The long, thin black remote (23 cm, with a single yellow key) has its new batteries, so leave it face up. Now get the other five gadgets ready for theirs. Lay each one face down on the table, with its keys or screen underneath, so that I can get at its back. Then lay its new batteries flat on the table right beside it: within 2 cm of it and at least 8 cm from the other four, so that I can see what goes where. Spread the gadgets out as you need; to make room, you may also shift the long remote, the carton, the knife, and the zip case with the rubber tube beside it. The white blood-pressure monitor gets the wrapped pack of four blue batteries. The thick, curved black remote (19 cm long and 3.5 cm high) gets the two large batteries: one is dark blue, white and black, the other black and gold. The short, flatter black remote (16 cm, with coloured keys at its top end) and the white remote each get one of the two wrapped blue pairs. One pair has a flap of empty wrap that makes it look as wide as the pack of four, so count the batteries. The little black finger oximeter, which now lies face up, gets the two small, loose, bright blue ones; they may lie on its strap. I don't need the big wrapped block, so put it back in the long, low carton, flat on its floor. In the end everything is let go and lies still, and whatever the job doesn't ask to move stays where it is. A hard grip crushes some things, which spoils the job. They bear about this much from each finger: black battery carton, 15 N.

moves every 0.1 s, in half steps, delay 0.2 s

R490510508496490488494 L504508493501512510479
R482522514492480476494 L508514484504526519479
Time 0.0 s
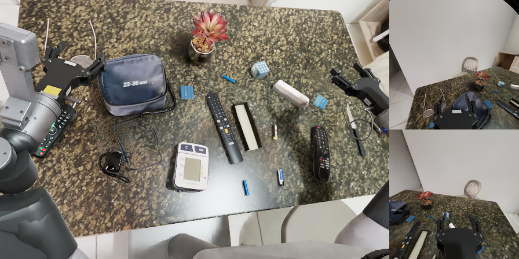C568 R623616339468527591595501532070e622643217 L467617329522527594597500477071e478642202

R479524518488476471495 L503522481504530524487
R479524518488474471500 L500526481502528523500
R481524519490474470500 L503524481502528523500
R481526519490476470500 L503522481502528523500
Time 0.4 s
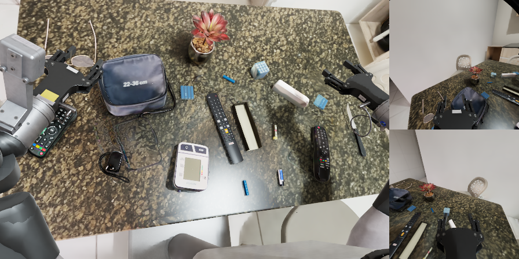C568 R618621342460540583587488548064e633640221 L469620325538528589589515457050e471638198

R480526520488476471500 L503522481504530524500
R480522520489476469500 L503522481504530524500
R483522520490476470500 L503522481502528523500e439460488
R481522519489474472500 L505522482503528521500e433452486
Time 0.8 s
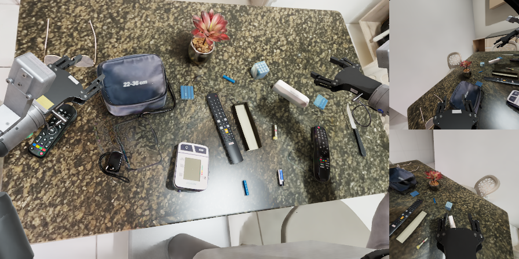C568 R614627345457555571573475564064e647631229 L471624321551532580574531440050e461633196

R483522520489476469500e560430552 L504526479503530525500
R483520520490476470500e554426553 L506526480501530524500
R487522520491476469500 L505522482502530523500e444448503
R484522521490476470500 L503520483505530522500e440440502
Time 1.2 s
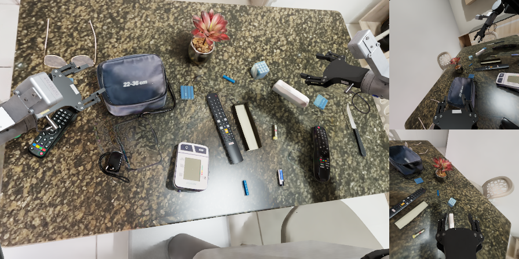C568 R609633348457569558554468578064e656620240 L473628317562539568553544427050e450625195

R482518522489476472500 L503526481503530525500
R482516522489476472500e505438567 L506524480502530523500
R481514523490476470500e499436566 L506518483504530524500e454442513
R488514526491476469500 L505518482504530524500e449430513
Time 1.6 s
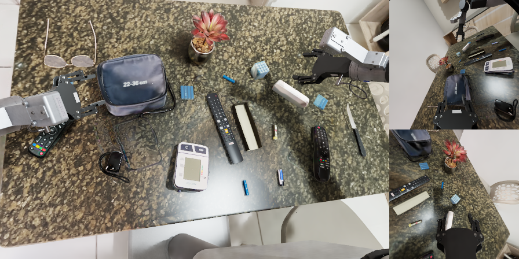C568 R605638351462581546535467588064e658611250 L474632313568547557531552420050e441616197

R481514523491476473500 L504524479503530525500
R474516522490476475500 L504524479502530523500
R474518522491476473500e471442562 L505520482505530522500e466436524
R478516524490476470500e471428562 L503518483504530524500e463424524
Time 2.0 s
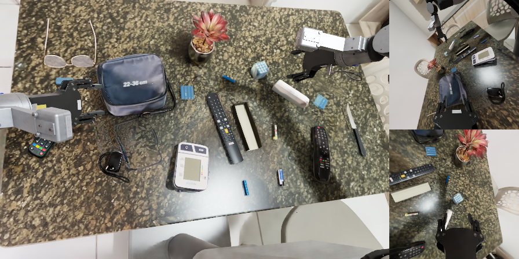C568 R601644355475592532509470595064e654600265 L476636309571558541500558419050e433605201

R482514524490476470500 L502524478503530525500
R481514523490476470500 L505520482504530524500
R479516522490476470500 L506516483504530524500e483452527
R481516523490474470500 L505514484507530523500e486454526
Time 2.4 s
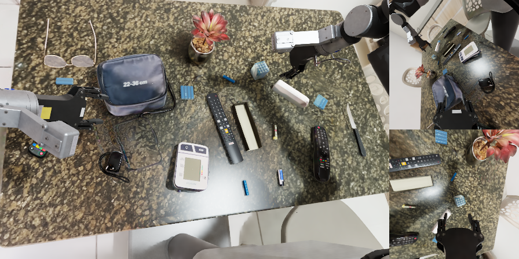C568 R598648358488597522489477597064e647590275 L477640305568567530476559423050e429596205

R481516523490474470500 L503518481504530524500
R481518523490476470500 L507516481505530522500
R479516522490476470500 L511512486506532520500e499498523
R482518522490476470500 L510514485505532522500e498492525
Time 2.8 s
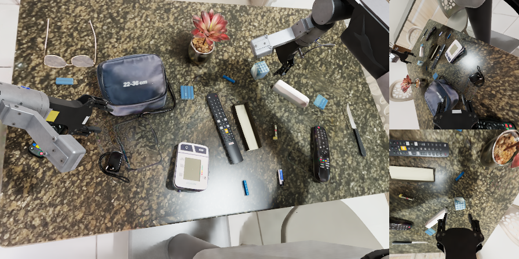C568 R594653362505599513467489594064e633580285 L477644301561577517450554433050e427591210

R490508515496486481500 L505514484507530523500
R497498508500498493500 L508512484508530521500
R501496503 L511514483505532522500
Re494478501 L511514483505532522500
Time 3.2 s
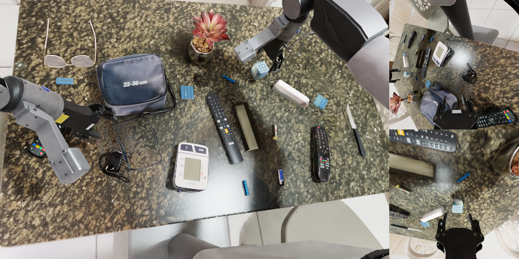C568 R591656365518598509455500589064e616575290 L478648297550586508428546449050e427591215

Re494476501 L510514485506530520500
R508494505 L509514482505530522500
L506514483505532522500
L506514483505532522500
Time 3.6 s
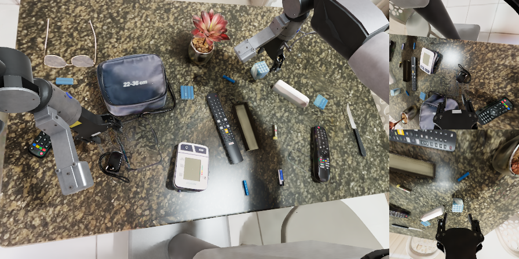C568 R591656365519598509455500589064e615573290 L480652293535594501410533471050e427590219

L505516482505530522500
Re493476500 L506514483505532522500
Re490474501 L505512484505528522500
R506494506 L507510488505524518500
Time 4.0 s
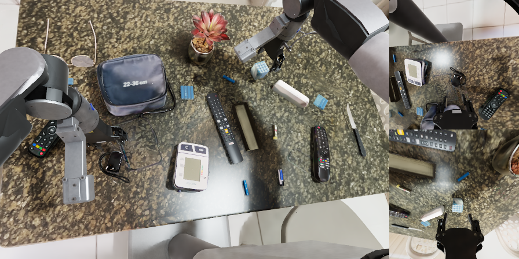C568 R590657364517598508456500590064e615572290 L481656289518598498402518493050e427587224

L506508490503520514500
R497502498 L504504493500512507500
L503502495503510507500
Re493480500 L502506494504514509500
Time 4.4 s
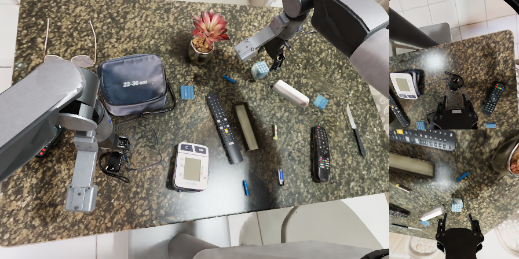C568 R591656365519598509455501589064e613570290 L482658287508600498401508507050e427584227

Re491478499 L506508490503516511500
R507496504 L505508492503516511500
L503504495501510506500
hold
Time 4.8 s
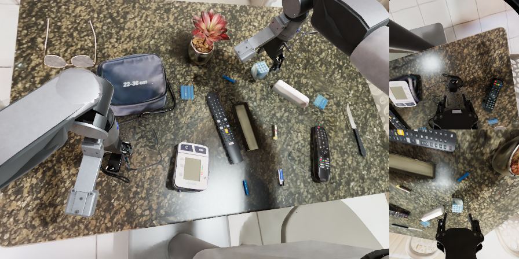C568 R591656365519598509455500589064e612568290 L482659285502600500401502515050e427583229

hold
hold
hold
hold
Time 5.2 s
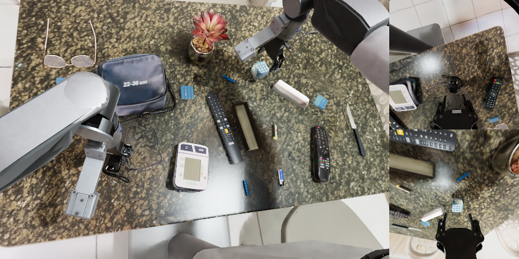C568 R591656365519598509455500590064e612568290 L483660285500600500402500518050e427583230

hold
R503520502
R505538503
R510552499500502500500
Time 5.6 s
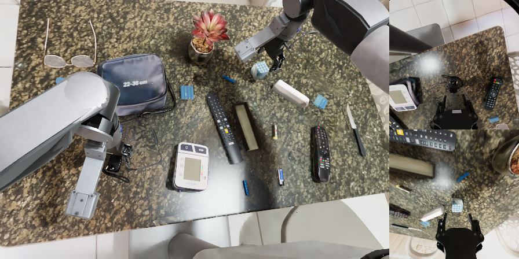C568 R591656365519598509455500589064e612568290 L483660285500600500402500518050e427583230

R512554500
R512546500
R509538501
R504524500
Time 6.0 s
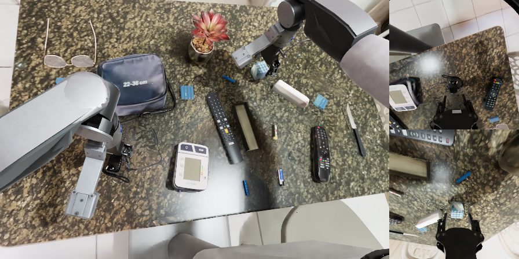C568 R592665366518598510456499590064e611573291 L483660285500600500402500518050e427583230

R506514499
R503506499500502500460
R503504499500502500460
R503502499500502500460
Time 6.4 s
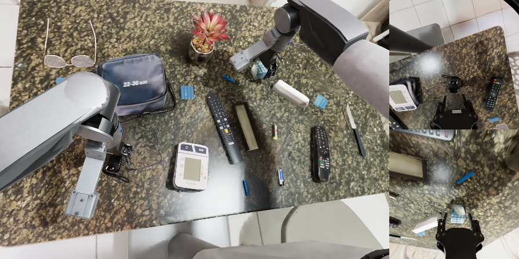C568 R593669366518598510456500590058e610576291 L483660285500600500402500518050e427583230

R503502499498502499460
R503502499498500499460
R501502498500500500460
R501490498
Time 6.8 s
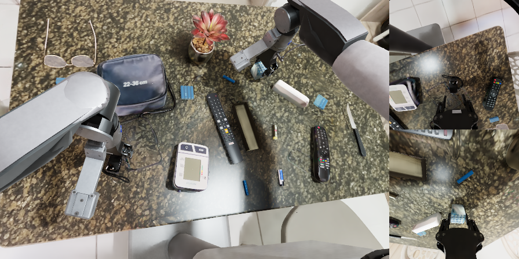C568 R593669366519598509456500590041e609576291 L483660285500600500402500518050e427583230

R501478498
R503452502
R504432505
R503452507
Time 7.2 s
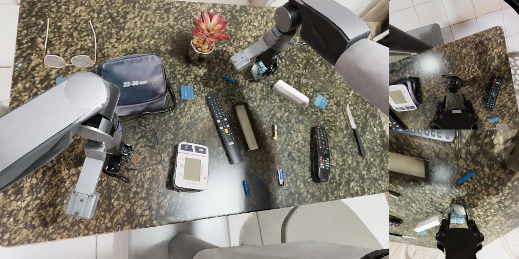C568 R593667366519598509456500590041e610575291 L483660285500600500402500518050e427583230

R501480506
R502496501
R502496501
R502496501
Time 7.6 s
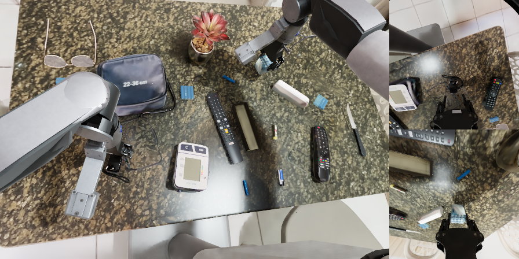C568 R593660366519598509456500590041e612570291 L483660285500600500402500518050e427583230

R502496501
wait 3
R495500485502488501490
R492500471502476504490
R492498460501468506490
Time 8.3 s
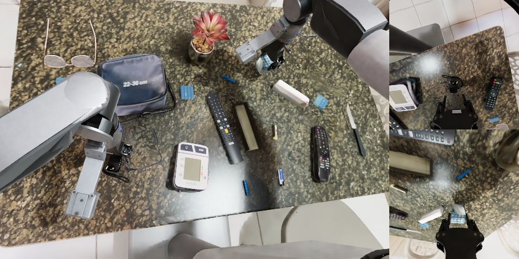C568 R593660366518598510455499589041e614569290 L483660285500600500402500518050e427583230

R492498452503464507490
R490498449503462507490
R490498449503460507490
R487498449503460507490
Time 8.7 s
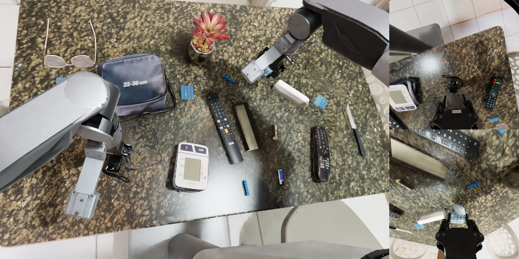C568 R590660357511598515435496576041e625563287 L483660285500600500402500518050e427583230

R488498448503462507490
R488498448503462507490
R488498448502462508490e555504473
R488500448500462507490e555512473
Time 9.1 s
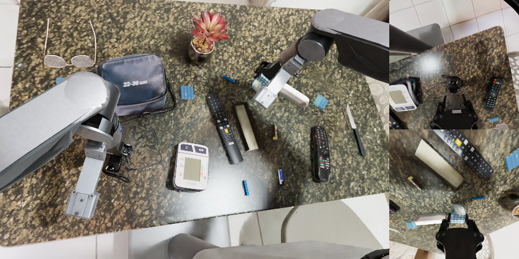C568 R588660347502598520417491554041e636558283 L483660285500600500402500518050e427583230

R485502445502464508490
R483502444502462508490
R485500445502462508490
R488500448502462508490
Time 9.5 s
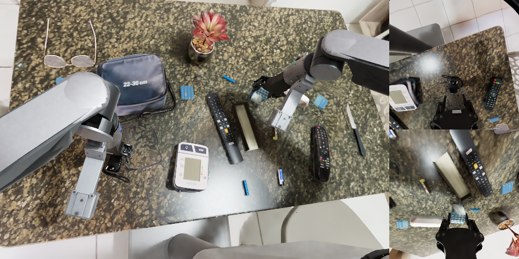C568 R585660337491597521405486529041e645558277 L483660285500600500402500518050e427583230

R489500446500462507490e539516472
R488500448503464507490e538520474
R484502450502468508490
R488502462498478506490
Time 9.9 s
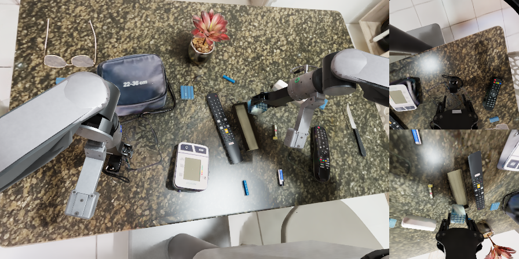C568 R582659325480596519402480497041e653559272 L483660285500600500402500518050e427583230

R494502472500482504490
R493502474501480503490
R493502474501484503490
R494500480501486503490
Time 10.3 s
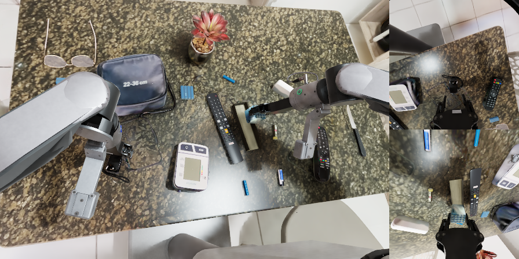C568 R581659320475595516404478483041e656561269 L483660285500600500402500518050e427583230

R496500481501488503490
R497500489499494502490
R495506492
R492510497
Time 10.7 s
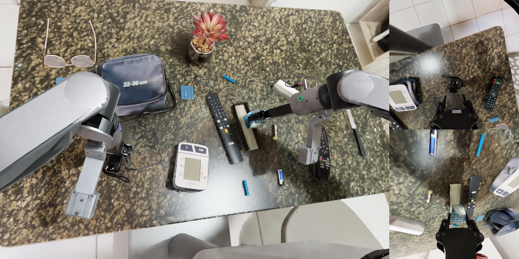C568 R580659316472595514406476474041e658561268 L483660285500600500402500518050e427583230

R489512495
R492512495
R495508497e502512501
R497504498e503510499
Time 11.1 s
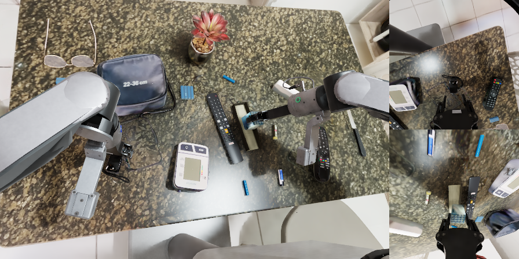C568 R579661316472595514406476474041e657562268 L483660285500600500402500518050e427583230

hold
hold
hold
hold
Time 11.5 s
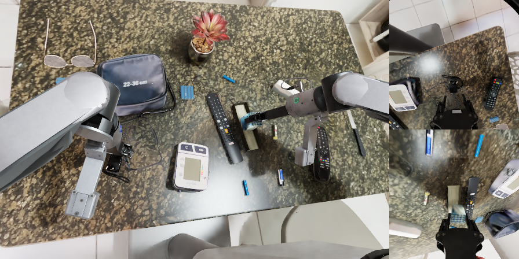C568 R578661315472595514406476474041e657563269 L483660285500600500402500518050e427583230

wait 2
R501508498
R501516498
R503516499
R506512499
R506508502
R509508501
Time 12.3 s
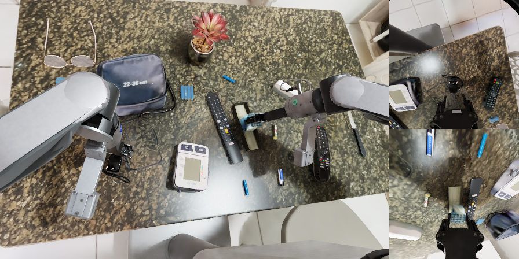C568 R579664315472595514406476474041e657564269 L483660285500600500402500518050e427583230

R509506501
R507504500499500497490
R504504500502500494490
R504504500503500492490
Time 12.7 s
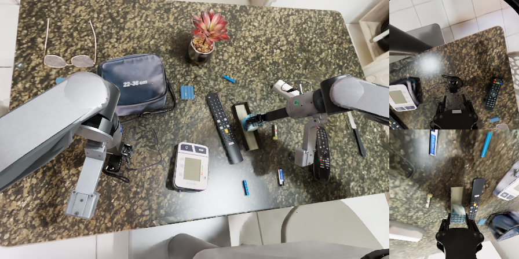C568 R581665316472595514406477474041e657564269 L483660285500600500402500518050e427583230

R499502497502498494490
R499502497502498494490
R497504498503500492490
R497506498503500492490
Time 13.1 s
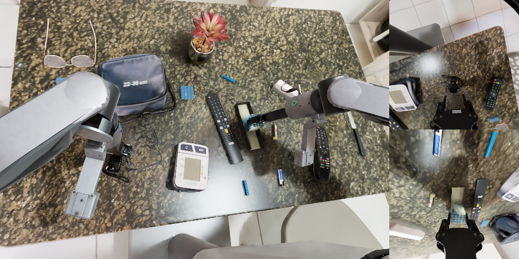C568 R582665316477596515405481474041e656564269 L483660285500600500402500518050e427583230

R495508497503498492490
R495512497502498489490
R493512493503498488490
R492512495503498488490
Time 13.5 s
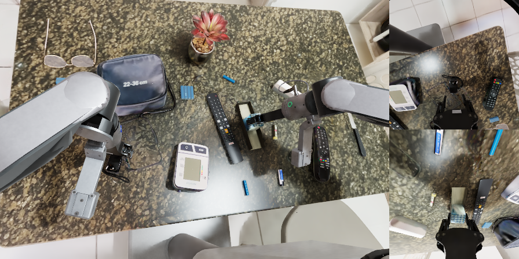C568 R582667317484597518404489474041e653563272 L483660285500600500402500518050e427583230

R491512492501498487490
R493510493502500485490
R495506497503500492490
R495504497e499508502
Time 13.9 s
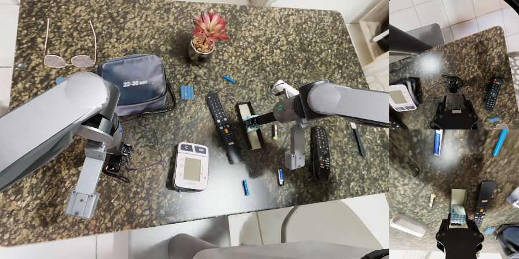C568 R581669316492598520404498474041e649563275 L483660285500600500402500518050e427583230

R498502496
R500502496
R500502496
R499502497
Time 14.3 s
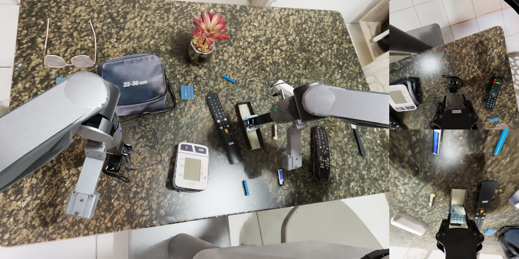C568 R581669316494598521404500474041e648564277 L483660285500600500402500518050e428583230

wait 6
R499502497500498500514 L502520501
R499502497500500500513 L502538501
R499502497498500499511 L502550497
R500498504 L502552497e503500514
R501496506 L503544495e502494515
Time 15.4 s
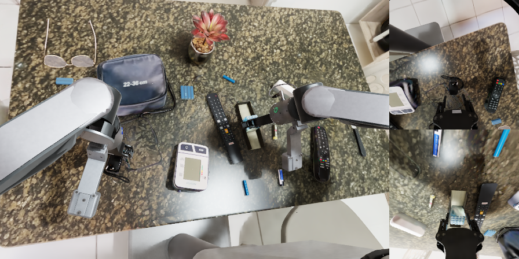C568 R580670315494598519404500473053e648564277 L483666286500600501402500519050e428584231

R501496503 L497532498
R501486503 L497520501
R499474502 L499514497
R499452502 L500506500499498502460
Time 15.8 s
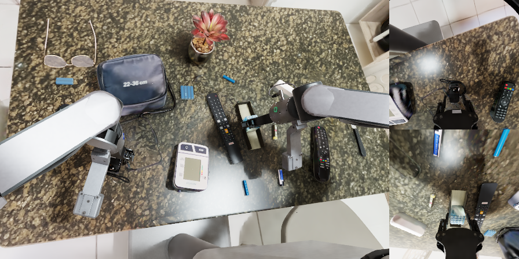C568 R581669315495598520404500473053e648563277 L483672285500600500402500519050e428584232

R501438503 L500504500499498502460e501488510
R500456504 L500502500500500500464e500484507
R500472504 L498500499500500500469
R501478498 L498500499500500500469
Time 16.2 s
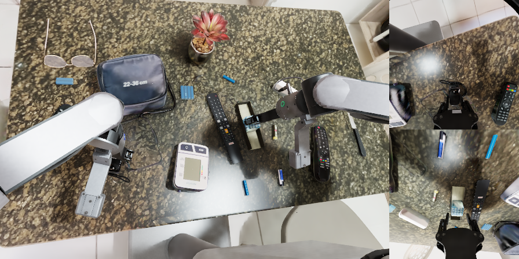C568 R580660316495598520404500473053e649560275 L483673285500600500402500518032e429584233

R501484503e509502494 L498502499500500500469
R500494500e508506495 L498502499
L498488499
L498476499
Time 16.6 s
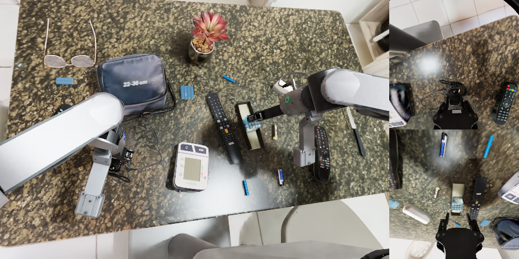C568 R580657316495598520404500473053e650559274 L483673285500600500402500518032e429583233

L498470503
L500472504e498474503
L500476504e498474503
L498480503
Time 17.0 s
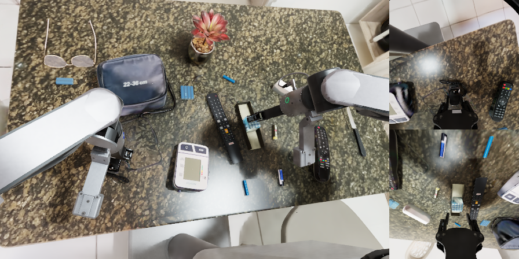C568 R581657316495598520404500473053e650559274 L483669284500600499402500518032e428581233

L498484503
L500484500
L500484500
L499484502e500478504
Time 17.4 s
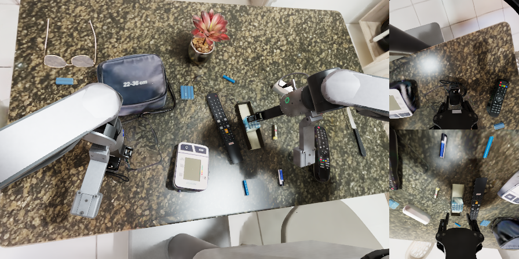C568 R581657316495598520404500473053e650559274 L483666285500600500402500518032e428578233

L501490503e501478506
L500494504
L502498501
hold
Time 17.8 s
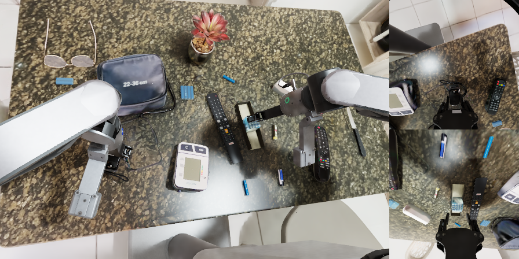C568 R581657316495598520404500473053e650559274 L483664285500600500402500518032e428576233

hold
hold
hold
R496492495498496506496 L515492502505498489490
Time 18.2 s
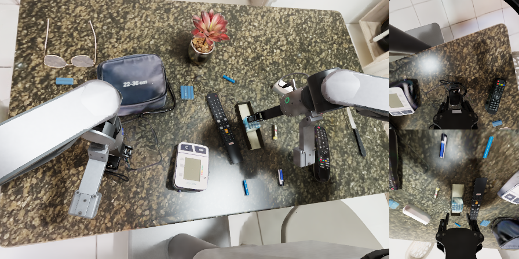C568 R581657316495598520404500473053e651559273 L483664285500600500402500519032e428575232

R492486490497492512500 L528484504509498478490
R489480491498490518500 L529478502510498473490
R488478490498490518500 L531478500511500471490
R487476487497490517500 L535478501512498470490
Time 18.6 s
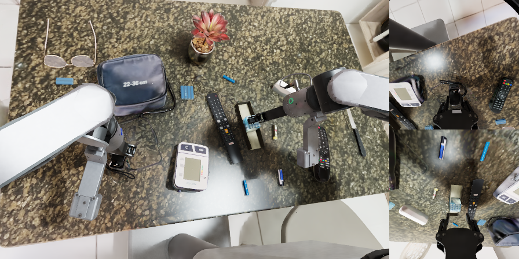C568 R579655313486597517406492468050e654560271 L488661286514599505402513518032e426575227

R486474489495488518500 L537478497511498467490
R486474489497488519500 L535476501512498465490
R489474488497490519500 L535476501511498467490
R486474484496488521500 L535476501513498468490
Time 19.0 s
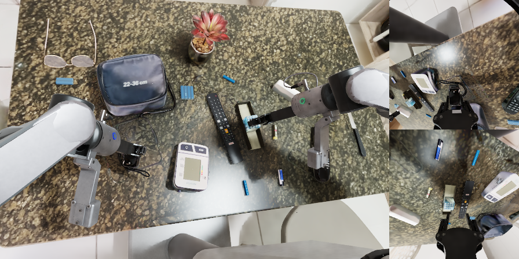C568 R576651311474596513410481461050e659561266 L496656286534593514407531520032e425575219

R487476487495488518500 L538476500513498468490
R488478485495488518500 L537478497511498467490
R487476487497488519500 L537480497511498467490
R490476486494490520500 L536480499511498467490
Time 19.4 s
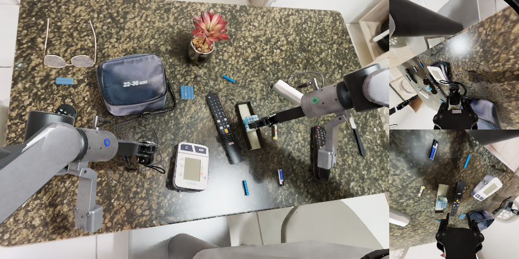C568 R573645307458591506419466452050e664563261 L506650288559577524419554525032e424574210

R487476487494490520500 L536480499511498467490
R489478488495490518500 L534480498510498466490
R488478485495488518500 L536480499510498466490
R489478488495488518500 L535482501511498467490
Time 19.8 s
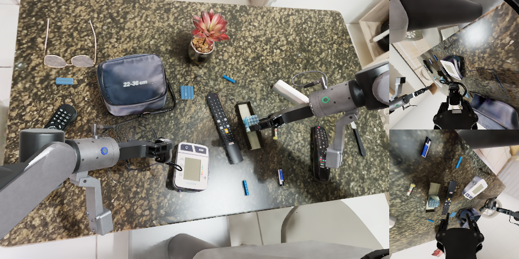C568 R570640303447585499428454447050e666565258 L513645288574560530433568530032e424573208

R489478488495488518500 L539482498511500467490
R490476486494490520500 L539482498510500469490
R488476485494490520500 L539482498511500467490
R490478486495488518500 L539482498511500467490
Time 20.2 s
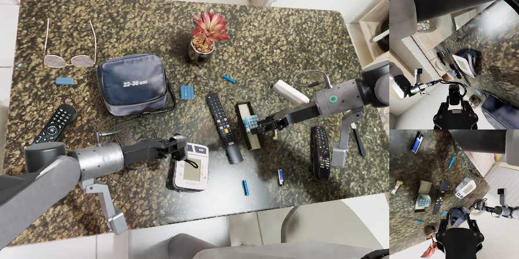C568 R567635300436576491441443443050e667568256 L521639289586536536451579537032e424575210

R487478487495488518500 L539484498509500468490
R487478487495488518500e498492503 L540480499510500466490
R487478487495488518500e497490505 L542482498511500467490
R489478488495488518500 L542484498511500467490e514552542
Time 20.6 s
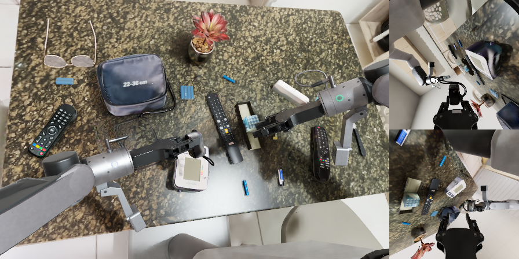C568 R564630296426564481457432440050e668569256 L530632290592506539475585546032e425581219

R487476487495488518500 L542482498510500466490e519560541
R488482485497488517500 L538482500509498468490
R489484488498490515500 L532488499509500475490
R491486492497492512500 L526490500508500479490
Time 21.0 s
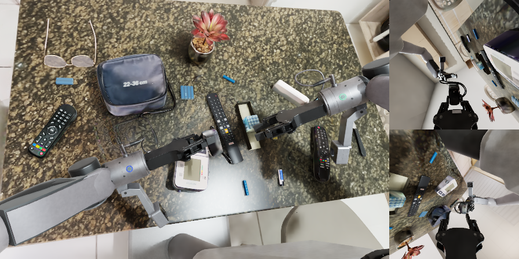C568 R562625292420553472472426439050e667569257 L538627290590480539495584553032e428590228

R495492497498496506500 L513496501503500488490
R496494500500496504500 L512496500501500491490
R495492497498496506500 L512492503504500490490
R493494496498496506500 L514492500505500489490
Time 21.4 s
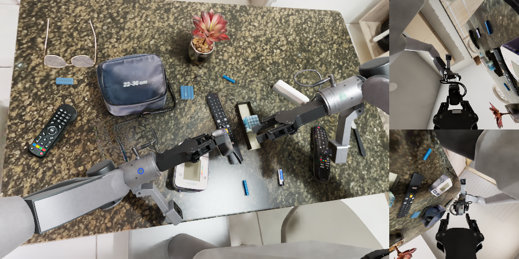C568 R561623291418548468479423439050e667569258 L542625290587469538504582557032e432596233

R493494496498496506500e495490508 L512494500505500489490
R495494497498496506500e495490508 L512496500502500489490
R497492498500496504500 L512494503502500489490
R497494498 L511496502503500492490
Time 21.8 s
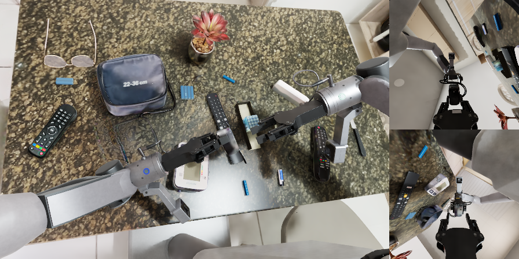C568 R560621290417543465485422440050e666569259 L544623290584461537511580559032e434600235

L506498502
hold
hold
hold
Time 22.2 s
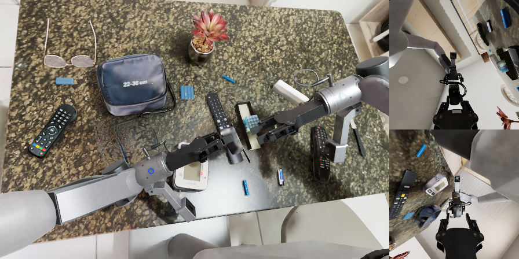C568 R559621290417543464486421440050e666568259 L546623290583458536513579560032e436602236

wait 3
R484508492
R469516485499498502500
R462522478
R459524479
R467520481
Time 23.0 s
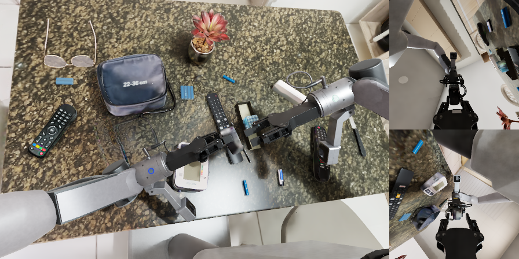C568 R554623288417542464487421439050e664569261 L546623290583458536513579560032e436602236

R472516485
R482510491
R490506494
R497504498500500500460
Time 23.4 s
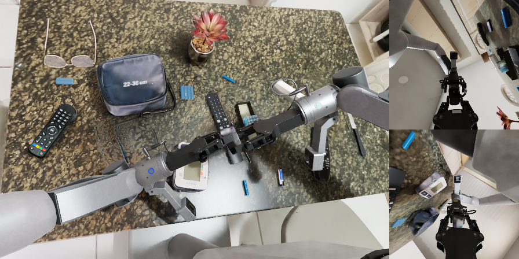C568 R548626285417542463487421440050e662570264 L546623290583458536513579560032e436602236

R498502499500500500460
R500500500500500500462
R500500500500500500468
R500500500500500500468
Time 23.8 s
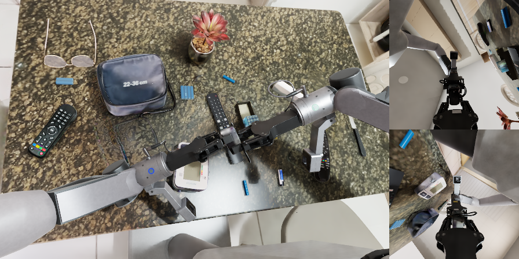C568 R548626285417542463487421440033e662570265 L546623290583458536513579560032e436602236

R500500500500500500468
L500502500500500500518
L500502500500500500518
L500500500500500500515
hold
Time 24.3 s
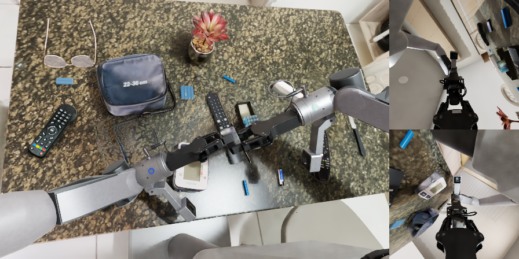C568 R548626285417542463487421440033e662570265 L546623290583458536514579560040e436602236

hold
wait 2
R521498516503500495490 L476512490
R544494532505500492490 L452524479
R544508554510500488490 L449536480489500503460
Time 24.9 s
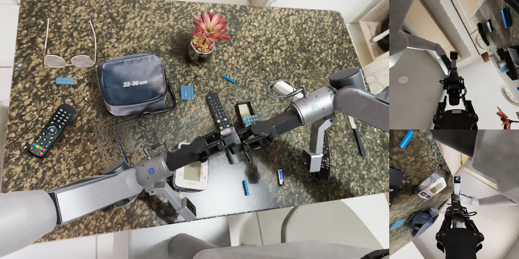C568 R549627285418543462487422439033e661570265 L544623289583457536514578561049e435602235

R537526561513498480490 L457536482481500504460
R528528553511498479490 L465528485482500503465
R525526554513498480490e480494520 L478522491477500502484e487490468
R530530557514496478490 L487520494475500503500e488488471
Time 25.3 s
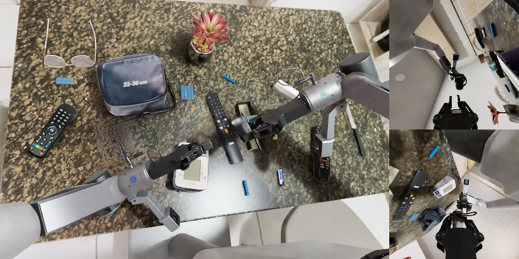C568 R557630294424554465479428434033e660568266 L536629286583461539513583554009e432599231

R526526552510498480490 L492514495476500501500
R526528552510498480490 L492516495475502503500
R529532556514496478490 L492518495472502504500
R526528552513498480490 L490514496475500503500
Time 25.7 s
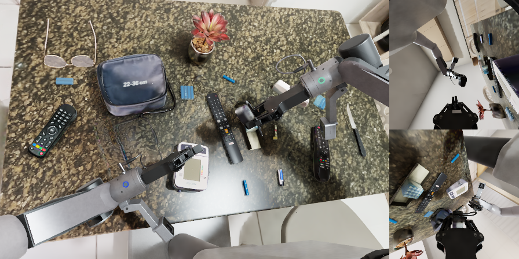C568 R564637306435570469469439427033e655566271 L533633285584472546511592536000e430596226

R526526552510498480490 L493512496477500502500
R531532555512496477490 L492516495475502503500
R528528553511496479490e463476524 L492514495476502501500
R526526552511498479490e462478523 L490514496476500501500
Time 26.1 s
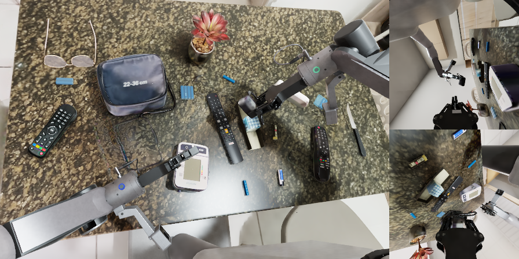C568 R569643315446580474463449422033e650564275 L531636285585481550509597521000e428592223

R532530558515498476490 L492516497473500502500
R531528552513496480490 L493514496476502504500
R530530554511496479490 L492512495476502504500
R530532557512498477490 L490514496473500502500
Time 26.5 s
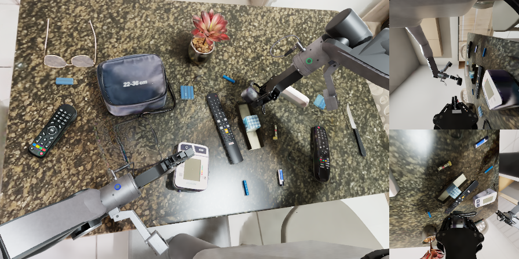C568 R575649326460589480458463417033e643561279 L530639284585492552508600502000e427588220

R526530549511498479490 L492512495476500501500
R529530551511496479490 L493514496477502502500
R533534556512496477490 L490516496475502503500
R530532550513496480490 L492512497477500502500
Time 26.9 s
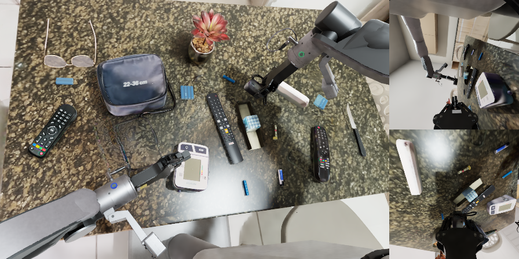C568 R582656338477597488455478413033e634561284 L528643283585505552506598481000e426584217

R527532550513496480490 L492510497477500502500
R531534555512498477490 L493512496473502502500
R527532550511498479490 L492510497477502502500
R517544532507498485490 L489514498475500503500
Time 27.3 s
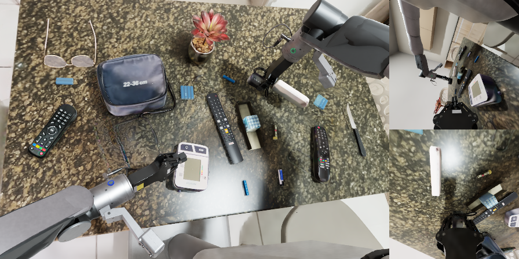C568 R588662349492600496455493411033e626564287 L526647283585517549504592462000e425581214

R512556522505498492490 L488520497465500504500
R509550508 L487518494465502504500
R504534500 L489516495465502504500
R502514501500500500514 L488518497465502504500
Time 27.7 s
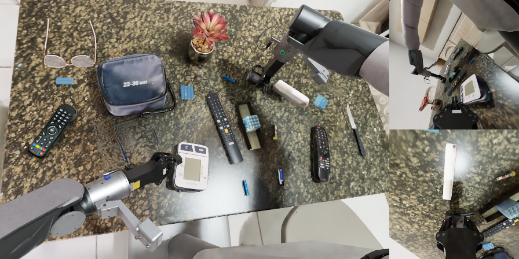C568 R591670354499600500456500410033e621569289 L524651282585529545502582443000e425579212

R501504503500500500513e506514499 L488516497467502503500
R500498504500500500511e506512499 L487518499465500504500
L487520499465500504500
L486520500466502505500
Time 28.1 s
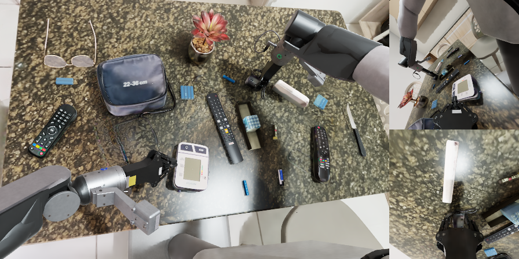C568 R591673354500600500456500410044e620572289 L521656280584543532500560420000e425577212

R504500500 L487520499465502504500
R503500502 L488518500465502504500
L488520500466502505500
L489518503469500504500
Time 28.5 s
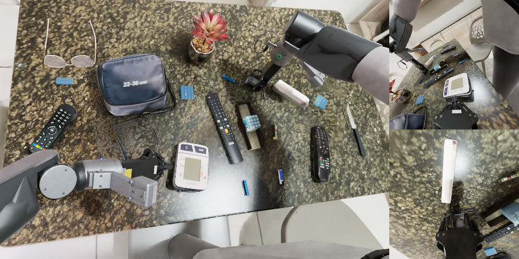C568 R591673354499600500456500410044e620573289 L518660279583553518498535406000e425578214

L492516502475500503500
L493514500479502503500e503520511
L496508502487502501500e502516504
L497508501488500500500
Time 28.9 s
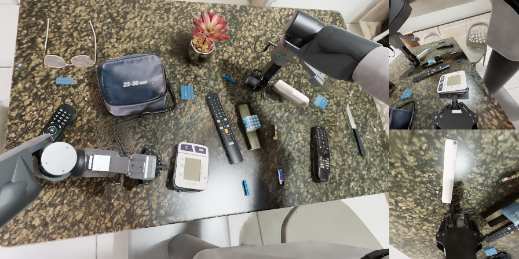C568 R591673354499600500456500410044e620573289 L516663278582557507497517402000e425580217

L495512497483500501500
L494512498480500502500
L496510500482500503500
L497506501492500502500
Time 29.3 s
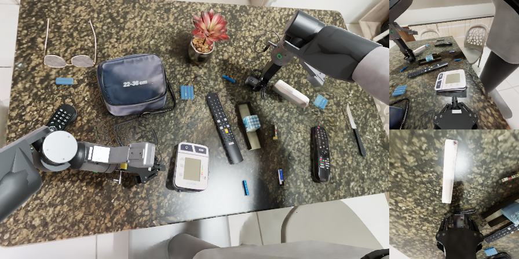C568 R591673354500600500456500410044e620573289 L515665278581558500496505400000e426583219

hold
hold
hold
R500470500
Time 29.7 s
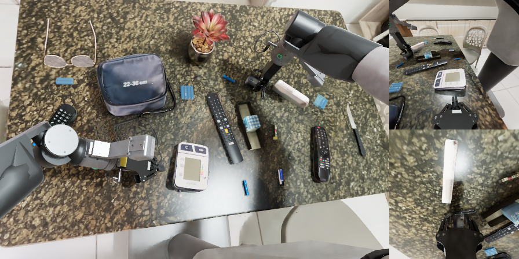C568 R591673354500600500456500410044e621571289 L515666278581559497496499400000e426584220

R497440501
R468444506505498508484
R439466507509498515484
R432480502507498516489
R442488502506498513500
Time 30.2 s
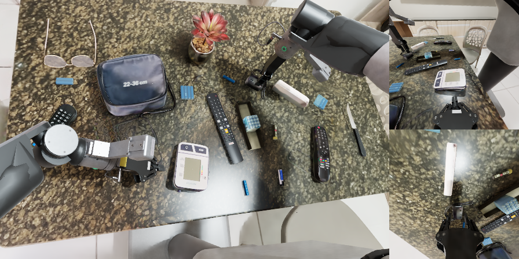C568 R587665354496600502456500410035e622568289 L515666278581559497496500400000e426584220

R452496501505498510500
R460502496502498508500
R468502499502498508500
R471502498503498507500
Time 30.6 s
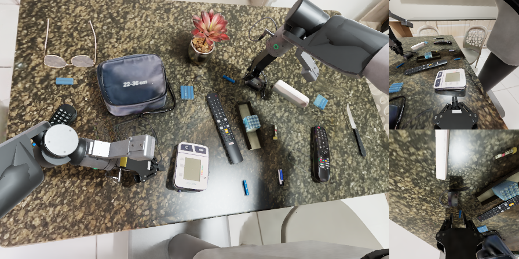C568 R576663355487599507456500410029e623569289 L515666278581559497496500400000e426584221

R476500497
R481500497500498504500
R481500500
R482500498502498504500
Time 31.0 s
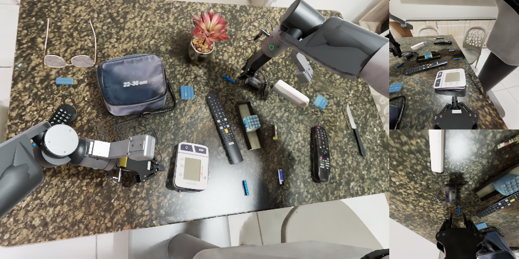C568 R572663356484598508457500410029e623570289 L515666278581559497496500400000e426584221

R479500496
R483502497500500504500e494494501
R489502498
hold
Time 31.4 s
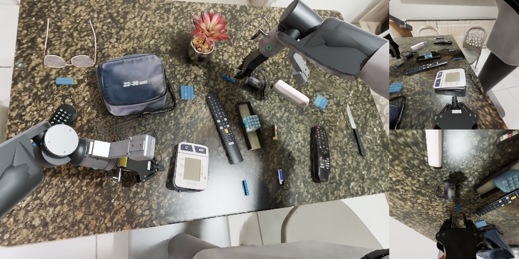C568 R569663355481598508457499410029e623570289 L515666278581559497496500400000e426584221

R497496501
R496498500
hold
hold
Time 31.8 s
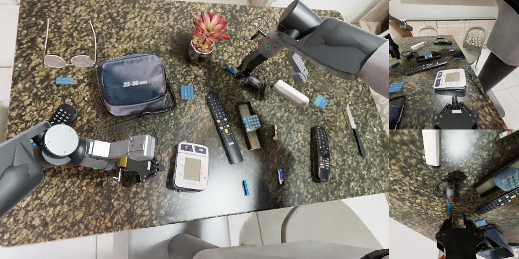C568 R569663356481598509457500410029e622569289 L515666278581559497496500400000e426584221

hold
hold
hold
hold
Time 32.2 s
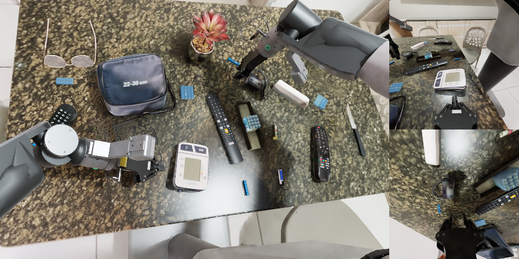C568 R569663355481598509457500410029e622569289 L515666278581559497496500400000e426584221

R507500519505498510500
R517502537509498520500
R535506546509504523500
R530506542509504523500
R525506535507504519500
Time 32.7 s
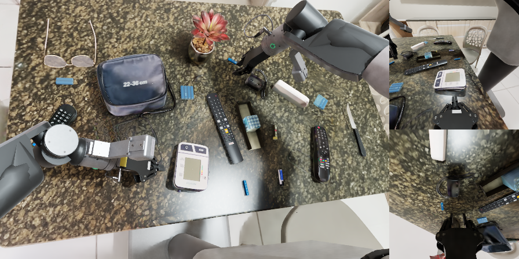C568 R569663360471595513459500409029e625571288 L515666278581559497496500400000e426584221

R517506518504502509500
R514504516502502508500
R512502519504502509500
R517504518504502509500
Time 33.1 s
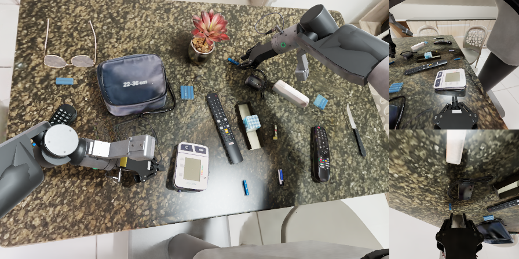C568 R572664367460590518459500409029e629575287 L515666278581559497496500400000e426584221

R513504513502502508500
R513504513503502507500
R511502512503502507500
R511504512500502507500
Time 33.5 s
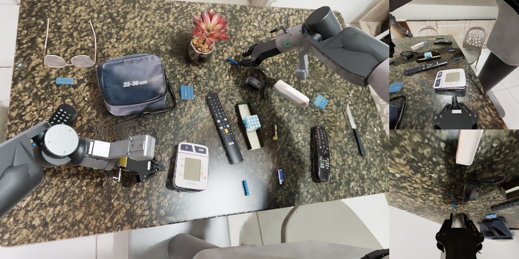C568 R574664370456587521458501409029e629576287 L515666278581559497496500400000e426584221

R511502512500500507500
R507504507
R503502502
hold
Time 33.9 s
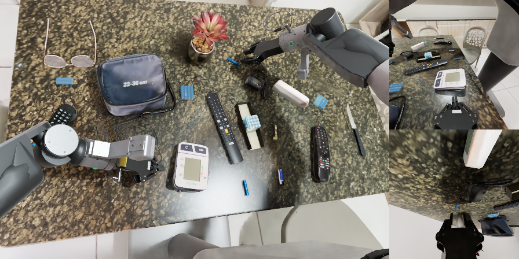C568 R576664372452585522458500409029e629578287 L515666278581559497496500400000e426584221

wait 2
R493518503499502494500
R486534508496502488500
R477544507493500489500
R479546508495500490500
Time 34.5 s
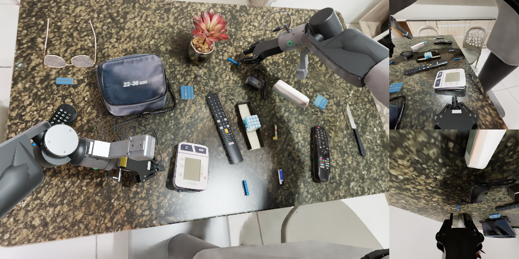C568 R575666373454586522457500410029e627580287 L515666278581559497496500400000e426584221

R484542507497500493500
R485534505
R495522504
R497514501
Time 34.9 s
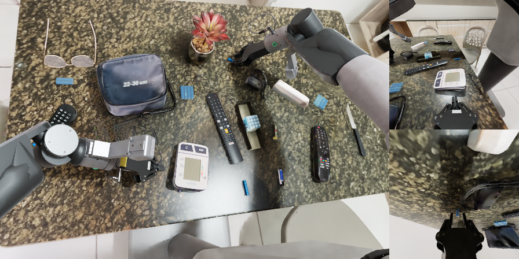C568 R571674375459589519458500409029e614586289 L515666278581559497496500400000e426584221

R500506500500500500471
R501504498500500500471
R503502499500500500483
R504502500500500500491
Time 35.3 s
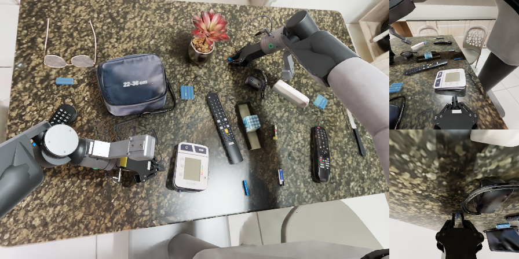C568 R570676375459589519458500409009e611588289 L515666278581559497496500400000e426584221

R504502500500500500491
R503502499500500500491
R501490498
R501478498
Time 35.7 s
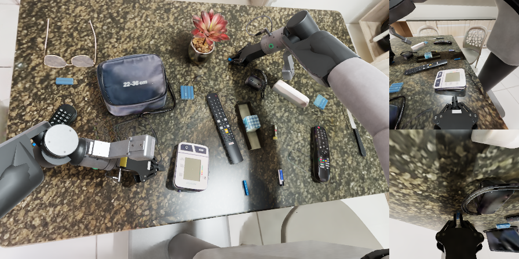C568 R570676375458589519458500409009e611588289 L515666278581559497496500400000e426584221

R502450504
R503432507
R502450508
R501480506
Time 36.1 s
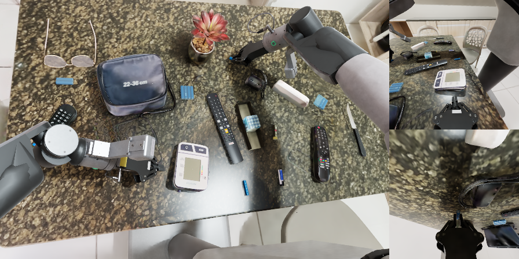C568 R570669374459589518458499409009e615584290 L515666278581559497496500400000e426584221

hold
R502496501
R502496504
R502496504
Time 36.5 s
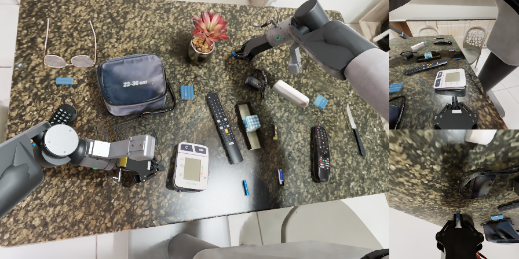C568 R570667375458589519458500409009e617581290 L515666278581559497496500400000e426584221

hold
hold
hold
hold
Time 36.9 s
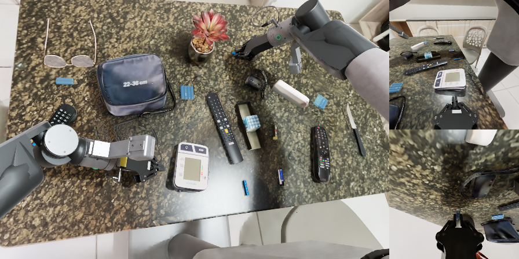C568 R570666375458589519458500409009e619580289 L515666278581559497496500400000e426584221

R506502480
R511506460500502500491
R517510447
R516510449498502499491
R513510454
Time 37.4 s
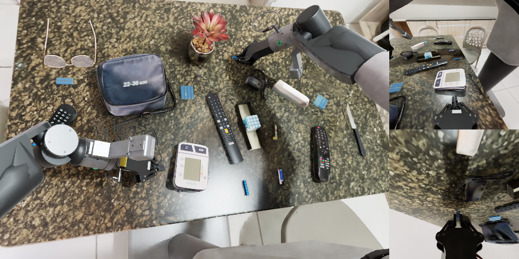C568 R572667370459589520457500410009e625578288 L515666278581559497496500400000e426584221

R508506469
R505514484
R503520495
R503524495
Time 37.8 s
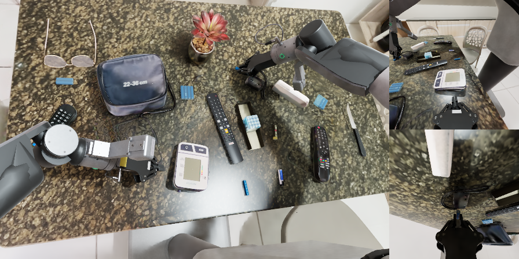C568 R574669362459589520456500410009e634577285 L515666278581559497496500400000e426584221

R502522497
R501520498
R499514497
R501514498
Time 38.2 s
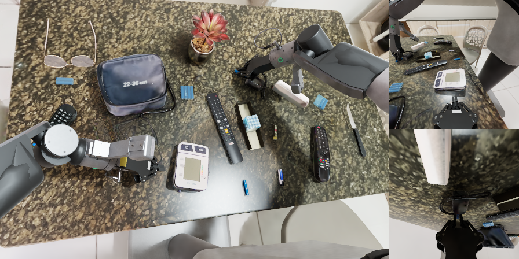C568 R574673362459589520456500410009e634578285 L515666278581559497496500400000e426584221

R501516498
R501518498
R500512500500502500514
R500508500500502500511
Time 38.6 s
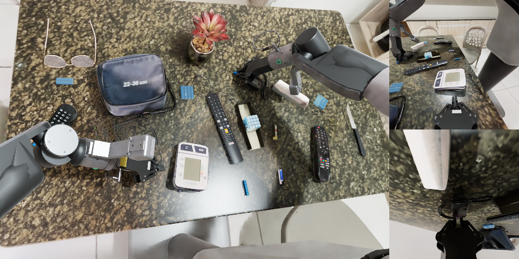C568 R574675362459589520456500410009e633580285 L515666278581559497496500400000e426584221

R501504498500500500508
hold
hold
hold
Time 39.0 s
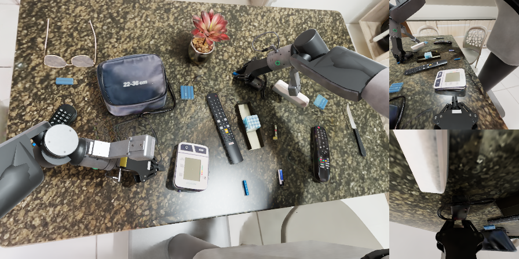C568 R574676362459589520456500410019e633580285 L515666278581559497496500400000e426584221

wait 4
R500474500
R498448499
R499432476495508497509
R497432448490516494509
R496448436491516492506
R495466433491516492500
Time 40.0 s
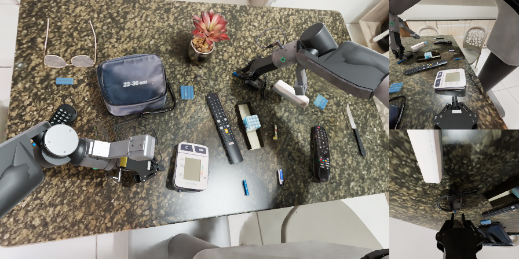C568 R575668357463591519451498413024e637575284 L515666278581559497496500400000e426584221

R495478433490516494500
R495482433490518494500
R497486430488518493500
R496492431487516494500
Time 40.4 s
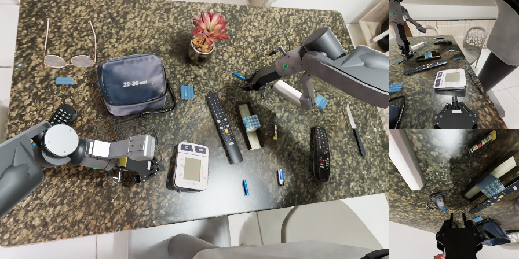C568 R575661342472595517438495422027e645572279 L515666278581559497496500400000e426584221

R498494432488516493500e509480494
R498496428488518493500e504466498
R501494439492516490500
R502494437489516491500
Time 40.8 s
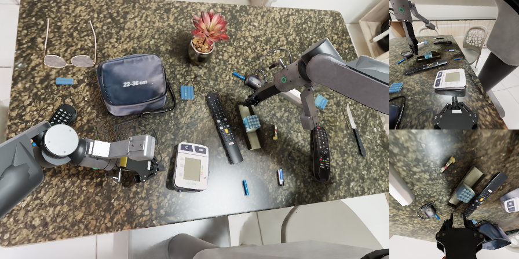C568 R574661329478597511428491431027e648571277 L515666278581559497496500400000e426584221

R500496432489516491500
R501496439491516492500
R500498436489516491500
R499498431488518490500e488468504
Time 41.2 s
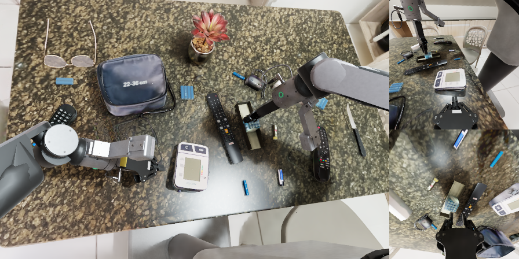C568 R575660315486599505419491442027e648566277 L515666278581559497496500400000e426584221

R497498434489514491500
R499498438492514490500
R500498432489518491500
R499500433489516491500
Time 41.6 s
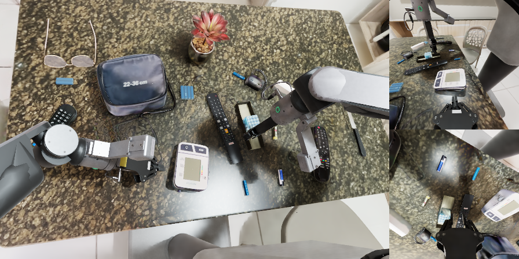C568 R575660301492600498411492455027e646561277 L515666278581559497496500400000e426584221

R498502435489516491500
R498504432488516493500
R499506438488514493500
R500504462494508494500
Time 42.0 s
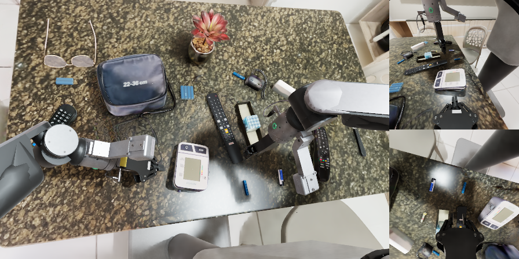C568 R575661287498599490405495468027e645559278 L515666278581559497496500400000e426584221

R498504470496506495500
R498506466493508496500
R500506467493506496500
R499504471495504497500e485484505
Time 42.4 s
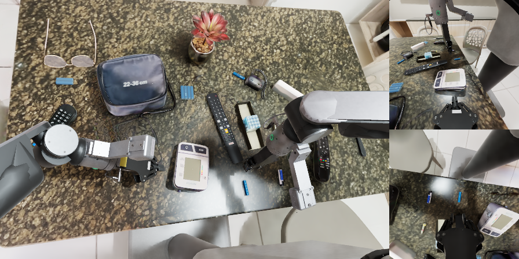C568 R575662278501599484403498477027e643558279 L515666278581559497496500400000e426584221

R498504477497504498500e482480505
R500502486
R499502487498502499500
R497502486497504498500
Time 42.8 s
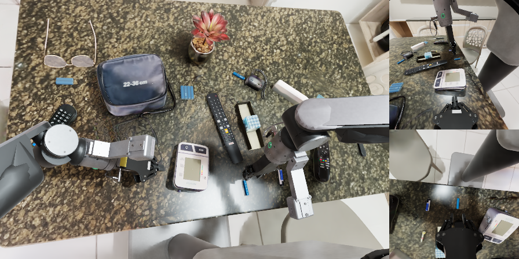C568 R575663273502598482402499480027e641557280 L515666278581559497496500400000e426584221

R497502486
R500502486497502498500
R499502490
hold
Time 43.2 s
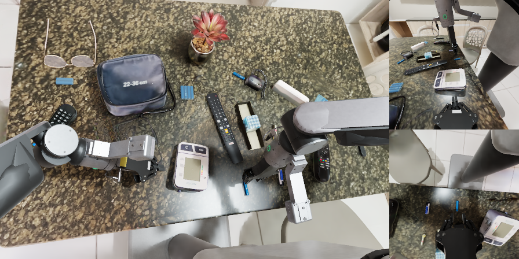C568 R575663270503598480401500483027e641557280 L515666278581559497496500400000e426584221

hold
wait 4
R500518496
R503536492
R502546485
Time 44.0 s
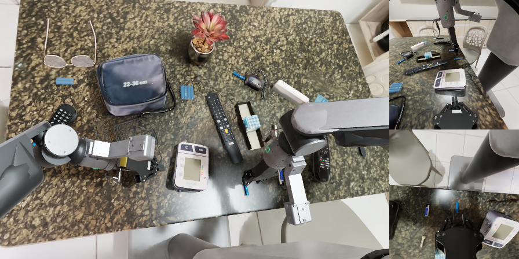C568 R575665270504598480401500483027e640558281 L515666278581559497496500400000e426584221

R502548485
R501542487
R501534491e503536502
R500520493e507532500
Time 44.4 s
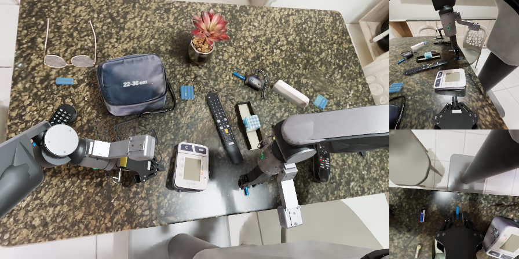C568 R575673268504598480401500483027e639562282 L515666278581559497496500400000e426584221

R499512494
R498504499502502501473
R499502502502502501473
R501500498500500500484
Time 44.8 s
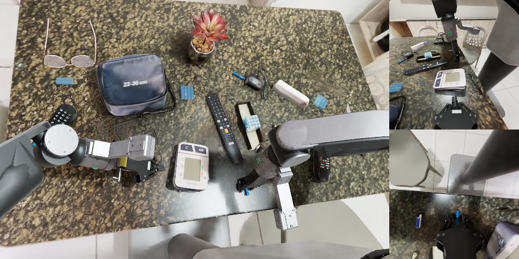C568 R575676267504598480401500483021e639567283 L515666278581559497496500400000e426584221

R501500498500500500491
R501500498500500500491
R501500498500500500491
R500488500
R500476500
R498452503
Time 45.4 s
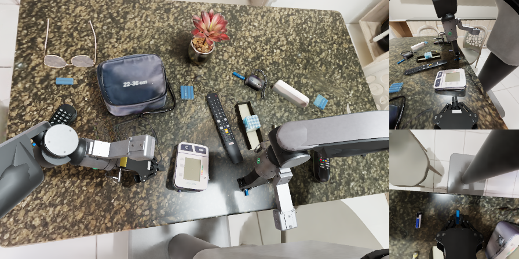C568 R575676267504598480401500484009e639567282 L515666278581559497496500400000e426584221

R498436503
R497458508
R497486508
hold
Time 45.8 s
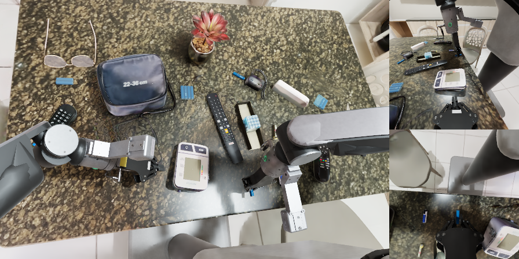C568 R575668266504598479401500484009e641563281 L515666278581559497496500400000e426584221

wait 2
R501484522500504500491
R504470543500510500491
R503466566502514501491
R503466570502516501491
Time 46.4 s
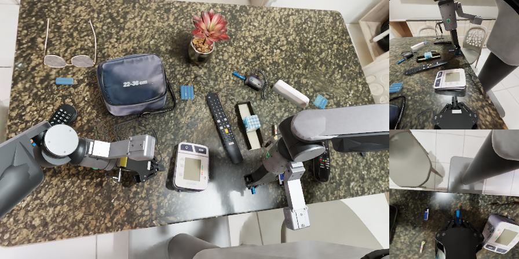C568 R576665269504598479401500485009e642561280 L515666278581559497496500400000e426584221

R503468570502516501491e497466493
R504478573502516501491e489468498
R505486579503516499491
R504490573503516499491
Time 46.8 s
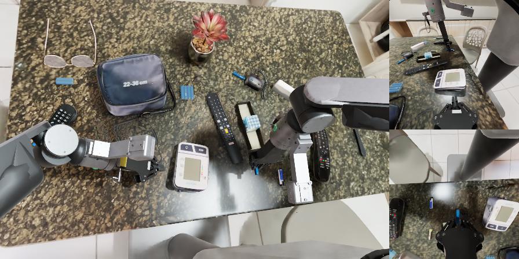C568 R576658283500598478400500497009e643556278 L515666278581559497496500400000e426584221

R506494573503516499491
R505496574500516500491
R505498571500516500491
R505500571501516498491e473496513
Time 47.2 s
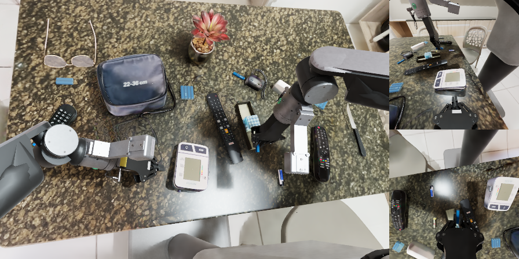C568 R577656296498598479400500507009e641555279 L515666278581559497496500400000e426584221

R504502573501516498491e469498516
R505502574503516499491
R505506571500516500491
R506510570500516500491
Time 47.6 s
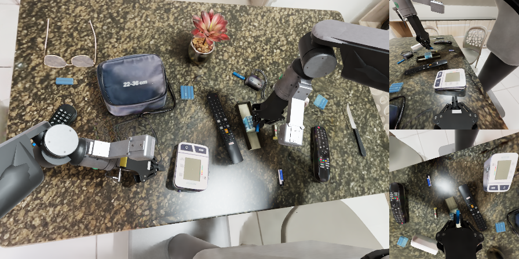C568 R578656311496598480402500519009e637555281 L515666278581559497496500400000e426584221

R504512569500516500491
R502518568500516500491
R502526568500516500491
R503528563498514499491
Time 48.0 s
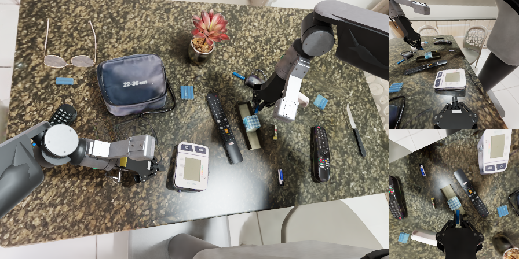C568 R580658327493598481405499531009e630560285 L515666278581559497496500400000e426584221

R503538559501514498491
R500542552501512498491
R499540542500510500491
R498530529500508500491
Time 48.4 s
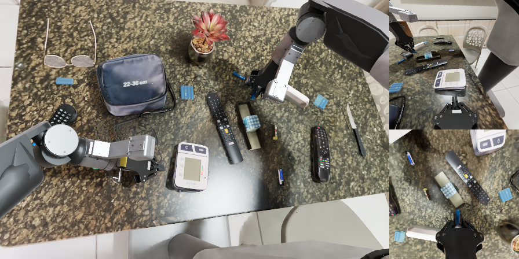C568 R581663338492598482408500540009e623567288 L515666278581559497496500400000e426584221

R499530513
R497530508
R497528505
R496524502
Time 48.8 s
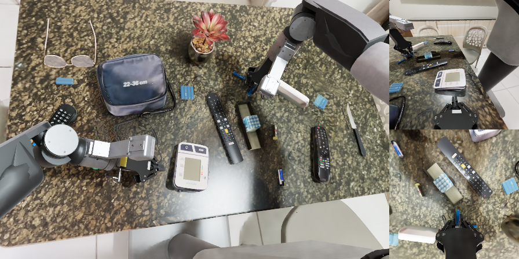C568 R581670344491598482410500544009e617574290 L515666278581559497496500400000e426584221

R497520501
R499516502
R499514502
R497514501
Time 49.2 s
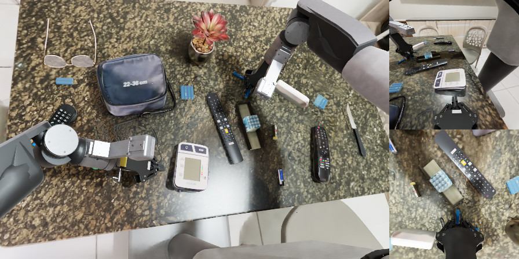C568 R581673344491598482410500544009e615577290 L515666278581559497496500400000e426584221

R497516501
R497514501
R498508499500502500514
R498504499500502500511
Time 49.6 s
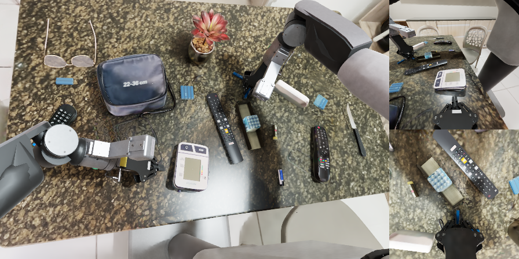C568 R581676344491598482410500544009e614579290 L515666278581559497496500400000e426584221

R498502499500500500508
hold
hold
hold
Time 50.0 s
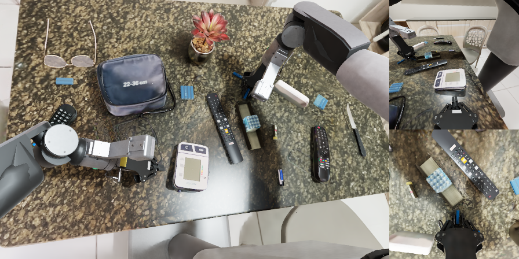C568 R581676344491598482410500544019e615578290 L515666278581559497496500400000e426584221

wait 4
R500472500
R498446499
R493428484497510508511
R485426464493520515511
R486440451491524518507
R483454444491524518500
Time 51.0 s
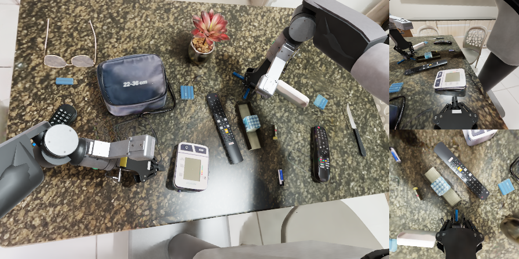C568 R579667341487597480413498549025e620572289 L515666278581559497496500400000e426584221

R488472462494516513500e541466483
R485478460493518515500e541472481
R485482445490524515500
R482484434488528519500
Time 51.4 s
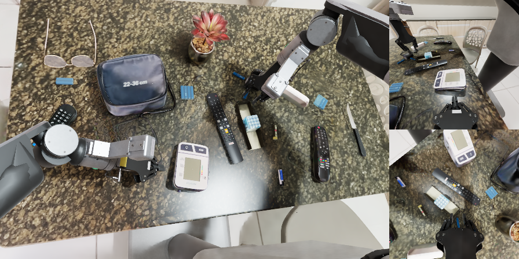C568 R575659331472593478422491562029e633565285 L515666278581559497496500400000e426584221

R479486435489528521500
R479490435489528521500
R481494433489528521500
R479496432487528520500e567526450
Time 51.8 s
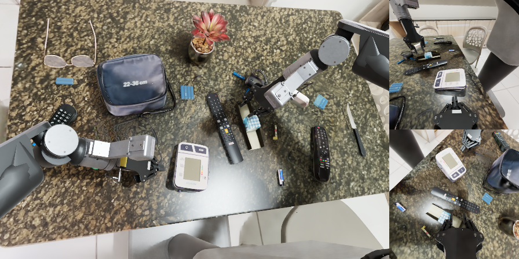C568 R570656319455587478438487577029e645563278 L515666278581559497496500400000e426584221

R479498432487528520500e564532448
R475498430488528523500
R478500430487528520500
R480504431487528520500
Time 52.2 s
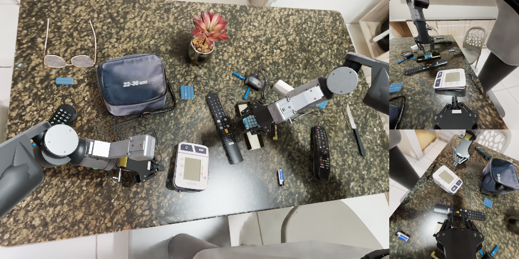C568 R564655305436575484460485591029e658568268 L515666278581559497496500400000e426584221

R478506430487528520500
R478512430487528520500
R478514430486528522500
R480524431486526519500e526538455
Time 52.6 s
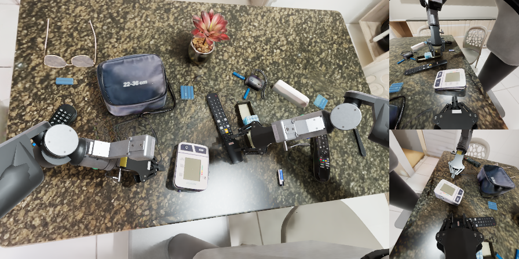C568 R560656294425566492479487597029e666572259 L515666278581559497496500400000e426584221

R485530438488522516500e517538466
R486526451489516514500
R490522460491512511500
R493522470493510507500
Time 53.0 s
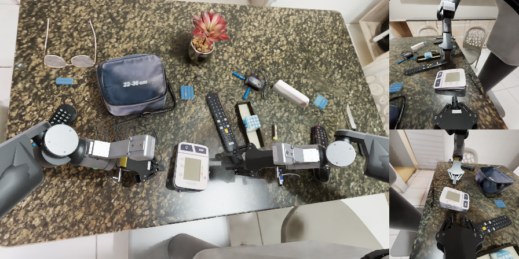C568 R555661281416553503499494600029e670578251 L515666278581559497496500400000e426584221

R494518475494508506500
R494516480497508505500
R493512481498506503500
R495510482496504502500
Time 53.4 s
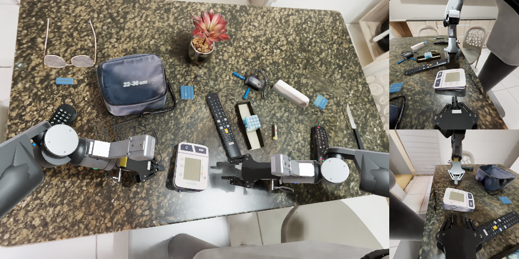C568 R554664277414550507506497600029e670581251 L515666278581559497496500400000e426584221

R495506485498502503500e503514492
R495508485497502505500e501516491
R497508489497506505500
R499508494
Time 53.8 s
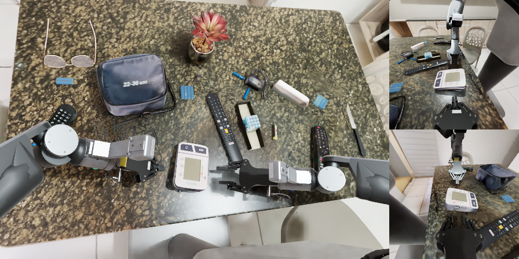C568 R553666274413548508509499600029e670583250 L515666278581559497496500400000e426584221

R500504496
hold
hold
hold
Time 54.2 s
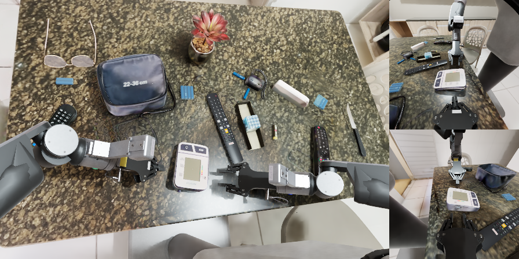C568 R553667273412547510511500599029e670585250 L515666278581559497496500400000e426584221

R487508501 L513508501
R476514501 L526518500
R471514501 L529520495
R476514501 L523518493
R483510501 L518514495
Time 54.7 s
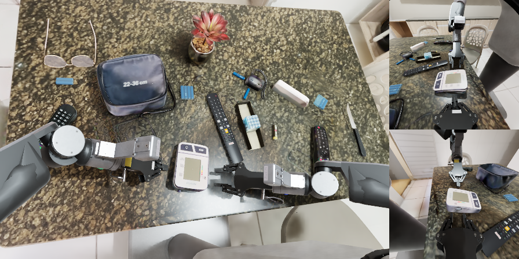C568 R549669273412547510511500599029e668587253 L518669278581559497496500400000e427586223

R487508501 L512510496
R491504504 L509506496
R492502502 L508504498
R493500503 L508502498
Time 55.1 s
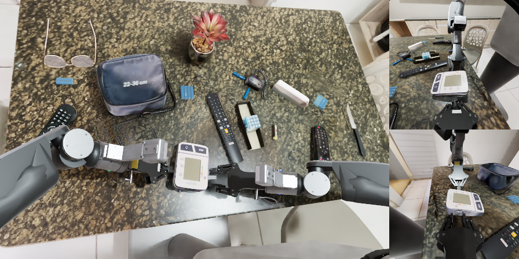C568 R546671273412547510511500599029e666589256 L521671278581559497496500400000e427588224

R493500503 L507500497
R493496503 L504500498
R493494503 L502502497
R489484503 L498504499
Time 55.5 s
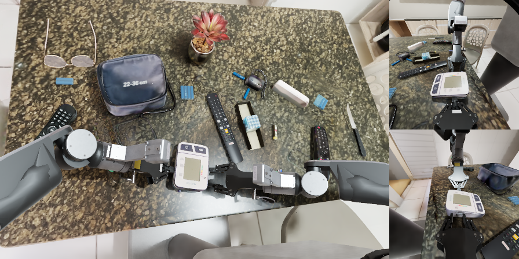C568 R545671273412547510511500599029e665589257 L522671277581559497496500400000e427588225

R483476504 L494504498
R477464502 L489504498
R473460502 L488504500
R469458504 L489506498
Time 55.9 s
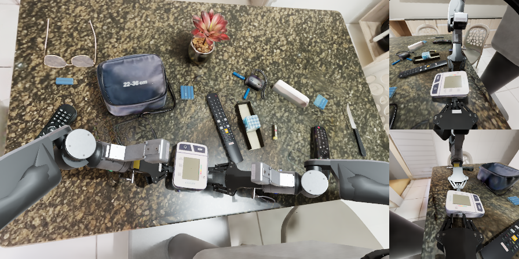C568 R544669274413548510512500599029e665589257 L521671278581559497496500400000e427588224

R500500500500500500500 L500500500
R500500500500500500500 L500500500
R511514497 L504498498
R504502500
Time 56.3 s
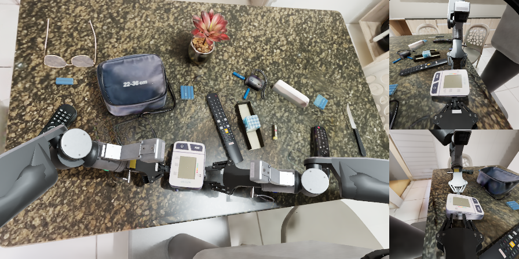C568 R543667274413549510512501599029e665588257 L520672278581559497496500400000e427588224

hold
hold
hold
R504498500 L500498500
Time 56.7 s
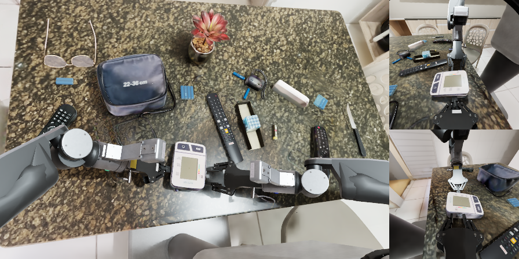C568 R543667274413549510512501599029e665588257 L520672278581559497496500400000e427588224

R510498499 L498496499
R509508501501500503500 L497496501
R509518501502498504500 L496496502
R506524499 L499498502
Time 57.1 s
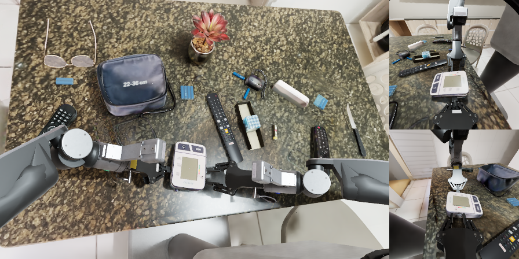C568 R544667274413548510512500599029e666588256 L520671278581559497496499400000e427588224

R499518497 L497498501
R494508498 L500498500
R493504500 L502498501
R494502501 L504500500
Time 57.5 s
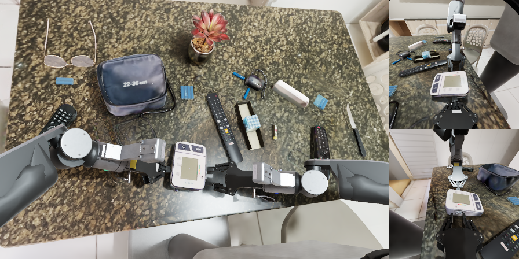C568 R545670274412547510511500599029e665589257 L520671278581559496496499400000e427588224

R496502502 L504500500
R496498502
R496494502
R492486502 L499502502
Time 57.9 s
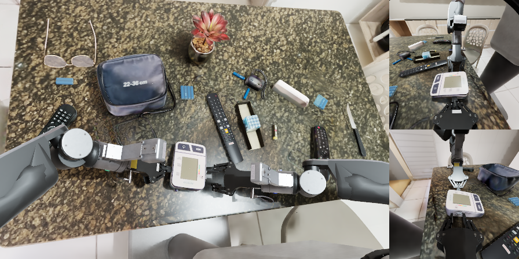C568 R544670274412547510511500599029e664589258 L520671278581559497496500400000e427588224

R491482504 L496502502
R488476504 L492502502
R485472505 L490502501
R481470504 L488502500
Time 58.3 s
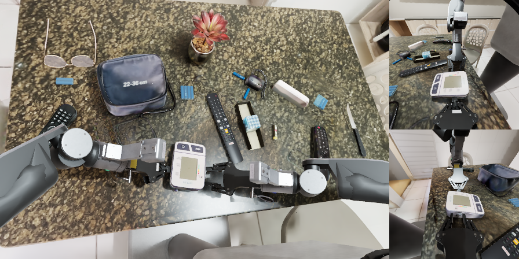C568 R543669274412547510511500599029e664589258 L520671278581559497496500400000e427588224

R479470503 L488504500
R477472502 L490504501
R476474504 L490506501
R483482501 L494504498
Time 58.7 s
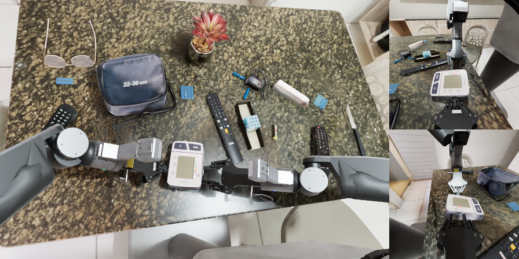C568 R540664274413547510512500599029e664588258 L518671278581559497496500400000e427587224

R486484500e498506499 L495504497
R486484500e498506499 L495504497
R487484501 L495504497
R493490500 L497502498
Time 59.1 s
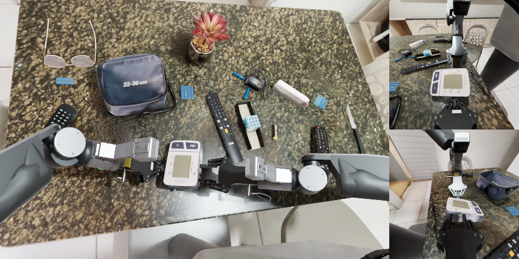C568 R537661275412547510511500599029e664588259 L517672279581559497496500400000e427587224

R490490501 L497504498
R488490500 L496504500
R487488501 L496504500
R487488501 L497504498
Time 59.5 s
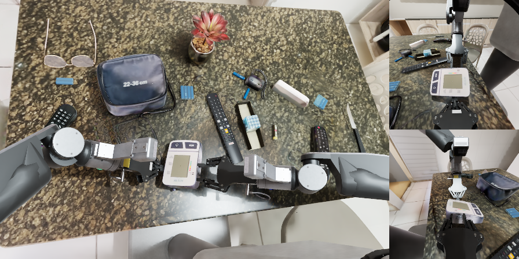C568 R535659275412547510511500599029e663588260 L516673279581559497496500400000e427587223

R490490501 L498504496
R494494501 L499502497
R497498501
R497498501
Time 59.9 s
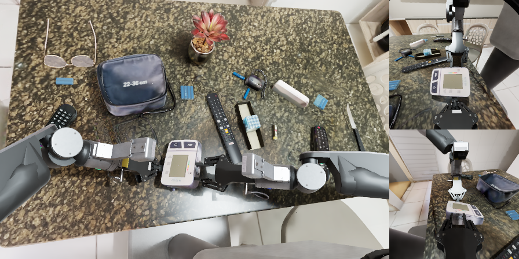C568 R534657275412547510511500599029e663588261 L515673279581559497496500400000e427587223

R497498501
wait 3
R492494502 L498504499
R485488502 L496506500
R480488502 L493508500
R480488502 L493508500
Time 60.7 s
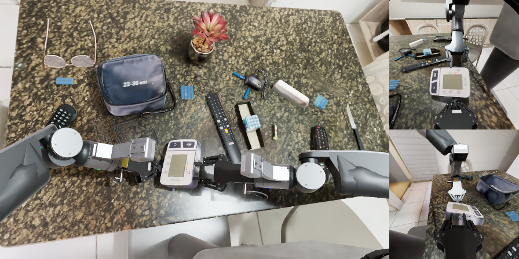C568 R532656276412547510511500599029e662588261 L515673278581559497496500400000e427588224

R483492501 L493508500
R486494500 L496506500
R491498499 L494506501
L493504500
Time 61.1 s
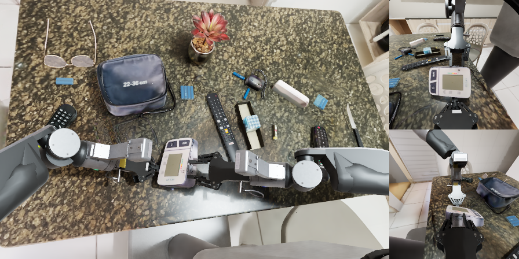C568 R529654276412547510511500599029e660589264 L514675279581559497496500400000e427588224

R498502499 L485502502
R496500500 L477500502
R490498501 L469500504
R486496500 L468500506
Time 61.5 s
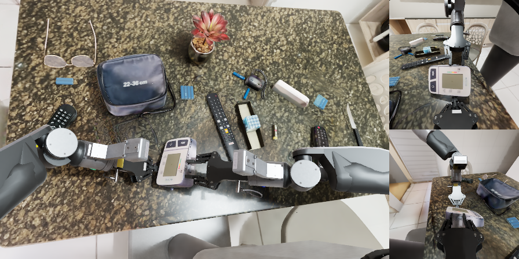C568 R527653276412546510511500599029e659589265 L512675279581559496496499400000e427588224

R480496502 L474490507
R476494504 L481478507
R473496505 L488480504
R471498505 L492486505
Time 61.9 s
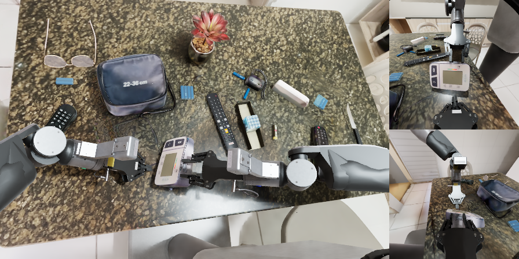C568 R524652276412547510511500599029e656590267 L507674279581559496496499400000e427587222

R468500506 L493488503
R469502504 L493488503
R494502506501500503471e499516494 L495484511
R516500508500500507471e522510476 L497478519
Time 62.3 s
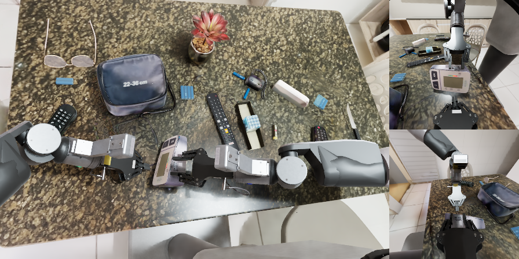C568 R518651277412547510511500599029e652591271 L505672279581559496496499400000e426585221

R533512519499502509482 L498474525
R534520521500502507500 L498478522
R525522516 L498486518
R515524507498502503500 L500490512
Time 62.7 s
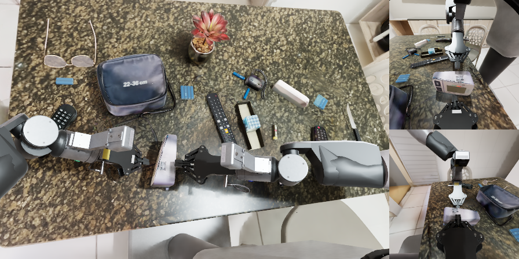C568 R521651280409541510511499599000e654593268 L505667283581559496496499400000e426584221

R508526503498500506500 L499492509
R509530501500500504500 L500492507
R506522499 L500494507
R504520498499500502500 L500494507
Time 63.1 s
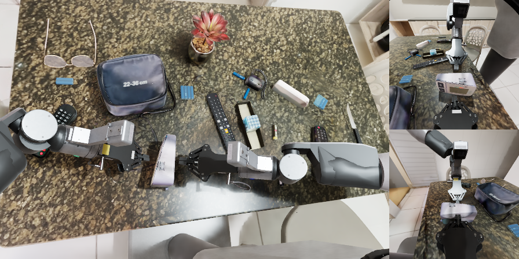C568 R522655281408538511511500599000e655595267 L505666284581559496496499400000e426584222

R501516498 L498496506
R502516497501500503500 L498496506
R502516497500500504500 L500494507
R504518498 L500494507
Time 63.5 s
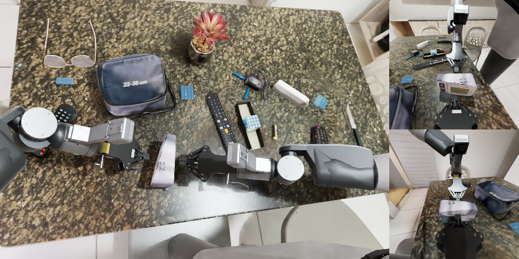C568 R522658281407536511512499599000e655596266 L504665285581559496496499400000e426584222

R502510497 L500496504
R500504496
R501504498
R501504498
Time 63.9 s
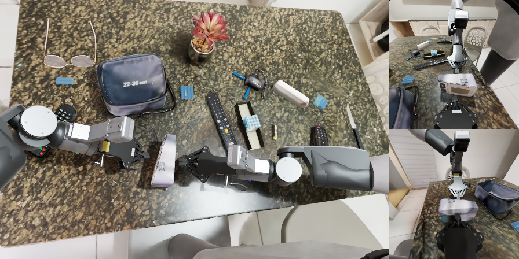C568 R523660281407535511512500599000e654598266 L505665285581559497496499400000e426584222

R501504498
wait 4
R493500500 L508500495
R487500501 L516500489
R478496505 L508500491
R470492507 L496502495
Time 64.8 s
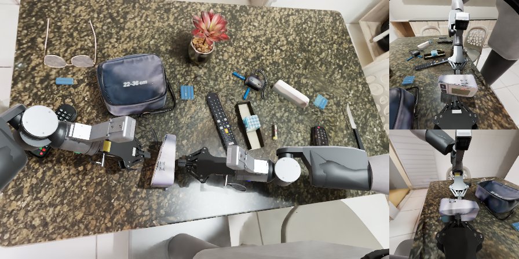C568 R521660281407535510511500599000e653598267 L506664285581559497496500400000e426584222

R464488508 L486504500
R465488511 L482506503
R465490511 L476510504
R462492512 L473512505
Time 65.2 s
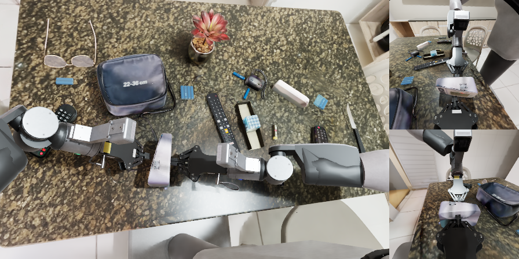C568 R516659282407535511512501599000e650600270 L505665285581559497496500400000e426584222

R468494510 L477514502
R473496509e482518503 L482516503
R495492508e502510494 L487516501
R513488501 L490516501
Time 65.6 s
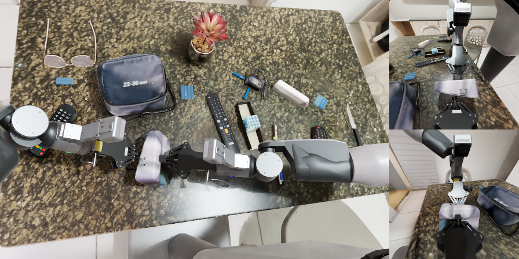C568 R509657283407535511511500599000e645601272 L500667286581559497496500400000e426584222

R515492502 L488520500
R507496504 L484524499
R502498504 L480524502
R502498504 L479522503
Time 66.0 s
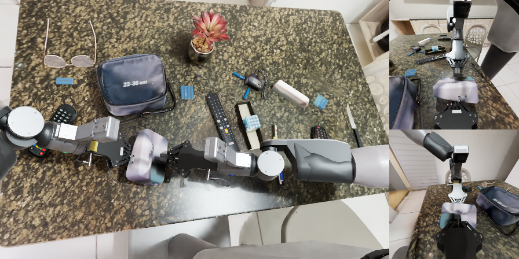C568 R510656283407535511512500599000e646602271 L497670287581559497497500400000e427586223

L478520505
L479518503
L473514505
L471510505
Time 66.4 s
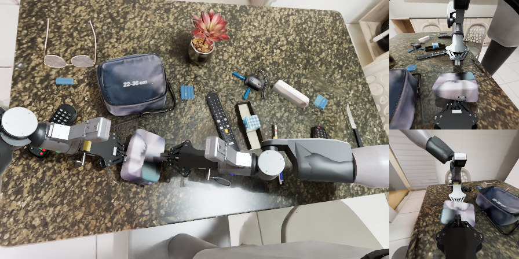C568 R510656284407535511512500599000e646602271 L492674287581559497496500400000e427587225

L470506507
L475502506
L480500506
L484500507
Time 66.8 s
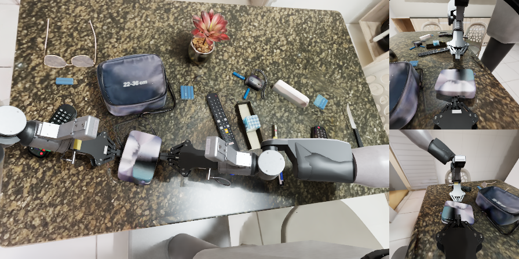C568 R510656284407535511512500599000e646602271 L486675288581559497496499400000e428588226

L491500504
L499494502
L500490500
L500486500
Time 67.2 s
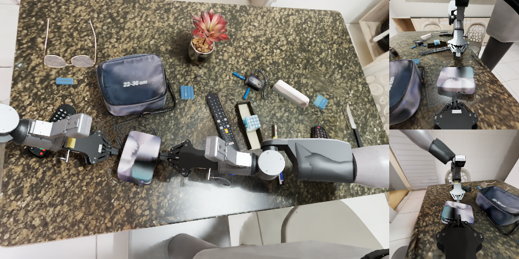C568 R510656284407535511512500599000e646602271 L484675289581559497496499400000e428588226

L500486500
L500490500
L498496499
hold
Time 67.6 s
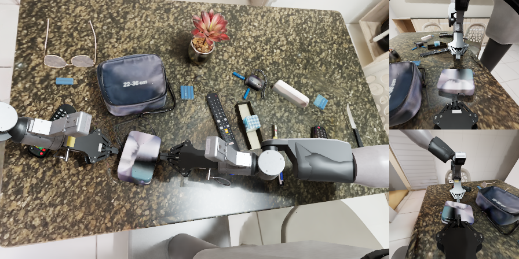C568 R510656284407535511512500599000e646602271 L484673289581559497496500400000e427587225

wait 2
R516500501504494498540 L500476500
R531500503506490494540 L500452500
R537502509507490493540 L498434503
R536502506507490493539 L499430502
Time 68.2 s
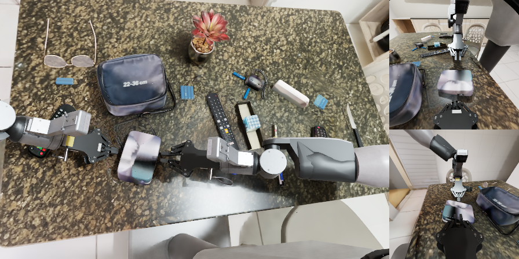C568 R512656284407536509509499600018e647600271 L484670289581559496496499400000e427586224

R525502506506494494526 L499452502
R531502508505494492513 L510456514504500505540
R543502503506488490500 L521446523501500510540
R532502509507492493500 L518456521502500508540
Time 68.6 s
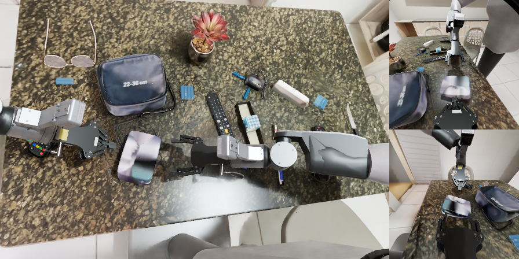C568 R519656285408540504502494600065e652596270 L484658289580559497496499400005e425581220

R541502509508490491500e523486482 L527478529503500514538
R561504505511482486500e532478475 L539490543499498523525
R561502515513486487500 L548484547502500520512
R561500515513486487500 L550488548503500521500
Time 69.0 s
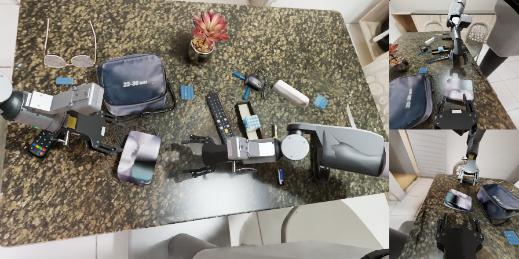C568 R527657285412547497491489599066e656591267 L488652295573568497498498400060e425580221

R568500512512482484500 L551494551501500524500
R561500515511484486500 L551490544502502520500
R562500518513484487500 L549492545503500521500
R569504515514482485500 L551496551501498524500
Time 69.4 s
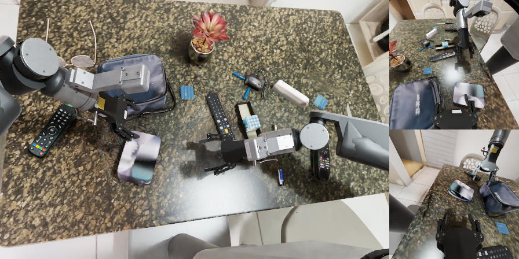C568 R540657286418556491477483596066e661585263 L497651304561579498500498400067e428582231

R560502517510486488500 L551496544502500520500
R561502515510486488500e517494477 L548498544502500520500
R570504513514482485500e518494476 L548500551501498524500e545482583
R560502514510486488500 L548498544501500522500e547476579
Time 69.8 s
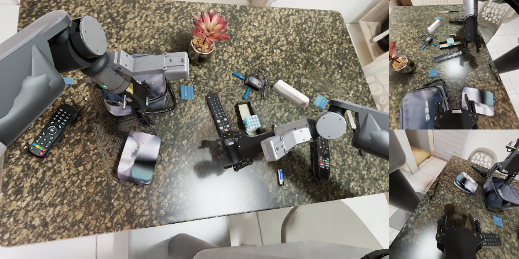C568 R555658288427566485461477589066e665581259 L506651315545589500503499400067e434582246

R560500514511484486500 L544502547501500524500
R569500515514480485500 L545508552500500526500
R561500515513484487500 L548506544501500522500
R560502514511486486500 L545514545501498522500
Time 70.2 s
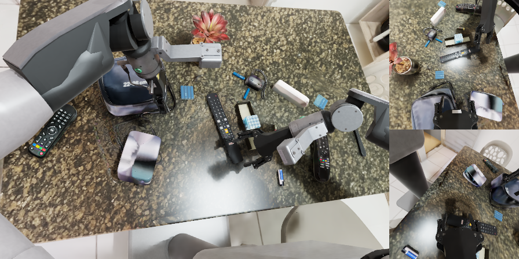C568 R568658290437575481446475580066e668579255 L516652324529596500504499400067e445579261

R564502512511484486500 L544522547499498523500e588470567
R562502513510484488500 L546524543499500523500e591468562
R562504513511484486500 L535530546501500524500
R565504513511484486500e509502482 L537542542501498522500
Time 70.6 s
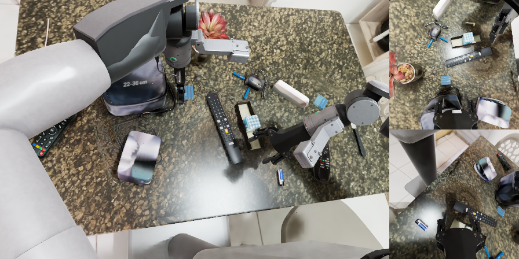C568 R579658291446581480436475572066e670577253 L524655332516599500506499400067e459576273

R562502511511484486500e510502480 L538546538499498521500
R565504510511484486500 L523528519500500512500e563494521
R569502510512480484500 L508510505e524484508
R561500512510484488500 L492500505
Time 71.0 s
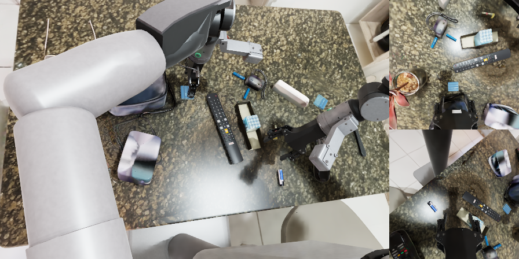C568 R594659293459589481423477560066e671576249 L532663340502600499507499400067e476575281

R561500512512484489500
R570502513514482485500
R560500510511484486500
R560500510510484488500 Le508484503
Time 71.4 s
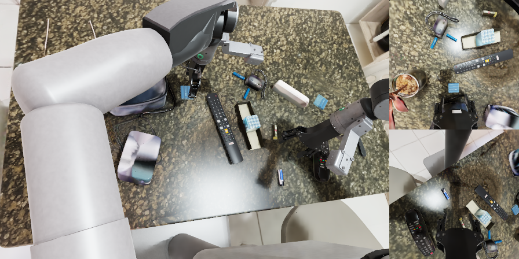C568 R606660295469594484415480548066e673575246 L531662340500600500507500400067e478573281

R566502511511482486500 Le510480504
R562502511511484486500 L497498505
R560500510511484486500
R561500508511482486500
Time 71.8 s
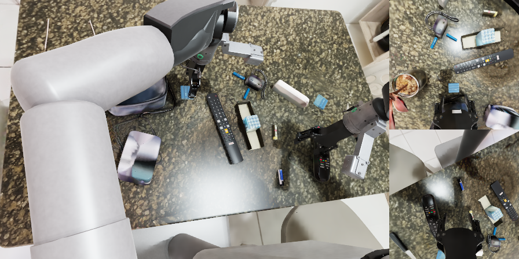C568 R621660297483598489407487534066e674574241 L530662341500600501506501400067e479572282

R557500507509484489500
R530500505506492494500
R526500504506494494500
R528500504504492493500 Le506484502
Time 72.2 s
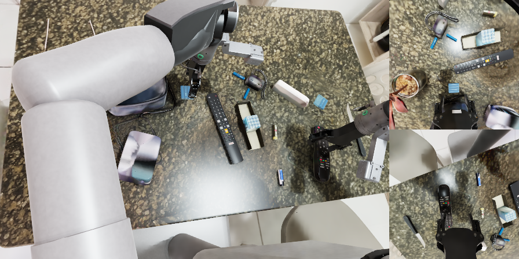C568 R631660299491599494403493523066e676574238 L531663340500600500507500400067e479571282

R527500503503492495500 Le508482503
R523500505505494496500 L496498502
R518502505504496498500
R515502502502496497500
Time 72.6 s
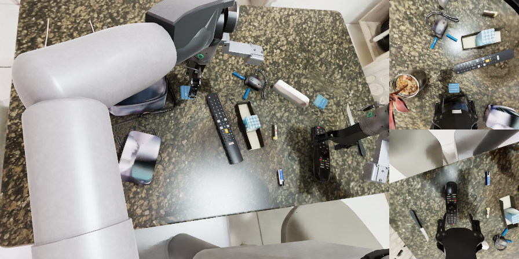C568 R636660299496600497402497518066e676574236 L531662341500600501506501400067e480569282

R513502501502496497500
R514500500502496497500
R513502499501496498500
R509502501501496498500
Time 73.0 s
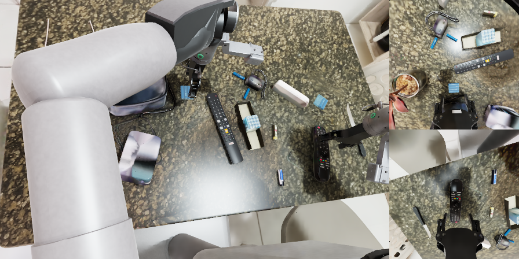C568 R640660300499600499401499515066e676574235 L531663340500600500507500400067e480569282

R506502502
Le504490500
Le504492500
L496498502
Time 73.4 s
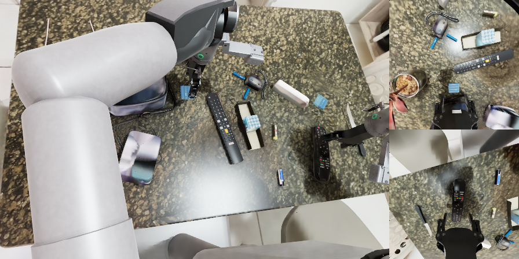C568 R641660300500600500401500513066e677574234 L531663340501600500507500400067e480569282

hold
hold
hold
hold
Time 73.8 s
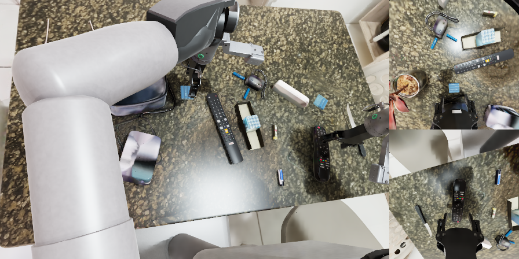C568 R641660300500600500401500513066e677574234 L531662340500600500506500400067e481568282

hold
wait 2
L500520500500496500500
L500540500500492500500
L502552497497492501500
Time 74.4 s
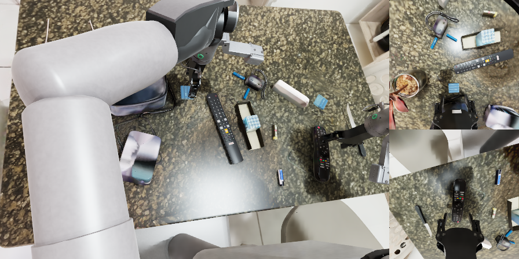C568 R641661300500600500401500513066e677574234 L531663341500600501508501400067e481569282

L505552496497494501500
L505544496
L503536495
L502524497
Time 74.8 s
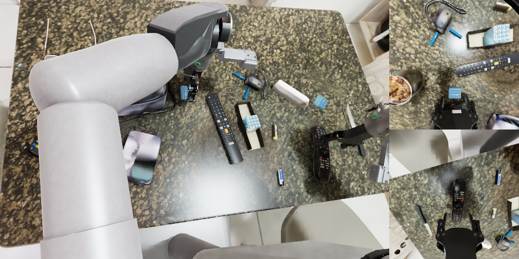C568 R641661300500600500401500513066e677574234 L531672341500600500512500401067e483574282

L501516498
L502508501500500500460
L503502499500500500460
L503500499500500500460
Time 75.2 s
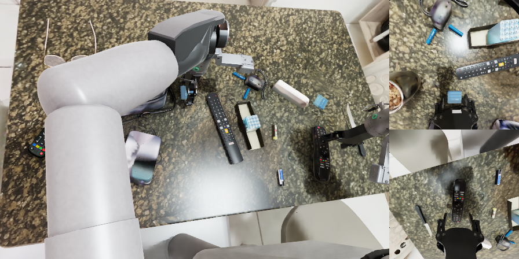C568 R641661300500600500401500513066e677574234 L531676341500600500512500401054e483577282

L503500499500500500460
L501502498500500500460
L501500498500500500460
L501488498
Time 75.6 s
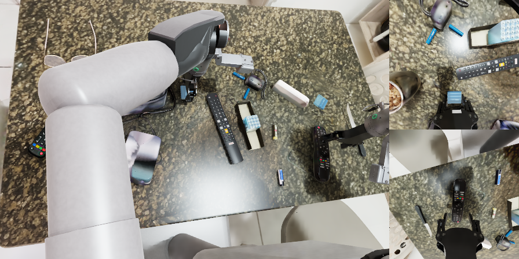C568 R641661300500600500401500513066e677574234 L531676341500600500512500401044e484577282

L500476500
L498452503
L498436503
L500456504
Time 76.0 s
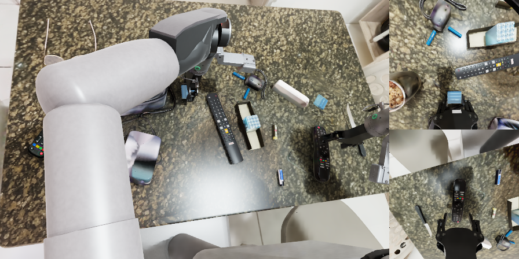C568 R641661300500600500401500513066e677574234 L531672340500600499512499401044e483575282

L500484504
hold
hold
L488474490500502500490
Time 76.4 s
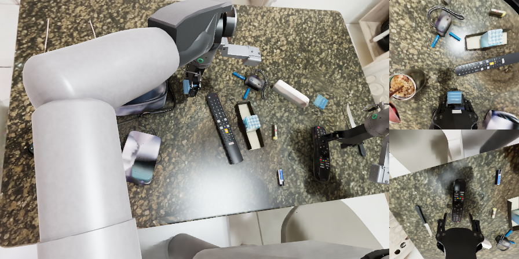C568 R641661300500600500401500513066e677574234 L531667340500600500512500401044e480569282

L477450481500504500490
L462422474500506500490
L454406464500508500490
L440414453503510499490
L430428442503510499490
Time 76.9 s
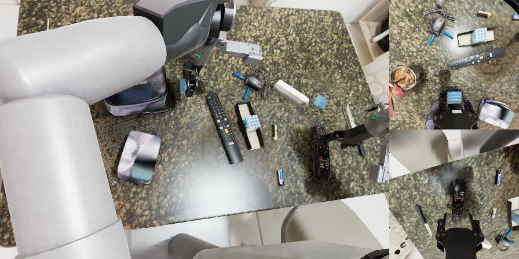C568 R641661300500600500401500513066e677574234 L526656335500600499508499400044e473563279

L433458441500510500490
L444476450502510501490
L447488450500510500490
L464490468500506500490
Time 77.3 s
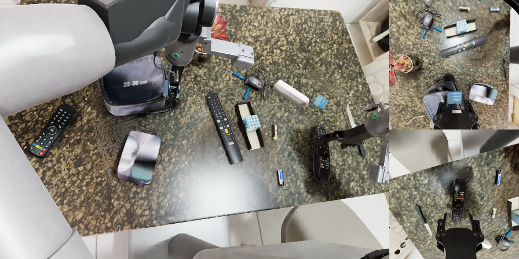C568 R641661300500600500401500513066e677574234 L512644323500600500500500400044e457553269

L463496469500504500490e470478465
L454500457500508500490e462478455
L443502452500510500490
L464500468501506498490
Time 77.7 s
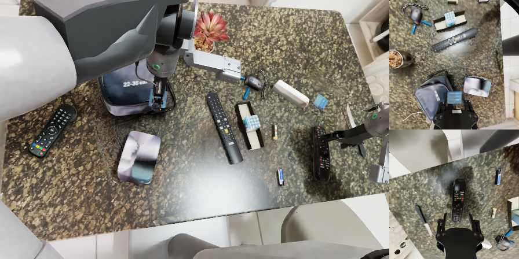C568 R641661300500600500401500513066e677574234 L505643316500600499496499400044e450550262

L466510467500504500490
L456518461500508500490
L448524451500508500490
L466516467
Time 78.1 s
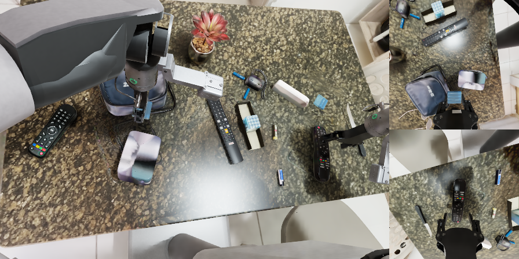C568 R641661300500600500401500513066e677574234 L496644308500600500490500400044e443549254

L475528472499504497490
L469542474501506498490
L462554462498506499490
L479536473e479534477
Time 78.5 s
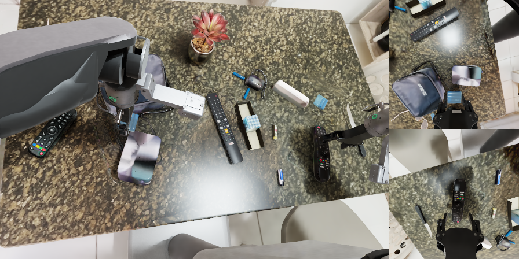C568 R641661300500600500401500513066e677574234 L489650302500600501486501401044e437552246

L483542478e480542483
L482556479500502500490
L479560473498504499490
L484544476
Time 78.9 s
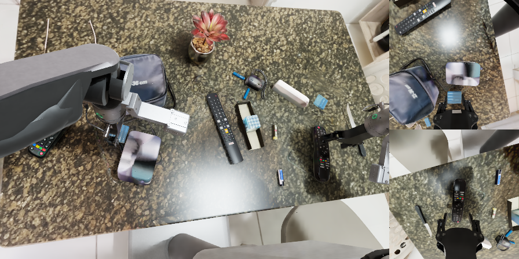C568 R641661300500600500401500513066e677574234 L483659297500600501483501401044e433559242

L491538485e491532492
L495536492e495534497
L498532492
L498526496500502500490
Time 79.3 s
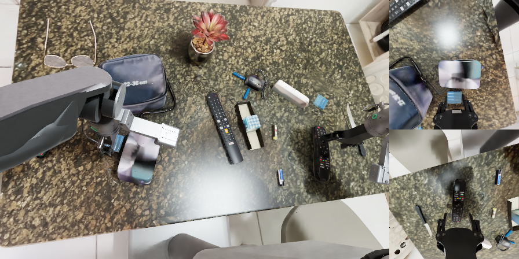C568 R641661300500600500401500513066e677574234 L481669294500600500481500402044e431564240

L497520498
L498516496
L499514497e498518499
L500516500e500520500
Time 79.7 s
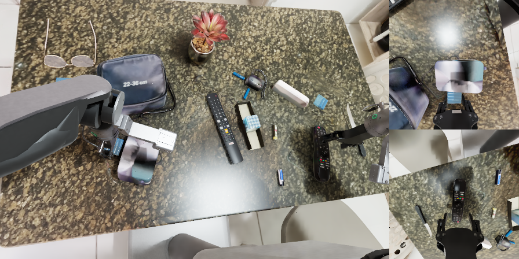C568 R641661300500600500401500513066e677574234 L480673293500600500481500402044e431567241

L501516498
L498514499
L499508502500500500514
L499502502500500500514
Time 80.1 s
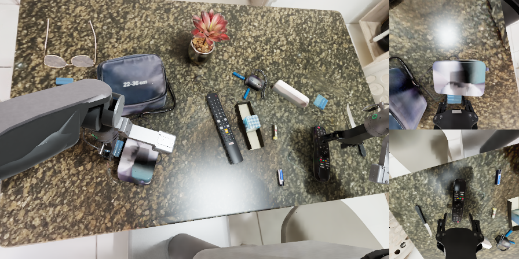C568 R641661300500600500401500513066e677574234 L480676293500600500480500402044e431569241

L502500501500500500512
hold
hold
hold
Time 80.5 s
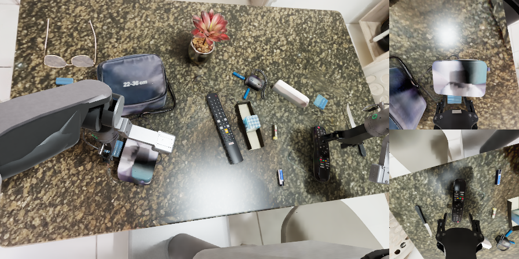C568 R641661300500600500401500513066e677574234 L480676293500600500481500402057e431569241

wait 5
R498518499 L500488500
R497538498500502500500 L500476500
R499550494498504499500 L499454502
R499550494 L499438502
R499530494 L498456506
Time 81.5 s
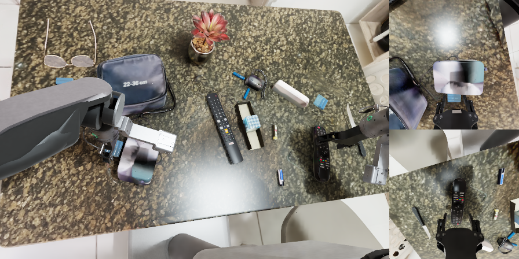C568 R641666301500600501401500514066e676574235 L480672292500600499480499402057e430568240

R500524496 L498474506
R500526500 L497478501
R499522497 L499484502
R501512498 L501494503
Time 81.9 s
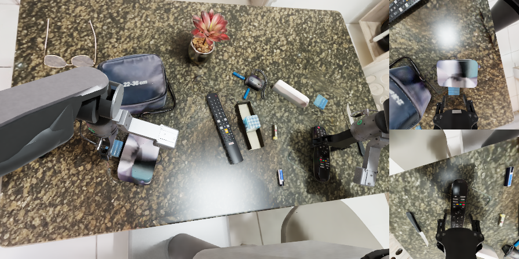C568 R641672300500600500401500514066e676575237 L480665293500600500480500402057e429566237

R503506499500502500460
R501502498500502500460
R500502500500502500460
R500500500500500500460
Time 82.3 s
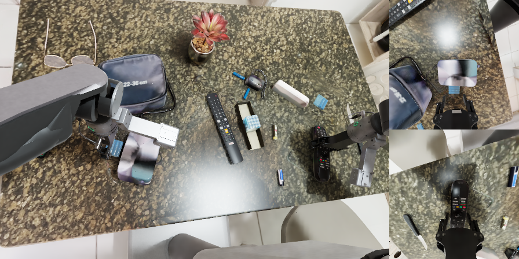C568 R641674300500600500401500515049e676576238 L480664293500600500481500402057e429566237

R501500498500500500460
R501500498500500500460
R501488498
R501476498
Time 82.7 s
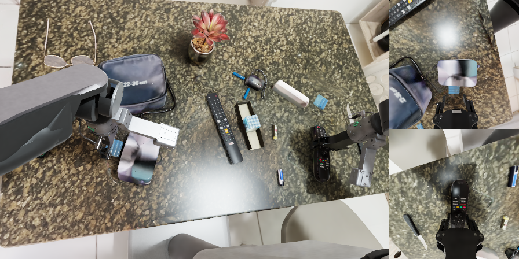C568 R641674300500600500401500515044e676576238 L480664293500600500481500402057e429566237

R500470504
R498470506
R500474504
R500478504
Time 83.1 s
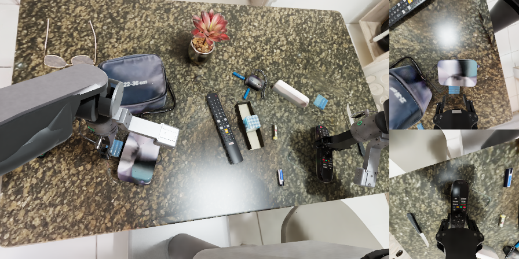C568 R641670300500600499401500515044e676575236 L480664293500600500481500402057e429566237

R500482504
R501482503
R501482503
R501482506
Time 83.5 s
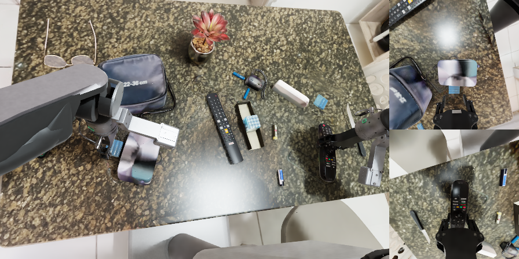C568 R641667300500600499401500515044e676575236 L480664293500600500481500402057e429566237

R500486504
R501492503
R501496503
R501496503
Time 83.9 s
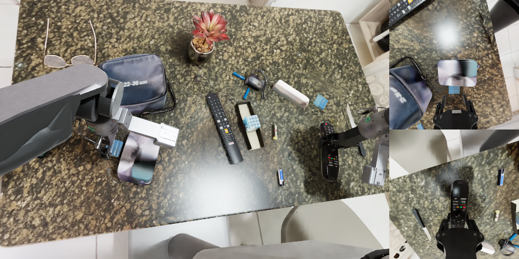C568 R641665300500600500401500515044e676574235 L480664293500600500480500402057e429566237

R501496503
R501496503
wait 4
R485494502497502508490 L512490503504504490510
R472490504496502514490 L525482506509508482510
R468488510498502515490 L531476508512510477507
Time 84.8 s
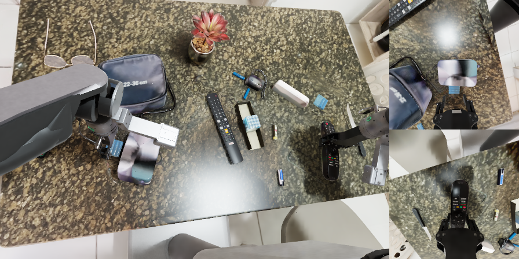C568 R640664300499600499401499515044e676574235 L481664293502600501480501402059e429566236

R464488508498502515490 L536474506513510472500
R450482509496504521490 L540470508514510471500
R436476512495504527490 L540468508515512469500
R432474514495504530490 L537470509514512471500
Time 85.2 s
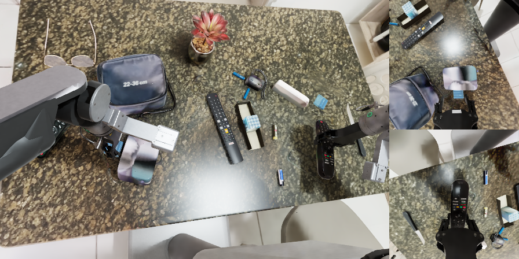C568 R631661300485599496403486518044e676574237 L489658295522597509473515405067e426568227

R432474514495504530490 L533474507514510474500
R453482511496504521490 L525482506509506482500
R451482510496504521490 L525482502507508481500
R437478510495504527490 L533476507512510474500
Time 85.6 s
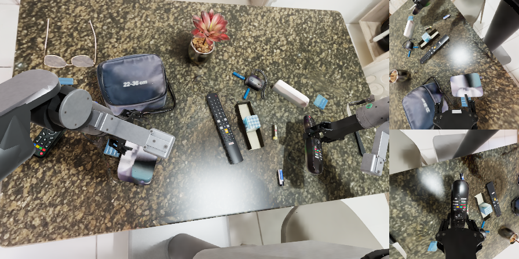C568 R620656302467594494407469521044e675574239 L495653296539591515470528409067e425570221

R451484507494502520490 L523484505510506480500
R451484507493504522490 L521484504509508482500
R436478507494504529490 L532478506510510476500
R451484507496502521490 L523484505507506481500
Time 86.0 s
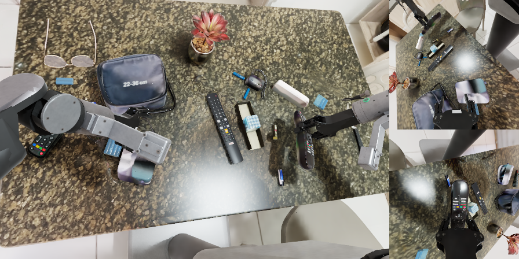C568 R608651304449586491416453526044e674575242 L502648297555581519469541414067e425571218

R451486507494504520490 L522486502507508481500
R436478507492506528490 L530478505510510476500
R449484506493504522490 L523486505507506481500
R451486507495502523490 L524486503507508481500
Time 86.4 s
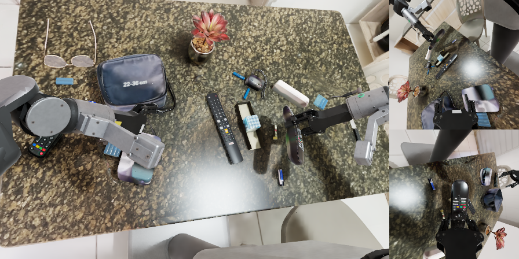C568 R596647306434575490427439530044e673576245 L508643299569569521471553420067e425571218

R438478508494504529490 L533480504510512476500
R449484506494502520490 L525486502508508484500
R449486506494502520490e490524515 L525486502508508484500
R435478509494504529490e489530517 L533478504510510476500
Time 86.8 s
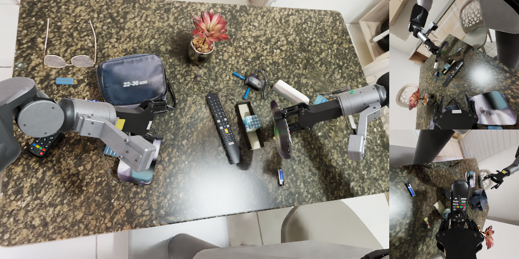C568 R586643307424564489437430534044e672577248 L513639300578559521474561425067e425571220

R448486503492504524490 L524488503507508481500
R450488501493504522490 L525488502507508481500
R438478508494506529490 L533480504510510476500
R448484503493502522490 L525486502506510483500
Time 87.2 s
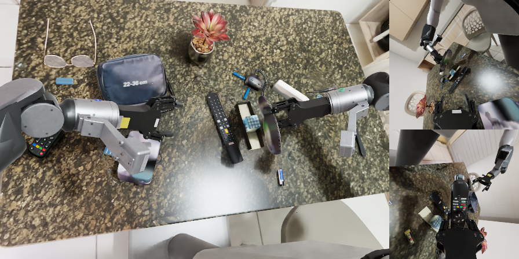C568 R574638309413548490452421538044e669582252 L519634301588543520481571432067e426572225

R450486504493502522490 L525486502506510483500e506520525
R437476510494504529490 L532478506512510477500e509526531
R448486503493502522490 L527486503507508481500
R450486501493502522490 L527486503506508483500
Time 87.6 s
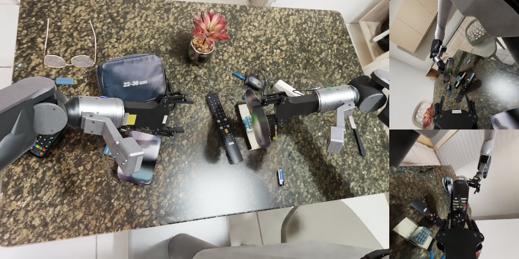C568 R565634310406533490466416542044e667585255 L524629302594530517486578438067e427574230

R446482506494504525490 L528482504508510479500
R447486505493504522490e478542512 L527484503507510481500
R470494502495502511490e488530504 L515494502504504490500
R476494501496502510490 L513494501504504490500
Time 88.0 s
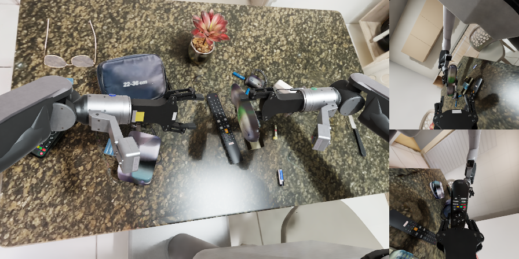C568 R554630311402517491481413546044e663590259 L530625303598515512494583444067e429577236

R473492505497502512490 L513492501505504489500
R472492504497502512490 L514494500504504490500
R477494502496502510490 L512494500503504492500
R482494503497502508490 L510494499502504494500
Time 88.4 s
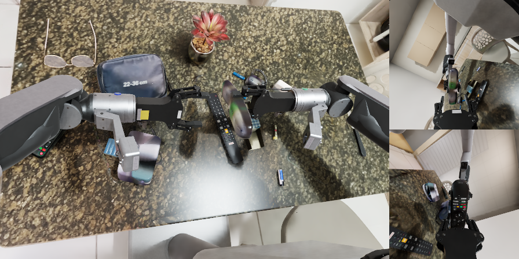C568 R548628312401508492490413548044e661595260 L533623303599507510499585448067e431580240

R485494502497500508490 L509496501502504494500
R486496503498500506490 L509496501502502494500
R486494503498502506490 L509496501502502494500
R485494502497502508490 L507496500502502494500
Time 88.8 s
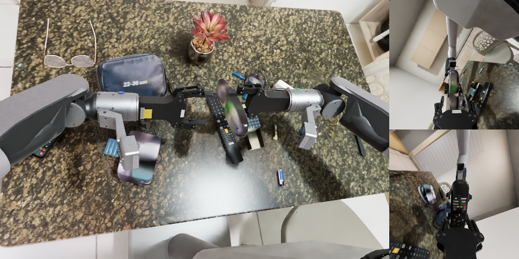C568 R546627312400504493493413549044e659597261 L534622304600503508501586449067e432582242

R487498501 L506496499
R493500500
hold
hold
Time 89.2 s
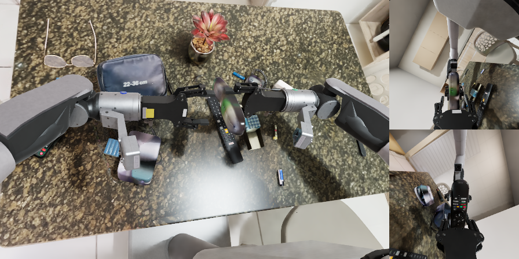C568 R544626312400500493497413550044e658599262 L535622304600500507503587450067e432583243

hold
L521500501
L539500501
L549500500
L551500501
L542500501
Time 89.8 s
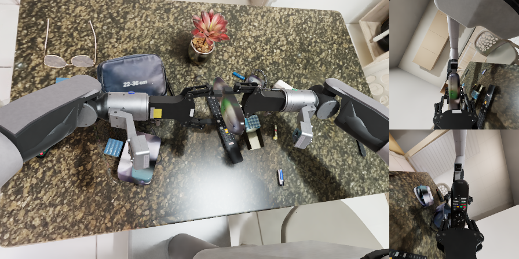C568 R543626312400500493497413550044e658599262 L540621304600500507504586450067e434583245

L534500498
L522502499
L514502500
L506502502500500500460
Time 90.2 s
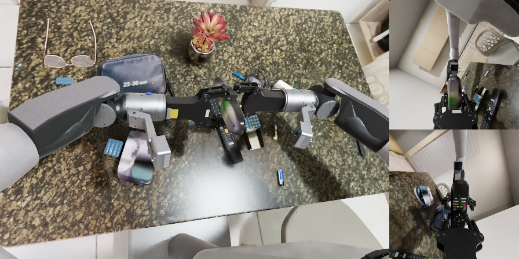C568 R543626312400500493497413550044e658599262 L548621304600500507504586450067e436584249

L502500501500500500460
L499500502500500500460
L499500502500500500460
L499500502500500500460
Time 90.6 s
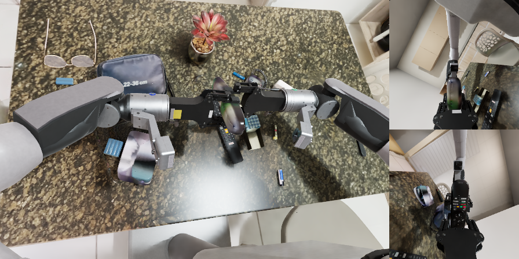C568 R543626312400500494497413550044e658599262 L549621304600500506503586450043e436585250

L499500502500500500460
R500500500500500500524
R500500500500500500524
R500500500500500500521
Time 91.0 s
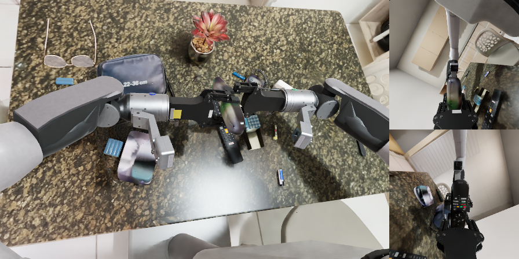C568 R543626312400500494497413550045e658599262 L549621304600500506503586450043e437585250

R501502498500500500505
hold
hold
hold
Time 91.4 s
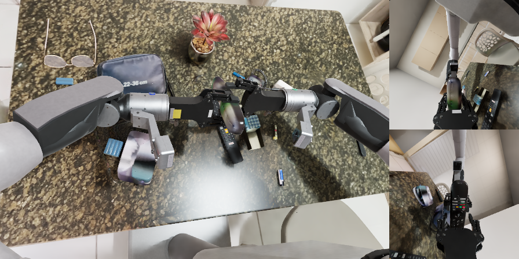C568 R543626313400499494498413550066e658599261 L549622305600500506503586450043e436584249

R528502501 L482506495498500506490
R554502504 L460512492498500511490
R572512503502500489465 L469522490498498522490
R573518494502496482465 L491530487497496531490
R550508496503496488477 L502516489499498521490e488490481
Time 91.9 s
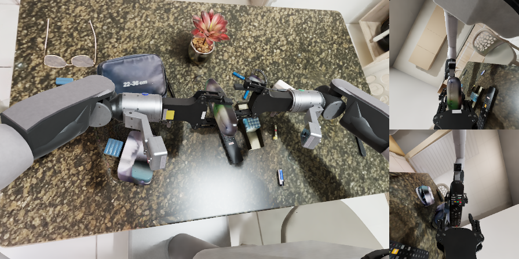C568 R550626312400500493496413550061e660597260 L545624303600507506498586449043e435583247

R537516490506494480494 L500518488496498521490e490494482
R537528476508490469500 L499532487495496530490
R542526474509490468500e523472479 L500532481498498534490
R540524473507490467500e520476480 L502530482495498535490
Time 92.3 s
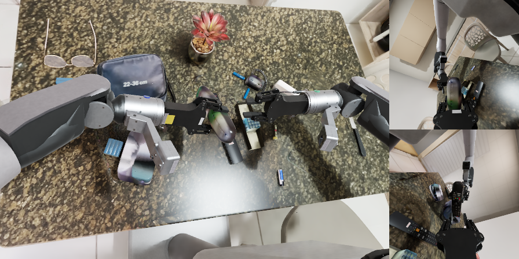C568 R561632308402518487478414546033e665591256 L544631301595530508479581445043e432579243

R540524473507490467500 L502530482495496535490
R539524472509488468500 L502532482496496536490
R539526472509488468500 L501532479495498535490
R539526472509488468500 L503532481495500535490
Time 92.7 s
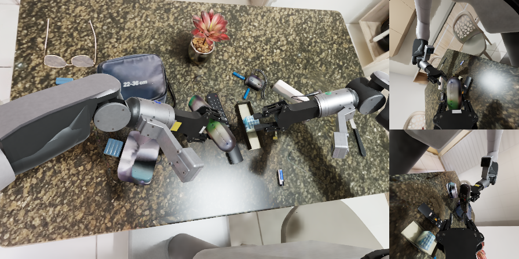C568 R569638302411542480454420539033e668586253 L544639297584554509460571441043e432575243

R540526471508488465500 L505532482496498536490
R540524471507488467500 L505532482498498534490e515500528
R539524472509488468500 L504534479495500535490e521502534
R539526472509490468500 L506534480493498533490
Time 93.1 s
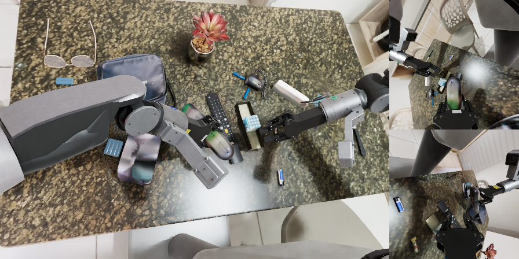C568 R577644297425562476434431531033e670582251 L543646294569572508447558438043e434572247

R538526470507488467500 L506532480495498535490
R540526471507488467500 L506532480496500536490
R540526471509488468500 L504534479495500535490
R538526470509488468500 L504534479495500535490
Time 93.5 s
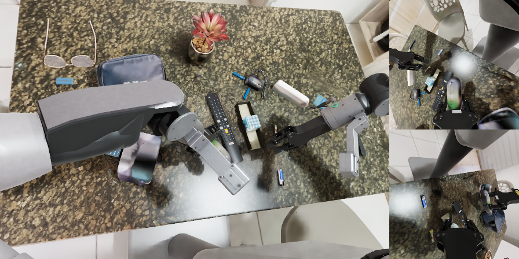C568 R585650290445579474417449521033e671579250 L543653291547588506436539435043e440571256

R536526469507488467500 L502536482496498536490
R538526470507488467500 L503536483496498536490
R536526469507486467500 L502536482494500536490
R534524469505486470500 L502534485496500533490e578506549
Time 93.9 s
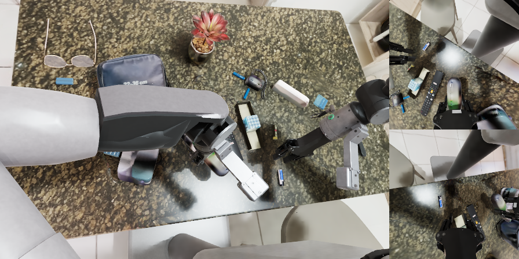C568 R595657284472593476404473510033e671578249 L543662286520598503429516432043e454569269

R518516478503492483500 L503522492499500521490e552506530
R514512485504494486500 L504524493496500510490
R517514485502494485500e494480513 L499528497498498506490
R513512482501494487500e492476516 L498528496498498506490
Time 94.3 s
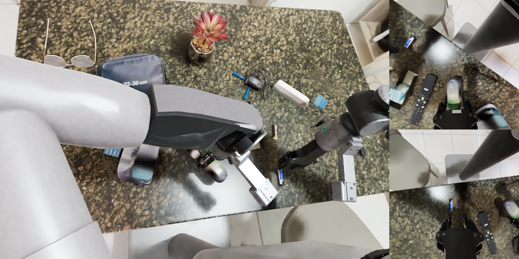C568 R600660280488597478401488503033e671578250 L543667284505600500427504432043e465569276

R514506492503496488500 L499524497
R510504495502496489500 L500520500
R506506494503496492500 L498516499501500503490
R502502497 L498514499e513500506
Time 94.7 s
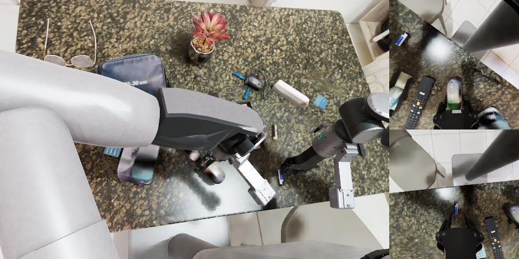C568 R604663277498598479400498500033e670575253 L543672284501600499428501431043e468572278

Re495474508 L500514500
Re494468510 L499514502
R502496504 L500512500
R500498504 L498508499500500500515
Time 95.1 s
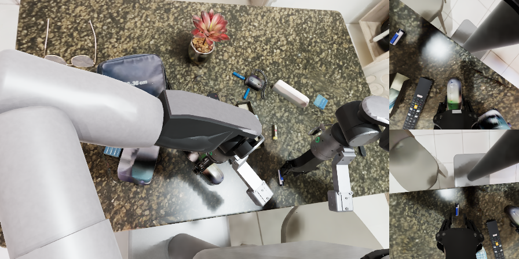C568 R604663276500598479400499499033e669573254 L543674284501600500428500431043e469572278

L500502500500500500515
L500502500500500500513
hold
hold
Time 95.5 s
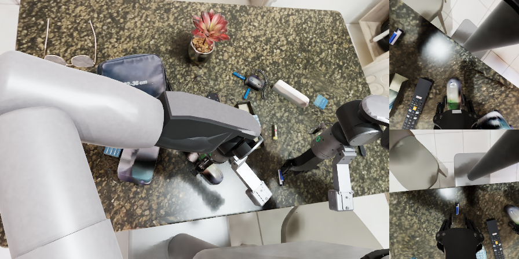C568 R604663277500598480400500498033e669572254 L543675283501600500428500431055e470573278

hold
hold
hold
hold
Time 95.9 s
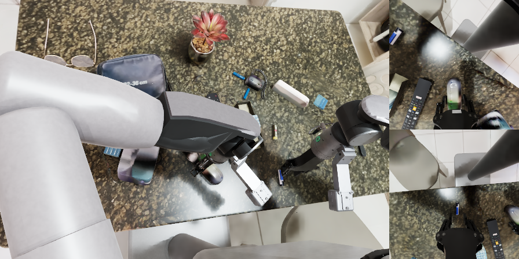C568 R604663277500598480400500499033e669572255 L543675283501600500428500431057e469572278

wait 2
R499518497 L497472501
R499538494500498500500 L497446501
R502546489 L477440509504508500514
R500542488 L454450513506516502514
R501532491e489492517 L453464511506514502509
R501524491e489488517 L448474512506514502500
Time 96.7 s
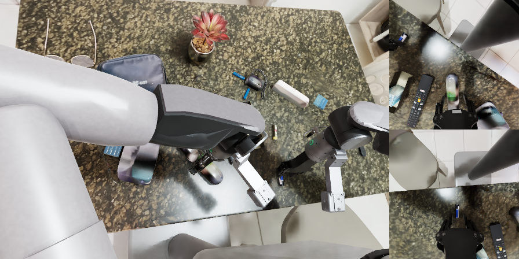C568 R604671276500598480400500498033e668573256 L539665284500600501423501436069e464566276

R506518499 L436480512506520502500
R502518497 L429482515506522502500
R500514496 L429486512506522502500e450462452
R500508496 L426490512507520500500e449468449
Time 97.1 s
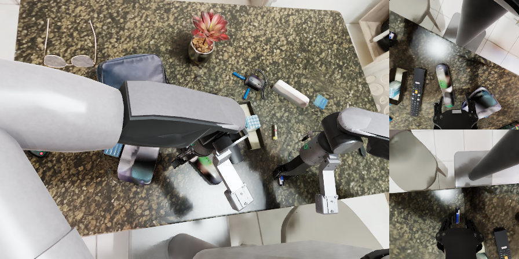C568 R604675275500598480400500498033e666572258 L529661286500600505416503446070e456560270

R502506497e495492508 L428490514509520501500
R501504498498498499467e495490508 L429492512506520502500
R502502501500498500467 L429496512506522502500
R501502498500498500480 L432496514507520500500
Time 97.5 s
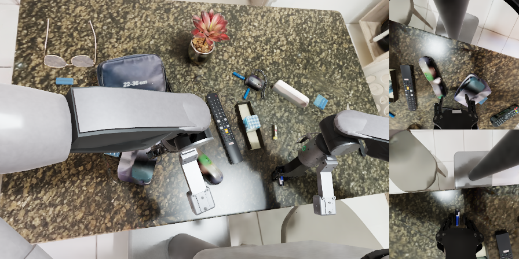C568 R604676275500598479400500498020e666572259 L513660289501599511407505464070e444555258

R501500498500500500488 L433498510507518500500e443532429
R501500498500500500487 L429498512506520502500e444544424
R501502498500500500487 L435500506506518499500
L433500512506518499500
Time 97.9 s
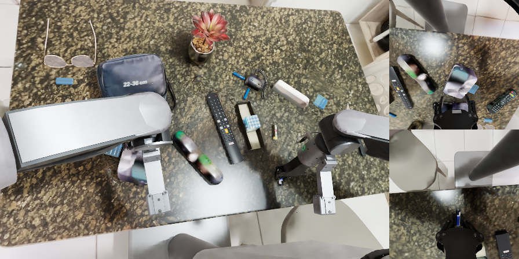C568 R604676275500598480400499497013e665572260 L498659292502599516402505481070e435558245

L431500511506520499500
L431498516507518500500e474540429
R501492498 L430498513507518500500e477542431
R501484498 L431502511507520500500
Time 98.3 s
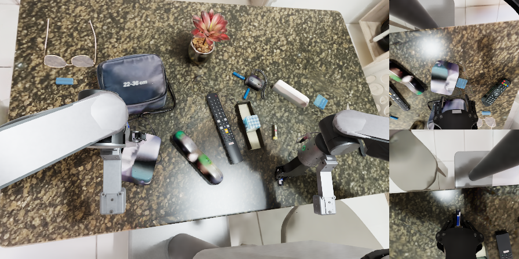C568 R604676275500598480400499497013e666572259 L486659295504598520400505496070e428563232

R499478502 L433502510504518500500
R498466503 L433500512506518499500
R497454505e504476490 L429500515507520500500
R497452508e504472490 L430502513507520500500
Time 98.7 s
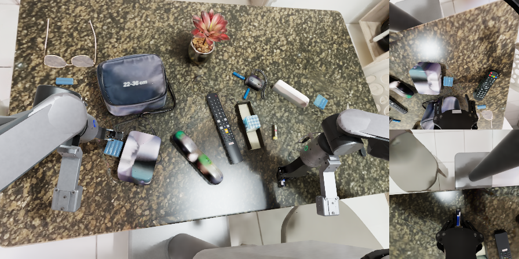C568 R604673274501598478400500497013e666570258 L471659298508597524401504515070e425569220

R499470509 L430504513507520500500
R498488506 L431506511507518500500
L437506510504516500500
L461502506503510499500
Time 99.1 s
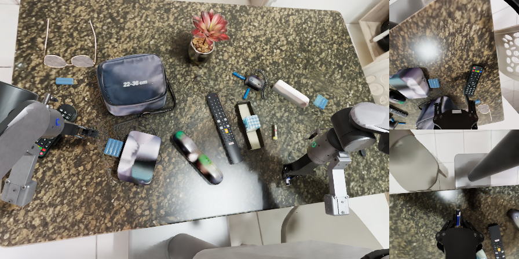C568 R604667275500598479400500497013e667567257 L456661300512595527405502532070e424571213

L469502509504508500500
L469504509504510500500
L468506506503508499500
L473504505503506499500
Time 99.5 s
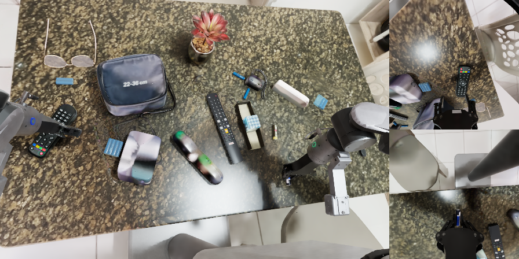C568 R604667275500598479400500497013e667567257 L449662302514595528408501540070e424572211

Re497492505 L479504503503506499500
Re497490505 L483502504
L486502503501504498500
L488502504
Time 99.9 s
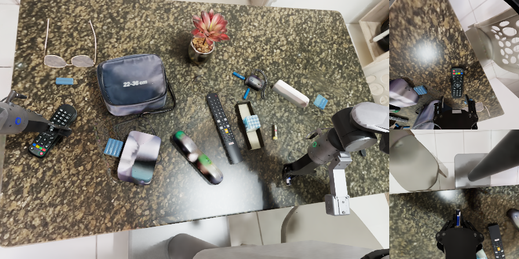C568 R604667275500598479400500497013e667566257 L444662302515594529410501544070e424572211

L486504503502504501500
L488504504
L494502501500502500500
hold
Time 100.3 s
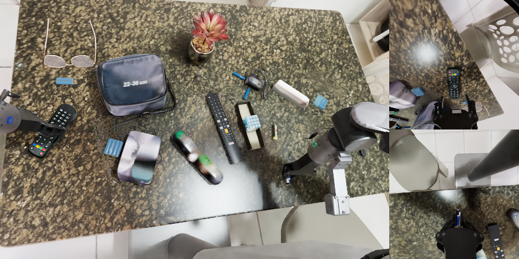C568 R604666275500598479400500497013e667566257 L441663303516594530411500546070e424572211

hold
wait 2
R487502506500506500490
R474502512500512500490
R456502522500518500490
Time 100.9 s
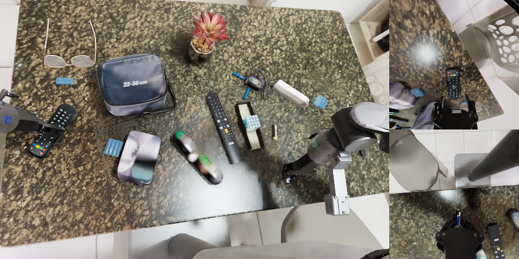C568 R603667275500598479400499499013e665565259 L441663303516594530412500547070e424572211

R441502527500526500490
R461502518501514498490
R461504518501514498490
R445504524498524499490
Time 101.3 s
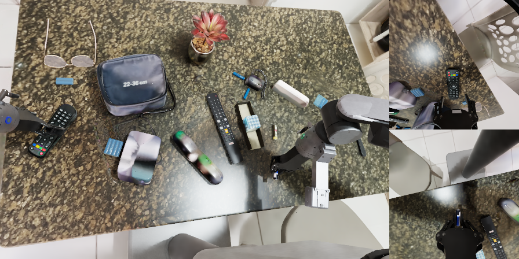C568 R594667278497598480401499512013e661565265 L441663303516594529412500547070e424572211

R448502522500520500490
R448504522500520500490
R439504525500526500490
R447504524500520500490e458494533
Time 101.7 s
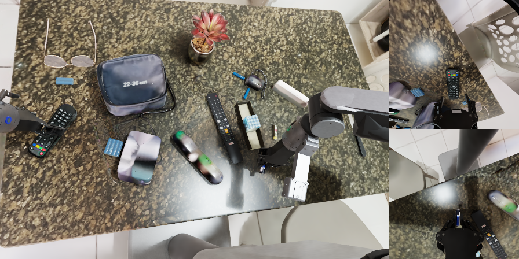C568 R583667283494598480404500530013e653565273 L441663303516594530412500547070e424572211

R447502521500520500490e458494530
R441502529501526498490
R447502524502520501490
R447504521500520500490
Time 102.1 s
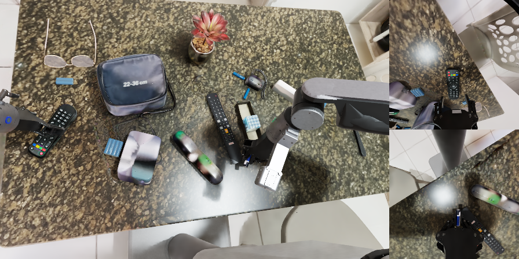C568 R572667287491598481410500544013e646565278 L441663303516594530412500547070e424572211

R439504525500526500490
R446502523502520501490
R448504519500520500490
R447504521500522500490
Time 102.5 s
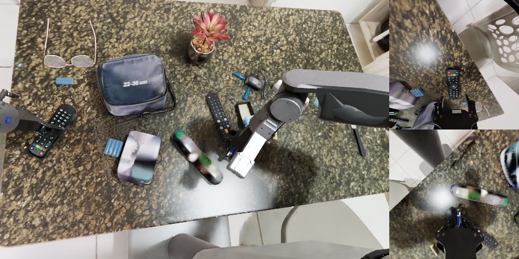C568 R561668292488598483419500559013e638567283 L441663303516594530412500547070e424572211

R449504520500518500490
R468504513499512502490
R481514507499506502490
R490524505
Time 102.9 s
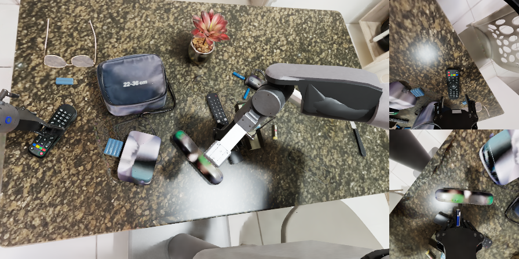C568 R551668296486598485428500569013e631569286 L441663303516594530412500547070e424572211

R491524504500504500490
R494522501
R497518501
R499512502
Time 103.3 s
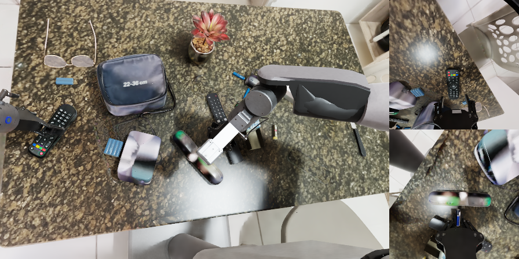C568 R549672297485598486430500572013e629572287 L441663303516594530412500547070e424572211

R499512502
R499514502
R502516501
R502512501
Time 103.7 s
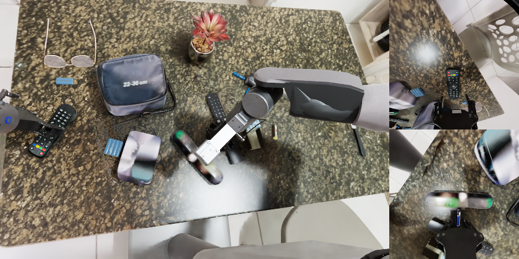C568 R548675297485598486430500572013e628574287 L441663303516594530412500547070e424572211

R500506500500502500514
R500504500500502500510
R500502500500500500508
hold
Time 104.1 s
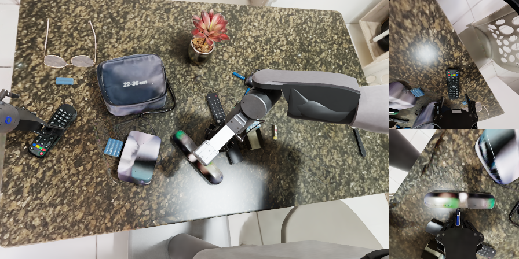C568 R548676297485598486431500572018e628574288 L441663303516594530412500547070e424572211

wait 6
R500474500
R502446501
R526430512503492499510
R551428520507482497510
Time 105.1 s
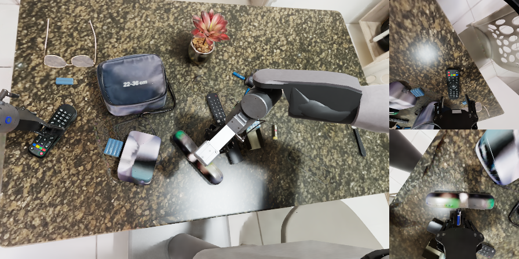C568 R548673296485598485431500572022e628573287 L441663303516594530412500547070e424572211

R565450524509478496506
R568470524508476498500
R567482518505480496500
R567488521507480497500
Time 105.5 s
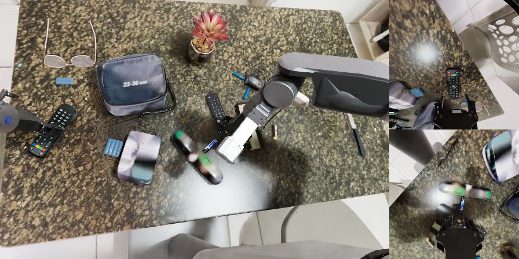C568 R560662300489599488419498559031e636564284 L441663303516594530412500547070e424572211

R570492520507476497500
R566496515505482496500
R563496516507482497500
R569498518507476497500
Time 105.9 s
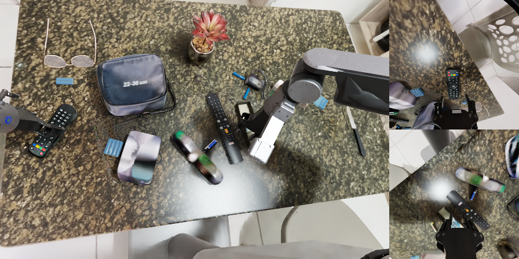C568 R573660304493599491411498545031e644561279 L441663303516594530412500547070e424572211

R565498517507480497500e527480477
R565502517507480497500e524482477
R565502520507478497500
R559502516504482498500
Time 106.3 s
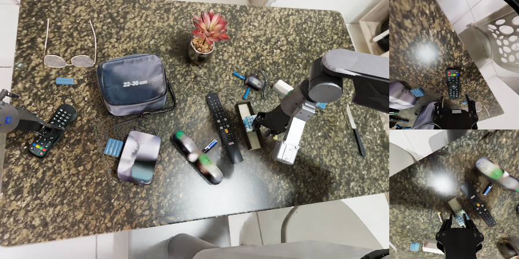C568 R584660307496600494405498531031e649559275 L441663303516594530412500547070e424572211

R536500511503492499500
R528502508503494499500
R530506509504490498500
R530508509503492499500
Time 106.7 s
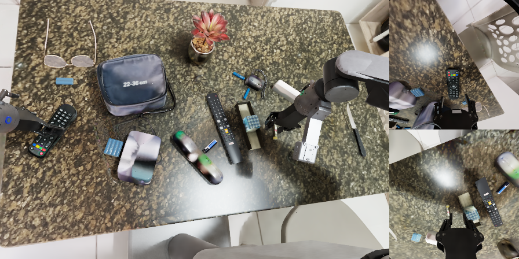C568 R594661310498600497402499519031e653558271 L441663303516594530412500547070e424572211

R524506508502494501500
R520504506503494499500
R517502503
R513502501500496500500e514514490
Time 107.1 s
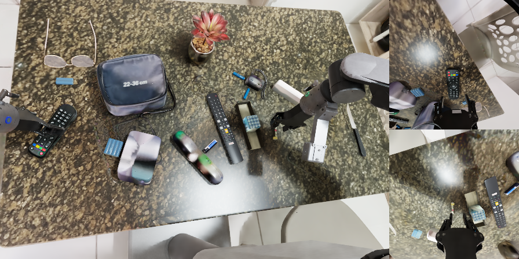C568 R600663312500600499401500511031e655559269 L441663303516594530412500547070e424572211

R514502504e514516490
R513506501502498501500
R515504502503496499500
R506502499
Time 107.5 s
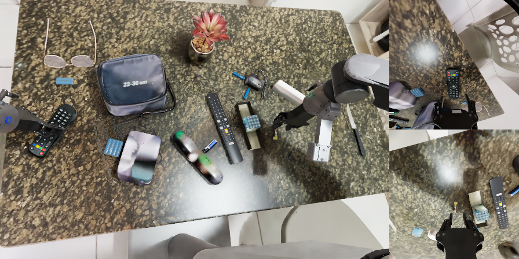C568 R603663312500600500400500509031e657561268 L441663303516594530412500547070e424572211

hold
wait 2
R500520496
R502540494499498502500
R504550490
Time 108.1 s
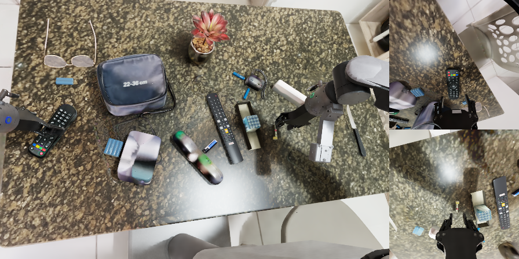C568 R603664313500600501400500507031e658562268 L441663303516594530412500547070e424572211

R501550491
R499542494
R499536497e498530506
R501522498e501524503
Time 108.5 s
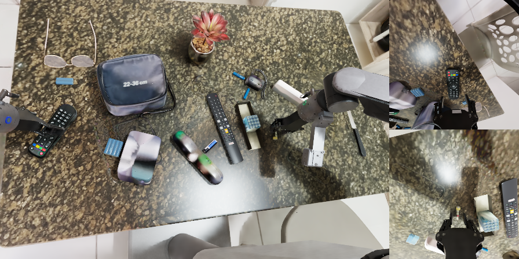C568 R603674311499600500400499506031e657566269 L441663303516594530412500547070e424572211

R500514496
R502504501500500500469
R501504503500500500469
R500502500500500500481
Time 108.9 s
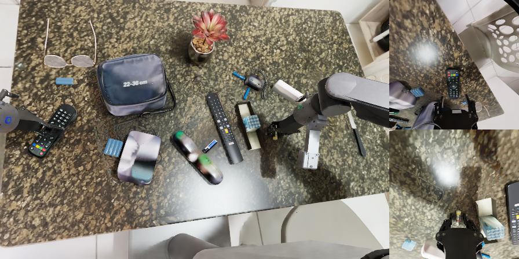C568 R603677311499600500400499506025e657568270 L441663303516594530412500547070e424572211

R500500500500500500487
R500500500500500500487
R500500500500500500487
R500488500
R500476500
R501452503
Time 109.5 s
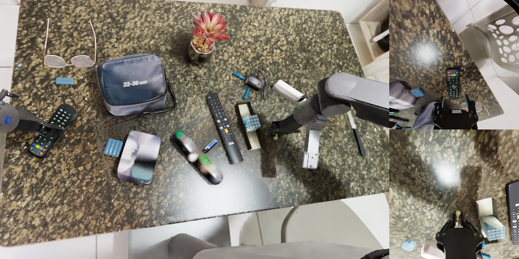C568 R604677311499600500400499506013e657568269 L441663303516594530412500547070e424572211

R500434504
R498454506
R498482506
hold
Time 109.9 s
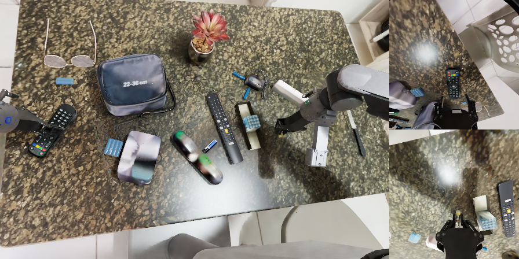C568 R603667311499600500400499506013e658565268 L441663303516594530412500547070e424572211

hold
R479478499501508498490
R455460496501516498490
R436456497502518501490
R432464495502520501490
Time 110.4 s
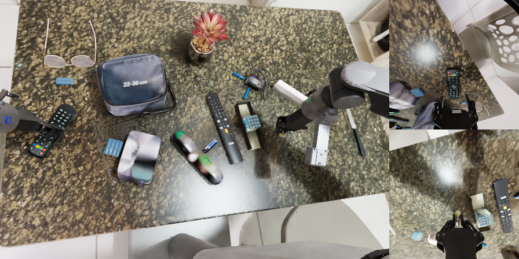C568 R600664310500600499401500513013e657563269 L441663303516594530412500547070e424572211

R432468492500520500490
R455480496500510500490e468472520
R454490497503510499490e462472523
R442492494501520498490
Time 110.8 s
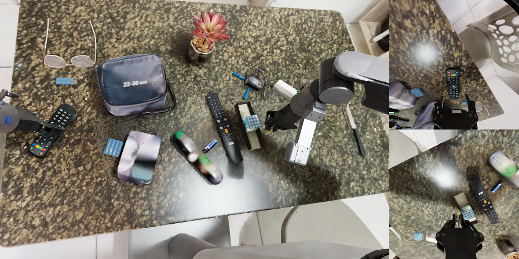C568 R588659309499600499403499526013e652561273 L441663303516594530412500547070e424572211

R425490491500522500490
R454494495501512498490
R454500495501512498490
R437502491500522500490e445488527
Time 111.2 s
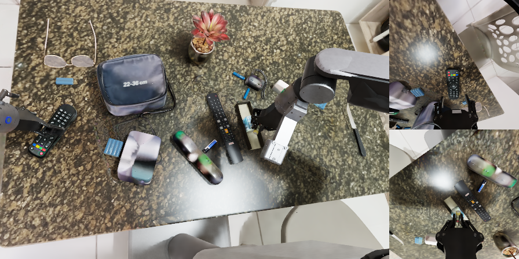C568 R576657308500600500408500539013e642557279 L441663303516594530412500547070e424572211

R425502488500522500490e434488529
R457500497501512498490
R453506496500512500490
R439514495500520500490
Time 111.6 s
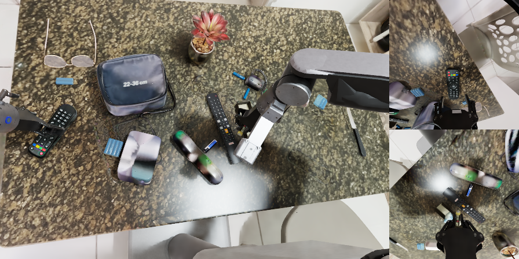C568 R565657306500600500414500551013e633557283 L441663303516594530412500547070e424572211

R425518488502522501490
R451512491500514500490
R458524492499510502490e456510513
R453538496500516500490e451520514
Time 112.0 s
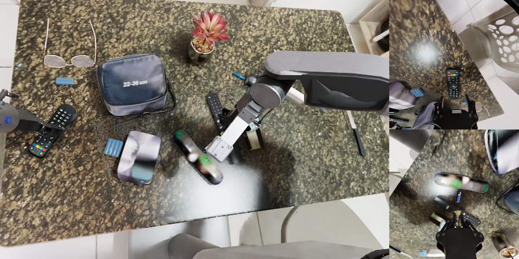C568 R554660304500600500422500563013e624559287 L441663303516594530412500547070e424572211

R453542492499514497490
R463532491500510500490
R477530495
R486530496499504502490
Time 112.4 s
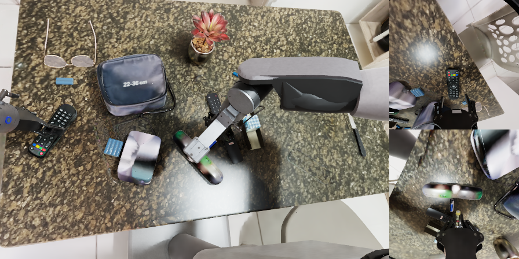C568 R547666304501600500429500570013e617563289 L441663303516594530412500547070e424572211

R492530497
R494524498
R494520498
R496516500500502500490
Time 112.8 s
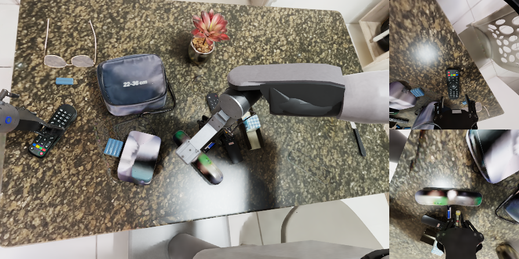C568 R544672303500600500430500572013e614567290 L441663303516594530412500547070e424572211

R497514501
R497514501
R498514499
R500514500
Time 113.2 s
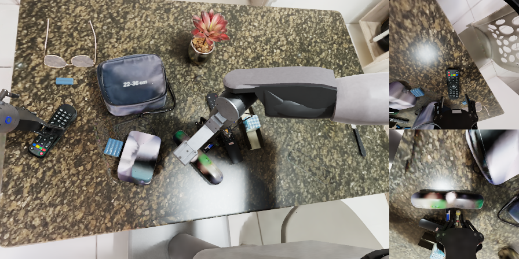C568 R543675303500600500431500572013e613569291 L441663303516594530412500547070e424572211

R499508502500500500514
R497502501500500500510
R497500501500500500508
hold
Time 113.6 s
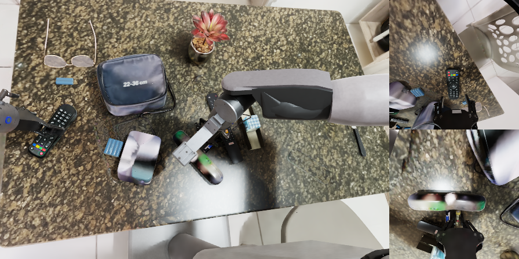C568 R543677303500600500431500572018e612570291 L441663303516594530412500547070e424572211

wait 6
R500488500 L501518506
R500476500 L504536512503496499500
R500452500 L505548510
R502436504 L507550507497496501500
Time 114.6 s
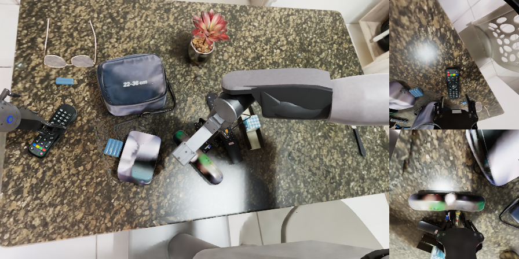C568 R543676303500600500431500572022e612570291 L441665305516594531411500546070e424572213

R500456507 L505532503
R501474506 L502524501
R504478500 L501526506
R502482504 L502522504
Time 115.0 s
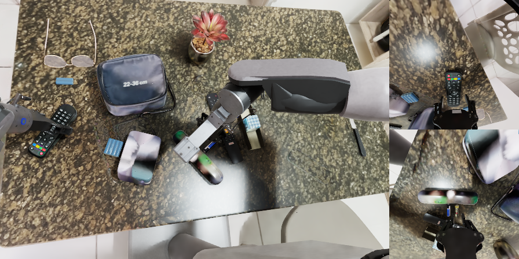C568 R543667303500600500431500572022e614565290 L443672307515594531410500544070e425571219

R502492504 L500514500e500512504
L500508500500500500460e499512497
L499506494498500499460
L498504496500500500460
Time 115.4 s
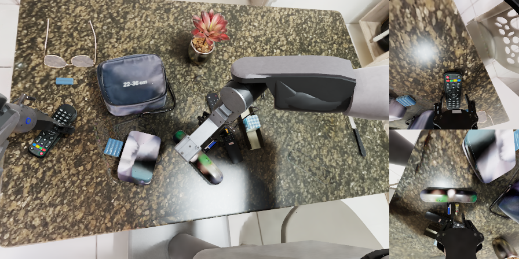C568 R543664303500600500431500572022e614563290 L443675308515594531411500545064e425571221

L498500499500498500460
L499500497500498500460
L499502497500500500460
L498490499
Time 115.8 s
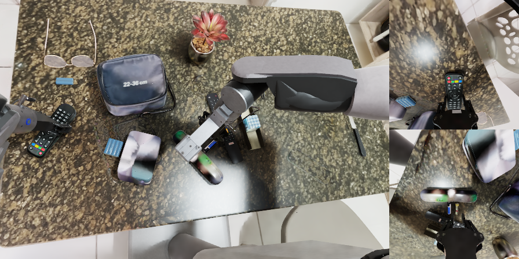C568 R543664303500600500431500572022e615563290 L443676308515594531410500544047e425572221

L498476499
L501468503
L502470504
L501476503
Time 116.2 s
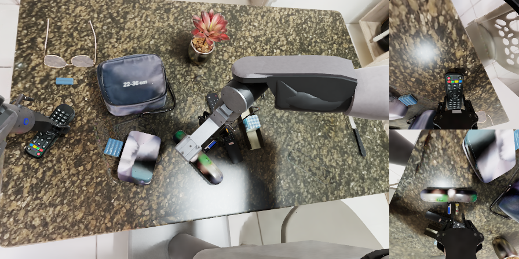C568 R543664303500600500431500572022e615563290 L443672307515594530410500545047e425572219

L501480503
L501482503
L501484503
L499484502
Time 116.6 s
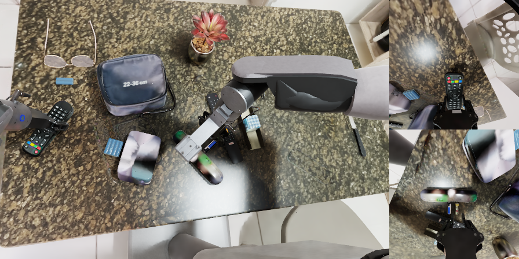C568 R543664303500600500431500572022e615563290 L443669307515594531410500545047e425572217

L499484502
L501488503
L501494503
Re494492498
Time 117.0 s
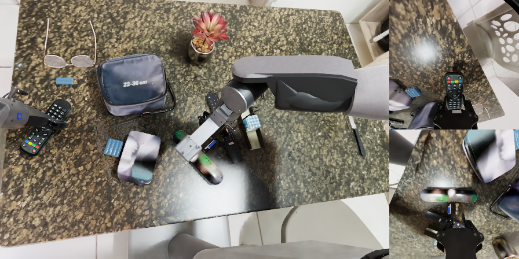C568 R543664303500600500431500572022e615563290 L443666307515594531410500545047e424572216

Re494492498
hold
hold
R497502498
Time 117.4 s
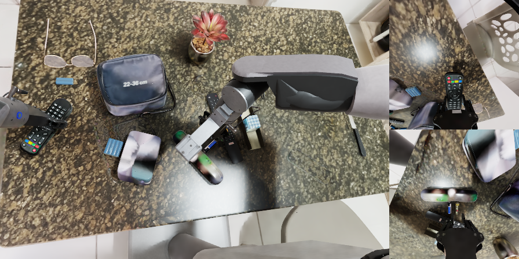C568 R544664303500600500431500573022e614562290 L443666307515594531410500545047e424572216

hold
hold
hold
hold
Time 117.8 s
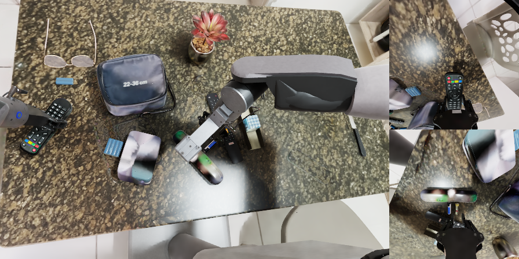C568 R543664303500600500431500572022e614562290 L443666307515594531410500545047e424572216

hold
R503492502501498506540 L519480500495496492490
R505484503503496511540 L537460502490494482490
R507480504501498513536 L546446510491494477490
R505480503501498513517 L545444512491492477490
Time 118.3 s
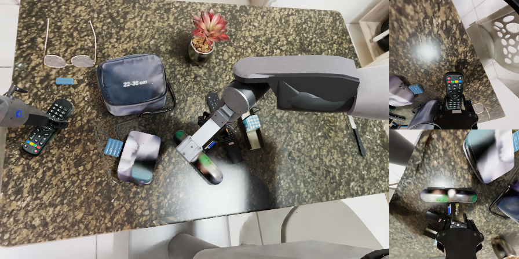C568 R543664303497600500430498571043e616562289 L446664306519594528410505543047e425571216

R505484503501498510507 L541452509491492480490
R507480504501498513500 L544456509491492480490
R507476504502496515500 L550454508489492476490
R507480504503498511500 L538464507491494480490
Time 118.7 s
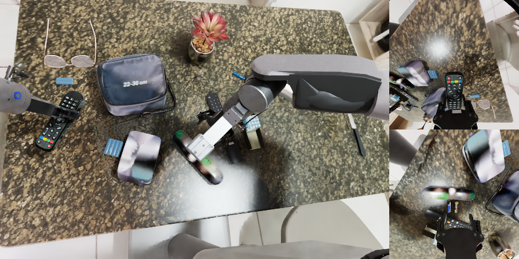C568 R544660303487599501429490570069e624561287 L456652308534591522410526535047e425570220

R507478504501498513500 L541470509489494479490
R507472504503494518500 L555468506487490473490
R508480505501498513500 L536482506492494483490
R508480503501498513500 L533490504492494483490
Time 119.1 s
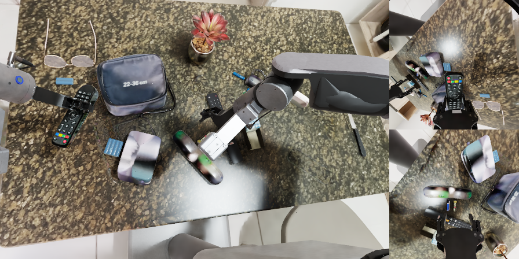C568 R545655304477597502428482567069e632560285 L467644309550585517415545526047e425569223

R505474503503496518500 L554484504487490473490
R510470506503496518500 L561486505483490470490
R510470506502496520500 L561492505483490470490
R510468506503496521500e554518470 L562496506483490470490
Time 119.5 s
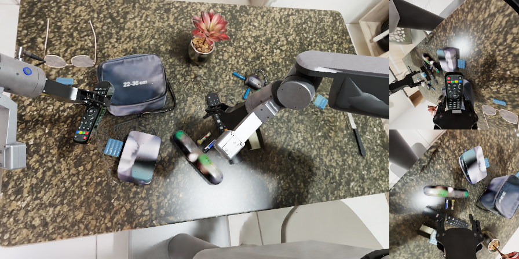C568 R546651304468595502428474565069e640561281 L475641310561578514421559518047e426569226

R513468506502498520500e551520468 L562500503483490470490
R511472502502496520500 L562502503483490470490
R511472505502496520500 L562502503483490470490e510498532
R510472504502496520500 L562502503483490470490e510500532
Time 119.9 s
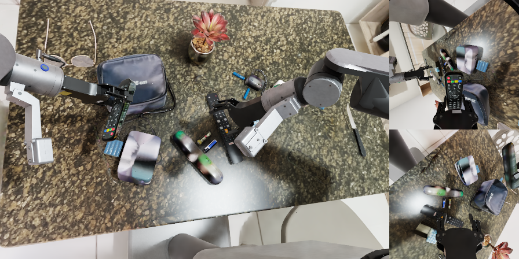C568 R547645305454589502431463562069e649563275 L489638311577563512436577505047e427569232

R510470506502496520500 L561500505483490470490
R511470505502496520500 L563500504483490468490
R512472507502498520500 L563502502483490468490
R512472507502498520500 L563502502483488470490
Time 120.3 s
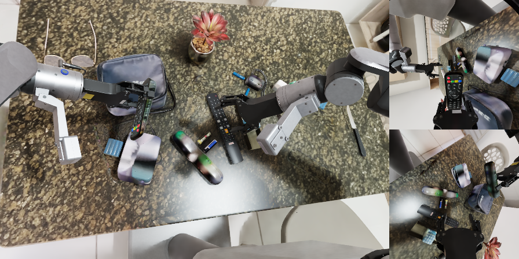C568 R549638306440580500435451558069e657565269 L504636313590542512459591489047e430571239

R512472507503496518500 L564500503483490470490
R514472509504496519500 L567498499481492469490
R512472507503498521500e523520474 L566498501481490469490
R514474509502498520500 L566498501484490469490
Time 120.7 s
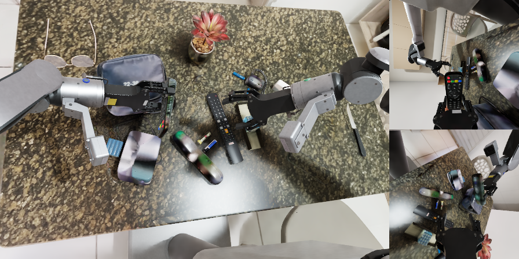C568 R550632306430572499440442555069e662567264 L515635314596524516480595477047e432574243

R512474507500496519500 L567496499484490469490
R512472507502496520500 L567492499483490468490
R512472507502498520500 L567488502483490468490
R514476509501498517500 L563488502485492472490
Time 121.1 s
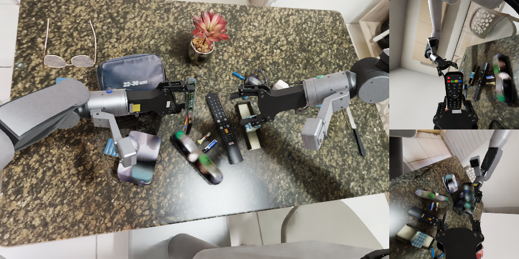C568 R552626307420560497447432551069e665570260 L528632315597504523505594465047e435580249

R512480507500498514500 L553488498487494475490
R510484506503498511500 L543490499488494481490
R507492504501500506500 L525496497493498489490
R504492505500500504500 L520496498496498491490e506520502
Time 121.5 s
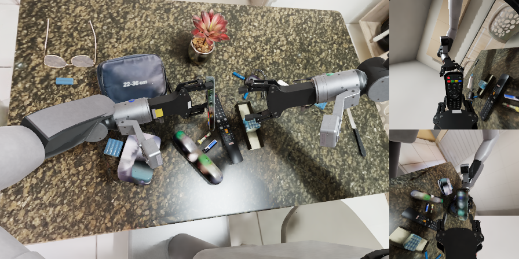C568 R554621308413549495455425549069e667571258 L540629316594486530527586456047e439586253

R505490503500500507500 L519494503495496490490e506520502
R505492503501500506500 L523496501494496491490
R505496503501500503500 L520496498495498492490
R505494503501500506500 L517496499495498492490
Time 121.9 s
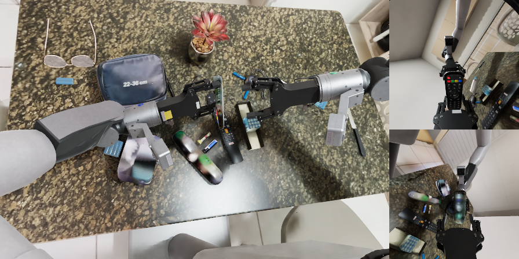C568 R554619308412546495457424548069e667571257 L543628317593481532532583455047e441588254

R503494502 L516496501495498492490
R505496503501500503500 L516496501497498493490
R505494503501500503500 L514498500497498493490
R504496505 L510498499
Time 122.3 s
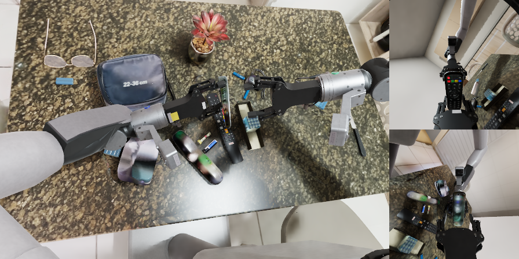C568 R555618308410543494459422547069e667572257 L546626317591477534538580453047e442590255

L506500499
hold
hold
hold
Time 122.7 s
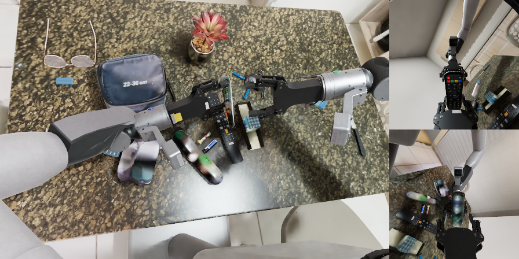C568 R555617309410543495460422548069e667572257 L548626317591476535539579452047e443591256

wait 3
R482508498
R464518496
R453522492
R451522491
R459520491
R466516490
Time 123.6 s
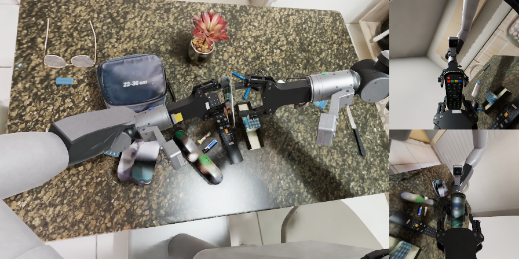C568 R548621309410543496461422548069e665573260 L548626317591476535539579452047e443591256

R478510493
R485506493
R493504496499498502460
R495502497499498502460
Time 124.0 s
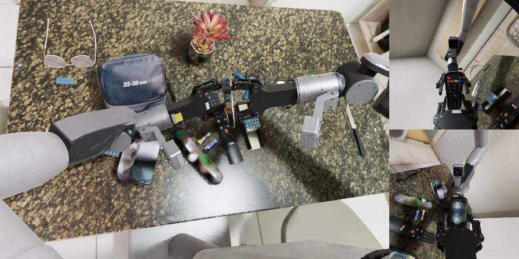C568 R543623309410543495460422548069e663574263 L548626317591476535539579452047e443591256

R498504499500500500460
R497502498500500500460
R497502498500500500460
R497502498500500500460
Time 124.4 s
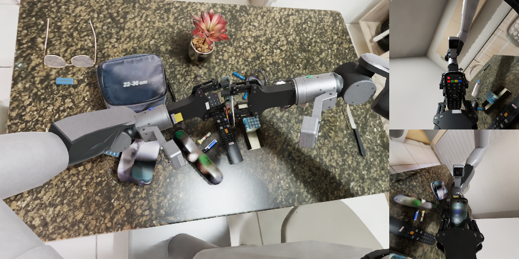C568 R543623308409542494461421548047e662574264 L548626317590476535539579452047e443591256

L500500500500500500524
L500500500500500500524
L500500500500500500520
L500500500500500500505
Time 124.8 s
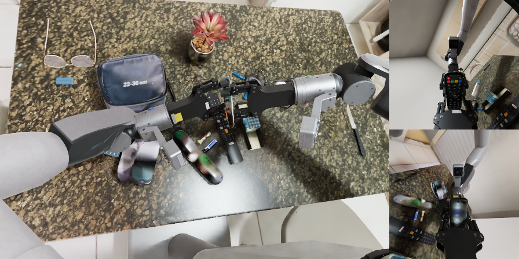C568 R543623308409542494461422548047e662574264 L548626317590476535539579452066e443591256

hold
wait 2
R529496502500502496490 L476506492
R560494502499502490490 L454512483
R573510508498508485490 L455522481501498506494
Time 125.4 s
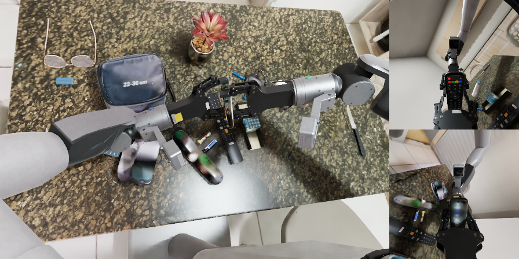C568 R543623308410543494460422548047e663574263 L547626316591476535539579452070e442591255

R570526509497512479490e527504460 L471524479504498512494
R568532505496510476490e523508463 L478520479505498515500
R566530504495510478490 L495516482508498517500
R566534504495512478490 L513512487511498521500
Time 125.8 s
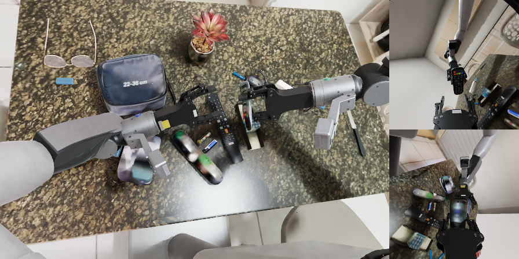C568 R557627308416554497452429551047e668573256 L540629312592479534535581454065e439590251

R566532504495512478490 L523510486511498521500
R567532502496510476490 L522508488511498521500
R569532503496510476490 L523510486511500521500
R566532504495510478490 L523508486511500521500e491496487
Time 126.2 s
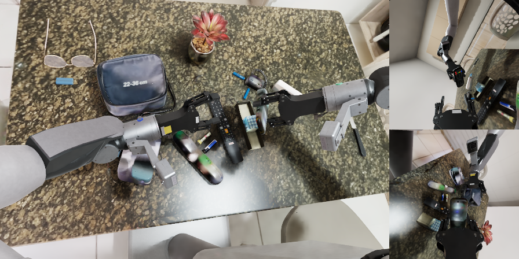C568 R572635309428569501444441558047e671573250 L544633308594492534522590461065e436587248

R566534504496512476490 L523510486509498520500e491498485
R569534503496512476490 L520508487510498518500
R567532502495510478490 L521510485512498519500
R569534503494510475490 L522508488511498521500
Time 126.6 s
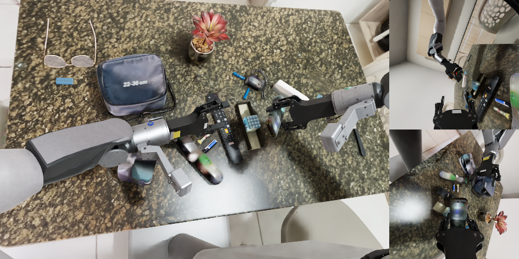C568 R585643309441581504440453564047e673572246 L549635305594504534508594468065e435585247

R569534503494512475490 L523510486509500520500
R566532504495512478490e505510489 L522508488511500521500
R569534503495510478490e504510490 L525510487511498521500
R568536500495512478490 L526506485510498518500
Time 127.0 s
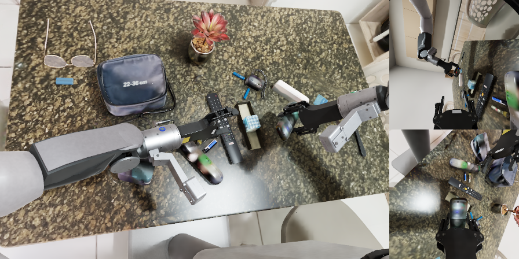C568 R597649310454589504437464569047e673572244 L553637303592514536495597475065e435584247

R570536502494512475490 L527508484509500520500
R568536500494510475490 L515504491507500511500
R567536499493510477490 L505498496
R567536499493510477490
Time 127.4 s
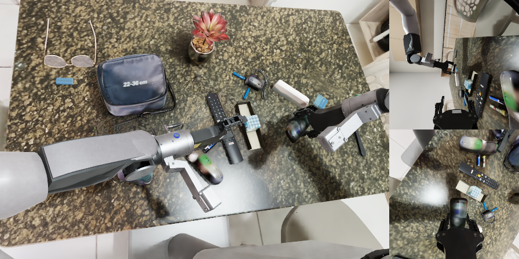C568 R612657311473596505438479576047e674574244 L558639301589524538482597482065e435583248

R568536500494512475490
R565534498493510477490
R556532497494508480490
R540522499497506486490
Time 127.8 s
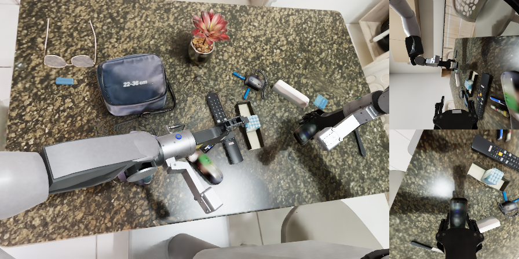C568 R626664311490599502441492580047e673574245 L558639301589524538482597482065e435583249

R525526497498504492490
R518530497497504493490
R514530497496504495490
R513524499
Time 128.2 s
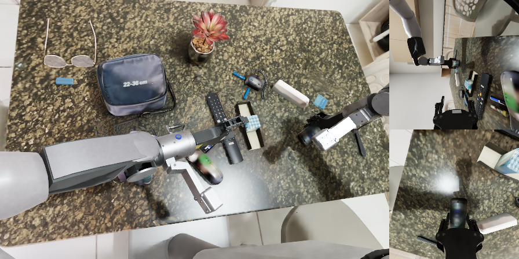C568 R632669311497600501443498582047e673574246 L558639301589524538482597482065e435583248

R513520499499502497490
R510516499
R506514499
R504514498
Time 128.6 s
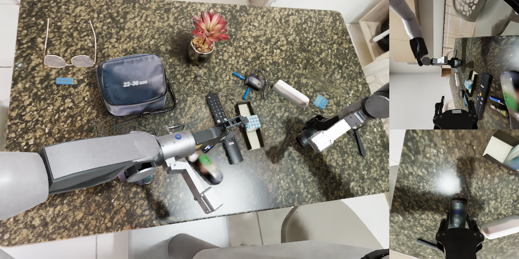C568 R633673311499600500444499583047e672575248 L558639301589524538482597482065e435583248

R504516498
R503516499e495492511
R503510499499500497514e496492510
R504500500499500497514
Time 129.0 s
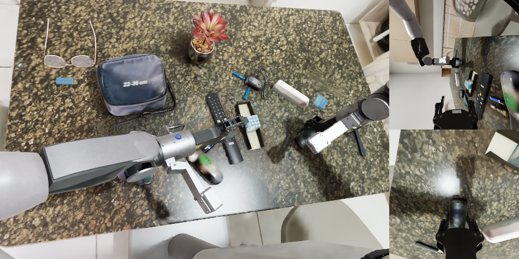C568 R633676311499600500444499583048e672576248 L558639301589524538482597482065e435583248

R504498500500500500512
hold
hold
hold
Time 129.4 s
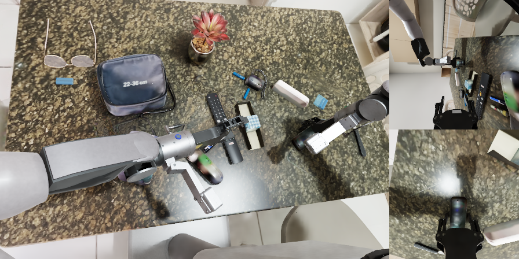C568 R633676311499600500444499583060e671575249 L558639301589524538482597482065e435583248

hold
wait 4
R500470500
R500442500498502499500
R505444518501516503507
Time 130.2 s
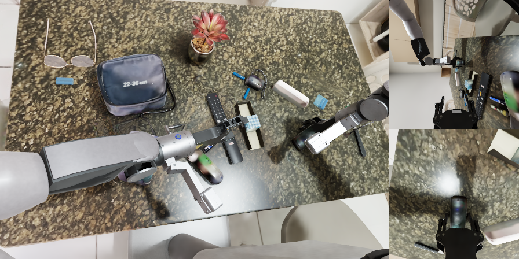C568 R634675310500600500444500583060e672574249 L558639301589524538482597482065e435583248

R514460530504530505507
R525480535503538507500
R525492535501538506500
R527498536501538506500
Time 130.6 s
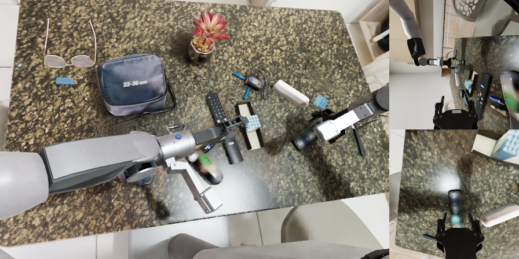C568 R636666314497600500457499590066e672573247 L558639301589524538482597482065e435583248

R521498534500538507500
R524498534501538506500
R521498534501536506500
R522498533500536504500
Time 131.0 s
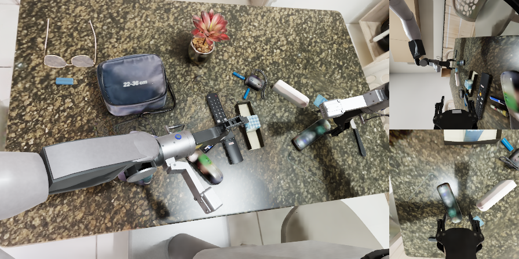C568 R642664322492600503489496599066e672573248 L558639301589524538482597482065e435583248

R524500534500538504500
R521500534500538507500
R524500534500538507500
R524498534501538506500
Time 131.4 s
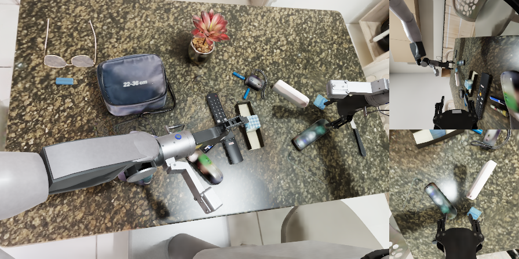C568 R646664328487599505517497599066e671574250 L558639301589524538482597482065e435583248

R522498533501538506500
R520500532500534504500
R519502526501528503500
R512502522501522503500
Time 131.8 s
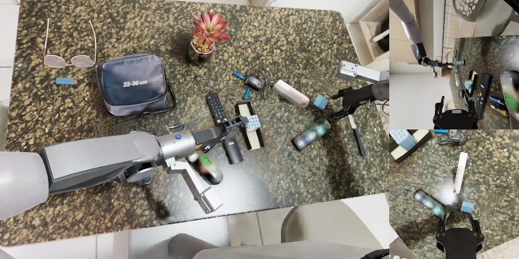C568 R650663334485598509541498591066e670574252 L558639301589524538482597482065e435583248

R505502510499512502500
R504502509499510502500
R505502510499512502500
R509502513500512500500
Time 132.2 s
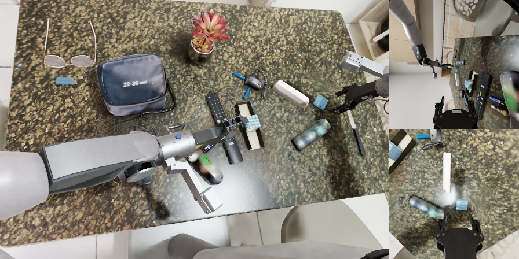C568 R653663338484598511553499585066e669575254 L558639301589524538482597482065e435583248

R506502513502512501500
R504500512501512503500
R506502509499512502500
R503502507
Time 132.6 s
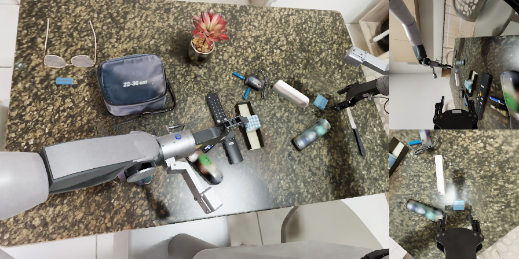C568 R655662341483598513562500579066e669575254 L558639301589524538482597482065e435583248

hold
hold
hold
hold
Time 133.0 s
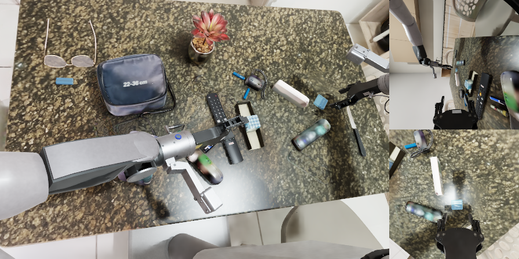C568 R655662341484598513564500577066e668576255 L558639301589524538482597482065e435583248

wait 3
R496520502500494500500
R495538504500490500500
R493550503498490499500
R493552503498492499500
R493544500
R496536500
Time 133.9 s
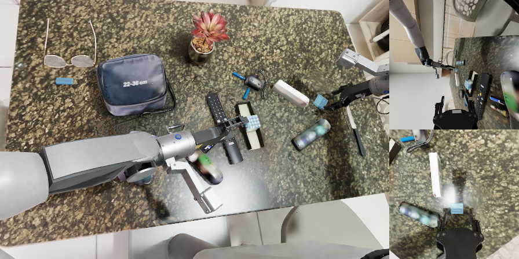C568 R654671343483598513559500581066e666578258 L558639301589524538482597482065e435583248

R497524501
R498514499
R498506499500498500460
R500502500500498500460
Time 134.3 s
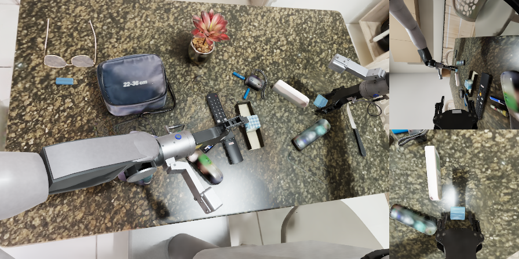C568 R653676343483598512558500581066e664580260 L558639301589524538482597482065e435583248

R500502500500500500460
R501502498500500500460
R499500497500500500460
R499500497500500500460
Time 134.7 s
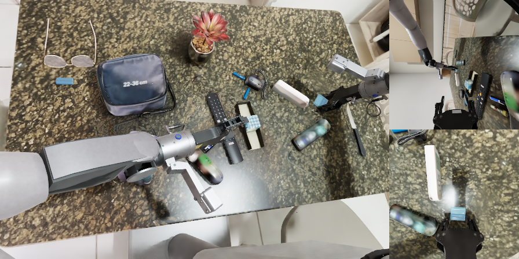C568 R653676343483598512558500581043e664580261 L558639301589524538482597482065e435583248

R501488498
R501476498
R501452503
R501434503
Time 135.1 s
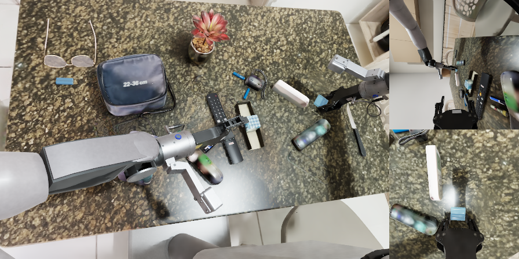C568 R653674343483598512558500581043e665579260 L558639301589524538482597482065e435583248

R501454506
R500482504
hold
hold
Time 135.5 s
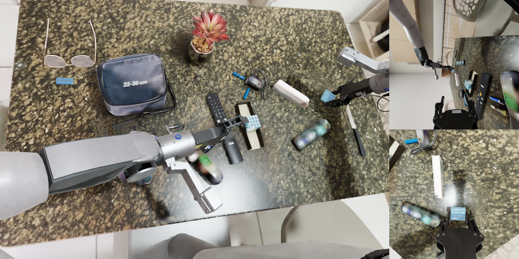C568 R653667343483598512558500581043e666577258 L558639301589524538482597482065e435583248

R502496501
R502496501
hold
hold
hold
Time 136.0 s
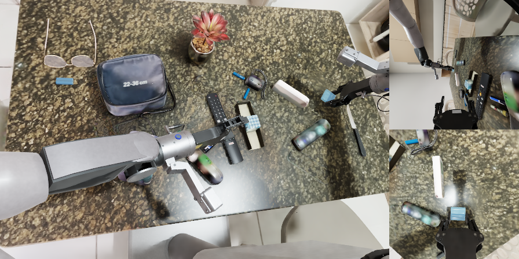C568 R653666343483598512558500581043e667577258 L558639301589524538482597482065e435583248

R481486481500508500490
R461472464500518500490
R467476477502512501490
R465488473502512501490
R456496461500520500490
R445498449499522502490
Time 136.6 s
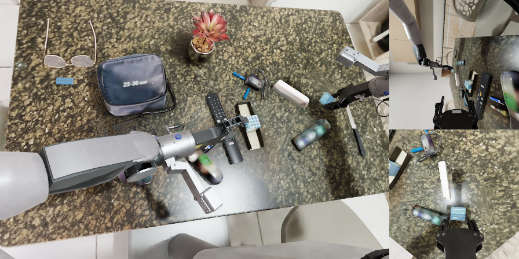C568 R647662338485598514566500575044e670576252 L558639301589524538482597482065e435583248

R465500469500512500490
R468514468500510500490
R461524464500518500490
R458528457497516501490
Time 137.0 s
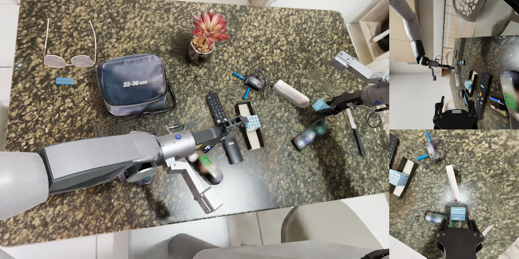C568 R638662330487598517577499564044e673577246 L558639301589524538482597482065e435583248

R471522467498510499490
R486526482500506500490
R492530490
R497530493
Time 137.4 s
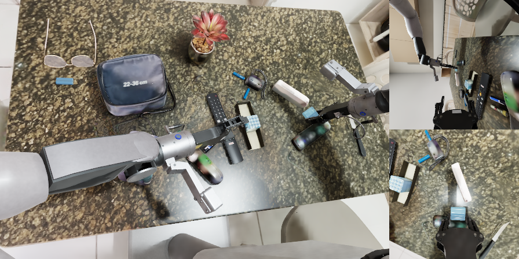C568 R632667324488598517582500557044e673578244 L558639301589524538482597482065e435583248

R496526495
R495522497498502499490
R497518498
R497516498
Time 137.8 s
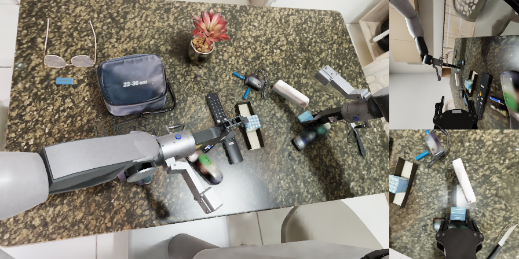C568 R631672323488598517583500556044e673580244 L558639301589524538482597482065e435583248

R498516499
R498518499
R500516500
R500510500500500500514
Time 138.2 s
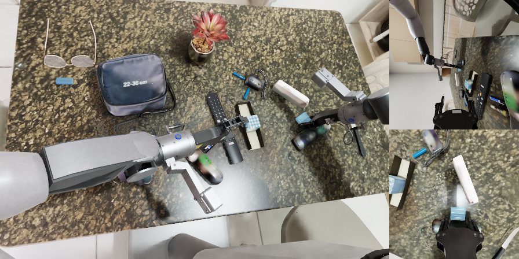C568 R631675323489598517583500556044e673580245 L558639301589524538482597482065e435583248

R499504502500500500514
R499504502500500500512
hold
hold
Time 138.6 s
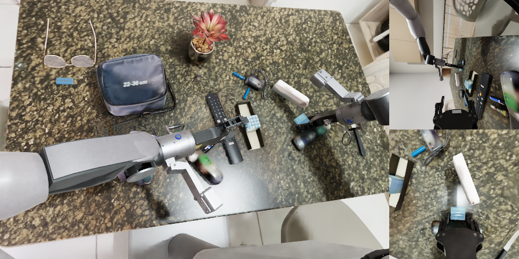C568 R631675323488598517583500556055e673581245 L558639301589524538482597482065e435583248

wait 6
R500476500
R500454500
R498440518505492503491
R497442531506482506491
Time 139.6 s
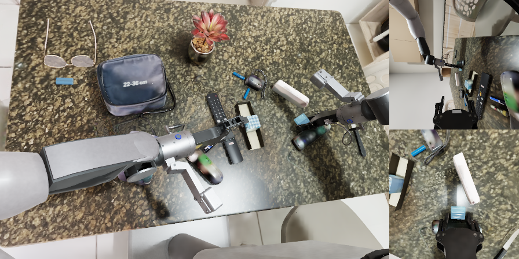C568 R631674322489598516583500556056e673580245 L558639301589524538482597482065e435583248

R497458543507476507493
R497474550509472508500
R496482545507474507500
R500486538505480503500
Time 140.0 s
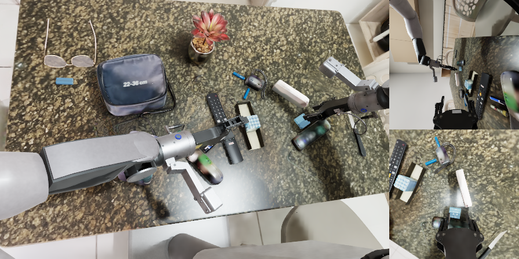C568 R630664330481596518571501570047e672578247 L558639301589524538482597482065e435583248

R497488531505484503500
R498492518502490504500
R500494514501492503500
R499494516503490502500
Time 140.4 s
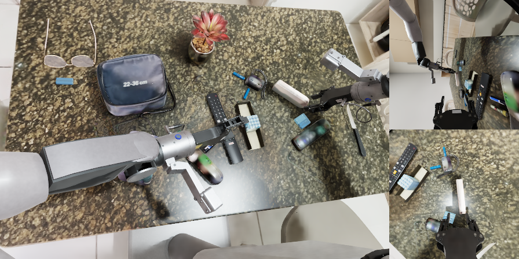C568 R630662336476595519562501578047e671577250 L558639301589524538482597482065e435583248

R497492517503490502500
R499494513502492501500
R499494513502492501500
R499494513501492503500
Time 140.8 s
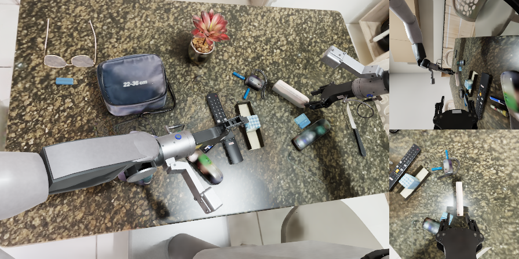C568 R629661339473595519557500582047e670577252 L558639301589524538482597482065e435583248

R500494512501494503500
R500496507
hold
hold
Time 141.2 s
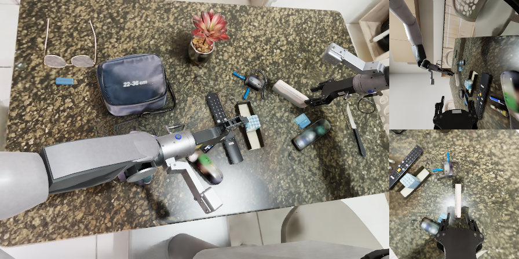C568 R629661341471594518554500584047e669577254 L558639301589524538482597482065e435583248

hold
R492516505
R487534509500498500500
R483548508
R483550508
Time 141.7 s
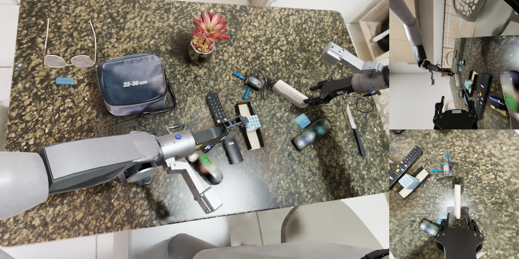C568 R628663342471594518553500585047e668578256 L558639301589524538482597482065e435583248

R485542505
R491534504
R496524502
R497516501
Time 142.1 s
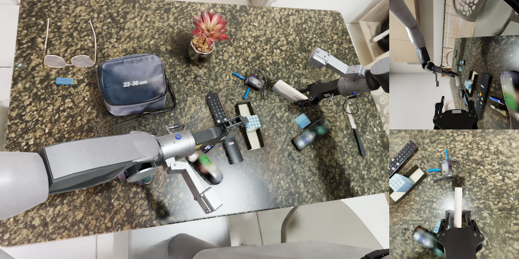C568 R625671344471594518553500585047e665581259 L558639301589524538482597482065e435583248

R498506499500500500460
R498502499502500501460
R500502500502500501465
R501502498500500500479
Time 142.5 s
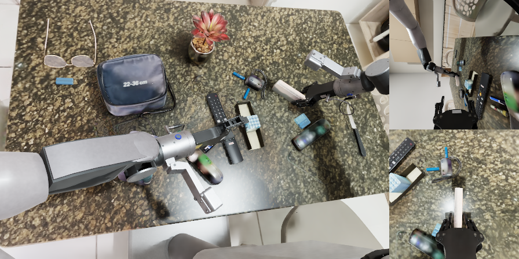C568 R625673344471594518552500585021e665581260 L558639301589524538482597482065e435583248

R501502498500500500479
R501502498500500500479
R501490498
R501478498
R501452503
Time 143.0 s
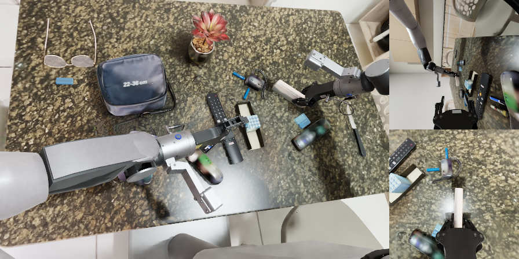C568 R625673344471594518552500585022e665581259 L558639301589524538482597482065e435583248

R500432504
R497450508
R497478508
R499494502
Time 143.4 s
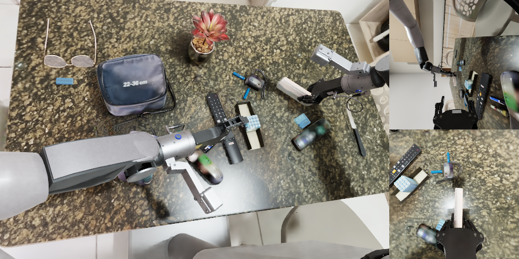C568 R625664343471594518553500585022e666579258 L558639301589524538482597482065e435583248

R499494502
R499494502
hold
hold
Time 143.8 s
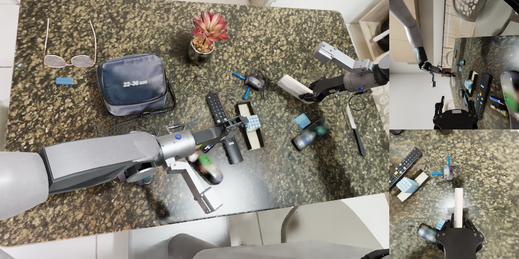C568 R625664343471594518552500585022e666578258 L558639301589524538482597482065e435583248

hold
R487494494 L496500502
R474490486497502501490 L491498504
R459484479496504502490 L489496507
R453482477498506503490 L487496509
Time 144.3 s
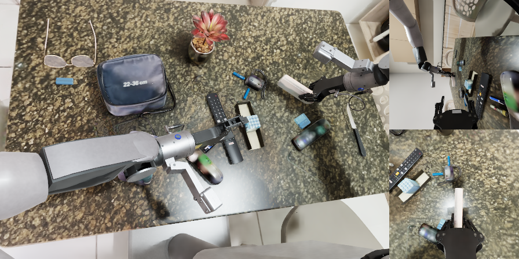C568 R622663342471594517553501585022e667578257 L557639301589524538482597482065e435582248

R444480472497506505490 L489496507
R441478465495504504490 L489496507
R440478464495504504490 L489496507
R461486480 L492498505
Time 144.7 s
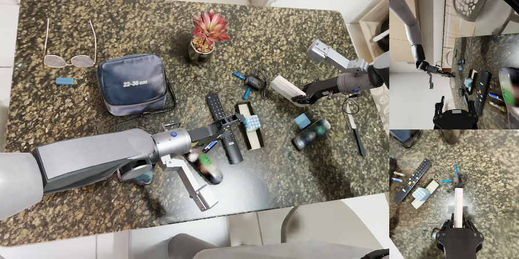C568 R613659337469594516557505582022e667578256 L556638302589524538482597482065e434582247

R462488478498502503490 L491496506
R450484471495506504490 L487496509
R437480465495506504490 L484496511
R459488479 L489496507
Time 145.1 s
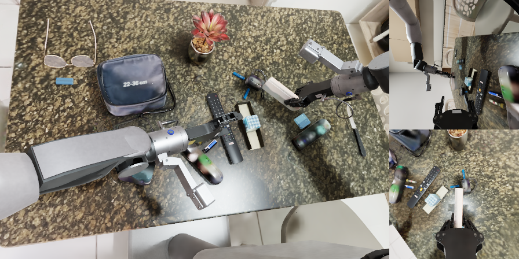C568 R602655331467593514560509579022e668578256 L553638303589524538482597482065e434581246

R457488475498500503490 L489496507
R448484470495504504490 L486494508
R435480464494504506490 L485494509
R456488477 L490496508
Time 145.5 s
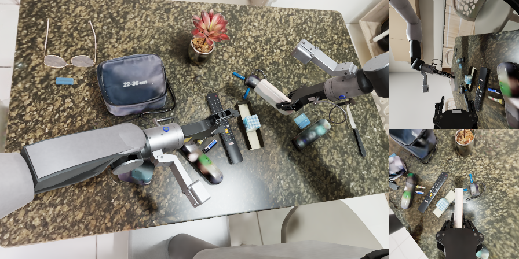C568 R593651325466593513563513577022e667580256 L551637304589524538482597482065e433580244

R456488477496502502490 L490496508
R445484470496506502490e489494517 L486494508
R434480463495504504490e487488520 L482494510
R462486481 L487496509
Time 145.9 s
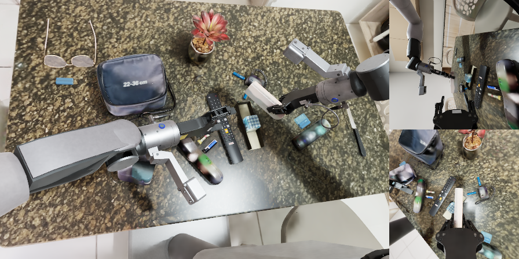C568 R583648319463592511566517573022e666581258 L549636305589524538481597482065e432579243

R461486483499500502490 L489496510
R448482470495504504490 L486494510
R439478466497504505490e485474524 L484492511
R458486481e488468519 L487494509
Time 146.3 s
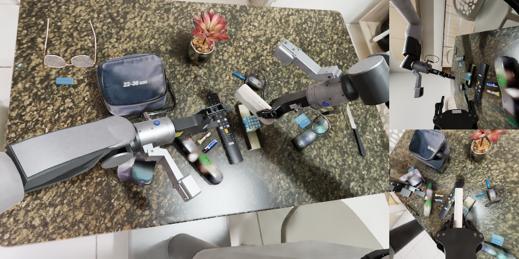C568 R573644314462592509567521571022e664579261 L546636307589524538481597482065e431579242

R469488485500500500490 L491494506
R469488485499502502490 L491494506
R470490484499502502490 L491496506
R475492487 L491498506
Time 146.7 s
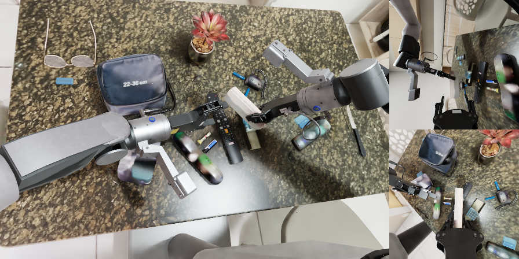C568 R566641310460591509569523569022e662575265 L544635308589524538482597482065e431578241

R479494489497502501490e490476512 L494496506
R482494491e491474511 L495496504
R487494494 L496496502
R487496494 L496498502
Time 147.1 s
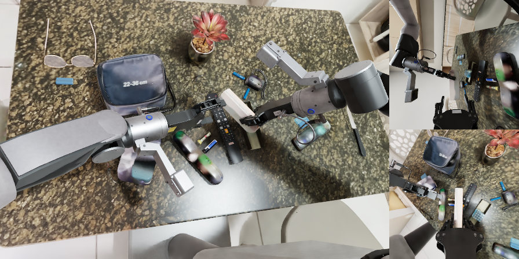C568 R561640307459591508570525567022e660572267 L543635308589524538482597482065e431578240

R487498494 L496498502
R487496494499502502490 L495498504
R490498494e495480504 L496498502
R495500497e496482502
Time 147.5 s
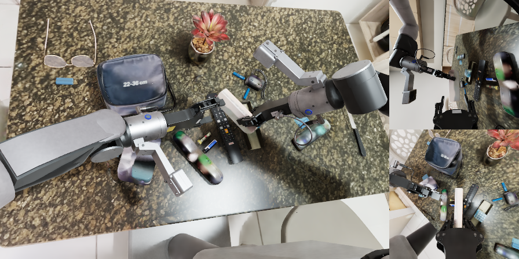C568 R559639307459591508570525567022e659571268 L542635308589524538482597482065e430578240

hold
hold
hold
hold
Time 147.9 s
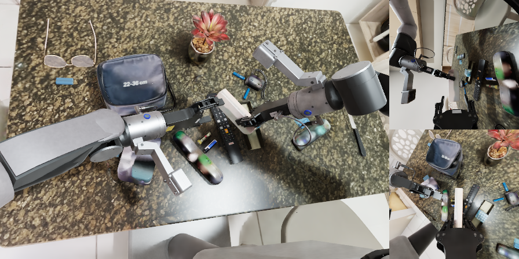C568 R558639306459591508570526567022e659568268 L542634309589524538482597482065e431578241

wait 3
L518504509
L534508517
L546512517
L546516517
L539514513
Re497484501 L531512510
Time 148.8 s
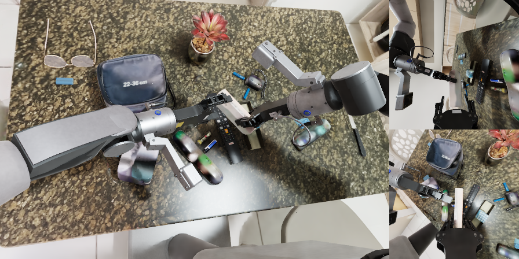C568 R558639306459591508570526567022e658568268 L549636313589524539482597482065e434579247

Re497480501 L520508506
L512506503
L506504502497500501460
L503504502497500501460
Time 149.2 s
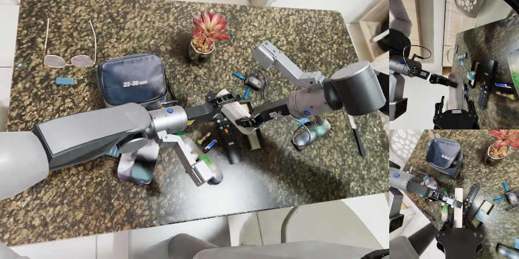C568 R559639306459591508570526567022e658566268 L554637314589524538482597483065e437581251

L502502501500502500460
L502500501500502500460
L502500501500500500460
L503500499500500500460
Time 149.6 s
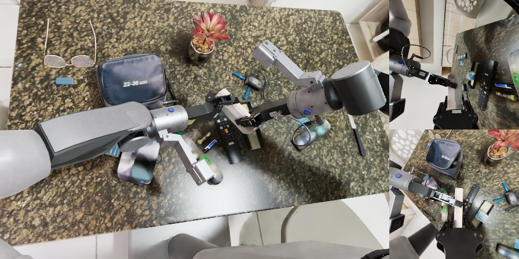C568 R559639306459591508570526567022e658566268 L554638314589524538481597482041e437581252

R499502497500500500526
R499502497500500500526
R500500500500498500522
R500500500500500500506
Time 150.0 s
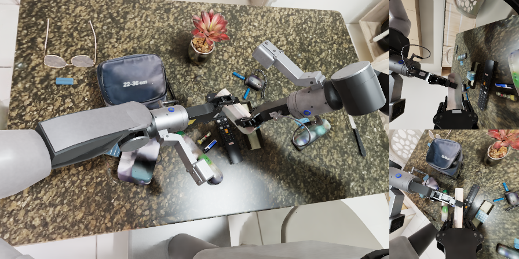C568 R559639306459591508570526567033e658566268 L554638314589524537481597482041e437581252

hold
hold
hold
R513474499 L469498492496496502490
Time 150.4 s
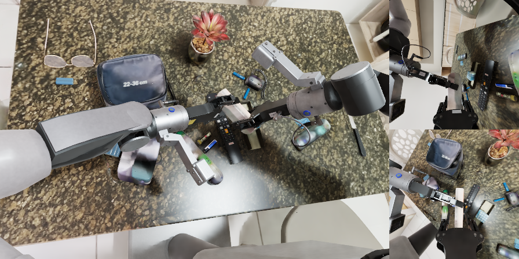C568 R558639306459591508570526567046e658566268 L554638314589524537481597482041e437581251

R524450496 L440496486493494503490
R518460505 L453498492494496501490e476498456
R531482508503500499524 L453508499489492503490e478500460
R551494509501500498523e527494465 L439518499480488506490
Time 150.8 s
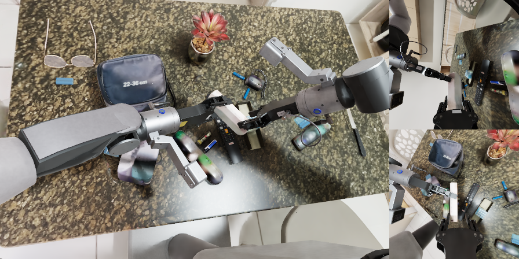C568 R561634305459591507569527567047e660564265 L548637313588526539481596479041e434579246

R552494507500502500515e529492462 L432518502481486507490
R554514508 L437510503482486505490
R557534510 L438512501480486506490
R560546507 L434510503481486507490
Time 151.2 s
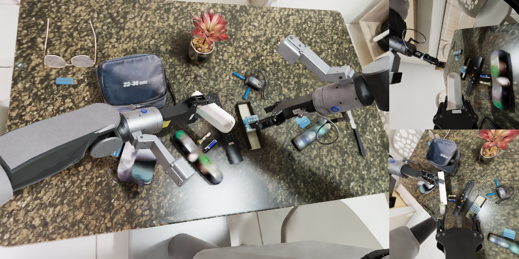C568 R571633307459591508569525568069e665564259 L535641313583536542480591463041e429578237

R537528505 L458504502489492503490
R514510500 L454502502488490504490
L436508500480486506490
Re499484497 L434506503482486505490
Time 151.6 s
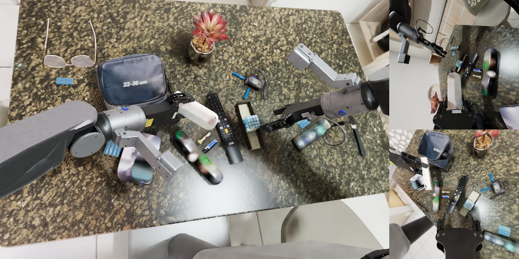C568 R578639307459591508570525567069e668567255 L525643313578544544480585451041e427576230

Re499480497 L434504503482486505490
R501498503 L430504503480484506490
L433500505482486505490
L432500507481486507490
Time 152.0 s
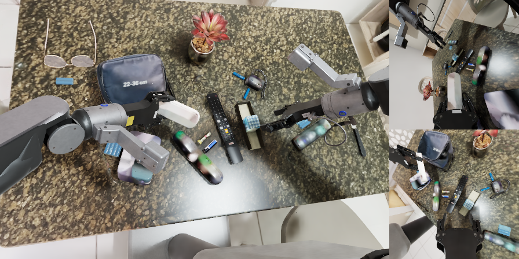C568 R578639307459591508570526567069e668566254 L511645313571555544483575436041e425574223

L427500506479484508490
L434498508484486507490
Re498480499 L432500507484486507490
Re498478499 L426502505480484506490
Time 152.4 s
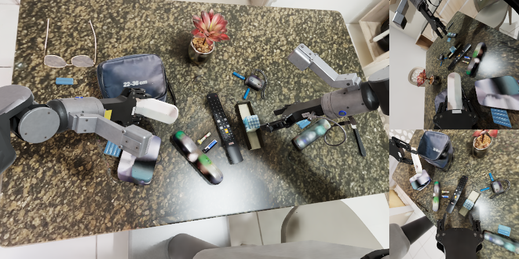C568 R578639307459591508570525567069e668565254 L498645313564564542486564424041e425573217

R503498502 L432500507482484505490
L432500507481484507490
L429502505479484508490
L434500508484486507490
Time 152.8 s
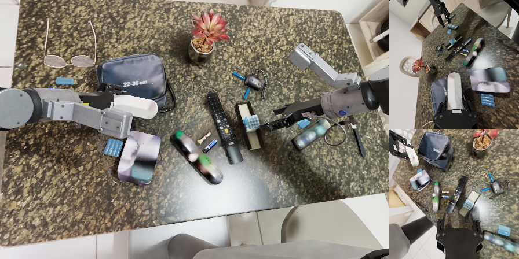C568 R578639308459591508570525567069e668563255 L484647313557573537492550414041e424573215

L433504505482486505490
Re497480498 L427508504480484506490
Re497478498 L435506506481486507490
L437512506481486507490
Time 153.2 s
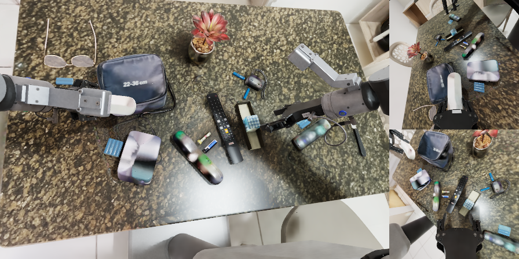C568 R578639307459591507570526567069e668562254 L470648314550581531500537407041e424572216

L433518505481486507490e502512520
L434518503481486507490e502514520
L438532501481486504490
L438540501481486504490
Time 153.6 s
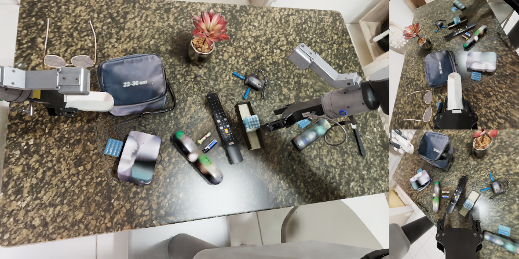C568 R579639307459591508570526567069e667560255 L459650314543586525506525403041e425573219

Re497482498 L436542500480486506490
Re497480498 L461528499485492505490
L464530501488492504490
L453540499485490505490
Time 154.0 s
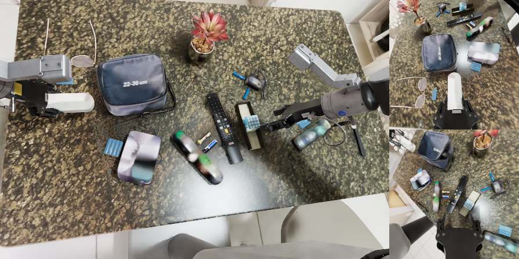C568 R579639307459591508570525567069e667559255 L446658314538591517515512402041e426575226

L448546496482488505490
L463534498488492504490
L477532499492496502490
L487534499
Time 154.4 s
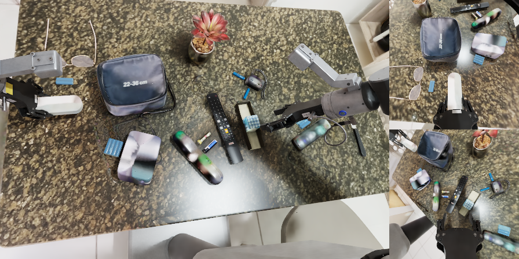C568 R579639307459591508570525567069e667558255 L439664315535593511521503402041e427576231

L490532496497498501490
L490526496
L492520497497498501490
L495516497
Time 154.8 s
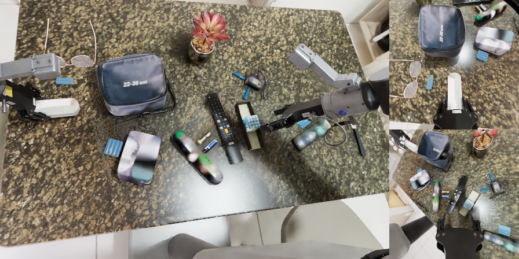C568 R579639307459591508570526567069e667558255 L436671315534594509523501403041e428578235

Re498490499 L497514498
Re498490499 L497516498
L499516497
L499514497
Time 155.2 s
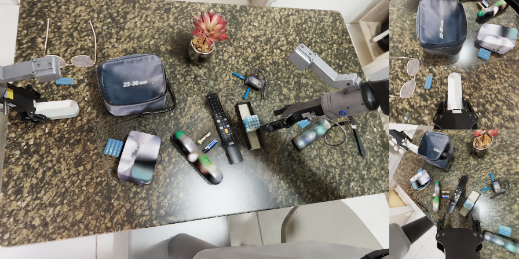C568 R579639307459591508570526567069e667557255 L435674315534594509524500403041e429579236

L499510497499502502514e504494509
L498508496497502501514e502492508
L498502496497500501512
hold
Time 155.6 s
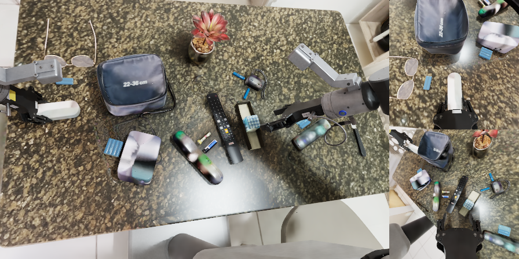C568 R579639307459591508570526567069e666557255 L435676315534594508523500403052e429579237

hold
L497500498
hold
hold
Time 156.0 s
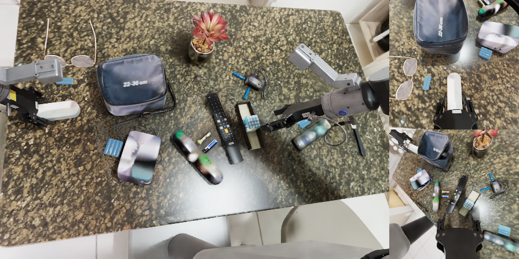C568 R579639307459591508570526567069e666557255 L435676315534594508524499403054e429578237

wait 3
L500472500
L500444500
L503444514502486501513
L507458523501472503513
L511476524499466502508
L512488526499464502500
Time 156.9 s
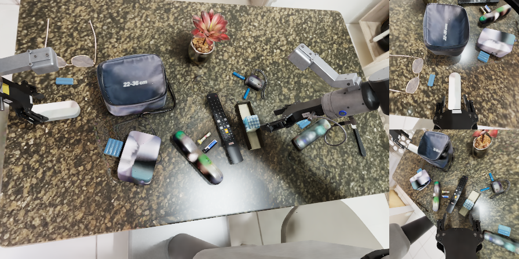C568 R579639307459591508570526567069e666557255 L435666316531594510534499406065e428575234

L511496524496464502500
L511496524496464502500
L513496525499466502500
L514496523499466502500
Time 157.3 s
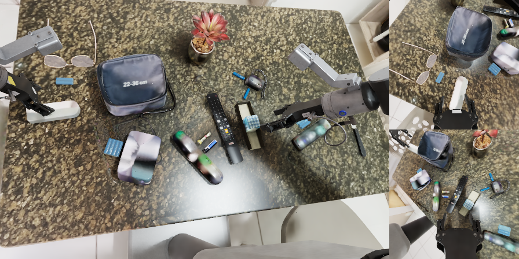C568 R579639307459591508570526567069e666557255 L436665321526595516560497420066e428575233

L512496522496466502500
L514498523496466502500
L516498524496466502500
L515498521496466502500
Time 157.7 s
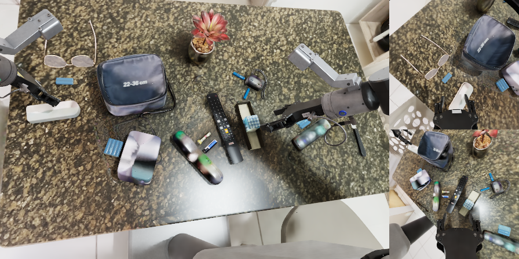C568 R579639307459591508570526567069e666557255 L437664325520596520577498436066e428575234

L514498523497466501500
L514498523497466501500
L512500522496464502500
L512498522496464502500
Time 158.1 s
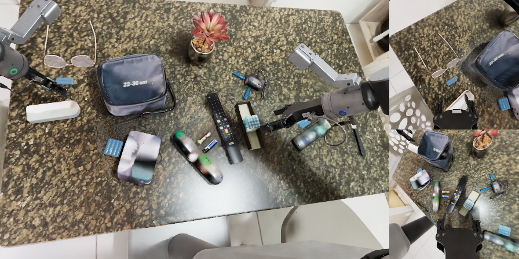C568 R579639307459591508570526567069e666557255 L439663330512597523593498463066e429577238

L511500512497482501500
L510502511497486501500
L506502513496478502500
L511500516497478501500
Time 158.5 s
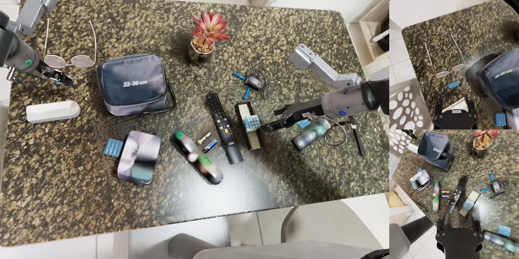C568 R579639307459591508570526567069e666557255 L440663334506597522598499481066e431580241

L510500514497480501500
L507500511499480502500e509490520
L509500513499482502500e509484520
L500496512498486503500
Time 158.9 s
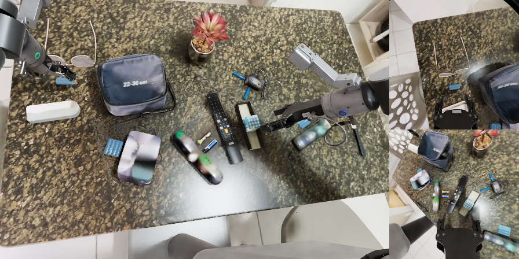C568 R579639307459591508570526567069e666557255 L441663336502598521600499496066e433582244

L505498510500494500500
L504500505
hold
hold
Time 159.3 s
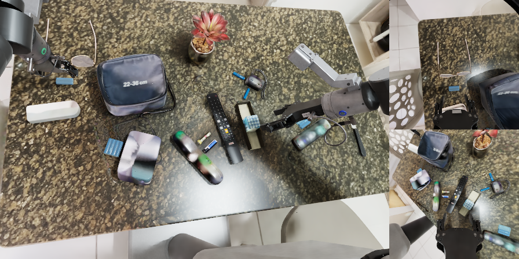C568 R579639307459591508570526567069e666557255 L442663338499598521600500505066e434581247

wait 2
L502520504500498500500
L502540508
L501552506
L500552507497498501500
L500544504
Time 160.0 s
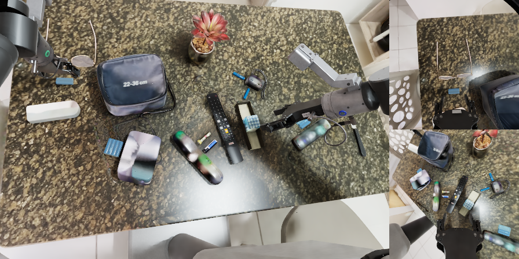C568 R579639307459591508570526567069e666557255 L442667339499598521600500505066e435582248

L500536504e509498515
L499522502e505490510
L496510502
L499502502502500501460
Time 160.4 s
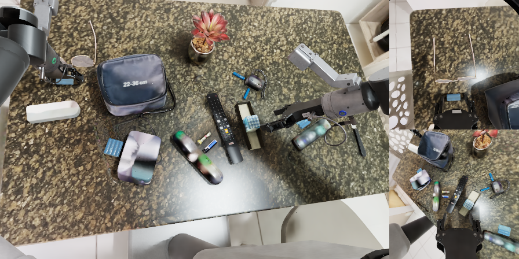C568 R579639307459591508570526567069e666557255 L442676340499598520600500506066e438584251

L500502500500500500460
L499502497500500500460
L497502498500500500460
L498502499500500500460
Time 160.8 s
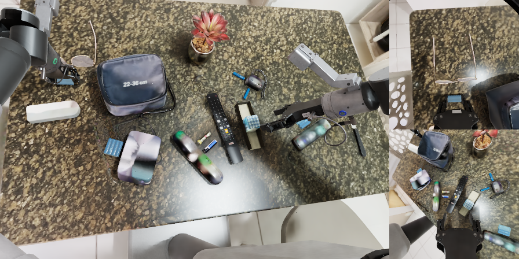C568 R579639307459591508570526567069e666557255 L442676341499598521600500506044e438583252

L497502498500498500460
L498490496
L499478497
L501452503
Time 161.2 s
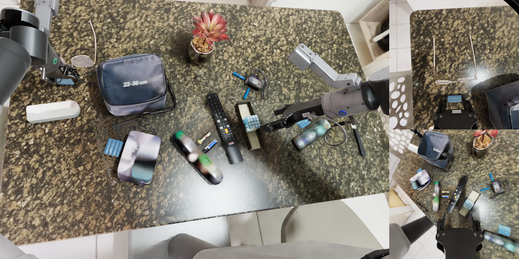C568 R579639307459591508570526567069e666557255 L442676340499598521600500507044e438583252

L501432506e492464495
L498452506e495472497
L497480505
hold
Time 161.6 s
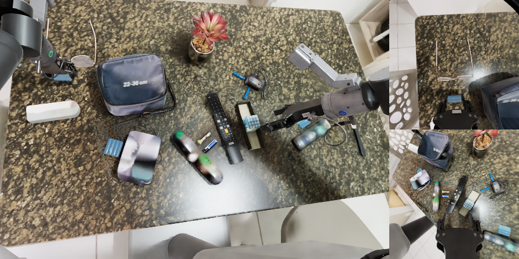C568 R579639307459591508570526567069e666557255 L442666341499598521600500507044e436579250

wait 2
L492500479500494500490
L483504459500486500490
L476508445500482500490
L479510447500484500490
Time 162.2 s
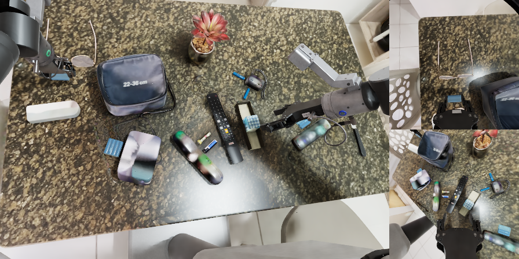C568 R579639307459591508570526567069e666557255 L441667338498598521599500510044e435578248

L480510452500486500490
L488508466500490500490
L493516481
L498522492
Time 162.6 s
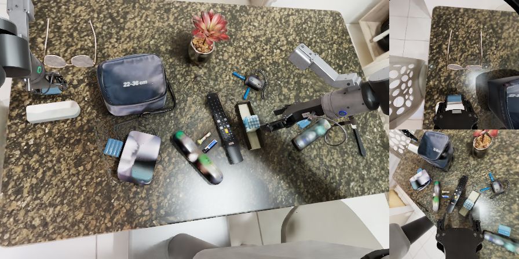C568 R579639307459591508570526567069e666557255 L437668328496598521598500521044e430578240

L497524493498498499490
L498520496
L499516497
L501512498
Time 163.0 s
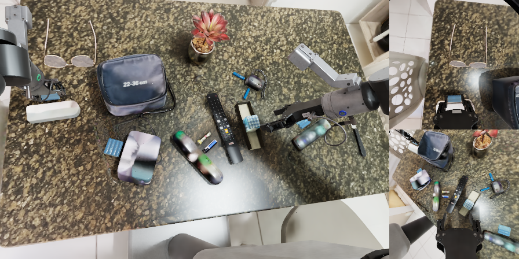C568 R579639307459591508570526567069e666557255 L436672326496598520597500523044e430579239

L500512500
L501514503
L502514501
L502510501
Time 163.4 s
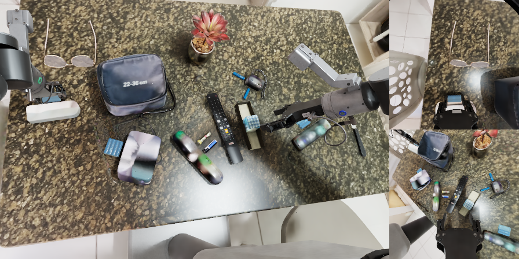C568 R579639307459591508570526567069e666557255 L436675326496598520597500523044e430579239

L500504500500498500515
L501502503502498501515
L501500503502500501512
hold
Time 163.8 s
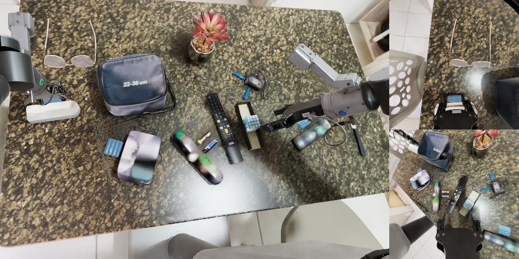C568 R579639307459591508570526567069e666557255 L436676326495598520597500524055e430580239

hold
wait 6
L500476500
L500452500
L500426504501500498514
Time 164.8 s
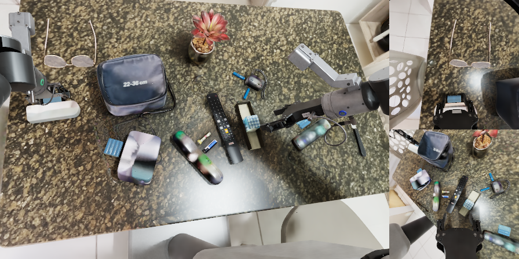C568 R579639307459591508570526567069e666557255 L436675325495598520597500523057e430579239

L500416504501500498514
L497404508502500501509
L500398507
L501434510
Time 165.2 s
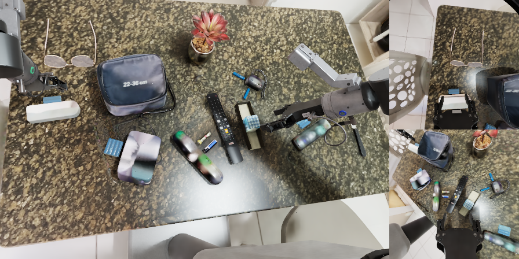C568 R579639307459591508570526567069e666557255 L436659325495598518597500524070e429576236

L497476508
hold
hold
hold
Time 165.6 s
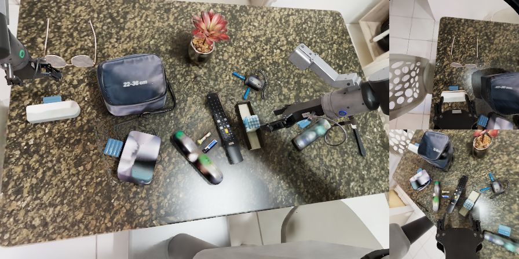C568 R579639307459591508570526567069e666557255 L436651326495598520597500523070e428573235

hold
hold
hold
hold
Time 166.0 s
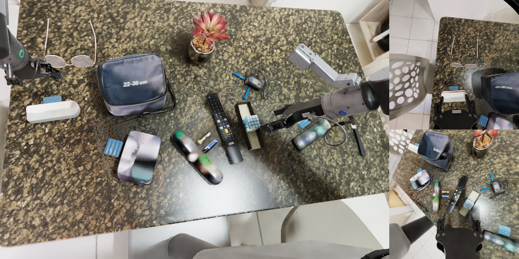C568 R579639307459591508570526567069e666557255 L436651326495598520597500523070e428573235

hold
hold
hold
hold
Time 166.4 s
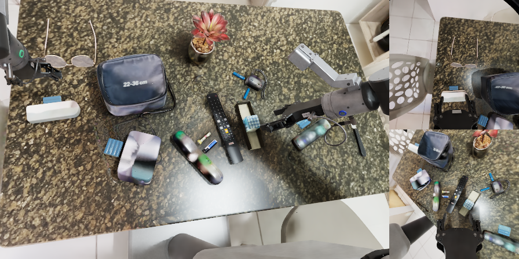C568 R579639307459591508570526567069e666557255 L436651326495598520597500523070e428573235

hold
hold
hold
hold
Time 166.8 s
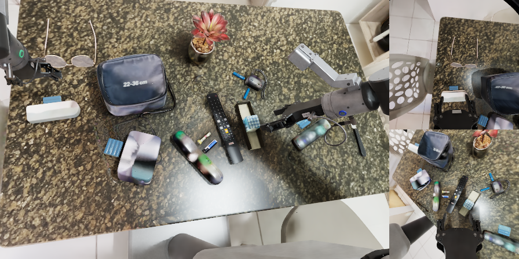C568 R579639307459591508570526567069e666557255 L436651326495598520597500523070e428573235

done
